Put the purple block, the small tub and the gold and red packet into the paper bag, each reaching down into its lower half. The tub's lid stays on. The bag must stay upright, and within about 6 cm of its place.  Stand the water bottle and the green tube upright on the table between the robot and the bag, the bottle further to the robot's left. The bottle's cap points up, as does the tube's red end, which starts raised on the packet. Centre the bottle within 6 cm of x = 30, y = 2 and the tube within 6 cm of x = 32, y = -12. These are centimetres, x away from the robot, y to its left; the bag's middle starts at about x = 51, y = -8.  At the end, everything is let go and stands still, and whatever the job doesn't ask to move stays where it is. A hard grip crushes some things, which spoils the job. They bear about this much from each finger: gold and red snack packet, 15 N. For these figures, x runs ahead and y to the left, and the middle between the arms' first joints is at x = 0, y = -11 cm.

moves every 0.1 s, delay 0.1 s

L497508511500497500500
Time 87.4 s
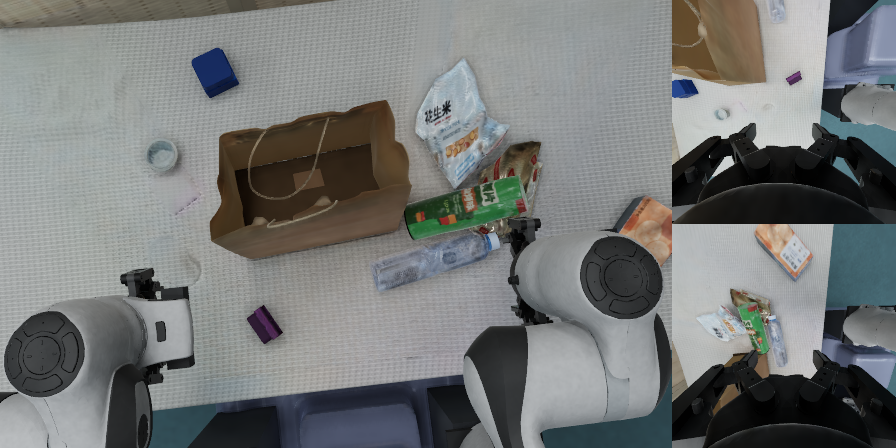C586 R553719243500600500511500401085e568635125 L432720226501600500511500401085e444634111

L494517521500494500500
L491528535500491500500
L490530542500489500500
L489530546500488500500
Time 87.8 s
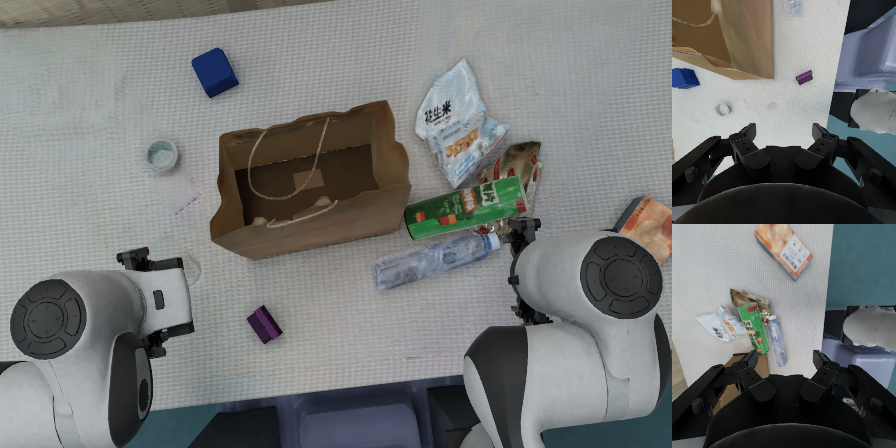C586 R553719243500600500511500401085e568635125 L429728236501600500521500402085e443631122

L488531547499488500500
L488531548499488500500
L488531548500488500500
L488530547500488500500
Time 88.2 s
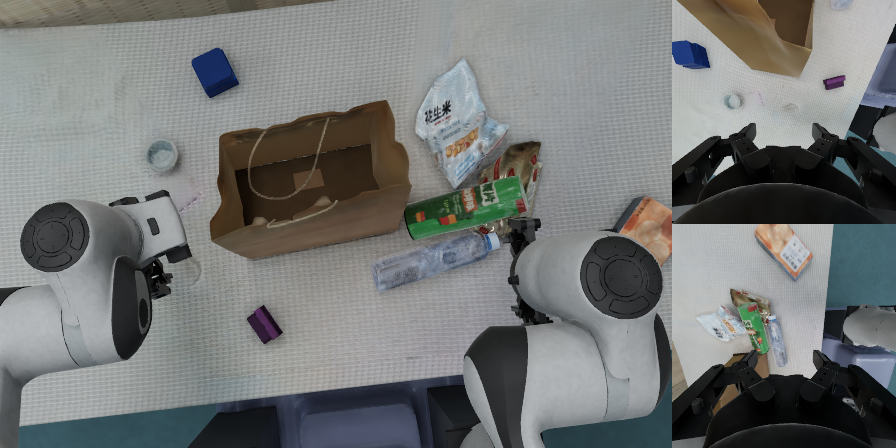C586 R553719243500600500511500401085e568635125 L423742257501600500540500408085e440628151

L488532546500488500500
L488533546500488501500
L488534546500488501500
L488535544500488500500
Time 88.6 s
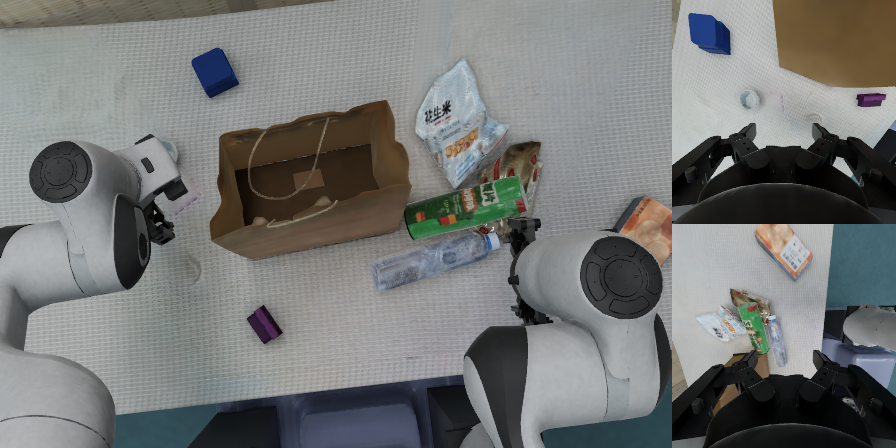C586 R553719243500600500511500401085e568635125 L418756275500600500556500417085e435633174

L488537543500488500500
L489539538500490500500
L491540535500491500500
L493535527500494500500
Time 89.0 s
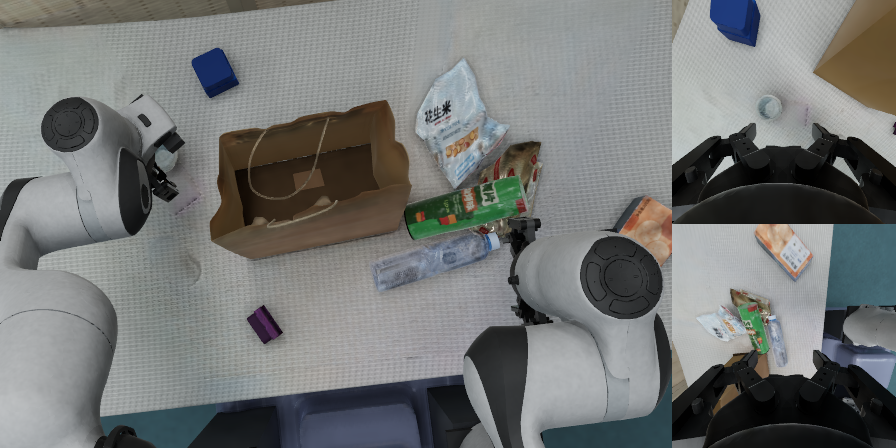C586 R553719243500600500511500401085e568635125 L413772290500600500568500427085e431643192

L495530521500497500500
L498514511
L499503504
L500497500
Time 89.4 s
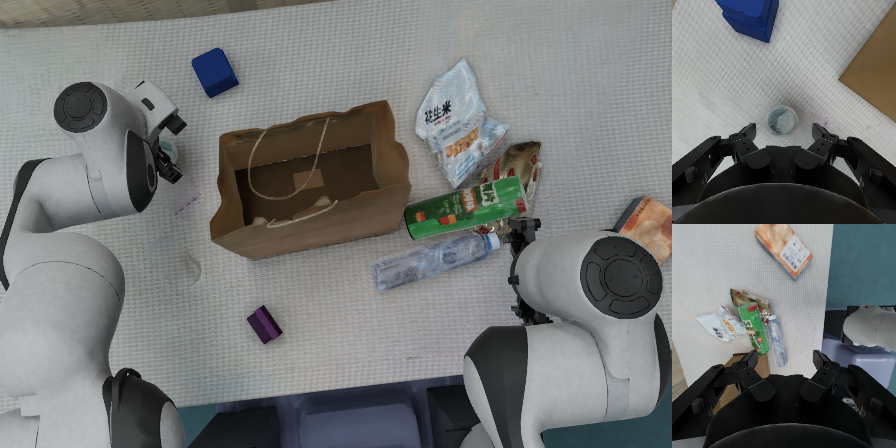C586 R553719243500600500511500401085e568635125 L412780296500600501570500428085e430650201

hold
hold
hold
hold
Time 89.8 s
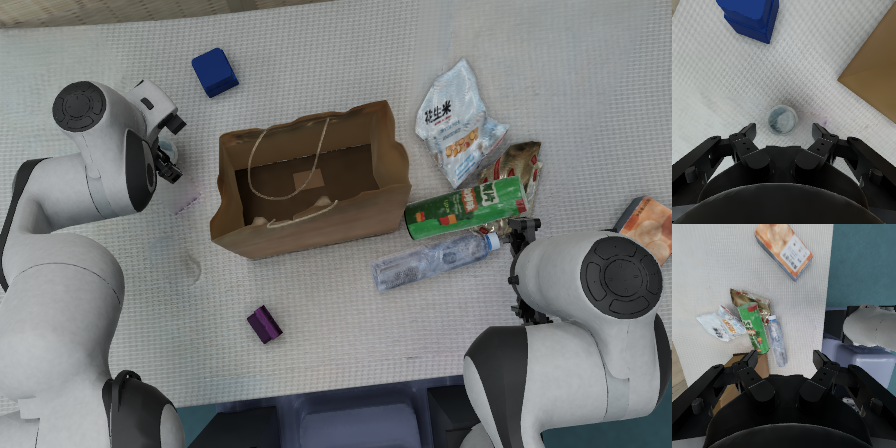C586 R553719243500600500511500401085e568635125 L412780296500600500570500429085e430650201

hold
L500506502
L500512503
L499518504
L499519504
L500514502
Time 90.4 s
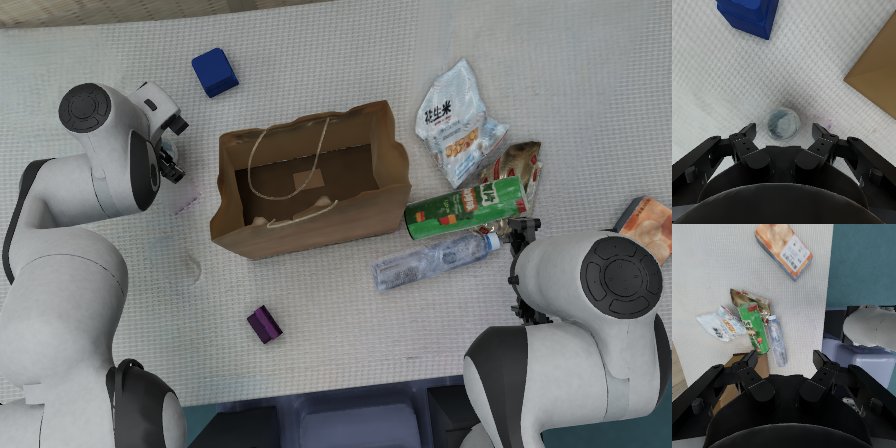C586 R553719243500600500511500401085e568635125 L412786296500600500570500429085e430653203

L500510501
L500504501500500500460
L500502501500500500460
L500500501500500500460
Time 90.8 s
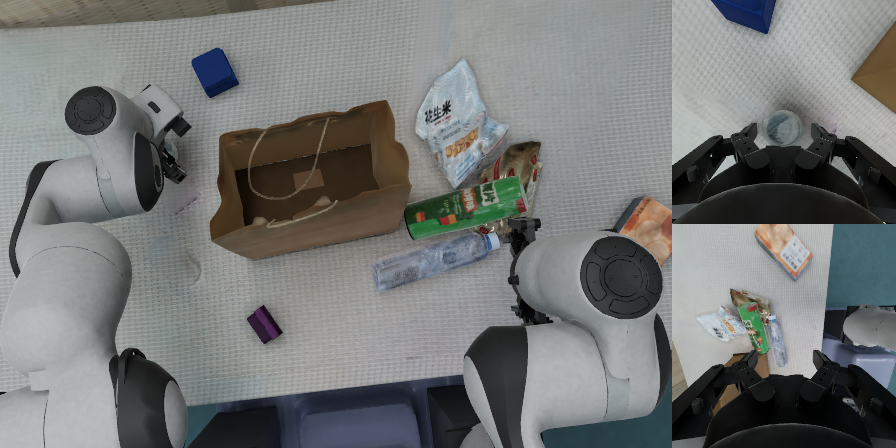C586 R553719243500600500511500401085e568635125 L412789297500600500570500429077e429655205

L500500501500500500460
L500500500500500500468
L500500500500500500473
L500501500499500500473
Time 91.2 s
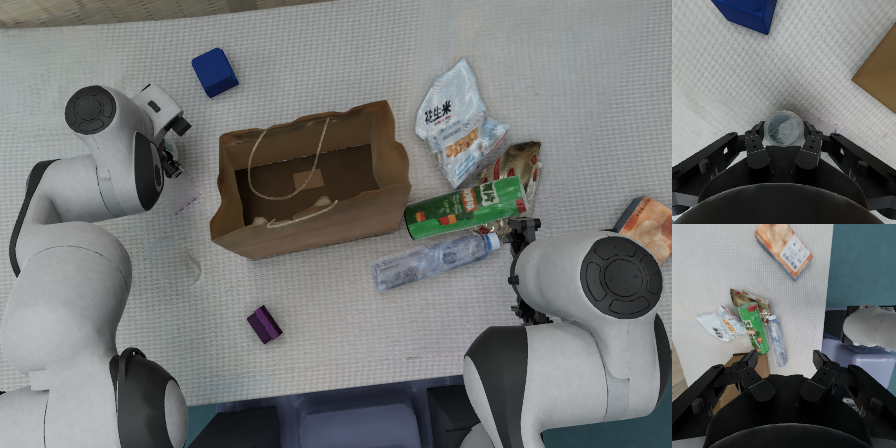C586 R553719243500600500511500401085e568635125 L412789297500600500570500429057e429655205

L500501500499500500473
L501485500
L502470499500499500490
L505449497500498500490
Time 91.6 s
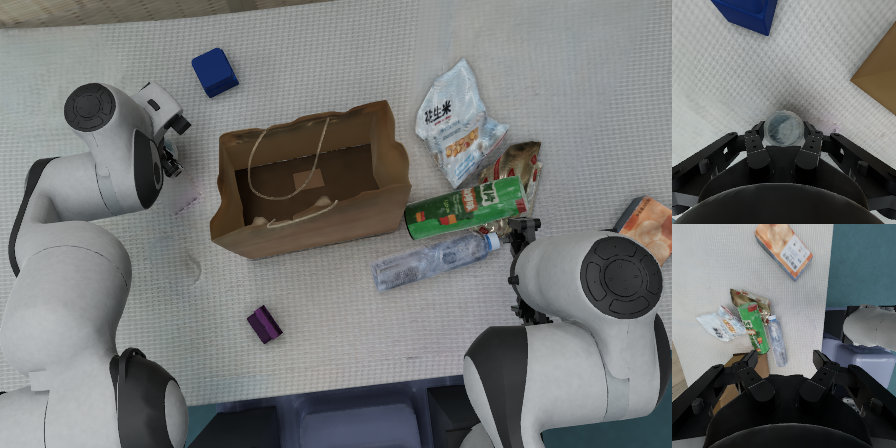C586 R553719243500600500511500401085e568635125 L412784297500600500571500429057e430652202

L508441495500497500490
L511440494500496500490
L513440494500496500490
L516440492499496500490
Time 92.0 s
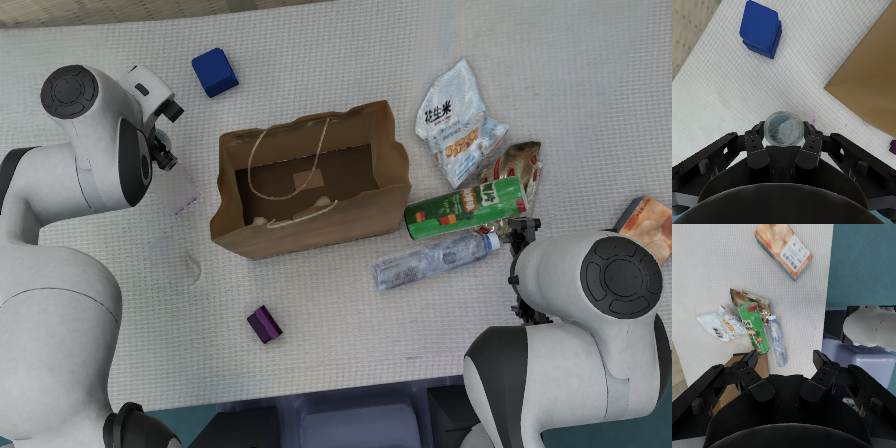C586 R553719243500600500511500401085e568635125 L416760296500600501574500433057e433642191

L518439491499496500490
L521442491500495500490
L522443491500495501490
L527446489499496501490
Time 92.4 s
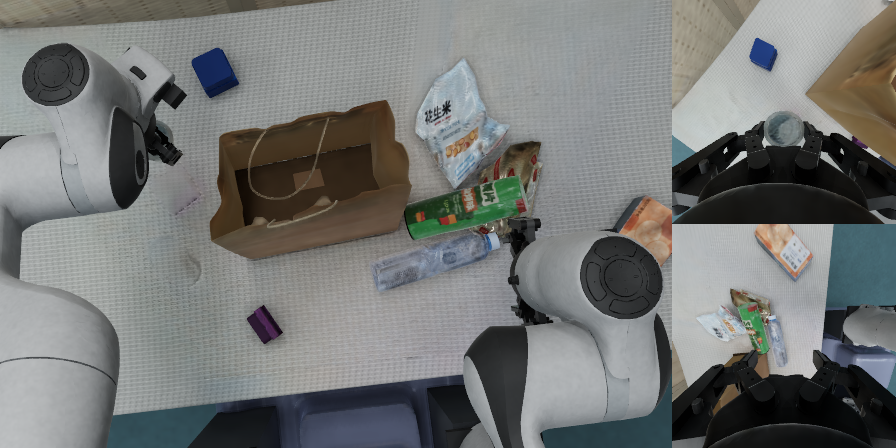C586 R553719243500600500511500401085e568635125 L425735293501600501579500438057e437635180

L531447488499496501490
L538454487500495500490
L541459484500495500490
L547473482500496500490
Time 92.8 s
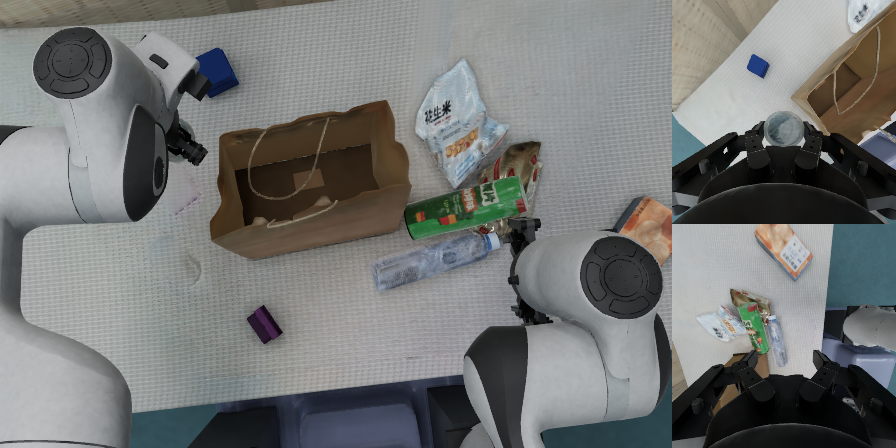C586 R553719243500600500511500401085e568635125 L441716288500600501583500444057e440631170

L550482481499496500490
L550500482499496500490
L548510482500497501490
L538517485
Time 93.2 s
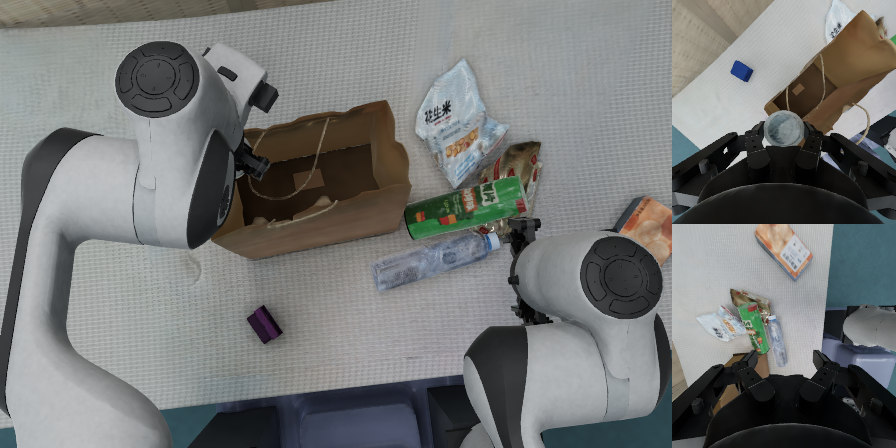C586 R553719243500600500511500401085e568635125 L462714281500600499585499448057e443630165

L530518488
L512509495
L502501499
L497497501
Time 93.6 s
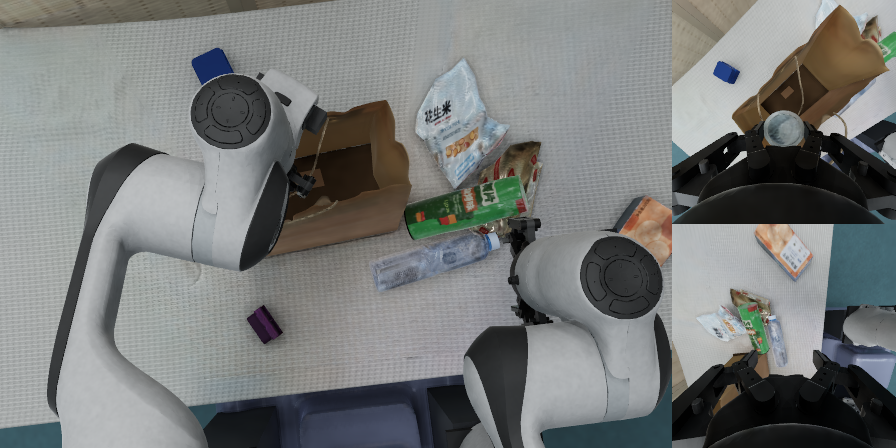C586 R553719243500600500511500401085e568635125 L470719279500600500586500448057e445629164

L498498500
hold
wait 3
L500511500500499500490
L500523502500498500490
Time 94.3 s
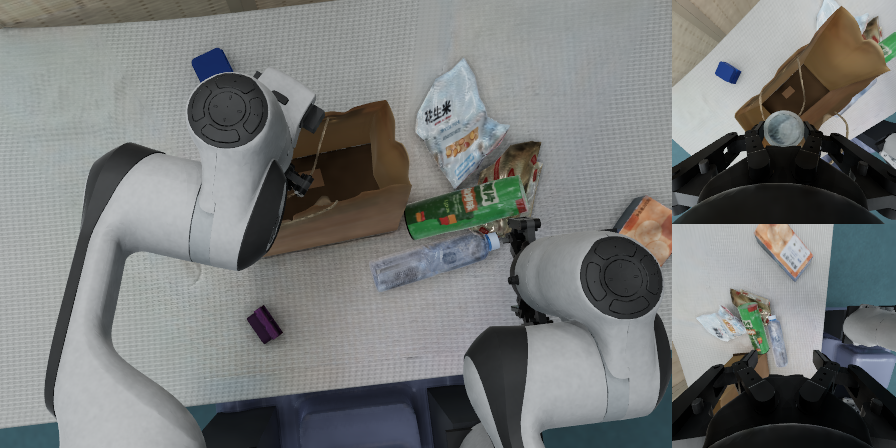C586 R553719243500600500511500401085e568635125 L469719278500600500586500449057e445630165

L500539503
L500545504
L500546502
L500545501
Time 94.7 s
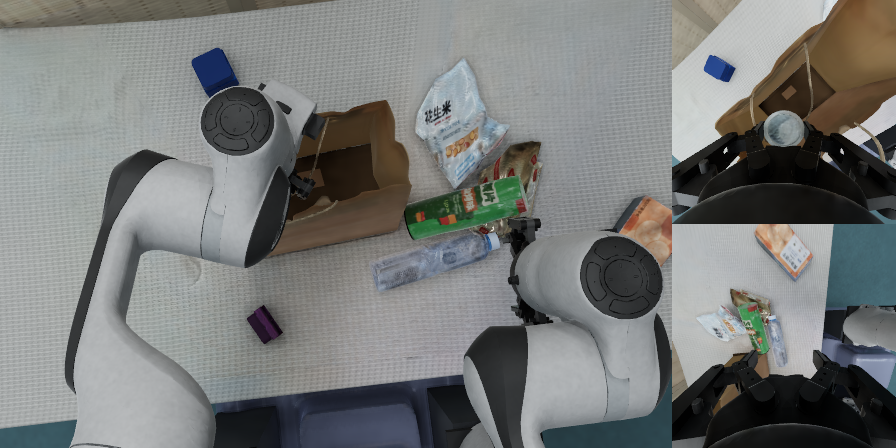C586 R553719243500600500511500401085e568635125 L469736279500600500586500450057e445631170

L500544501501501500490
L500544501501502500490
L500540501500509500490
L500537500500516500490
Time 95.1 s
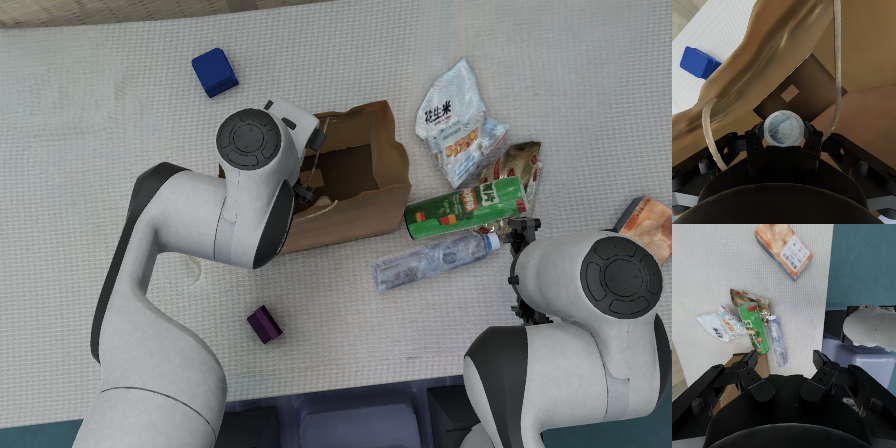C586 R553719243500600500511500401085e568635125 L469754279499600500583500444057e446634177

L501532500500520499490
L500530499501522499490
L500528499501516499490
L500528500500510500490
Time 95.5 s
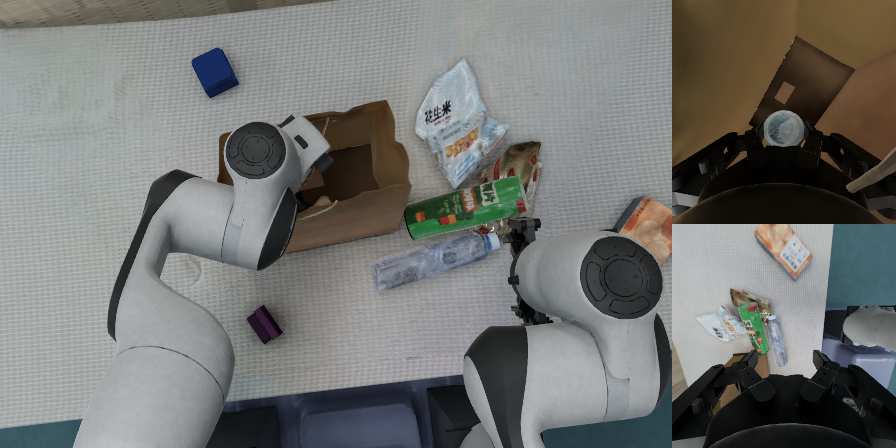C586 R553719243500600500511500401085e568635125 L470767278500600500564500423057e446637184

L501528500500505500490
L501527501
L500523500
L499519499
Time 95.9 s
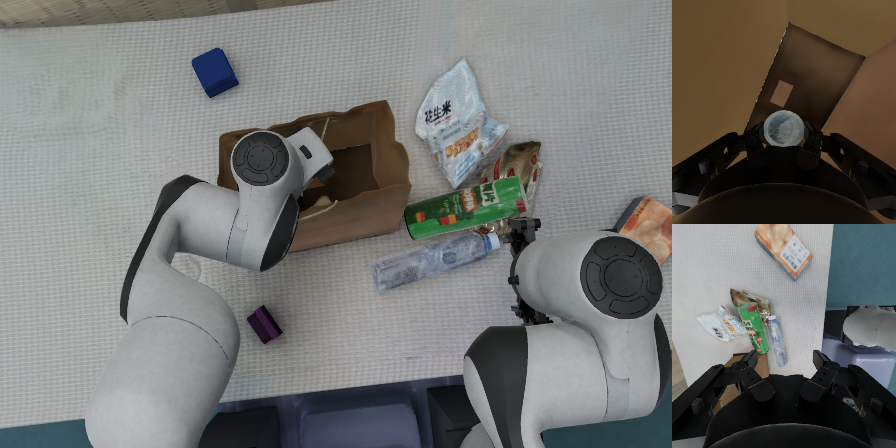C586 R553719243500600500511500401085e568635125 L470777277501600500560499420057e446640189

L500510501500500500514
L500504501500500500510
L500500501500499501510
hold
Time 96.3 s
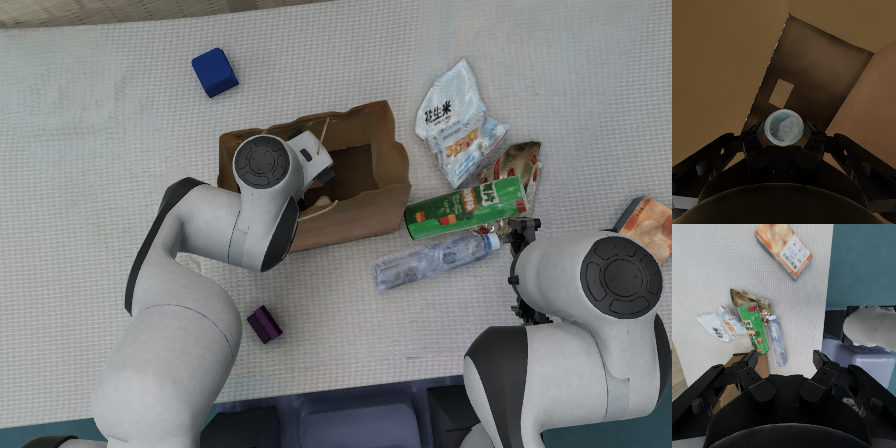C586 R553719243500600500511500401085e568635125 L470780278500600500561499421067e446642191

hold
hold
hold
hold
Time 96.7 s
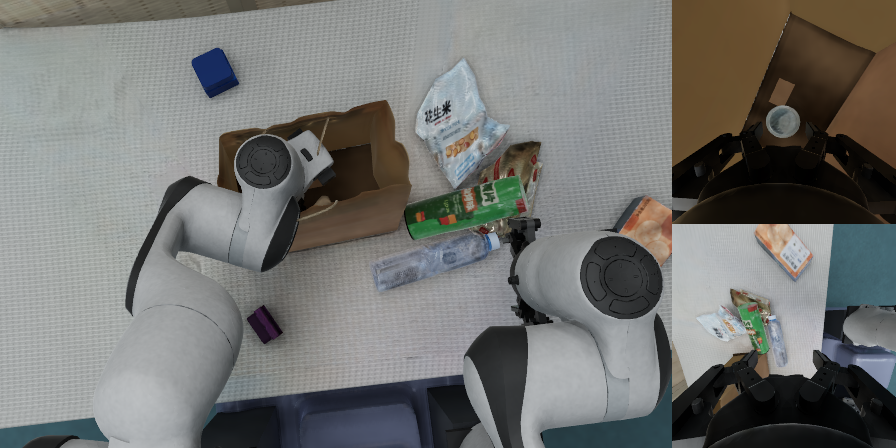C586 R553719243500600500511500401085e568635125 L470780277500600500561500421066e447642191

hold
hold
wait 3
L500491501
L500481501
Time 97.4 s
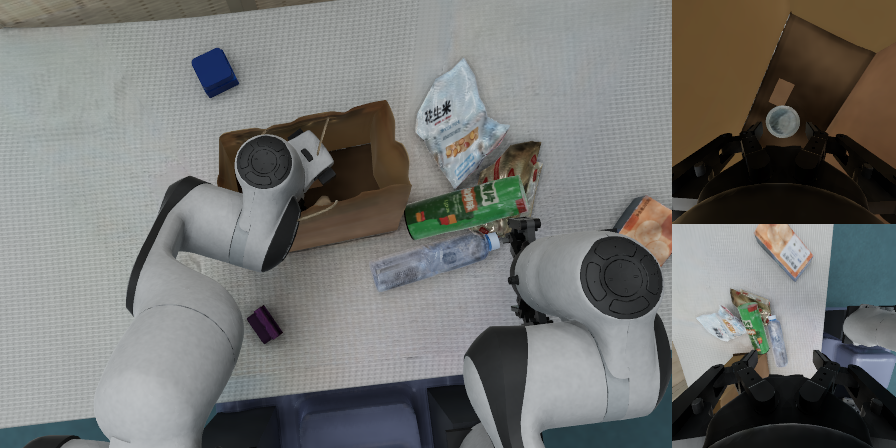C586 R553719243500600500511500401085e568635125 L470780278500600500561500421066e447641190

L499469501500498499500
L500464500500496499500
L499465501500490500500
L500466501500484500500
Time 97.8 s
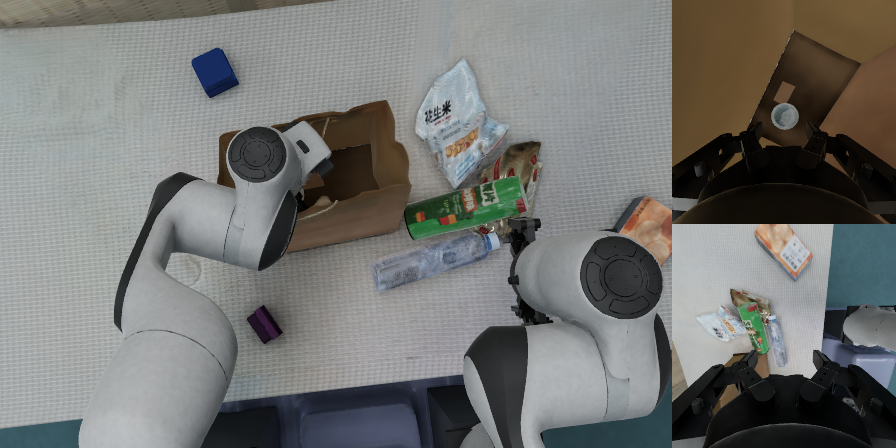C586 R553719243500600500511500401085e568635125 L469768278500600500565500424066e446638185

L501464501500481500500
L500462500500480500500
L499456500499485500500
L500451500499491500500
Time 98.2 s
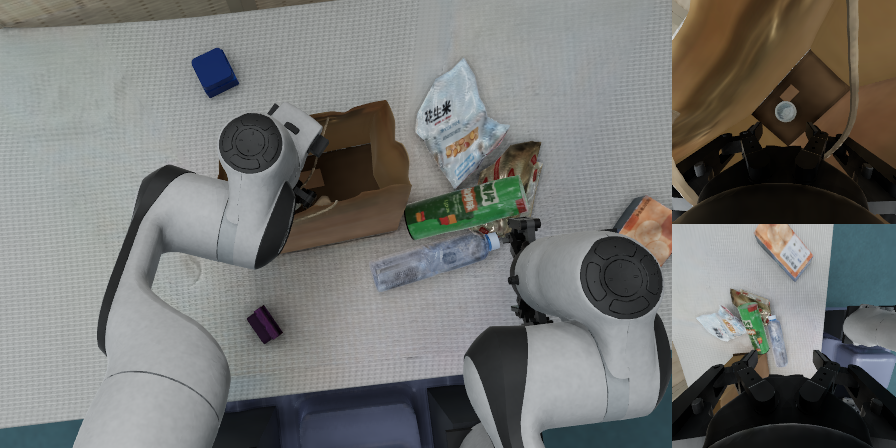C586 R553719243500600500511500401085e568635125 L469750279500600500584500446066e446633175

L499444497499497501500
L499440494498501502500
L498441485497504503500
L497444479496506504500
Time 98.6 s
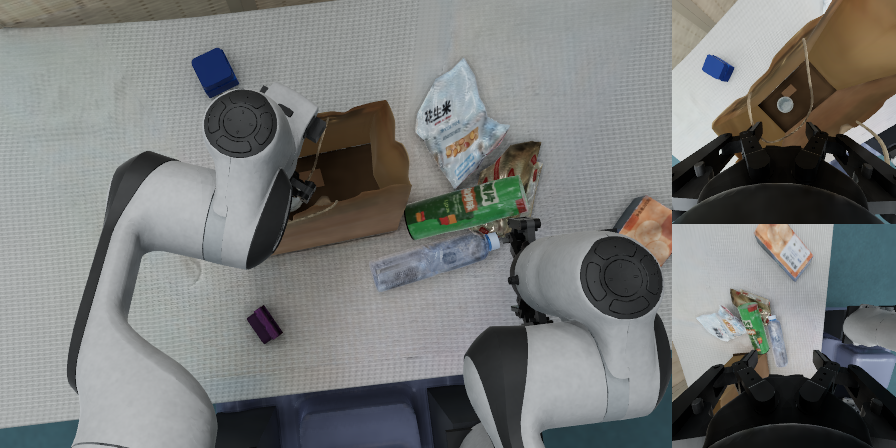C586 R553719243500600500511500401085e568635125 L469726277498600498585501447066e445630165

L496458465495507504500
L495468457495507504500
L493491449496507504506
L493507445497507504506
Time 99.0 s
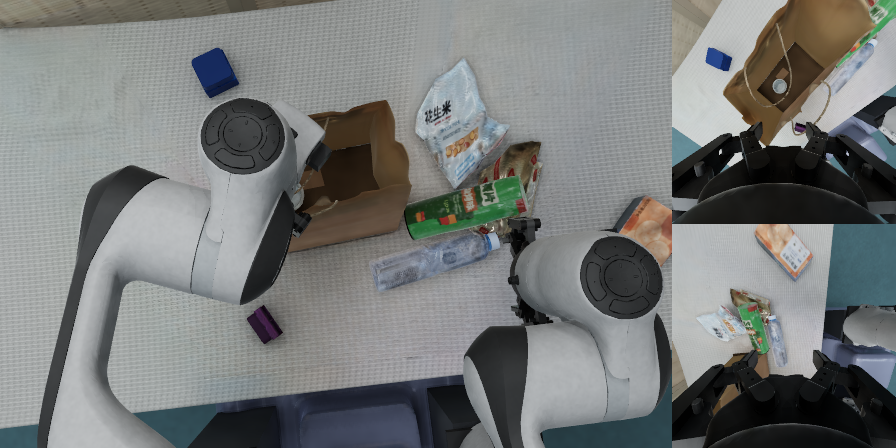C586 R553719243500600500511500401085e568635125 L467712261492599491579501438068e444628152

L494529446496508504517
L495538452497508504512
L495548460497507504510
L496552464497507504500
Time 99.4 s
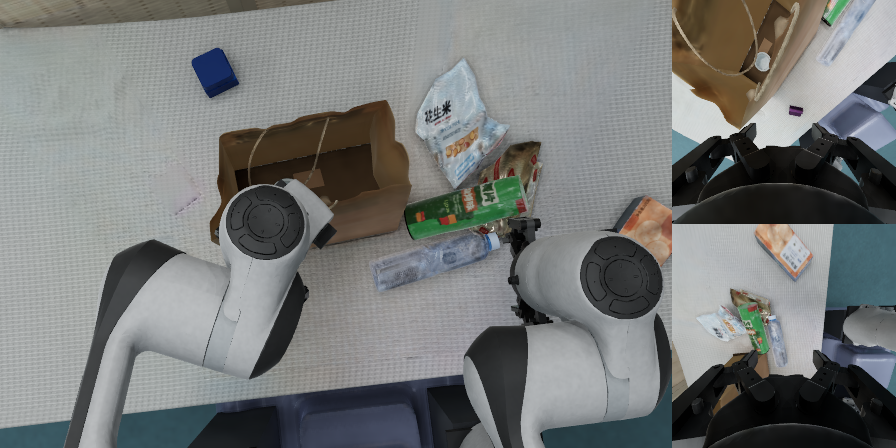C586 R553719243500600500511500401085e568635125 L466727240485598486571501430085e443627140

L496556469496507504500
L496558474497507504500
L496561479497507504500
L496561481497507504500
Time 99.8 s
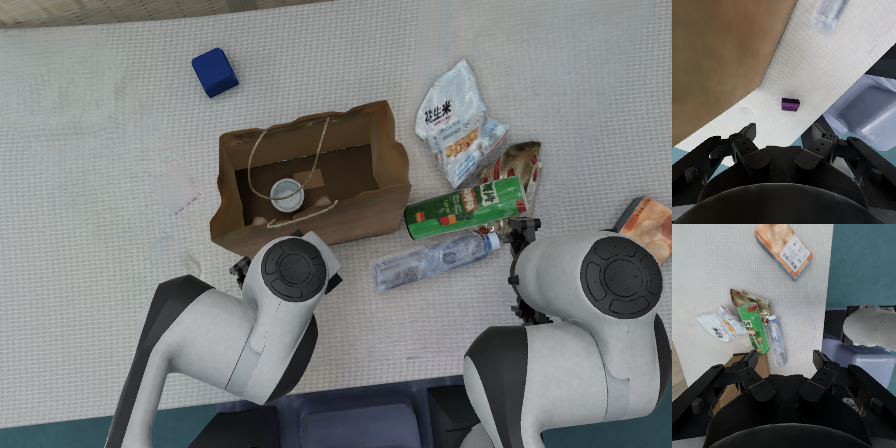C586 R553719243500600500511500401085e568635125 L464751228478596482564501423085e444627144

L496560485497506504500
L496558488498505503500
L496549492499503502500
L496540494
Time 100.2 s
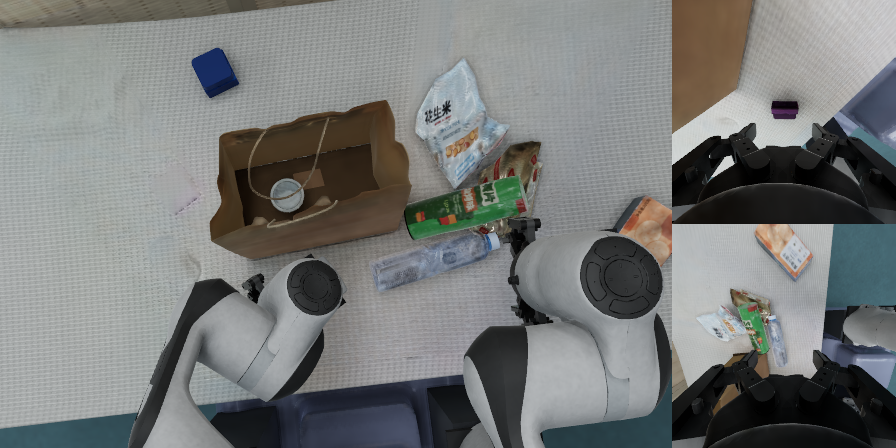C586 R553719243500600500511500401085e568635125 L463775221473594480558499419085e447628157

L498519499
L499505500
L499497502
L499498500
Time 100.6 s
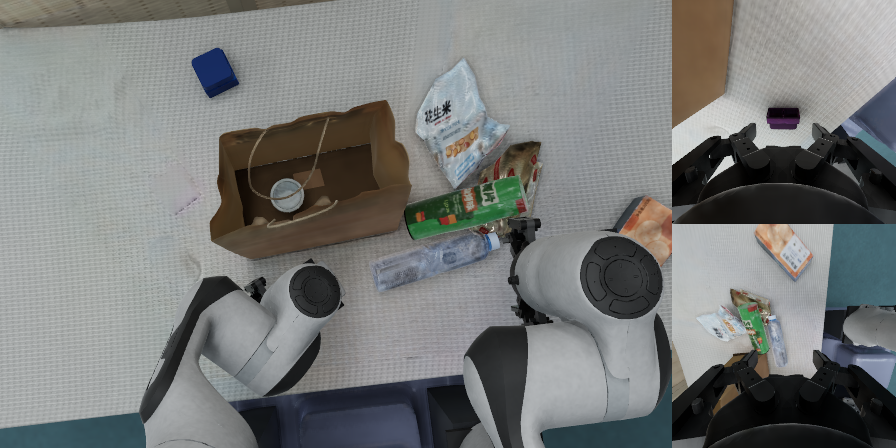C586 R553719243500600500511500401085e568635125 L462779221472594481558500419085e448630164

hold
hold
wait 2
L499506501
L497513501
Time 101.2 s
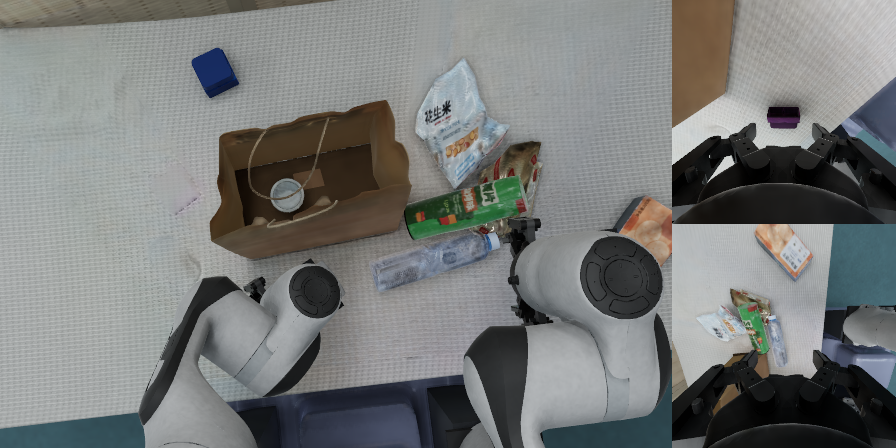C586 R553719243500600500511500401085e568635125 L462780221472594481558500418085e448630166

L496521500
L494523499
L495518499
L496513498
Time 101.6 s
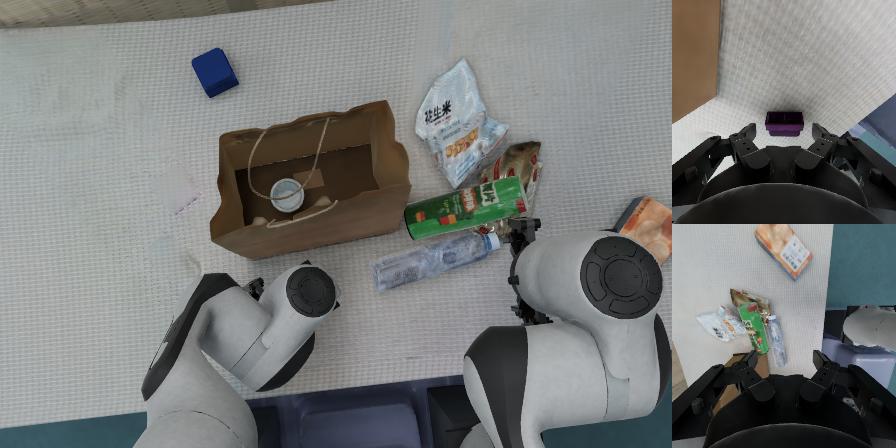C586 R553719243500600500511500401085e568635125 L460788220472594480558500418085e448632172

L499506499500500500460
L500502500500500500460
L500500501500500500460
L500500501500500500460
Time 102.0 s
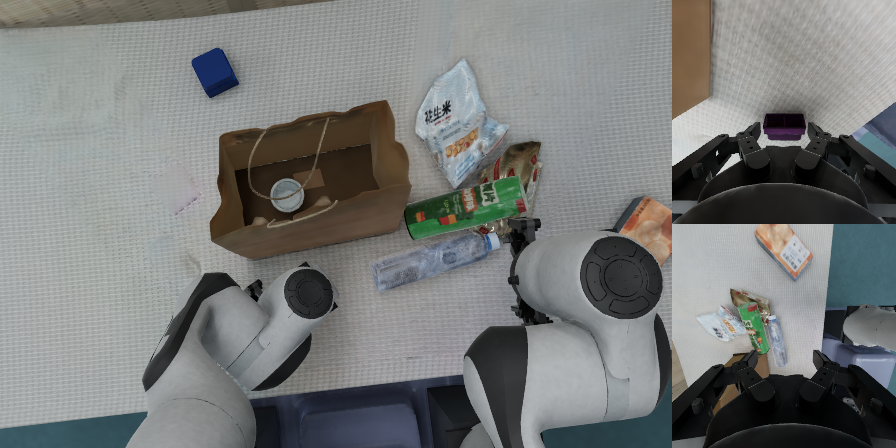C586 R553719243500600500511500401085e568635125 L460789220472594480558500418067e448633174

L500500501500500500468
L499501500500500500472
L500501500500500500472
L500501500500500500472
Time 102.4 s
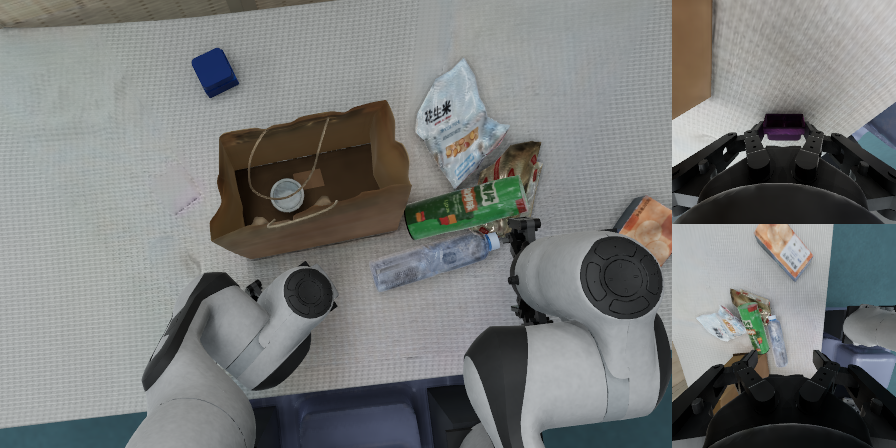C586 R553719243500600500511500401085e568635125 L460789220472594480558500418058e448632173

hold
L502485502500499499490
L505470504
L507448507502497499490
L508440506503495498490
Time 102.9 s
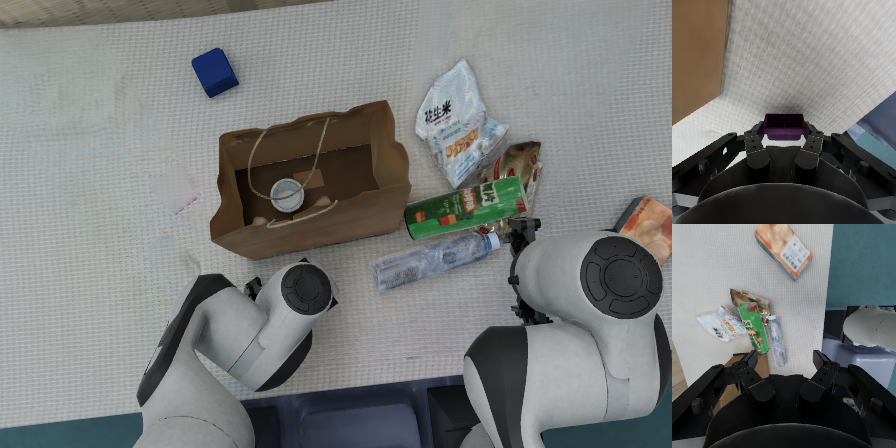C586 R553719243500600500511500401085e568635125 L461779222474595481560501420058e447630164

L508438507503494496490
L508438509503493496490
L509437514504493496490
L509438515504492495490
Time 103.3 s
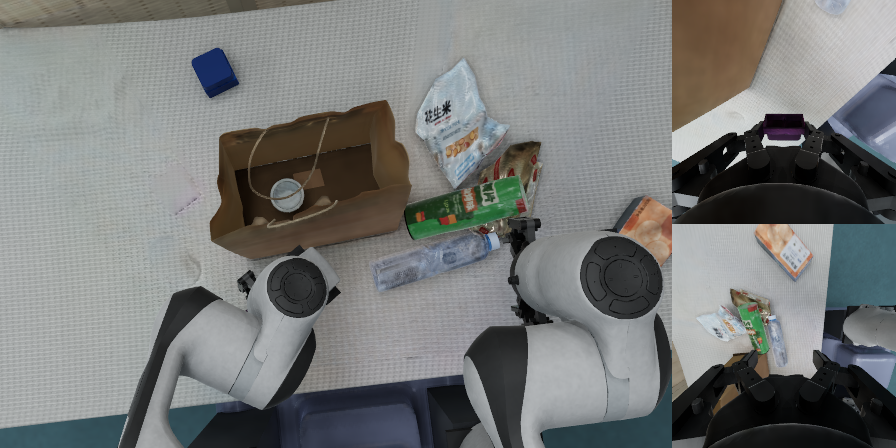C586 R553719243500600500511500401085e568635125 L465753228480597485567502426058e445627143

L509441519504492495490
L509442522504492496490
L512446529504492496490
L513449533504492495490
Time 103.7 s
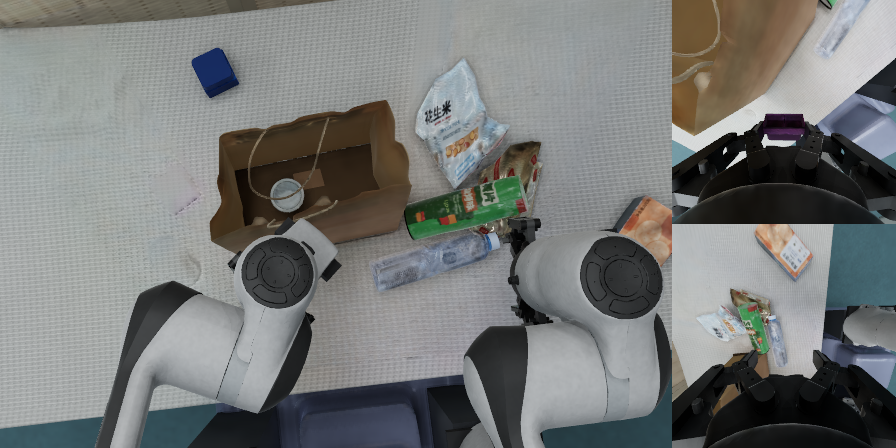C586 R553719243500600500511500401085e568635125 L469729238488599491576503435058e444627137

L514458541503493495490
L517465546503493496490
L521478552503492496490
L522486554504492496490
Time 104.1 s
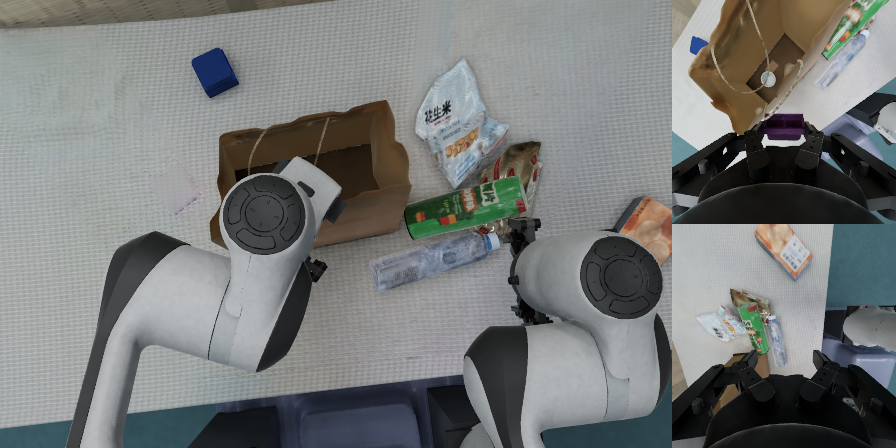C586 R553719243500600500511500401085e568635125 L475714257496600496583501444058e445628147

L522499553503494497490
L522506552502496498490
L519510543501498499490
L515509536501499499490
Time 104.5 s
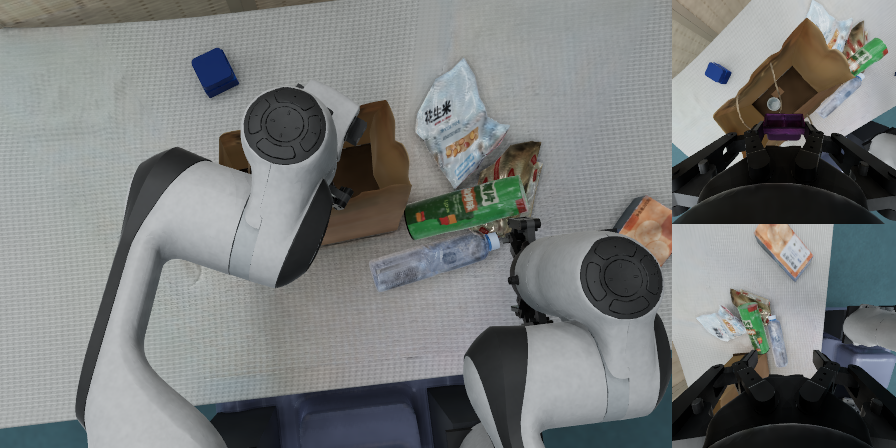C586 R553719243500600500511500401085e568635125 L483717279500600500587500450058e447630164

L507503517
L503499504
L501496496
L501496496
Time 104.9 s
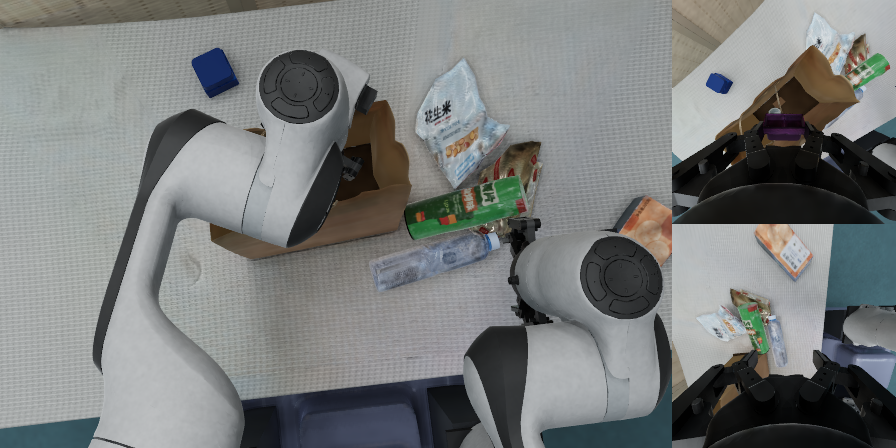C586 R553719243500600500511500401085e568635125 L485718284500600500587500450058e448632172

L500498498
L500498498
L500498498
L500499498
hold
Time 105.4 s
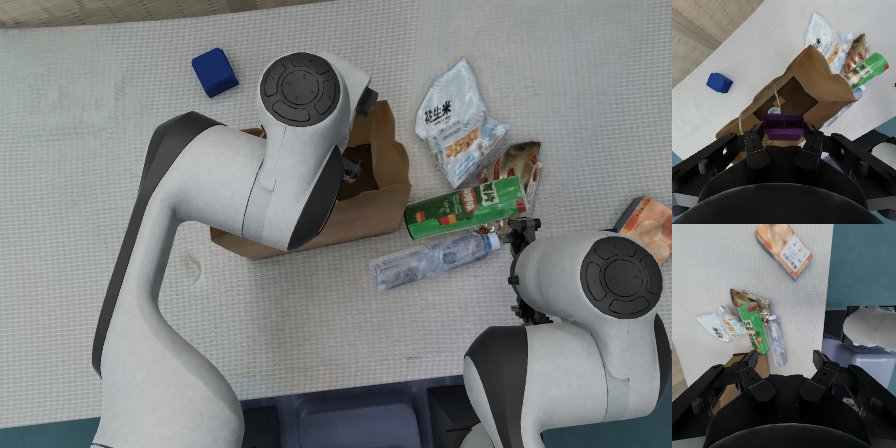C586 R553719243500600500511500401085e568635125 L485718283500600500587500450058e448632171

hold
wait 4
L500511501
L499523501
L498540501
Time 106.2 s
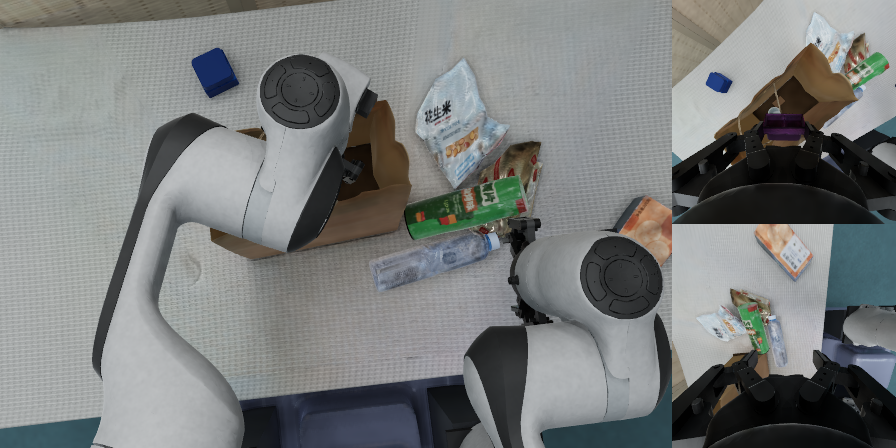C586 R553719243500600500511500401085e568635125 L485722283500600500587500450058e448632172

L497546501
L498546501501501500490
L499544501
L500544501500502500490
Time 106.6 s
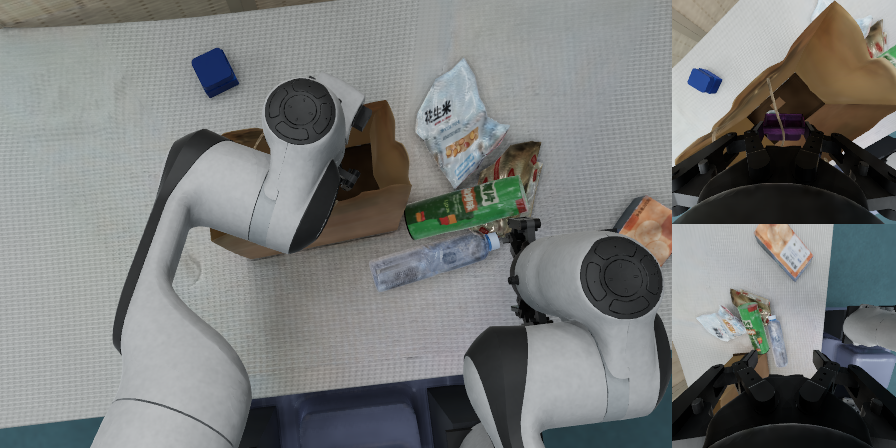C586 R553719243500600500511500401085e568635125 L485740283501600500586500450058e448634177

L500544501500503501490
L500540501500510501490
L500536500501516500490
L500532499500520500490
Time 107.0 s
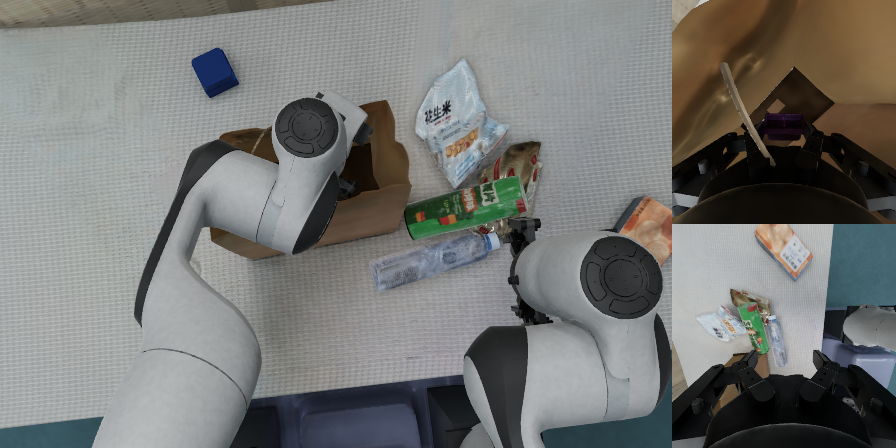C586 R553719243500600500511500401085e568635125 L485757282500600500578500438058e449638184

L499530499500523500490
L500528499500517500490
L500527500501509500490
L500528499501504500490
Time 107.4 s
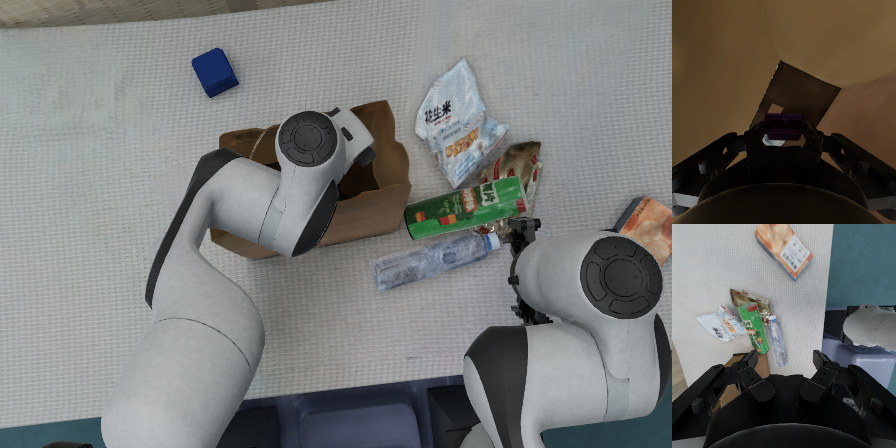C586 R553719243500600500511500401085e568635125 L485769282500600500561500421058e449641190

L501528499
L500524500
L499519500
L500510500500500501514
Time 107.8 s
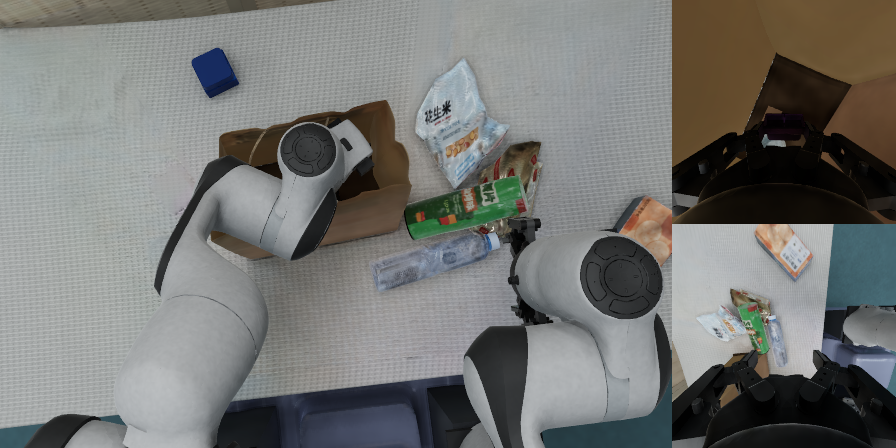C586 R553719243500600500511500401085e568635125 L485779281501600500560499420058e449644194

L500504500500500501510
L500500501500500501510
hold
hold
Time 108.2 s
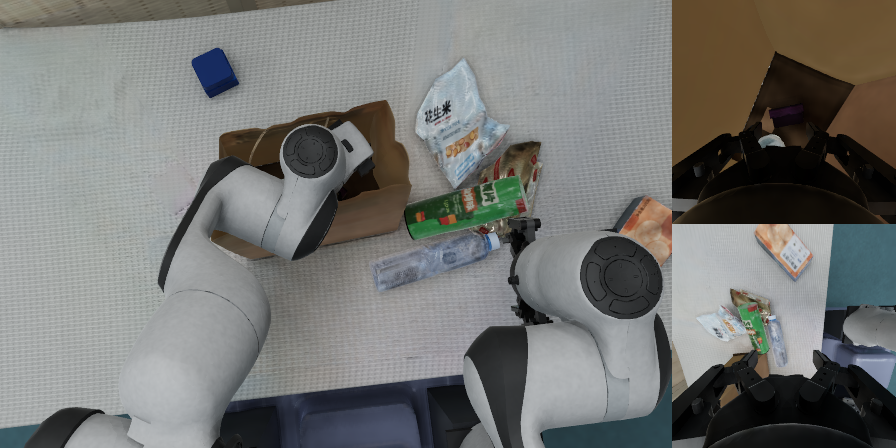C586 R553719243500600500511500401085e568635125 L485780281501600500560500420068e449645195

hold
hold
hold
hold
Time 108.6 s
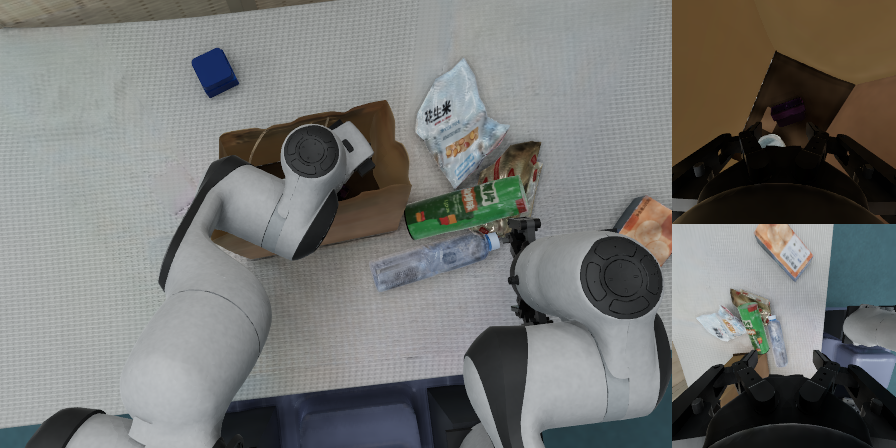C586 R553719243500600500511500401085e569634128 L485780281500600500560500420068e449645194

R505509510499499506500 L499491501
R509518521498498513500 L499482501
R517530535496496520500 L499470501500498500500
R519532541496495523500 L500465500500496500500
R518533545496495525500 L501465500500490499500
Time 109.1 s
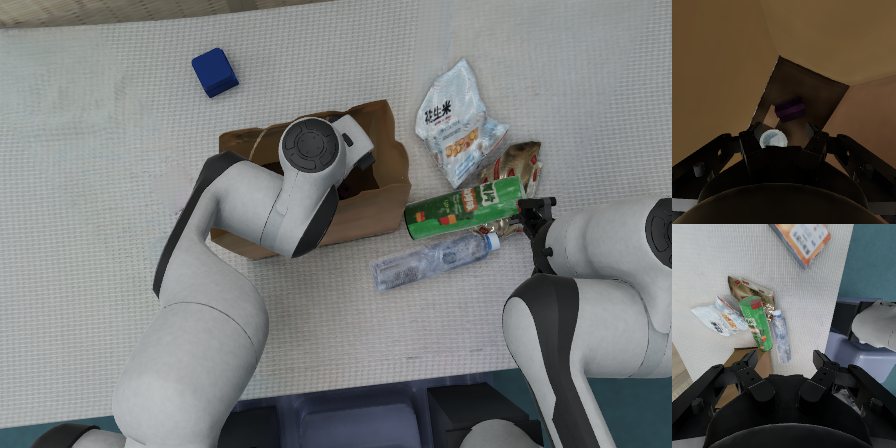C586 R559730254476597495516499401085e570630145 L484770282500600501563501422068e449642190

R518534545496495526500 L500467500499485499500
R514537541496495524500 L500466500499481500500
R511538538496496522500 L499463501500480500500
R506534528497497516500 L501456500500485500500
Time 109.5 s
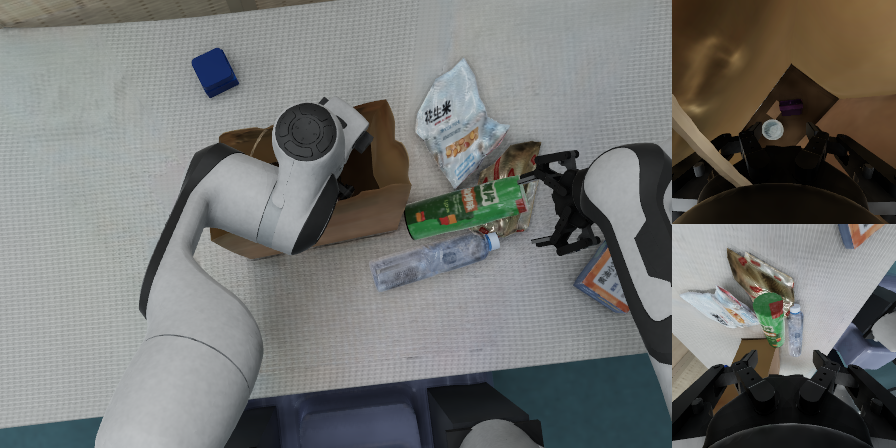C586 R565746270445583487522499403085e570630178 L484755283500600501581500442068e449637183

R503530522498498512500 L500452498499489500500
R500514511500499506500 L500447499499494500500
R500502504 L500444499
R500496500 L500446498
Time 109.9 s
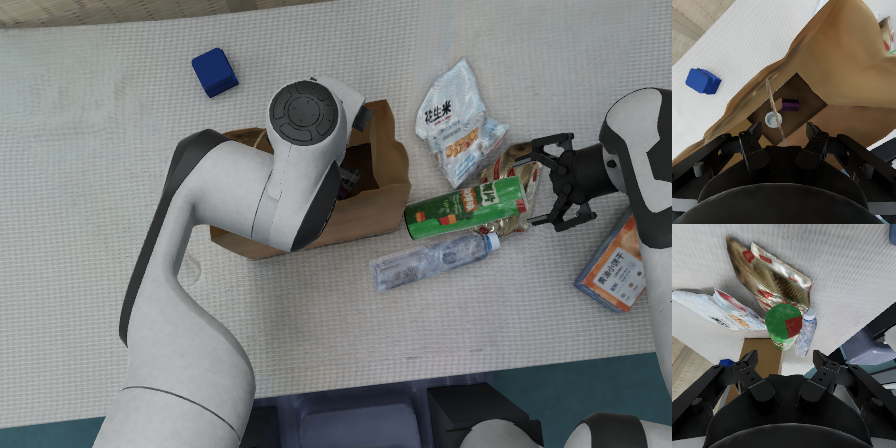C586 R566754276437576484525500403085e568635196 L484734283500600500587501450068e448633176

R500498499 L500448498
L500458499
L500465499
L500483499
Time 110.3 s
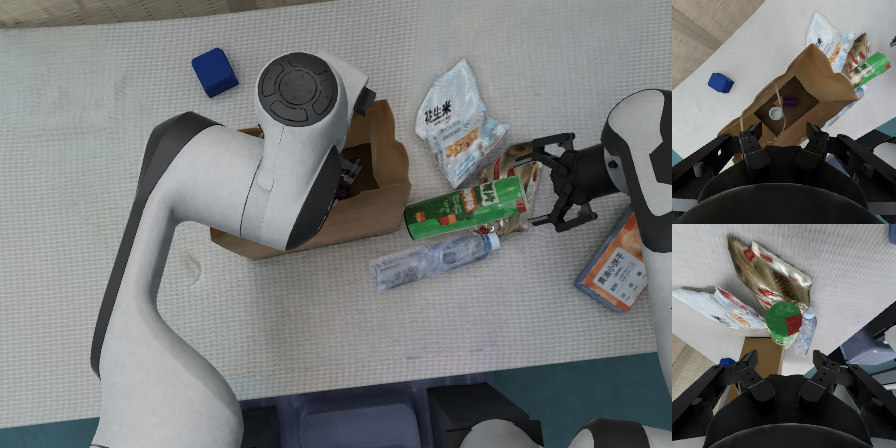C586 R566753275437576484524500403085e568635195 L484715283499600500587501450068e448632171

L501495499
L501503499
hold
hold
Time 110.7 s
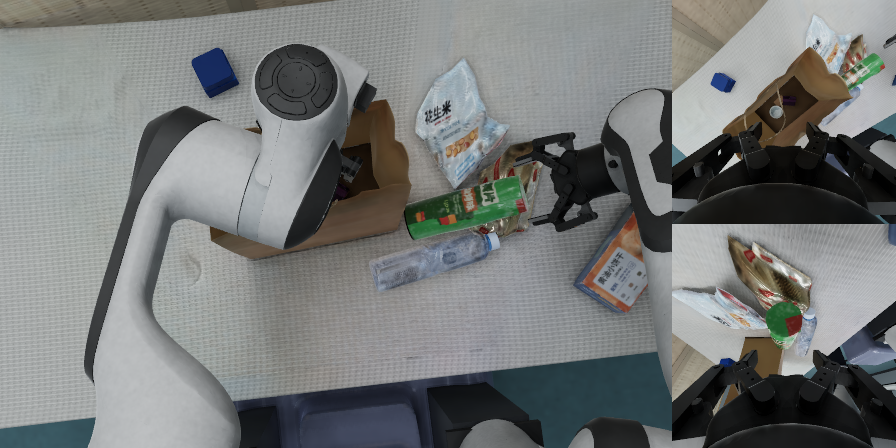C586 R566753276437576484524500403085e568635195 L484714283499600500587500450068e447631170

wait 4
R499506501
R497513501
R496522502
R495526501
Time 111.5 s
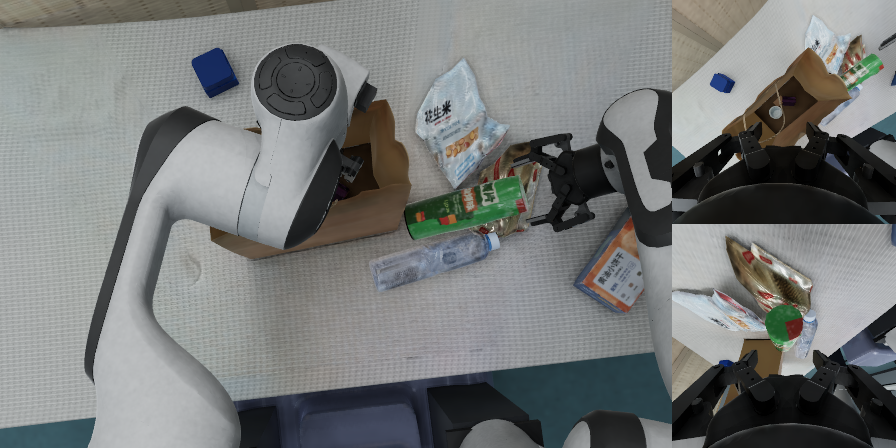C586 R566757276438576484525499403085e568636197 L485714283500600500586500450068e447631170

R495527500
R494527500
R493524500
R491522499
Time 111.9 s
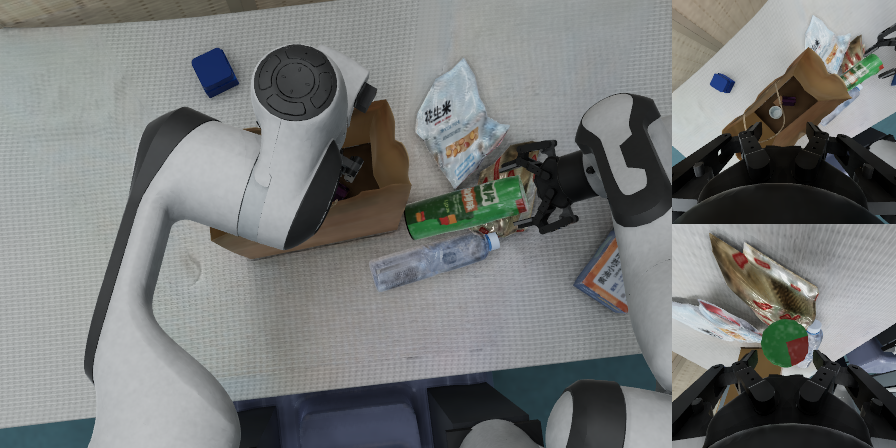C586 R563769275438576483525499403085e566640204 L485714283500600500586500450068e447631170

R492514499
R493509499
R496503500500501500460
R498502500500501500460
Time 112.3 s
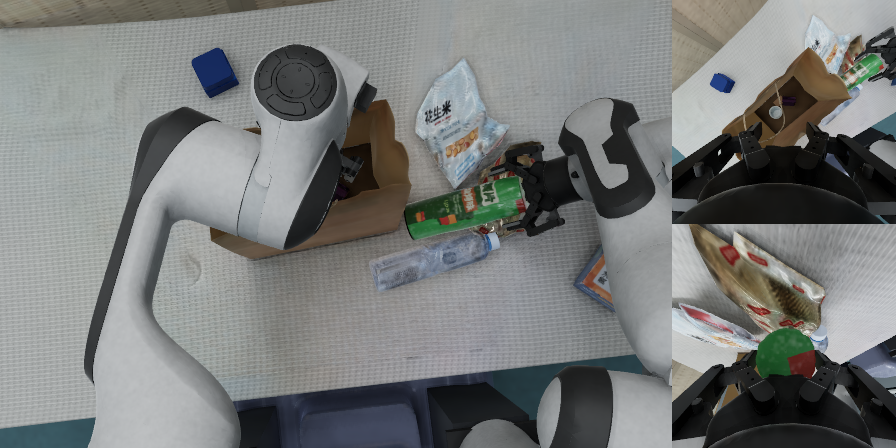C586 R561774275437576484525499403082e565642206 L485714283500600500586500450068e447631170

R499501501500501500460
R499500501500500500460
R499500501500500500465
R500500501500500500465
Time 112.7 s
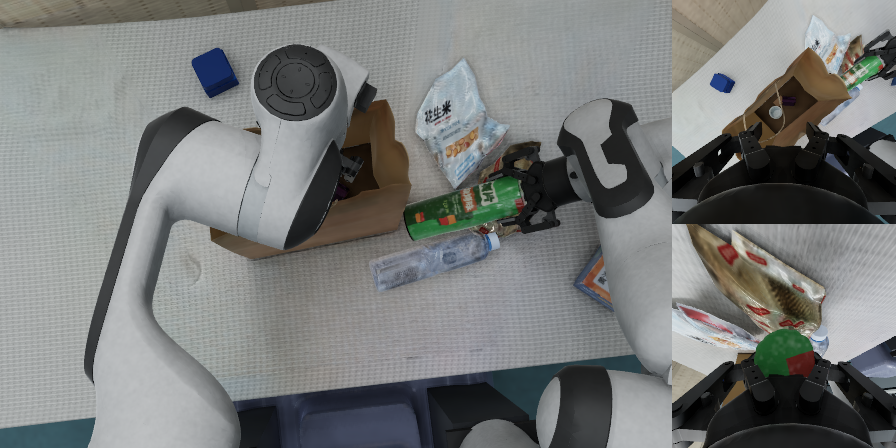C586 R560774275437576484525499403065e565642206 L485714283500600500586500450068e447631170

R500500500500500500465
hold
R501497500 L508490495499504501500
R502493500 L516480491499508502500
R505485502 L529475483497511504500
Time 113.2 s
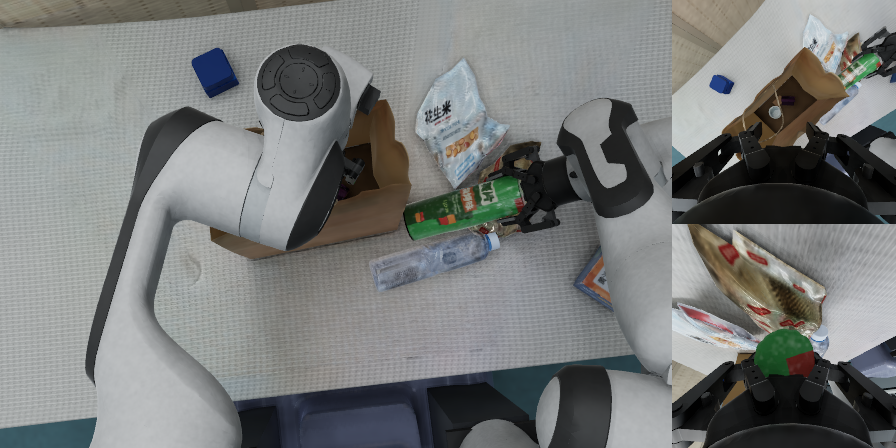C586 R561773275437576484524499403065e566641206 L488710281499600499583500445068e448631170

R507479502 L536480480497513505500
R515472506501499497490 L544497477496514505500
R521469508502499495490 L547508477496515505500
R530465512503499492490 L545522477496515505506
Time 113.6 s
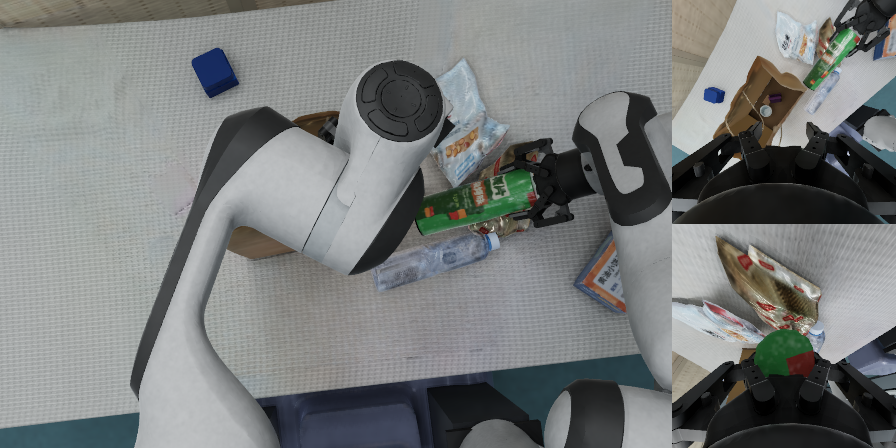C586 R566764278441579485525501403065e567639202 L505707271492600495569502428068e452632170

R535465514503498491490 L544527479497515505506
R541471517503497490490 L540535480497515505516
R542475519503497489490 L539540481497515505511
R544482519503498488490 L534545484497514505509
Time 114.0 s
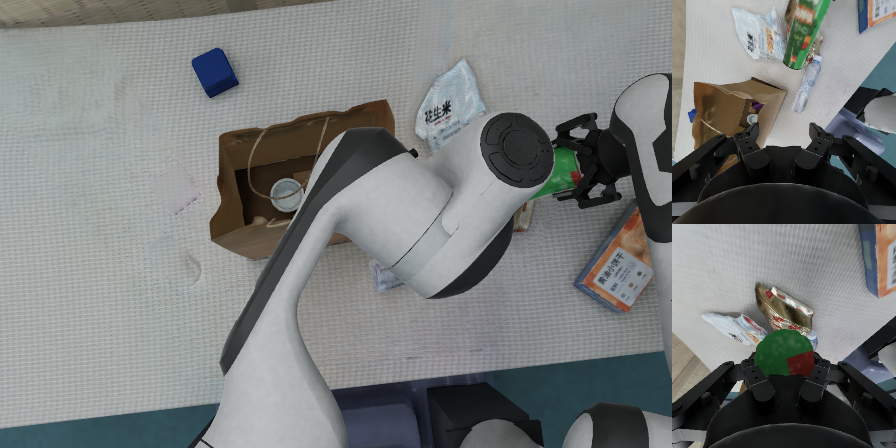C586 R582751286453587488528502404065e569637198 L523721261484598492551502414085e458635176

R543485519504498488490 L532547486497514505500
R537491516503498491490 L528549488498512504500
R531493514502498492490 L526551489498510503500
R516497507501499496490 L521554491499506502500
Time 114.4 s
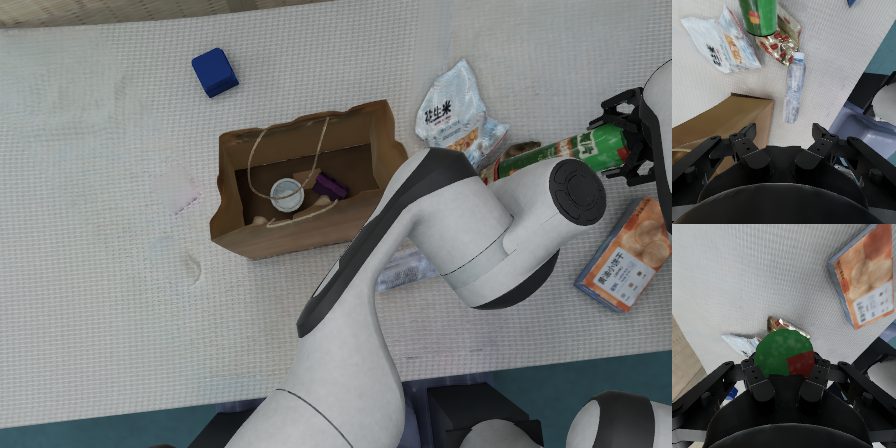C586 R598747293466594492531503405065e570637199 L536741255477597492534500406085e466642184

R504498502 L518556492499504502500
R498500498 L514556494
L511554495
R500498500 L506546498
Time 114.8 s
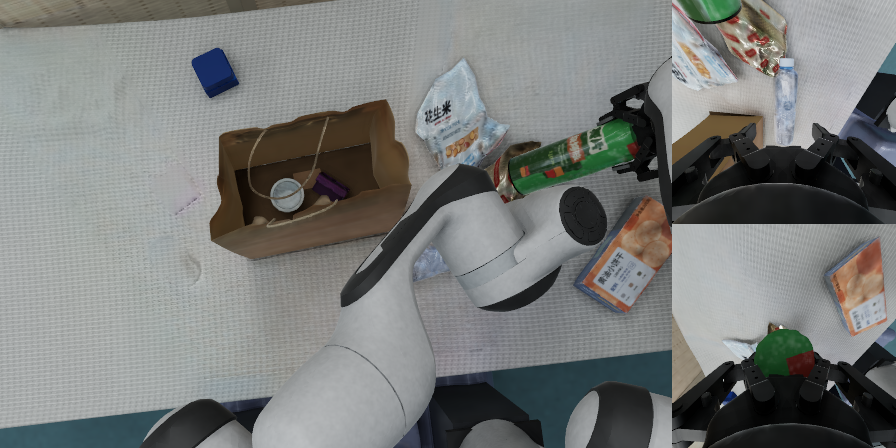C586 R599746294467594492531503405065e570638201 L542764251476597491531499405085e472649191

L502538498
L501519501
L500505501
L500497502
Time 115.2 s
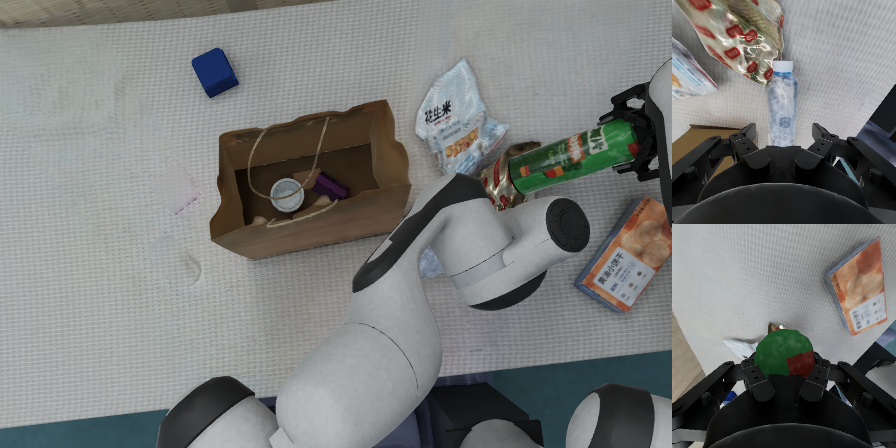C586 R599746294467594492531503405065e570638200 L543774251476597491531499405085e474653194

hold
hold
hold
hold
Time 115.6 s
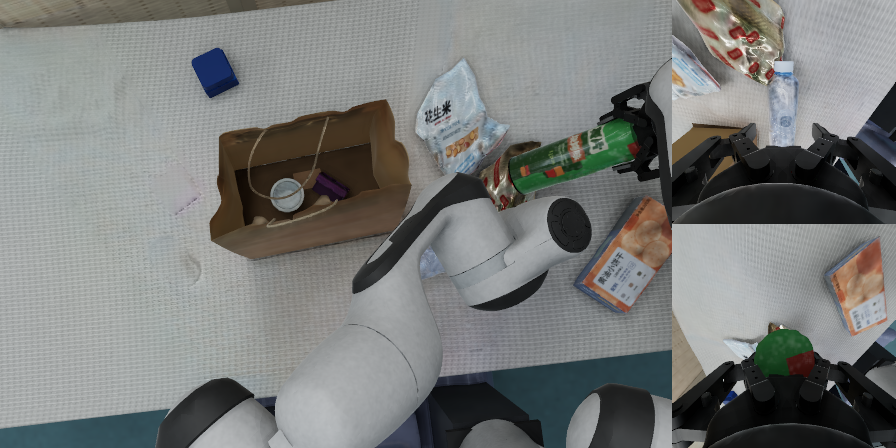C586 R599746294467594492531503405065e570638200 L543774251476597491531499405085e474653194

hold
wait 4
L497507500
L494513499500499500500
L492523498
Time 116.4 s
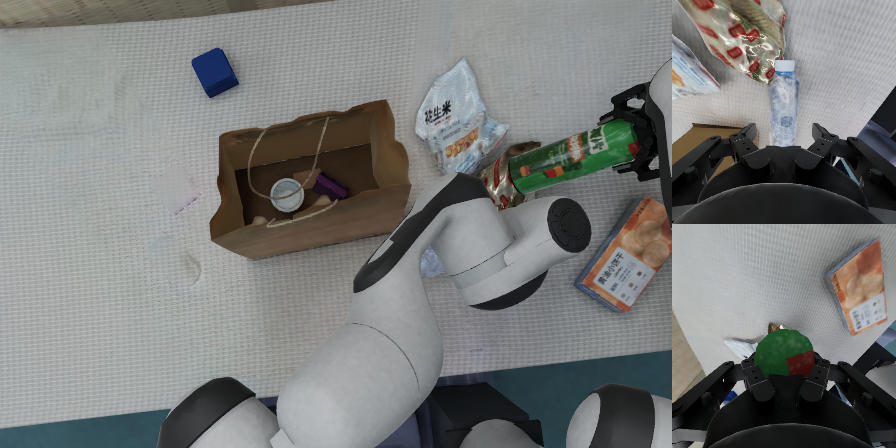C586 R599746294467594492531503405065e570638200 L541776251475596491532500405085e475654195

L492526497
L493526498
L494524498
L495518499
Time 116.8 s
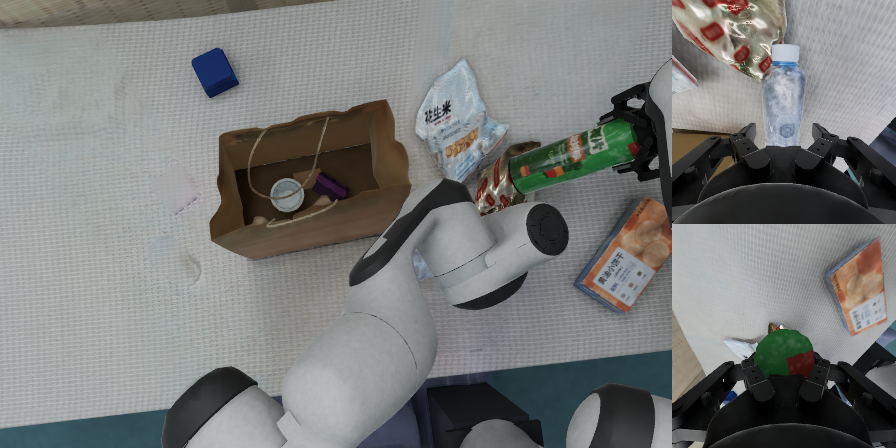C586 R599746294467594492531503405065e570638200 L538787250475596491532499405085e475656197

L497514498
L499506499501500499460
L500501500501500499460
L500499500500500500460
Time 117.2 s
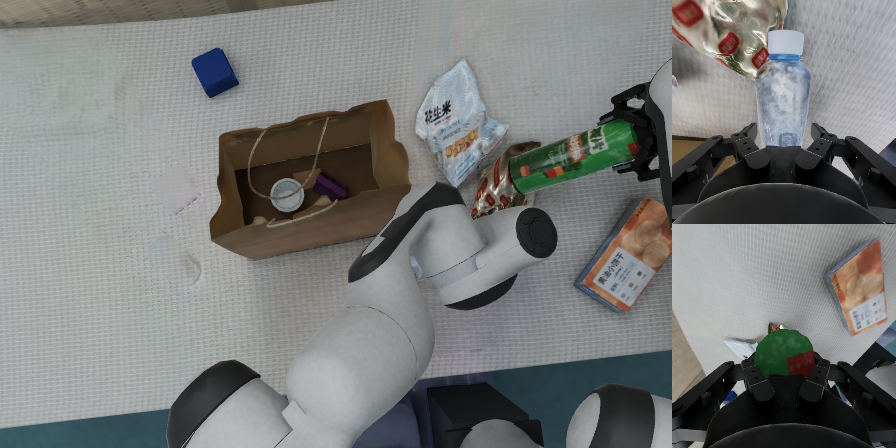C586 R599746294467594492531503405065e570638200 L538790249476597492532500405072e476658198

L499499500500500500460
L499499500500500500468
L500500499500500500473
L500500499500500500473
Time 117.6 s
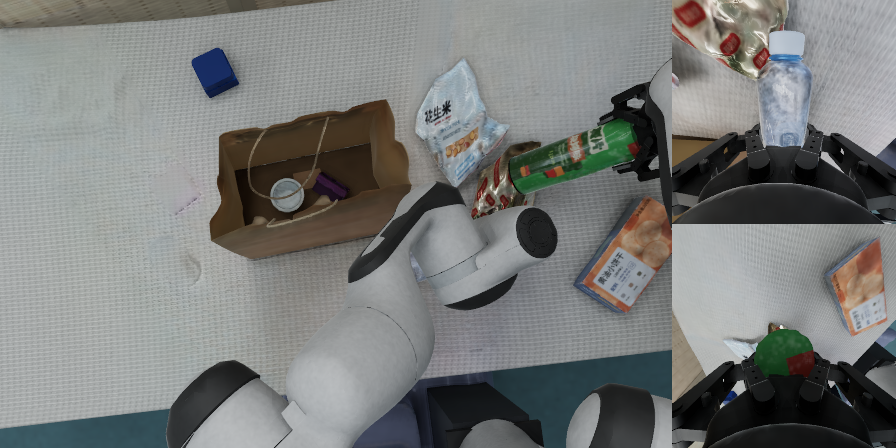C586 R599746294467594492531503405065e570638200 L537790249475597492532500405056e476657197

L500500500500500500474
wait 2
L498494499500500498490
L496488498500500497490
L490477495501501492490
L487471493501503488490
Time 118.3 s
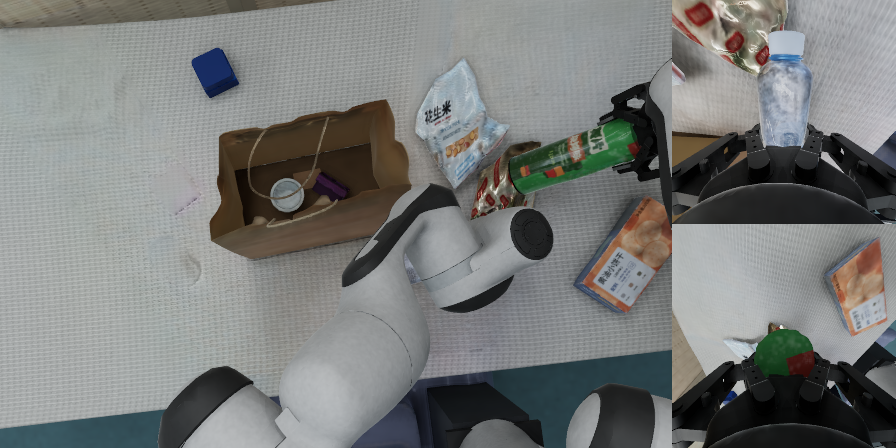C586 R599746294467594492531503405065e570638200 L536786249480598493531499405056e471652194

L478466488502504482490
L472464486502504478490
L466464483503504474490
L468469482502505476490
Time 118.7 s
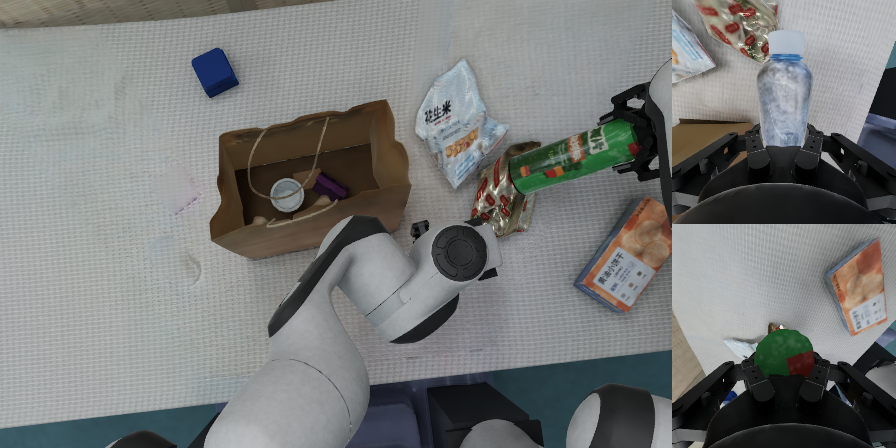C586 R599746294467594492531503405065e570638200 L526771245510599497525495403056e459638181

L478480487502504484490
L485484489500503487490
L487486492501503487490
L474485490501503484490
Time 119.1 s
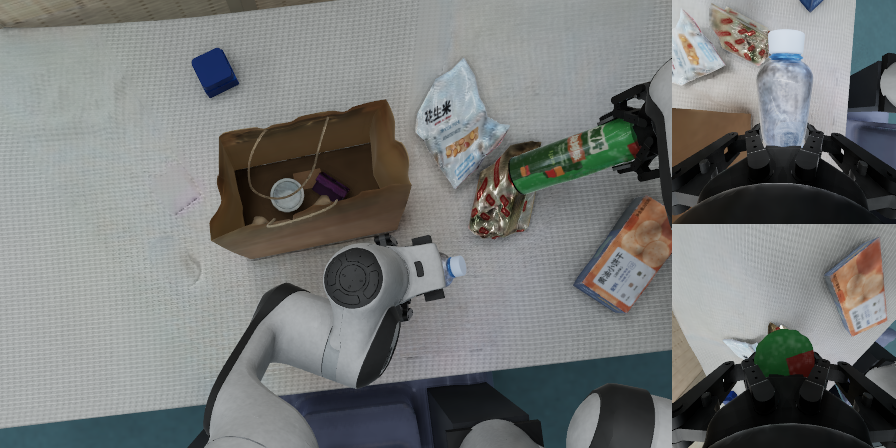C586 R599746294467594492531503405065e570638200 L517764241531595499519493402056e452631165

L478486489502503486490
L476484488502504482490
L482489492501503487490
L469486489502504481490
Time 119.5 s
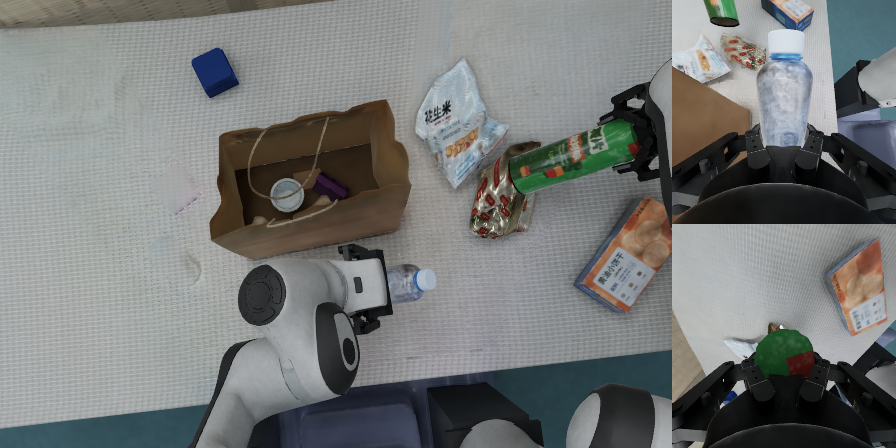C586 R599746294467594492531503405065e570638200 L506758236551586501514492401056e451628152

L462485486503506477490
L448483484504505470490
L443492483503505472490
L449495487503506472490
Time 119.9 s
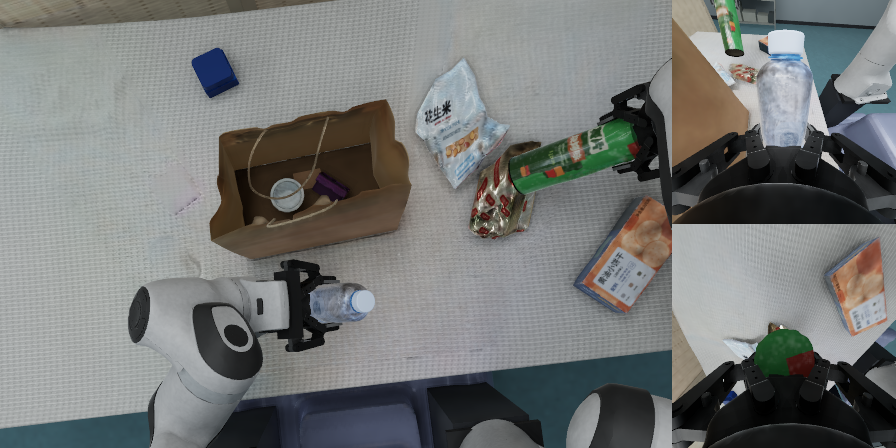C586 R599746294467594492531503405065e570638200 L487753229578563500505494400056e445628150

L451504489503507474490
L452509490503506475490
L463514493502505480490
L471514495502504483490
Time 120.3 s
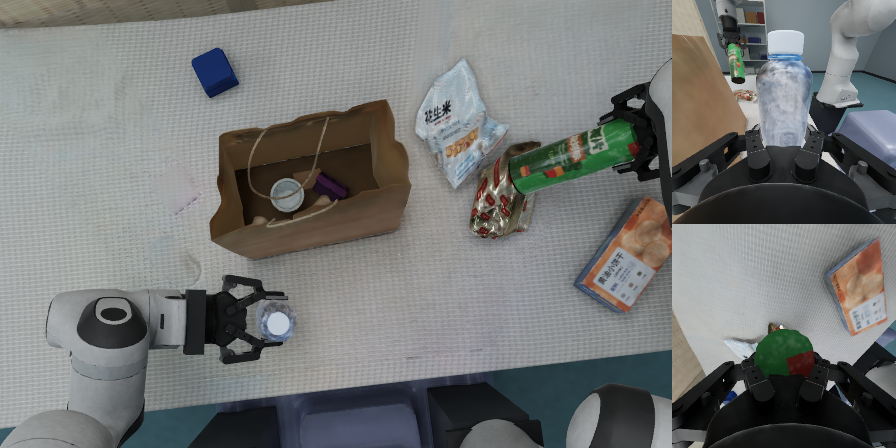C586 R599746294467594492531503405065e570638200 L468757224594533497497498400056e432631167

L487507499502503491490
L496500501501502497490
L502496501
L502497500
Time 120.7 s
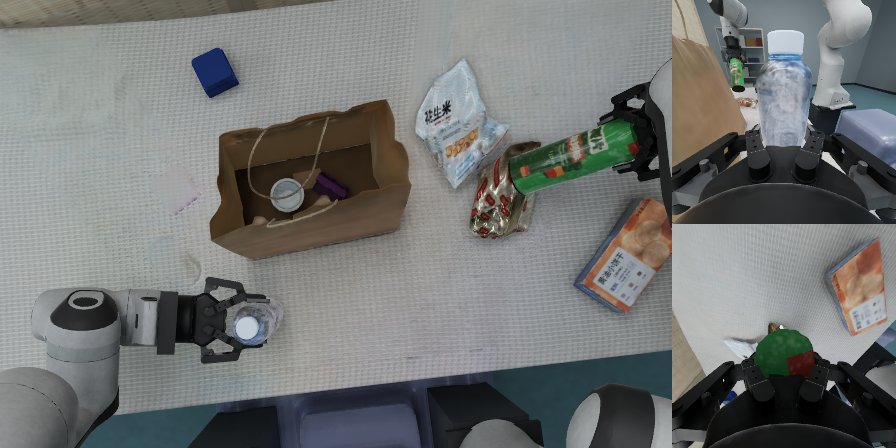C586 R599746294467594492531503405065e570638200 L464758224596526495495501400056e424636177

hold
hold
hold
hold
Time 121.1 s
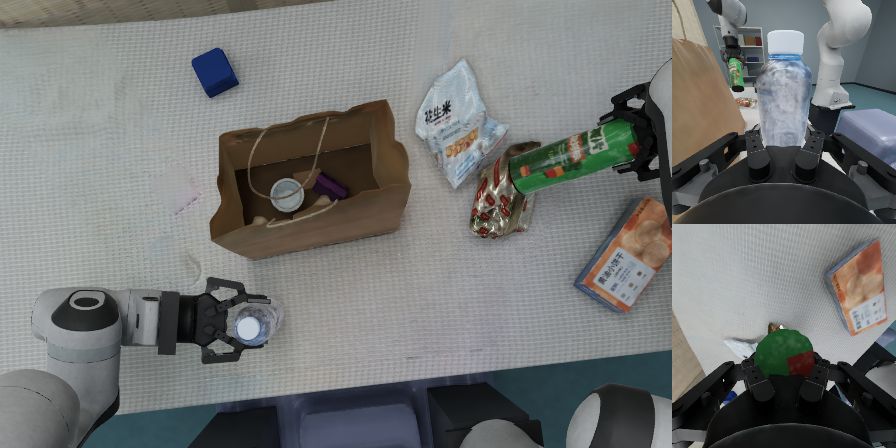C586 R599746294467594492531503405065e570638200 L464758223597526495495501400056e425635177

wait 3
L500502500
L500505500
L500509500
L500510501
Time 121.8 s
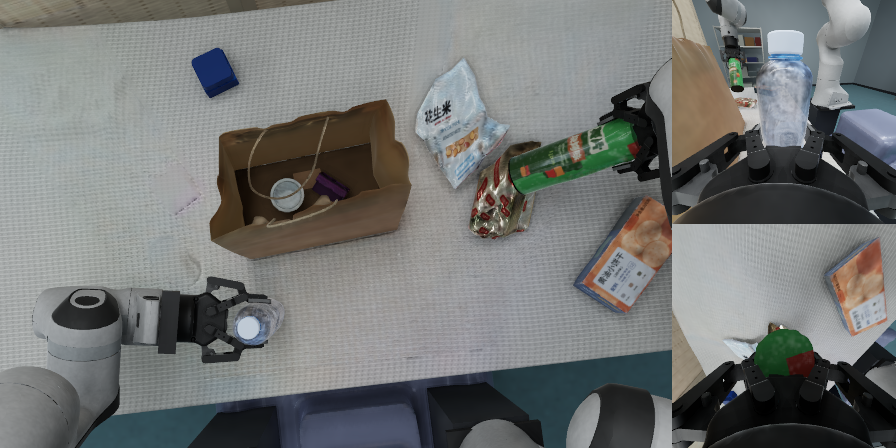C586 R599746294467594492531503405065e570638200 L464760223597525494494500400056e424636178

L501509501
L501507501
L501504501500499500529
L500502501500499500529
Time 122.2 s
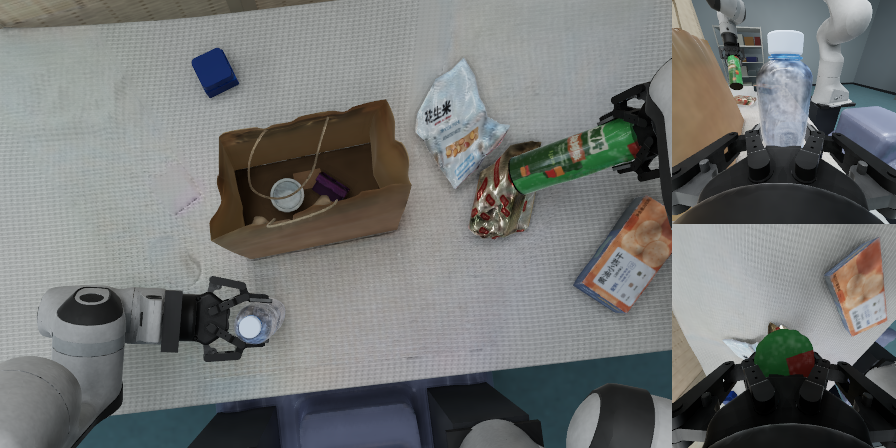C586 R599746294467594492531503405065e570638200 L464763223597525494494500400056e423638181

L500500501500500500529
L500500500500500501521
L500500500500500501512
hold
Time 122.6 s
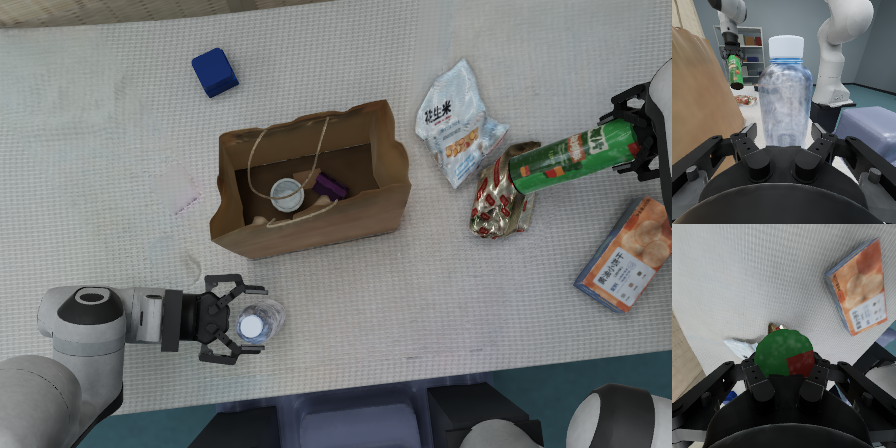C586 R599746294467594492531503405065e570638200 L464763224597525495494500400085e423638181

hold
hold
hold
hold
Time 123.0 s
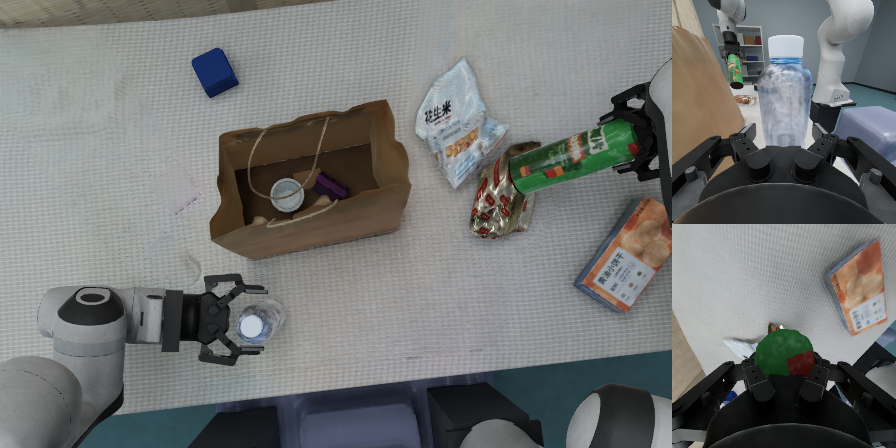C586 R599746294467594492531503405065e570637198 L464763224596526495494500400085e423637180

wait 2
R491497493501499497490 L494499500
R482494486502499495490 L487497501
R468490476503498492490 L479493501
R463489472504498490490 L474491502
R458489468504498488490 L470488501
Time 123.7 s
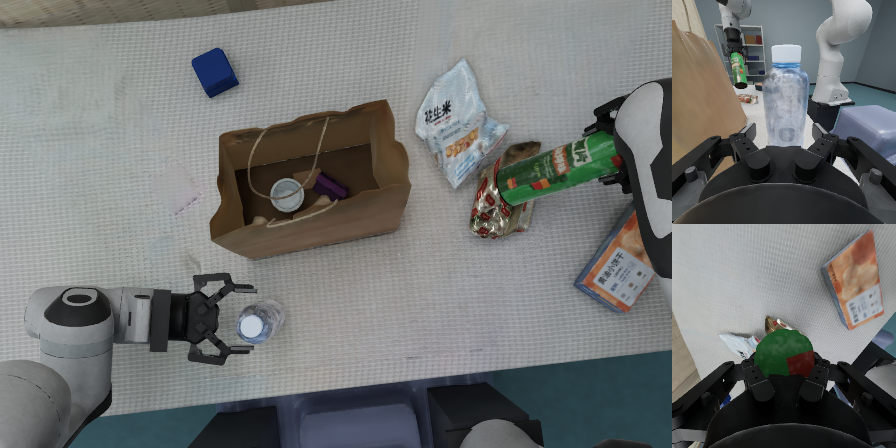C586 R589742286477597495534503406065e570632184 L457761224596526495495500400085e421637179

R454489466505498488490 L468485501
R453490465505498488490 L466482502
R453492466505498488490 L466481502
R451494467504498488490 L471484501
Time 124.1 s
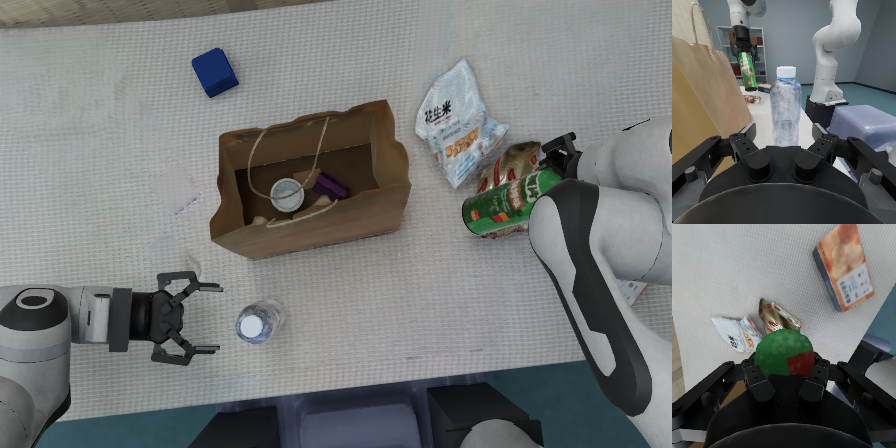C586 R569738271494600502538504408065e571628162 L444754225596526495495500400085e419636176

R450495468504499488490 L476486500
R450497469505499488490 L488493500
R450498469505498488490 L496498500
R448501470505498488490
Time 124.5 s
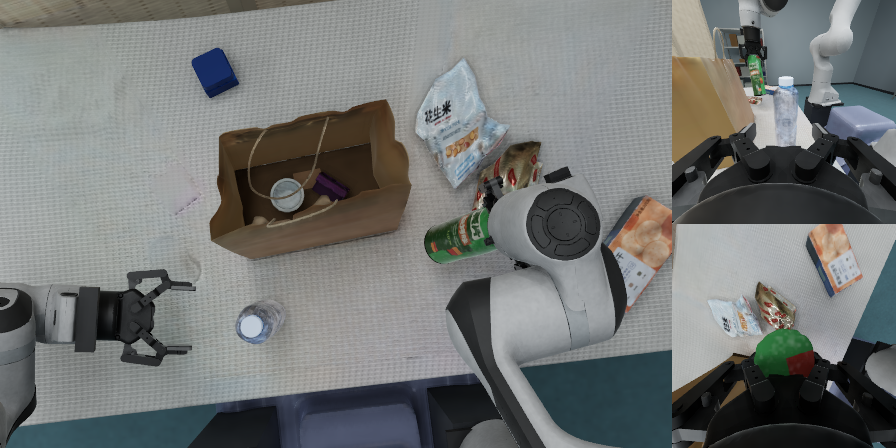C586 R548736258511599509542504409065e571628147 L438751225596526495495500400085e418636175

R448502471504498488490
R448504472504498488490
R448505473504499488490
R448510474504499488490
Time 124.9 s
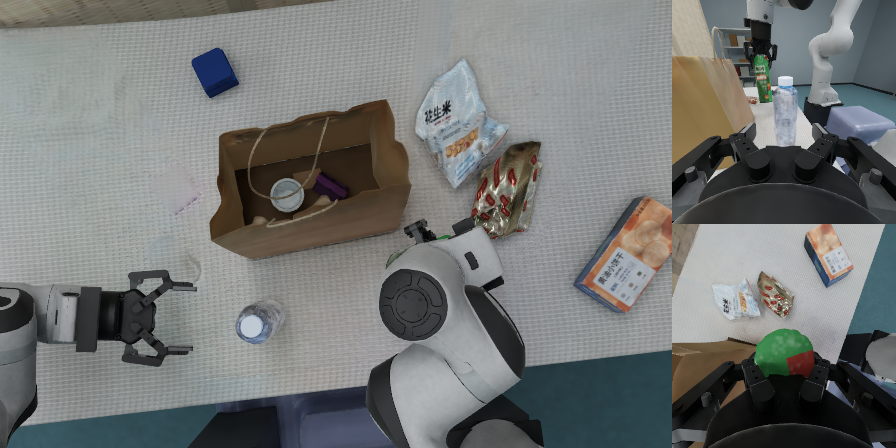C586 R526737245528595517546503411065e567629144 L438751225596526495495500400085e418636175

R447514476503498488490
R451519479503499490490
R454522482503499492490
R464523488501500495490
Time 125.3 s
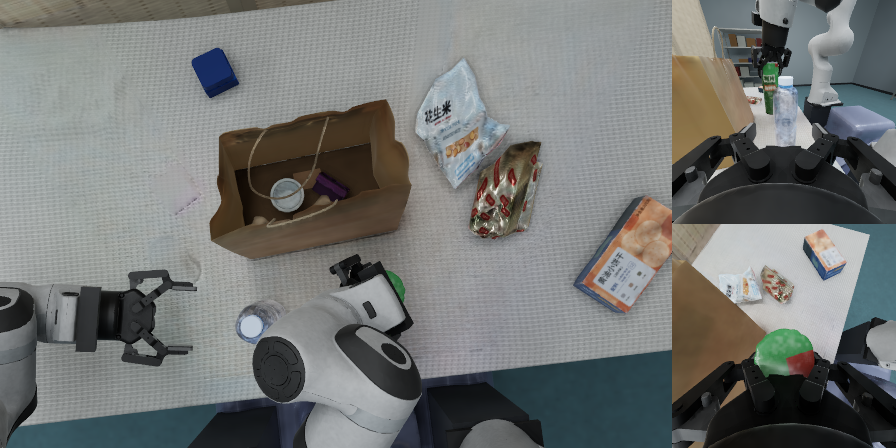C586 R506745235540589523548501413065e558628152 L438751225596526495495500400085e418636175

R471522491500500497490
R487511498
R496503499
R501498500
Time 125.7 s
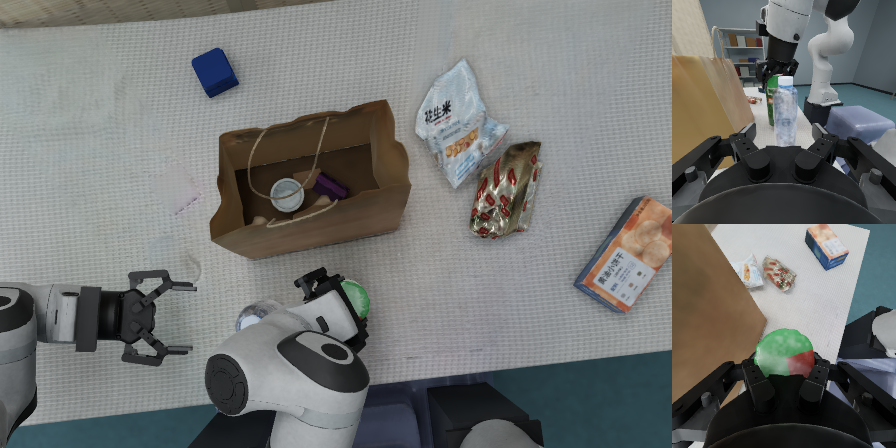C586 R498750233543587524549500413065e553628161 L438751225596526495495500400085e418636175

hold
hold
hold
hold
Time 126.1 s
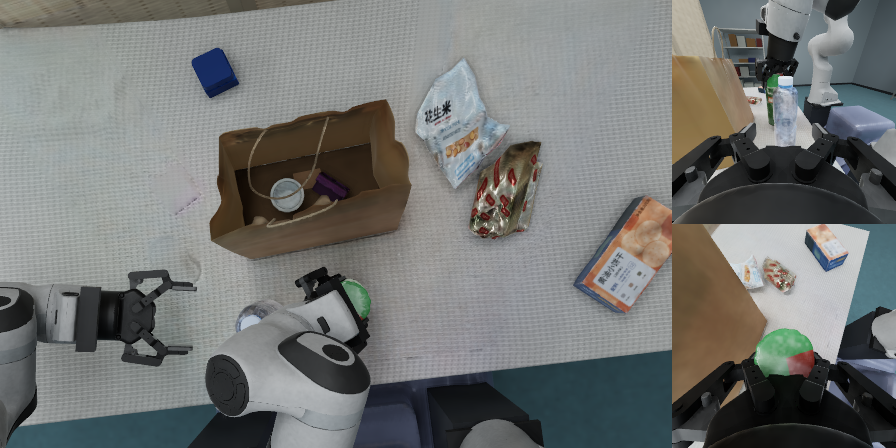C586 R498750233543587523549500413065e553628160 L438751225596526495494500400085e418636175

R499503500
R499505500
R500509501
R500510501
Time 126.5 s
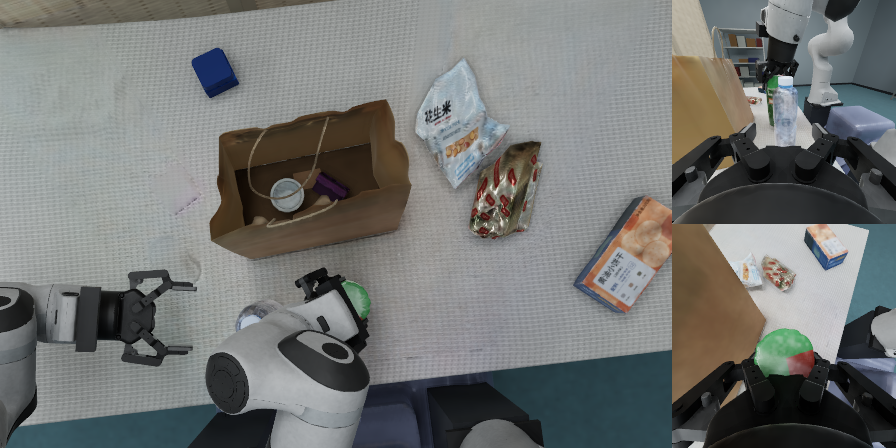C586 R498752232543588523548499413065e552628162 L438751225596526495494500400085e418636175

R500509501
R500507501
R500503502501500500521
R500502502501500500521
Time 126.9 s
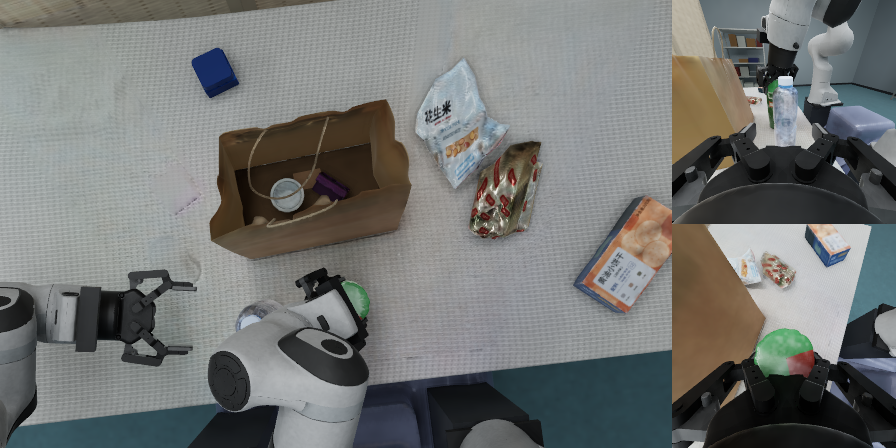C586 R498755232543587523548499412065e551628164 L438751225596526495494500400085e418636175

R500501501501500500521
R500501501501500500514
R500501501500500500506
hold
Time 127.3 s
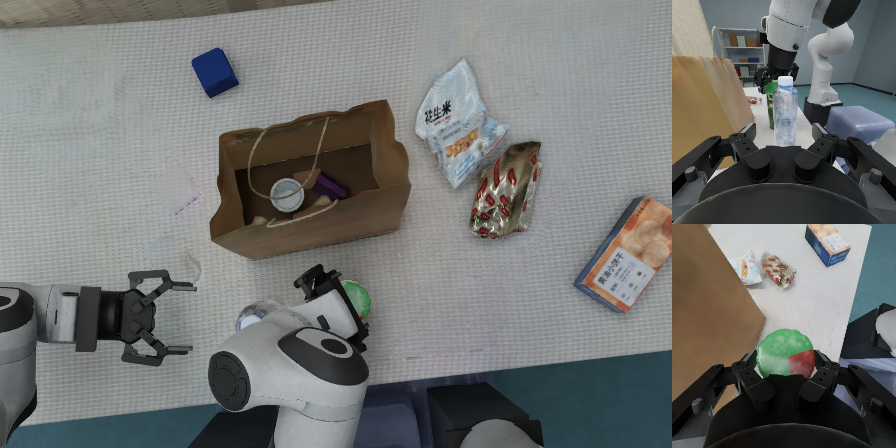C586 R498755233543587523548499412085e551628164 L438751225596526495494500400085e418636175

hold
hold
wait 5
R498491499
R496482498
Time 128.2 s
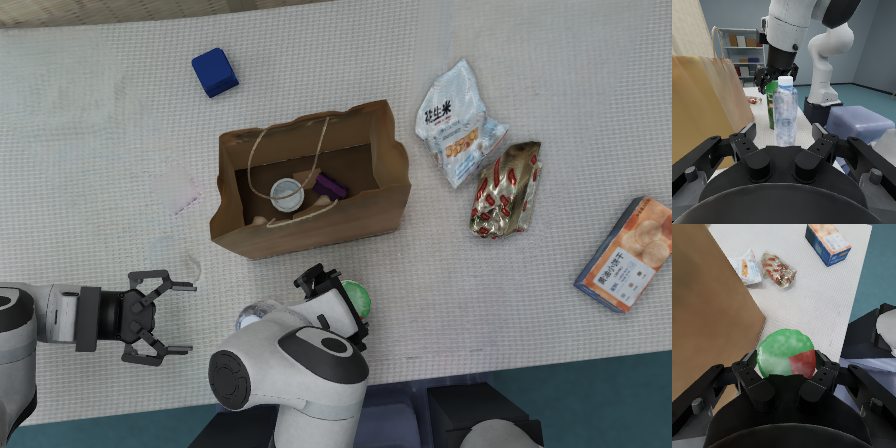C586 R498754233543587523548499413085e552628163 L438751225596526495494500400085e418636175

R494470495
R493465493
R501471497
R509478501500502501500
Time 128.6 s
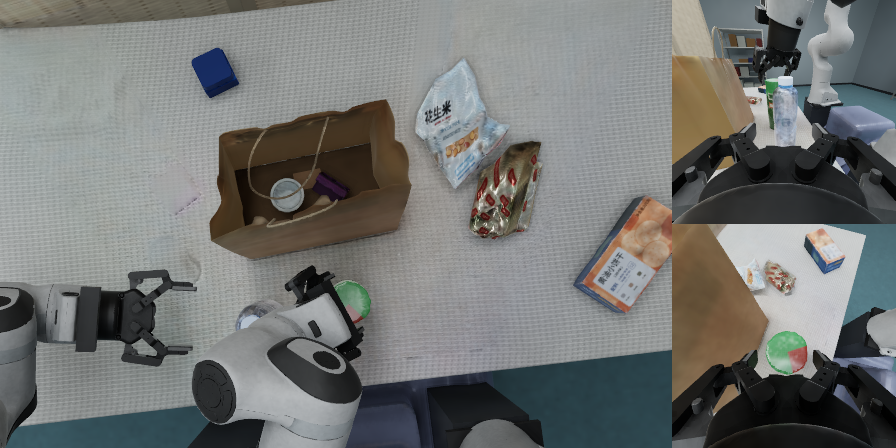C586 R496741232543587524549500413085e554628157 L438751225596526495494500400085e418636175

R525493510499504501500
R536502515499504501500
R548513523499505501500
R552518527500505502500
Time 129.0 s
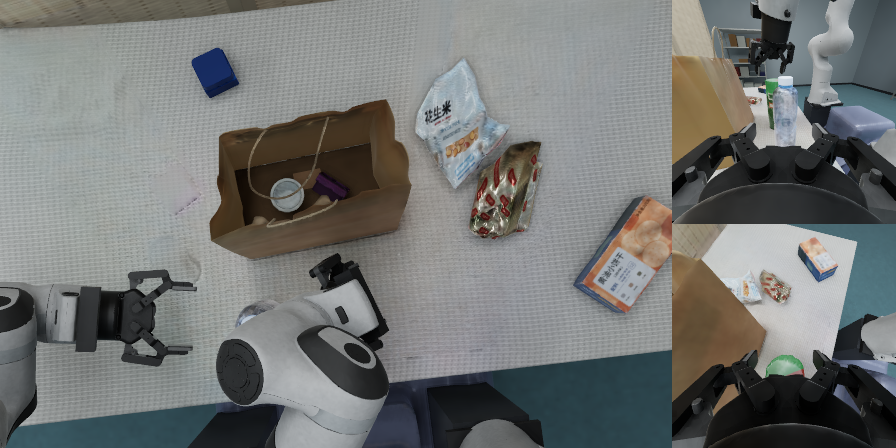C586 R509741238544588520543499409085e557627154 L438751225596526495494500400085e418636175

R554520530500505502479
R552520531500505502479
R550521532500505502482
R548523533500505501491
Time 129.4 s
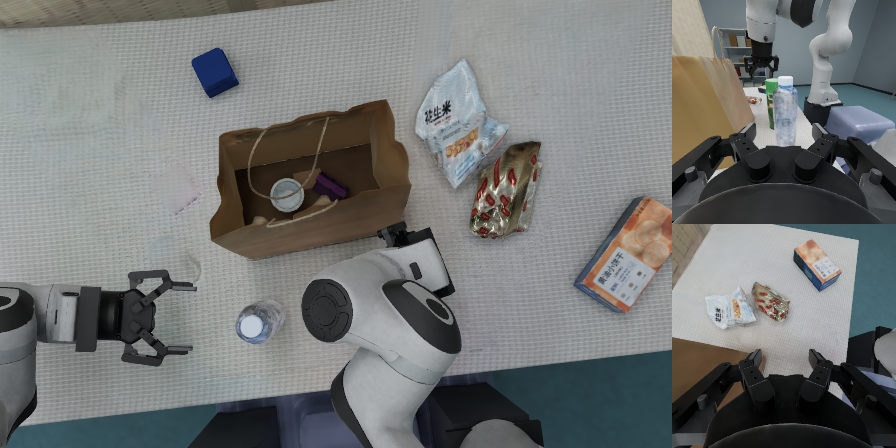C586 R532750251543589516535500406065e558627159 L438751225596526495494500400085e418636175

R546526535500505501500
R543529535499505501500
R535534534500505502500
R529538532500504501500
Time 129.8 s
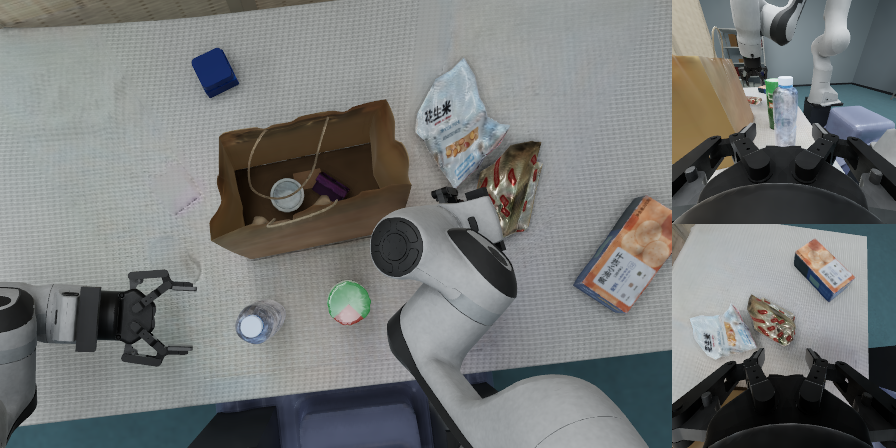C586 R550762266543590511527499404064e559629175 L438751225596526495494500400085e418636175

R518536525500503501500
R511532520
R504515511
R501503503
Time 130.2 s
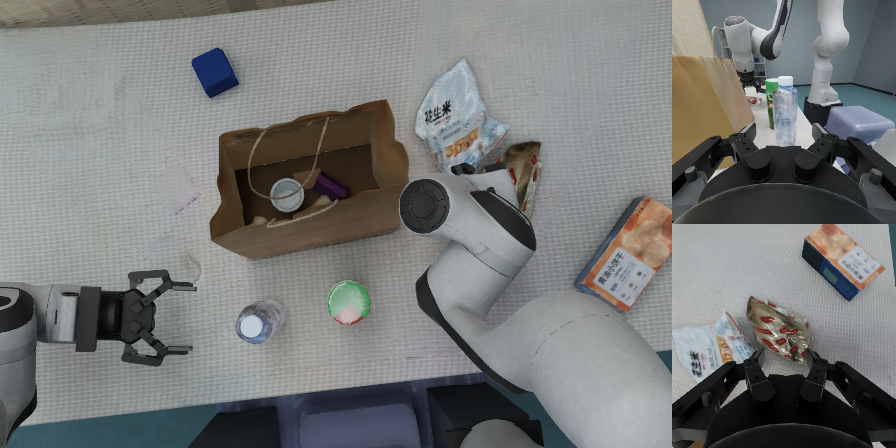C586 R556775274542590510525499403064e559633190 L438751225596526495494500400085e418636175

R499496499
R500498499
R500500498
hold
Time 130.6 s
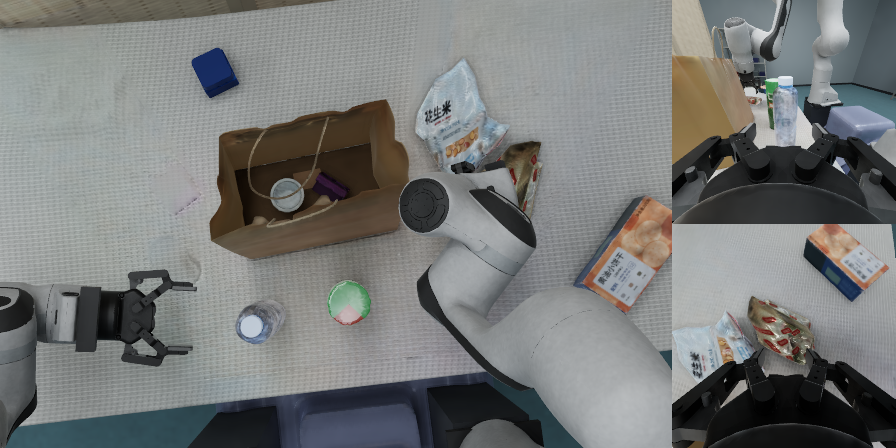C586 R556774274542590510525499403064e559634191 L438751225596526495494500400085e418636175

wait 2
R503506500
R507513499
R510522501
R511525503
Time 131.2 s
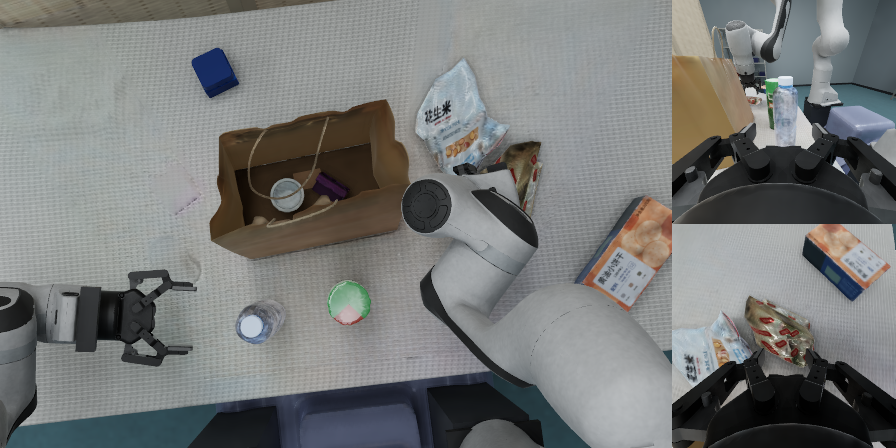C586 R558778273542590510524499403064e559635194 L438751225596526495494500400085e418636175

R509519504
R506513504
R502506502501500500475
R501503502501500500475
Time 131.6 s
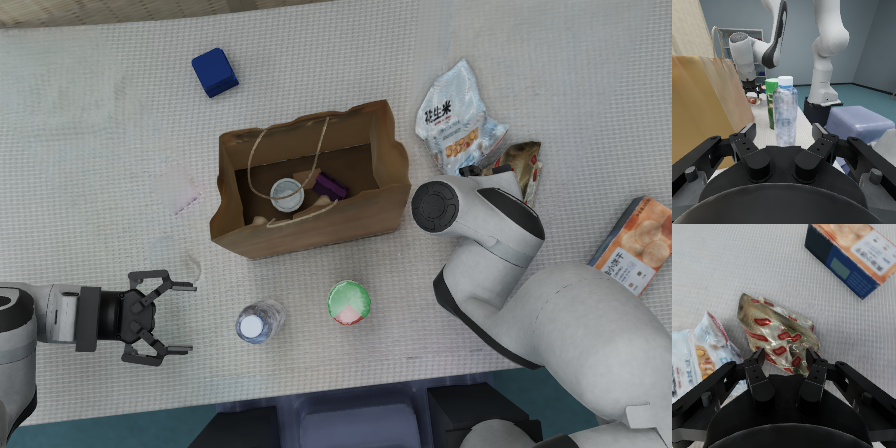C586 R561784274542590510524499403061e560637199 L438751225596526495494500400085e418636175

R500501501501500500478
R500501501500500500486
R500501500500500500495
hold
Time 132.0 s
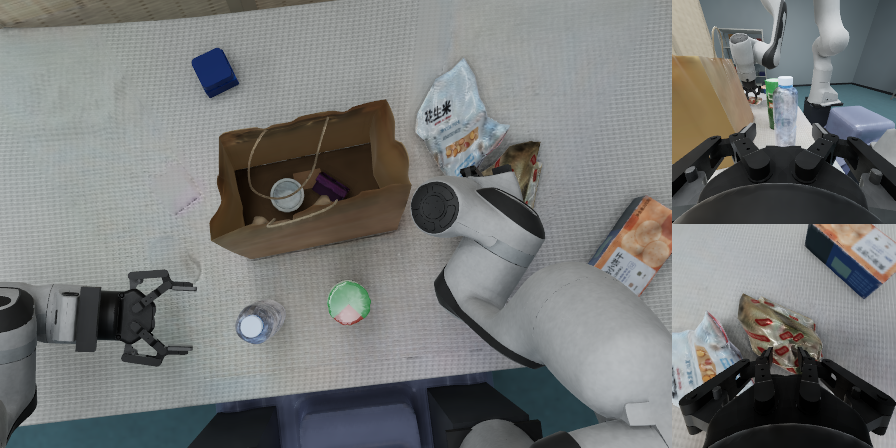C586 R561784274542590510524500403038e560637199 L438751225596526495494500400085e418636175

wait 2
R503496499
R505490498
R506477497
R505468497
R500457497
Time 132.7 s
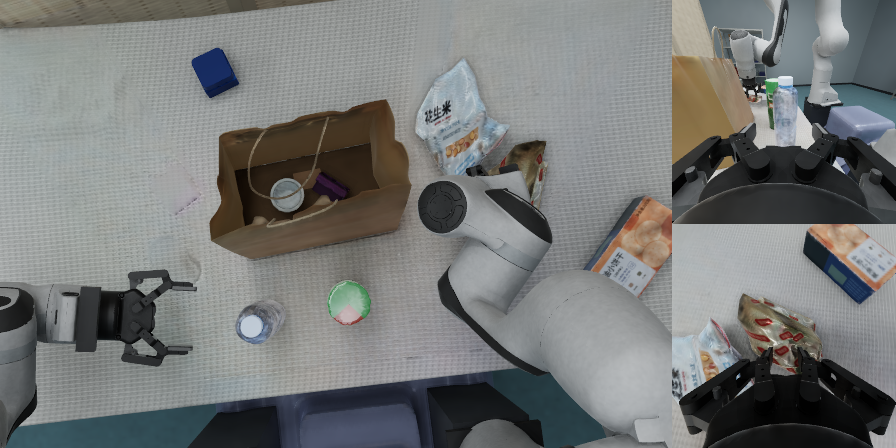C586 R563777274542590511524500403038e561634193 L438751225596526495494500400085e418636175

R497453497
R491446499
R487444499
R481444500500502501500
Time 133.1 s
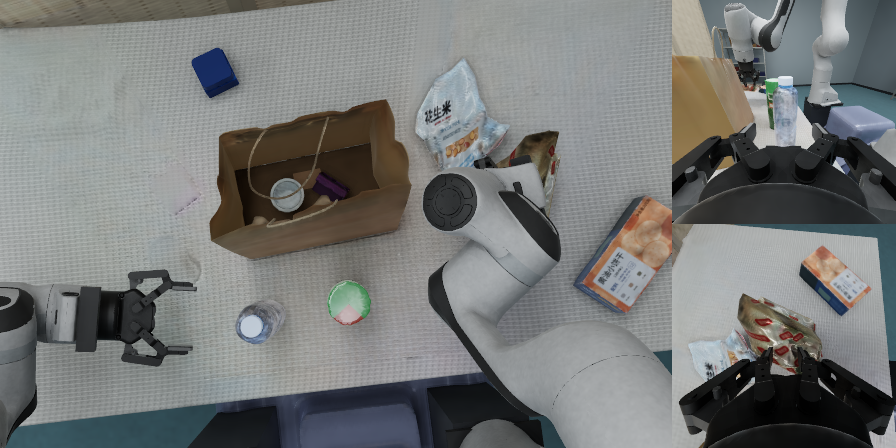C586 R560757274542590511524500403038e561629177 L438751225596526495494500400085e418636175

R479445501500504503500
R475447502501508506500
R472449502502511508500
R468451502503515511500
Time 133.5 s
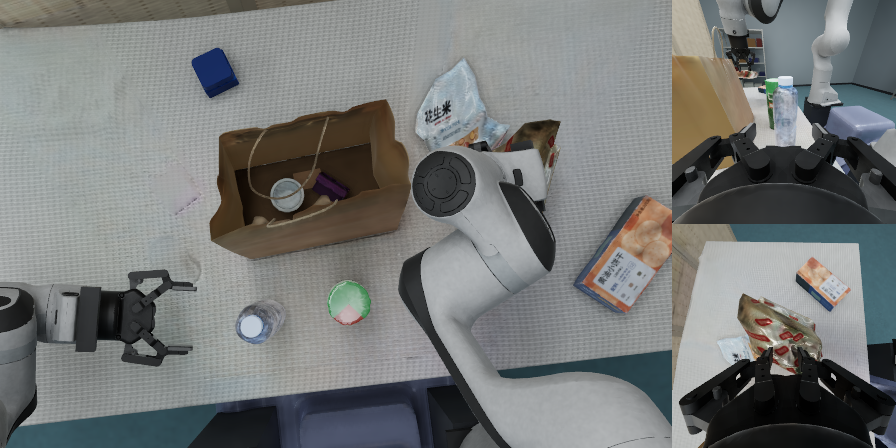C586 R550735276537593509513505401038e560627166 L438751225596526495494500400085e418636175

R466452502504518513500
R463454503504518514500
R460456503505518513500
R456460503504518513500
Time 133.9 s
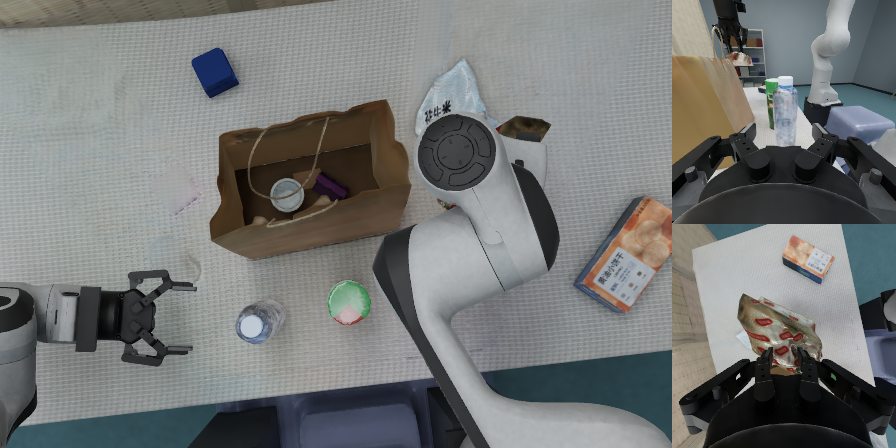C586 R535716278520598508484511402038e560627162 L438751225596526495494500400085e418636175

R456462503504518513500
R453466505504518513500
R450469506505518513500
R446476506505518513500
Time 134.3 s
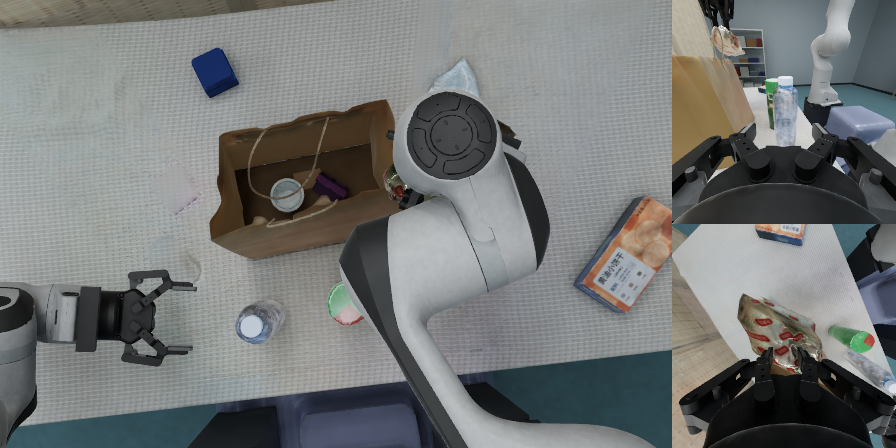C586 R516702280504599512456512411038e559627162 L438751225596526495494500400085e418636175

R446478507505517514500
R445484507504517513500
R444488508504518513500
R444494507504516512500
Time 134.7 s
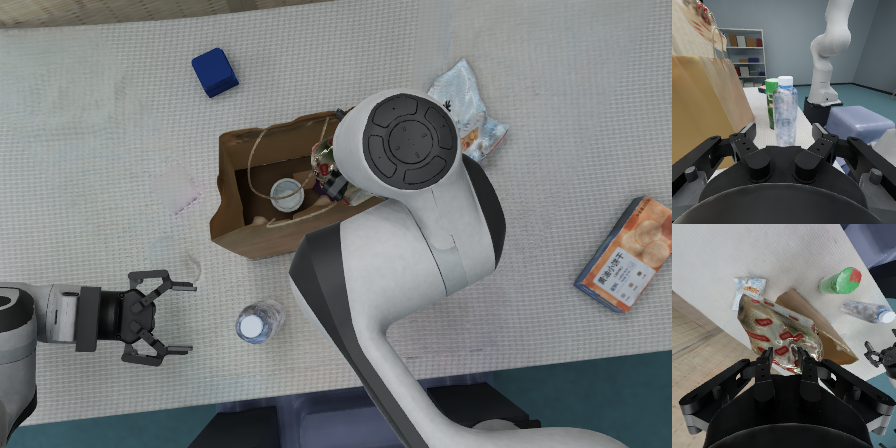C586 R493695283489597519432506427038e557627165 L438751225596526495494500400085e418636175

R445496507505514511500
R455498505503511508500
R463499505503508506500
R482499503501504503500
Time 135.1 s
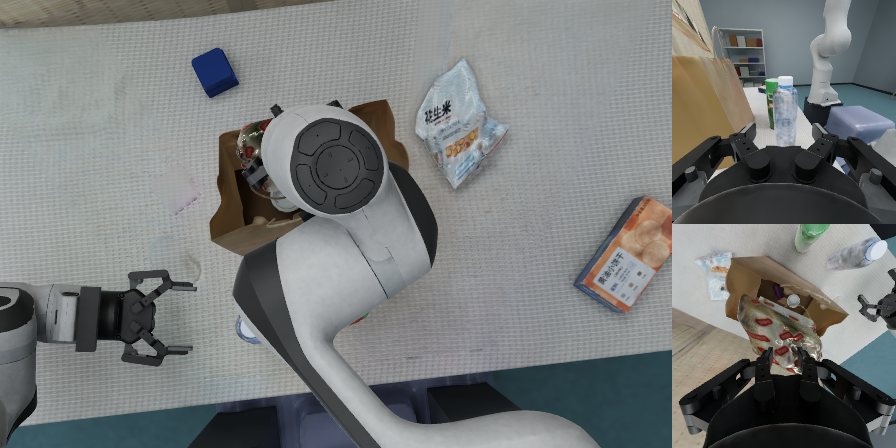C586 R474694285480594526420500440038e555628169 L438751225596526495494500400085e418636175

R495498501
R502497499
R500497498
R499498497
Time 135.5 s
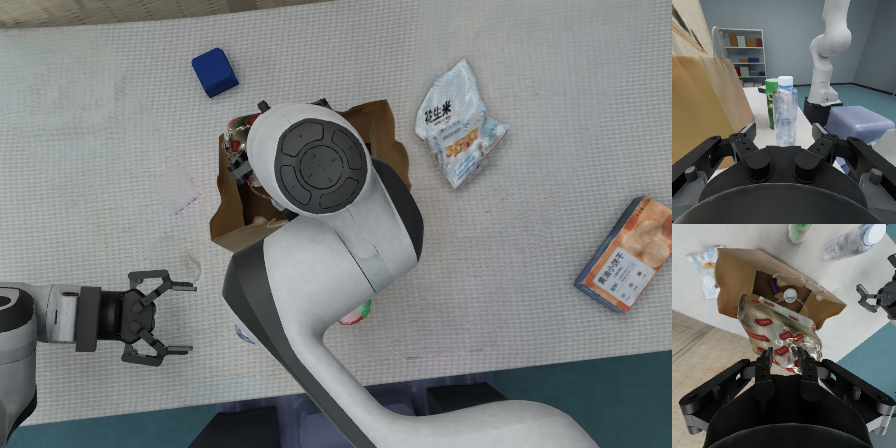C586 R473695286479594527419499441038e554628171 L438751225596526495494500400085e418636175

R499498497
R500498498
hold
hold
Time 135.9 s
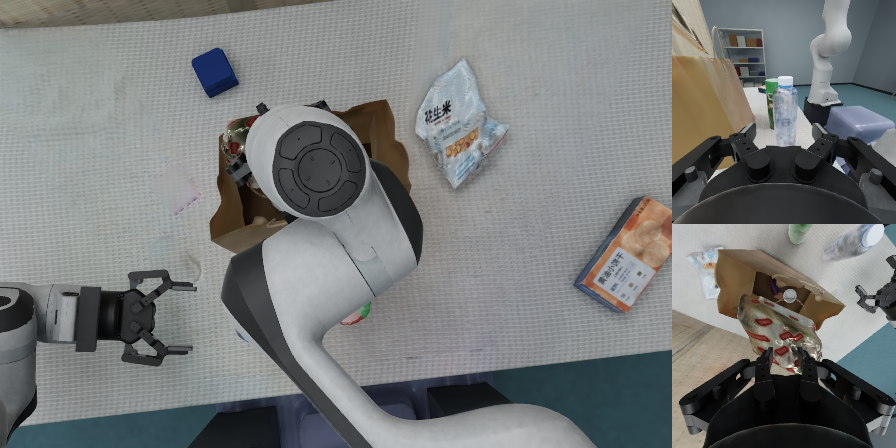C586 R473694285480594527419499441038e554628170 L438751225596526495494500400085e418636175

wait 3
R501510500
R502520500
R502534497501501500500
R502539495
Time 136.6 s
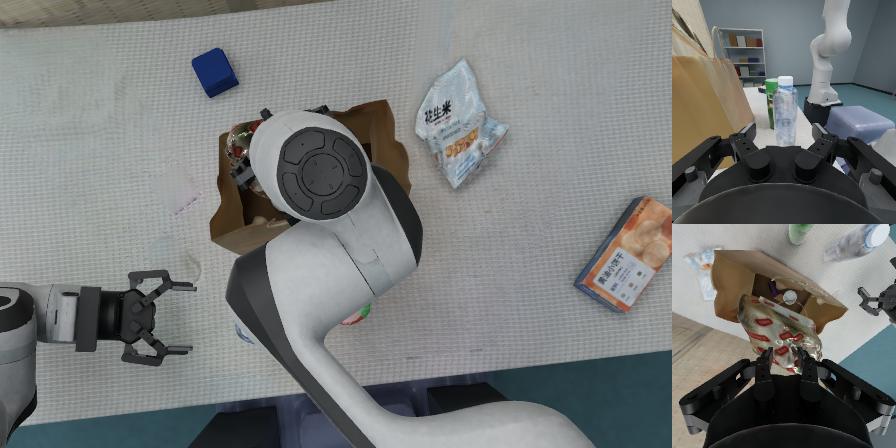C586 R473701285480594527419499441038e554628171 L438751225596526495494500400085e418636175

R501542492500501499500
R501541491
R501541492498500498500
R501542492497500498500
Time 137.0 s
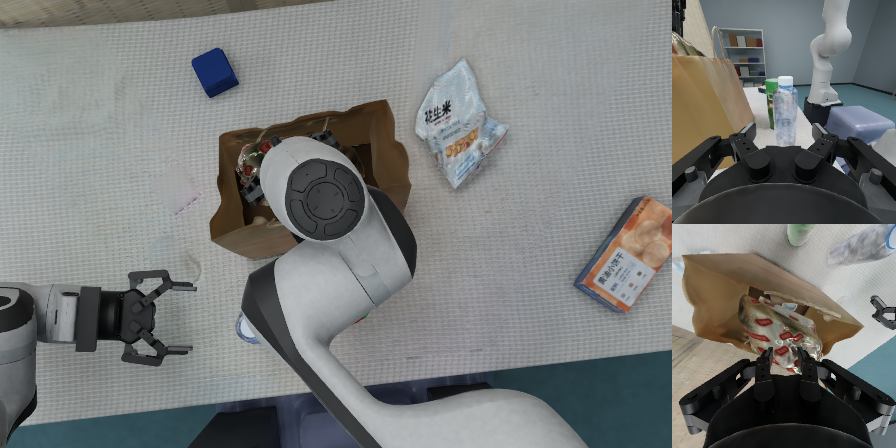C586 R474719280481595526419500441038e553629173 L438751225596526495494500400085e418636175

R501542494494500496500
R500541496493500494500
R500541499489500491500
R499540502486500490500
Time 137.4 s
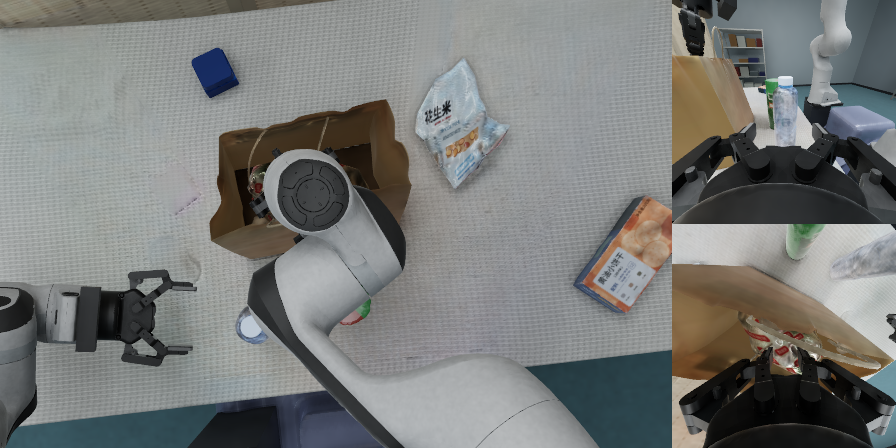C586 R475735278487598517419500441038e551631180 L438751225596526495494500400085e418636175

R498539504487500491500
R498539505491500493500
R499538502496500495500
R499535501498500498500
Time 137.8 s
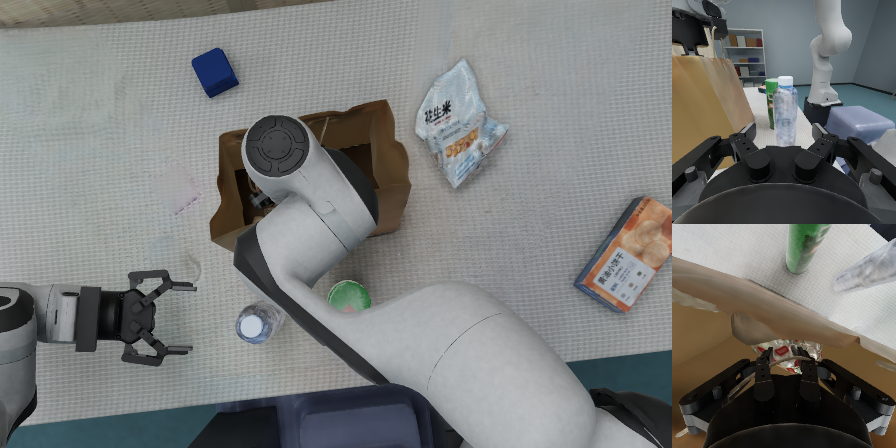C586 R475754278499600500419499441038e546638196 L438751225596526495494500400085e418636175

R500529503
R501526502
R500520502
R499516501
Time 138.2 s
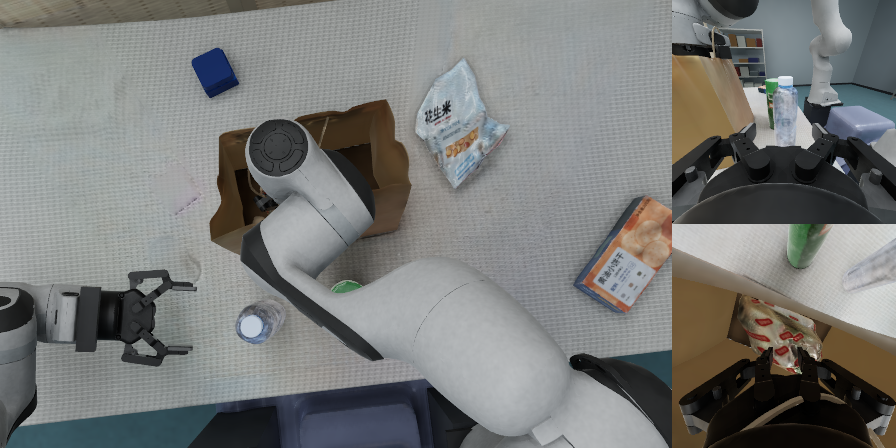C586 R475764278499600499419499441038e544642202 L438751225596526495494500400085e418636175

R499508501501500499524
R500503501501500499524
R500500501500501499521
R501500501500501499513
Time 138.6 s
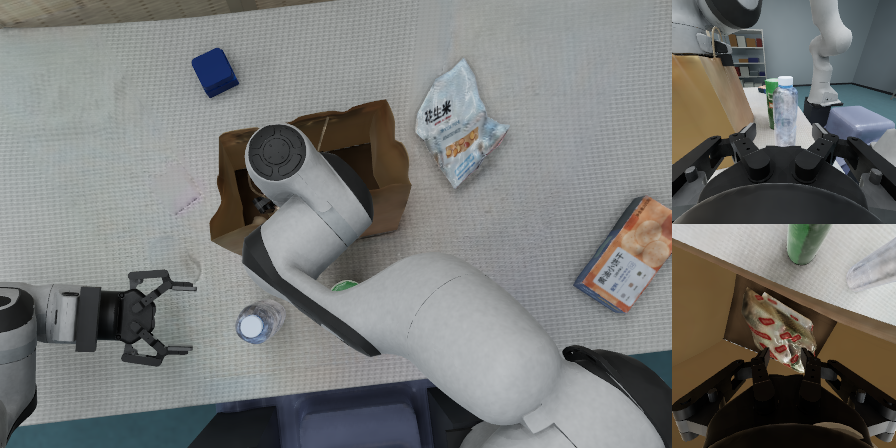C586 R475766278500600500419499441058e543643203 L438751225596526495494500400085e418636175

R501501501500500500505
hold
hold
hold
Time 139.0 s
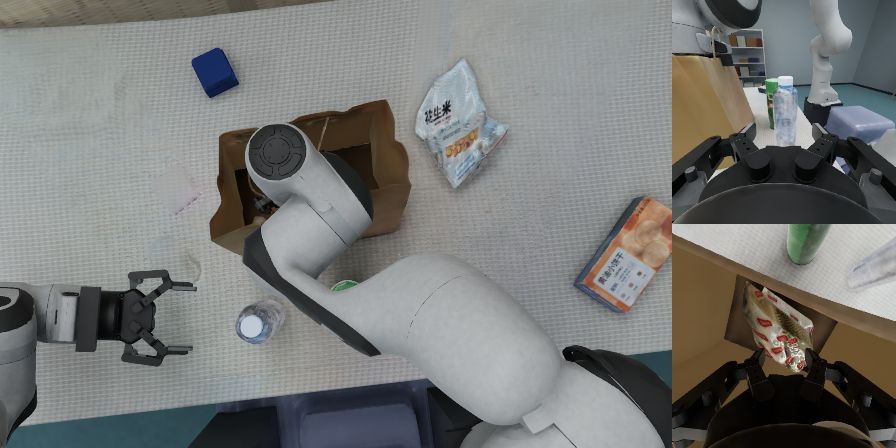C586 R475766278500600500419500441063e543643203 L438751225596526495494500400085e418636175

hold
R499493501
R499485501
R500472501
R500465500
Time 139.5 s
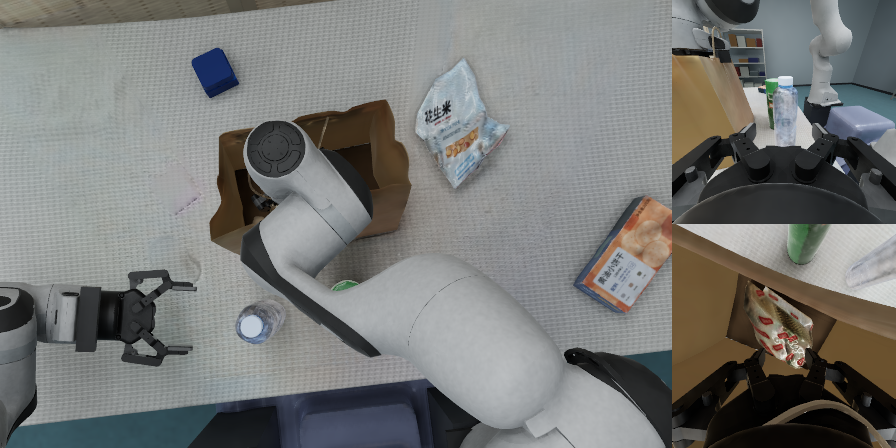C586 R475761279500600500419500442063e544641201 L438751225596526495494500400085e418636175

R500458501
R500455501
R500450501
R500447501
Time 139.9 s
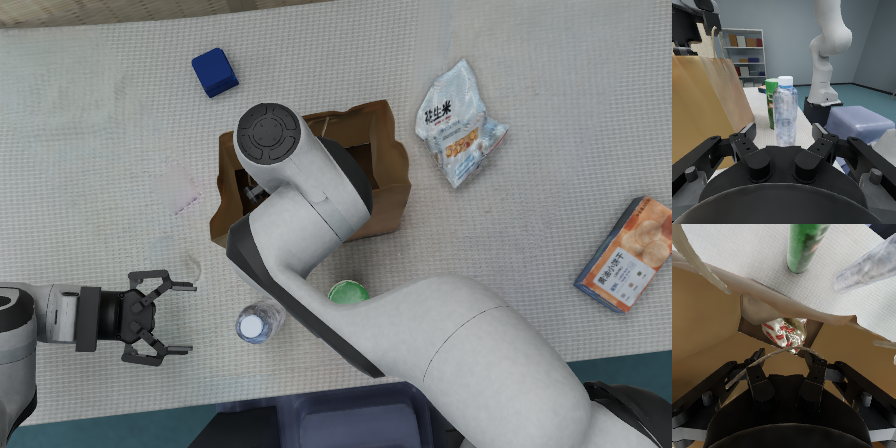C586 R475742280500600500419500442063e546637194 L438751225596526495494500400085e418636175

R500447500499500500508
R500447500499500500508
R501449498499500500520
R501450497500500500515
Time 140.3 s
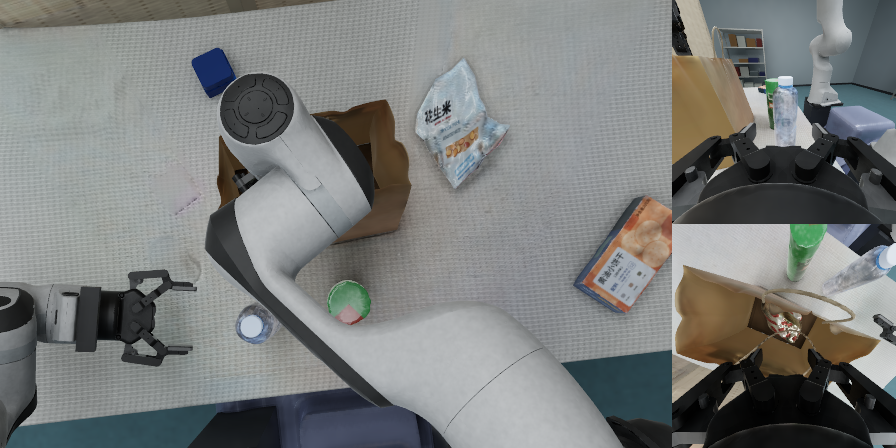C586 R474720281500600500419500442074e548634189 L438751225596526495494500400085e418636175

R501460496500499500512
R500467496
R500485497
R500495499
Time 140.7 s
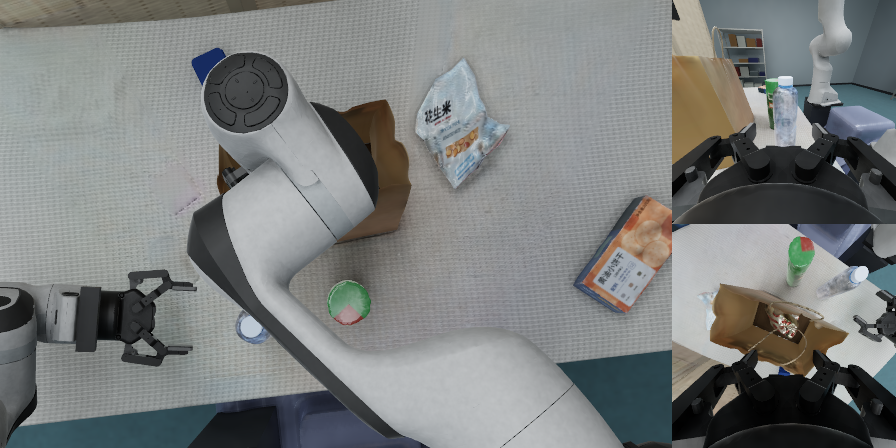C586 R475706280500600500419500441085e549633186 L438751225596526495494500400085e418636175

R500502499
hold
hold
hold
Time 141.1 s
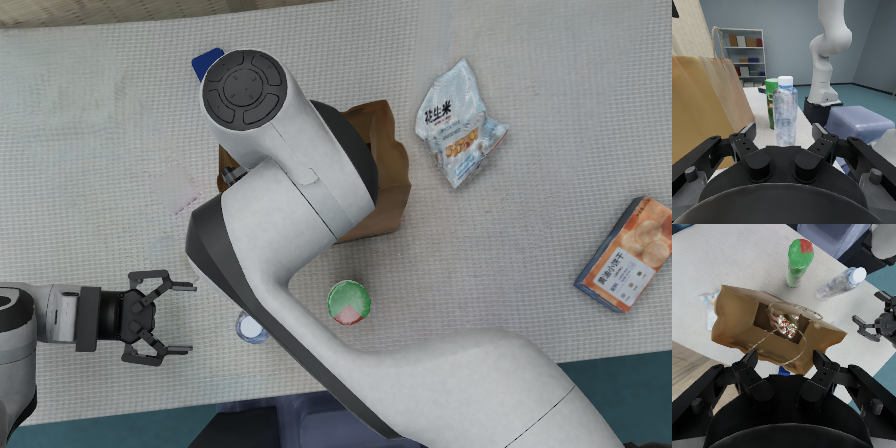C586 R475707280500600500419500441085e549633186 L438751225596526495494500400085e418636175

hold
hold
hold
hold
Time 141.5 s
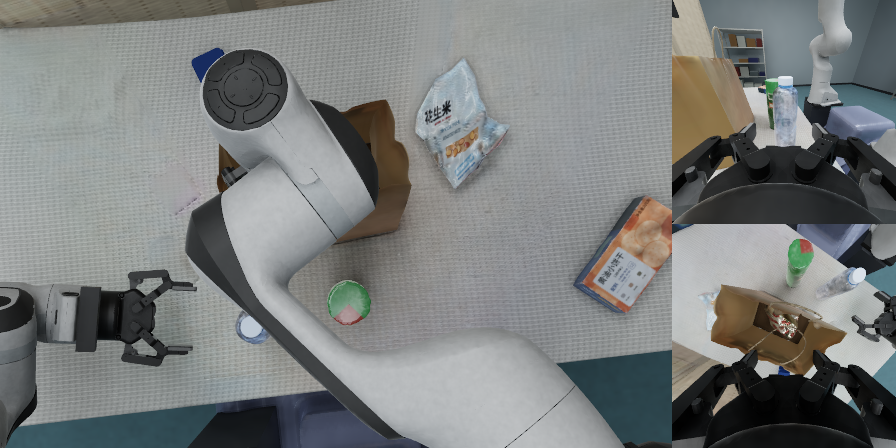C586 R475707280500600500419500441085e549633186 L438751225596526495494500400085e418636175

hold
hold
hold
hold
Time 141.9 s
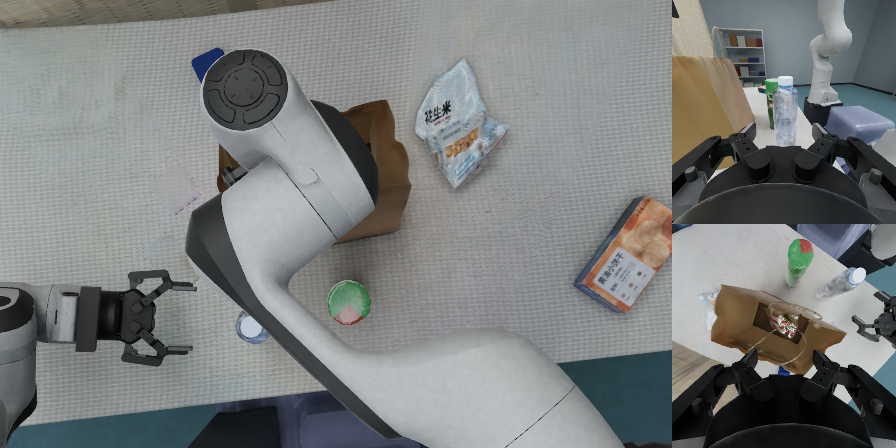C586 R475707280500600500419500441085e549633186 L438751225596526495494500400085e418636175

hold
hold
hold
hold
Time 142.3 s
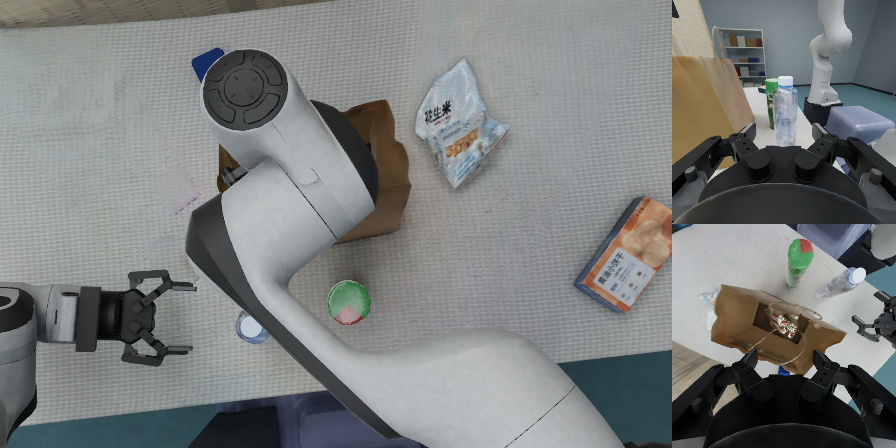C586 R475707280500600500419500441085e549633186 L438751225596526495494500400085e418636175

done
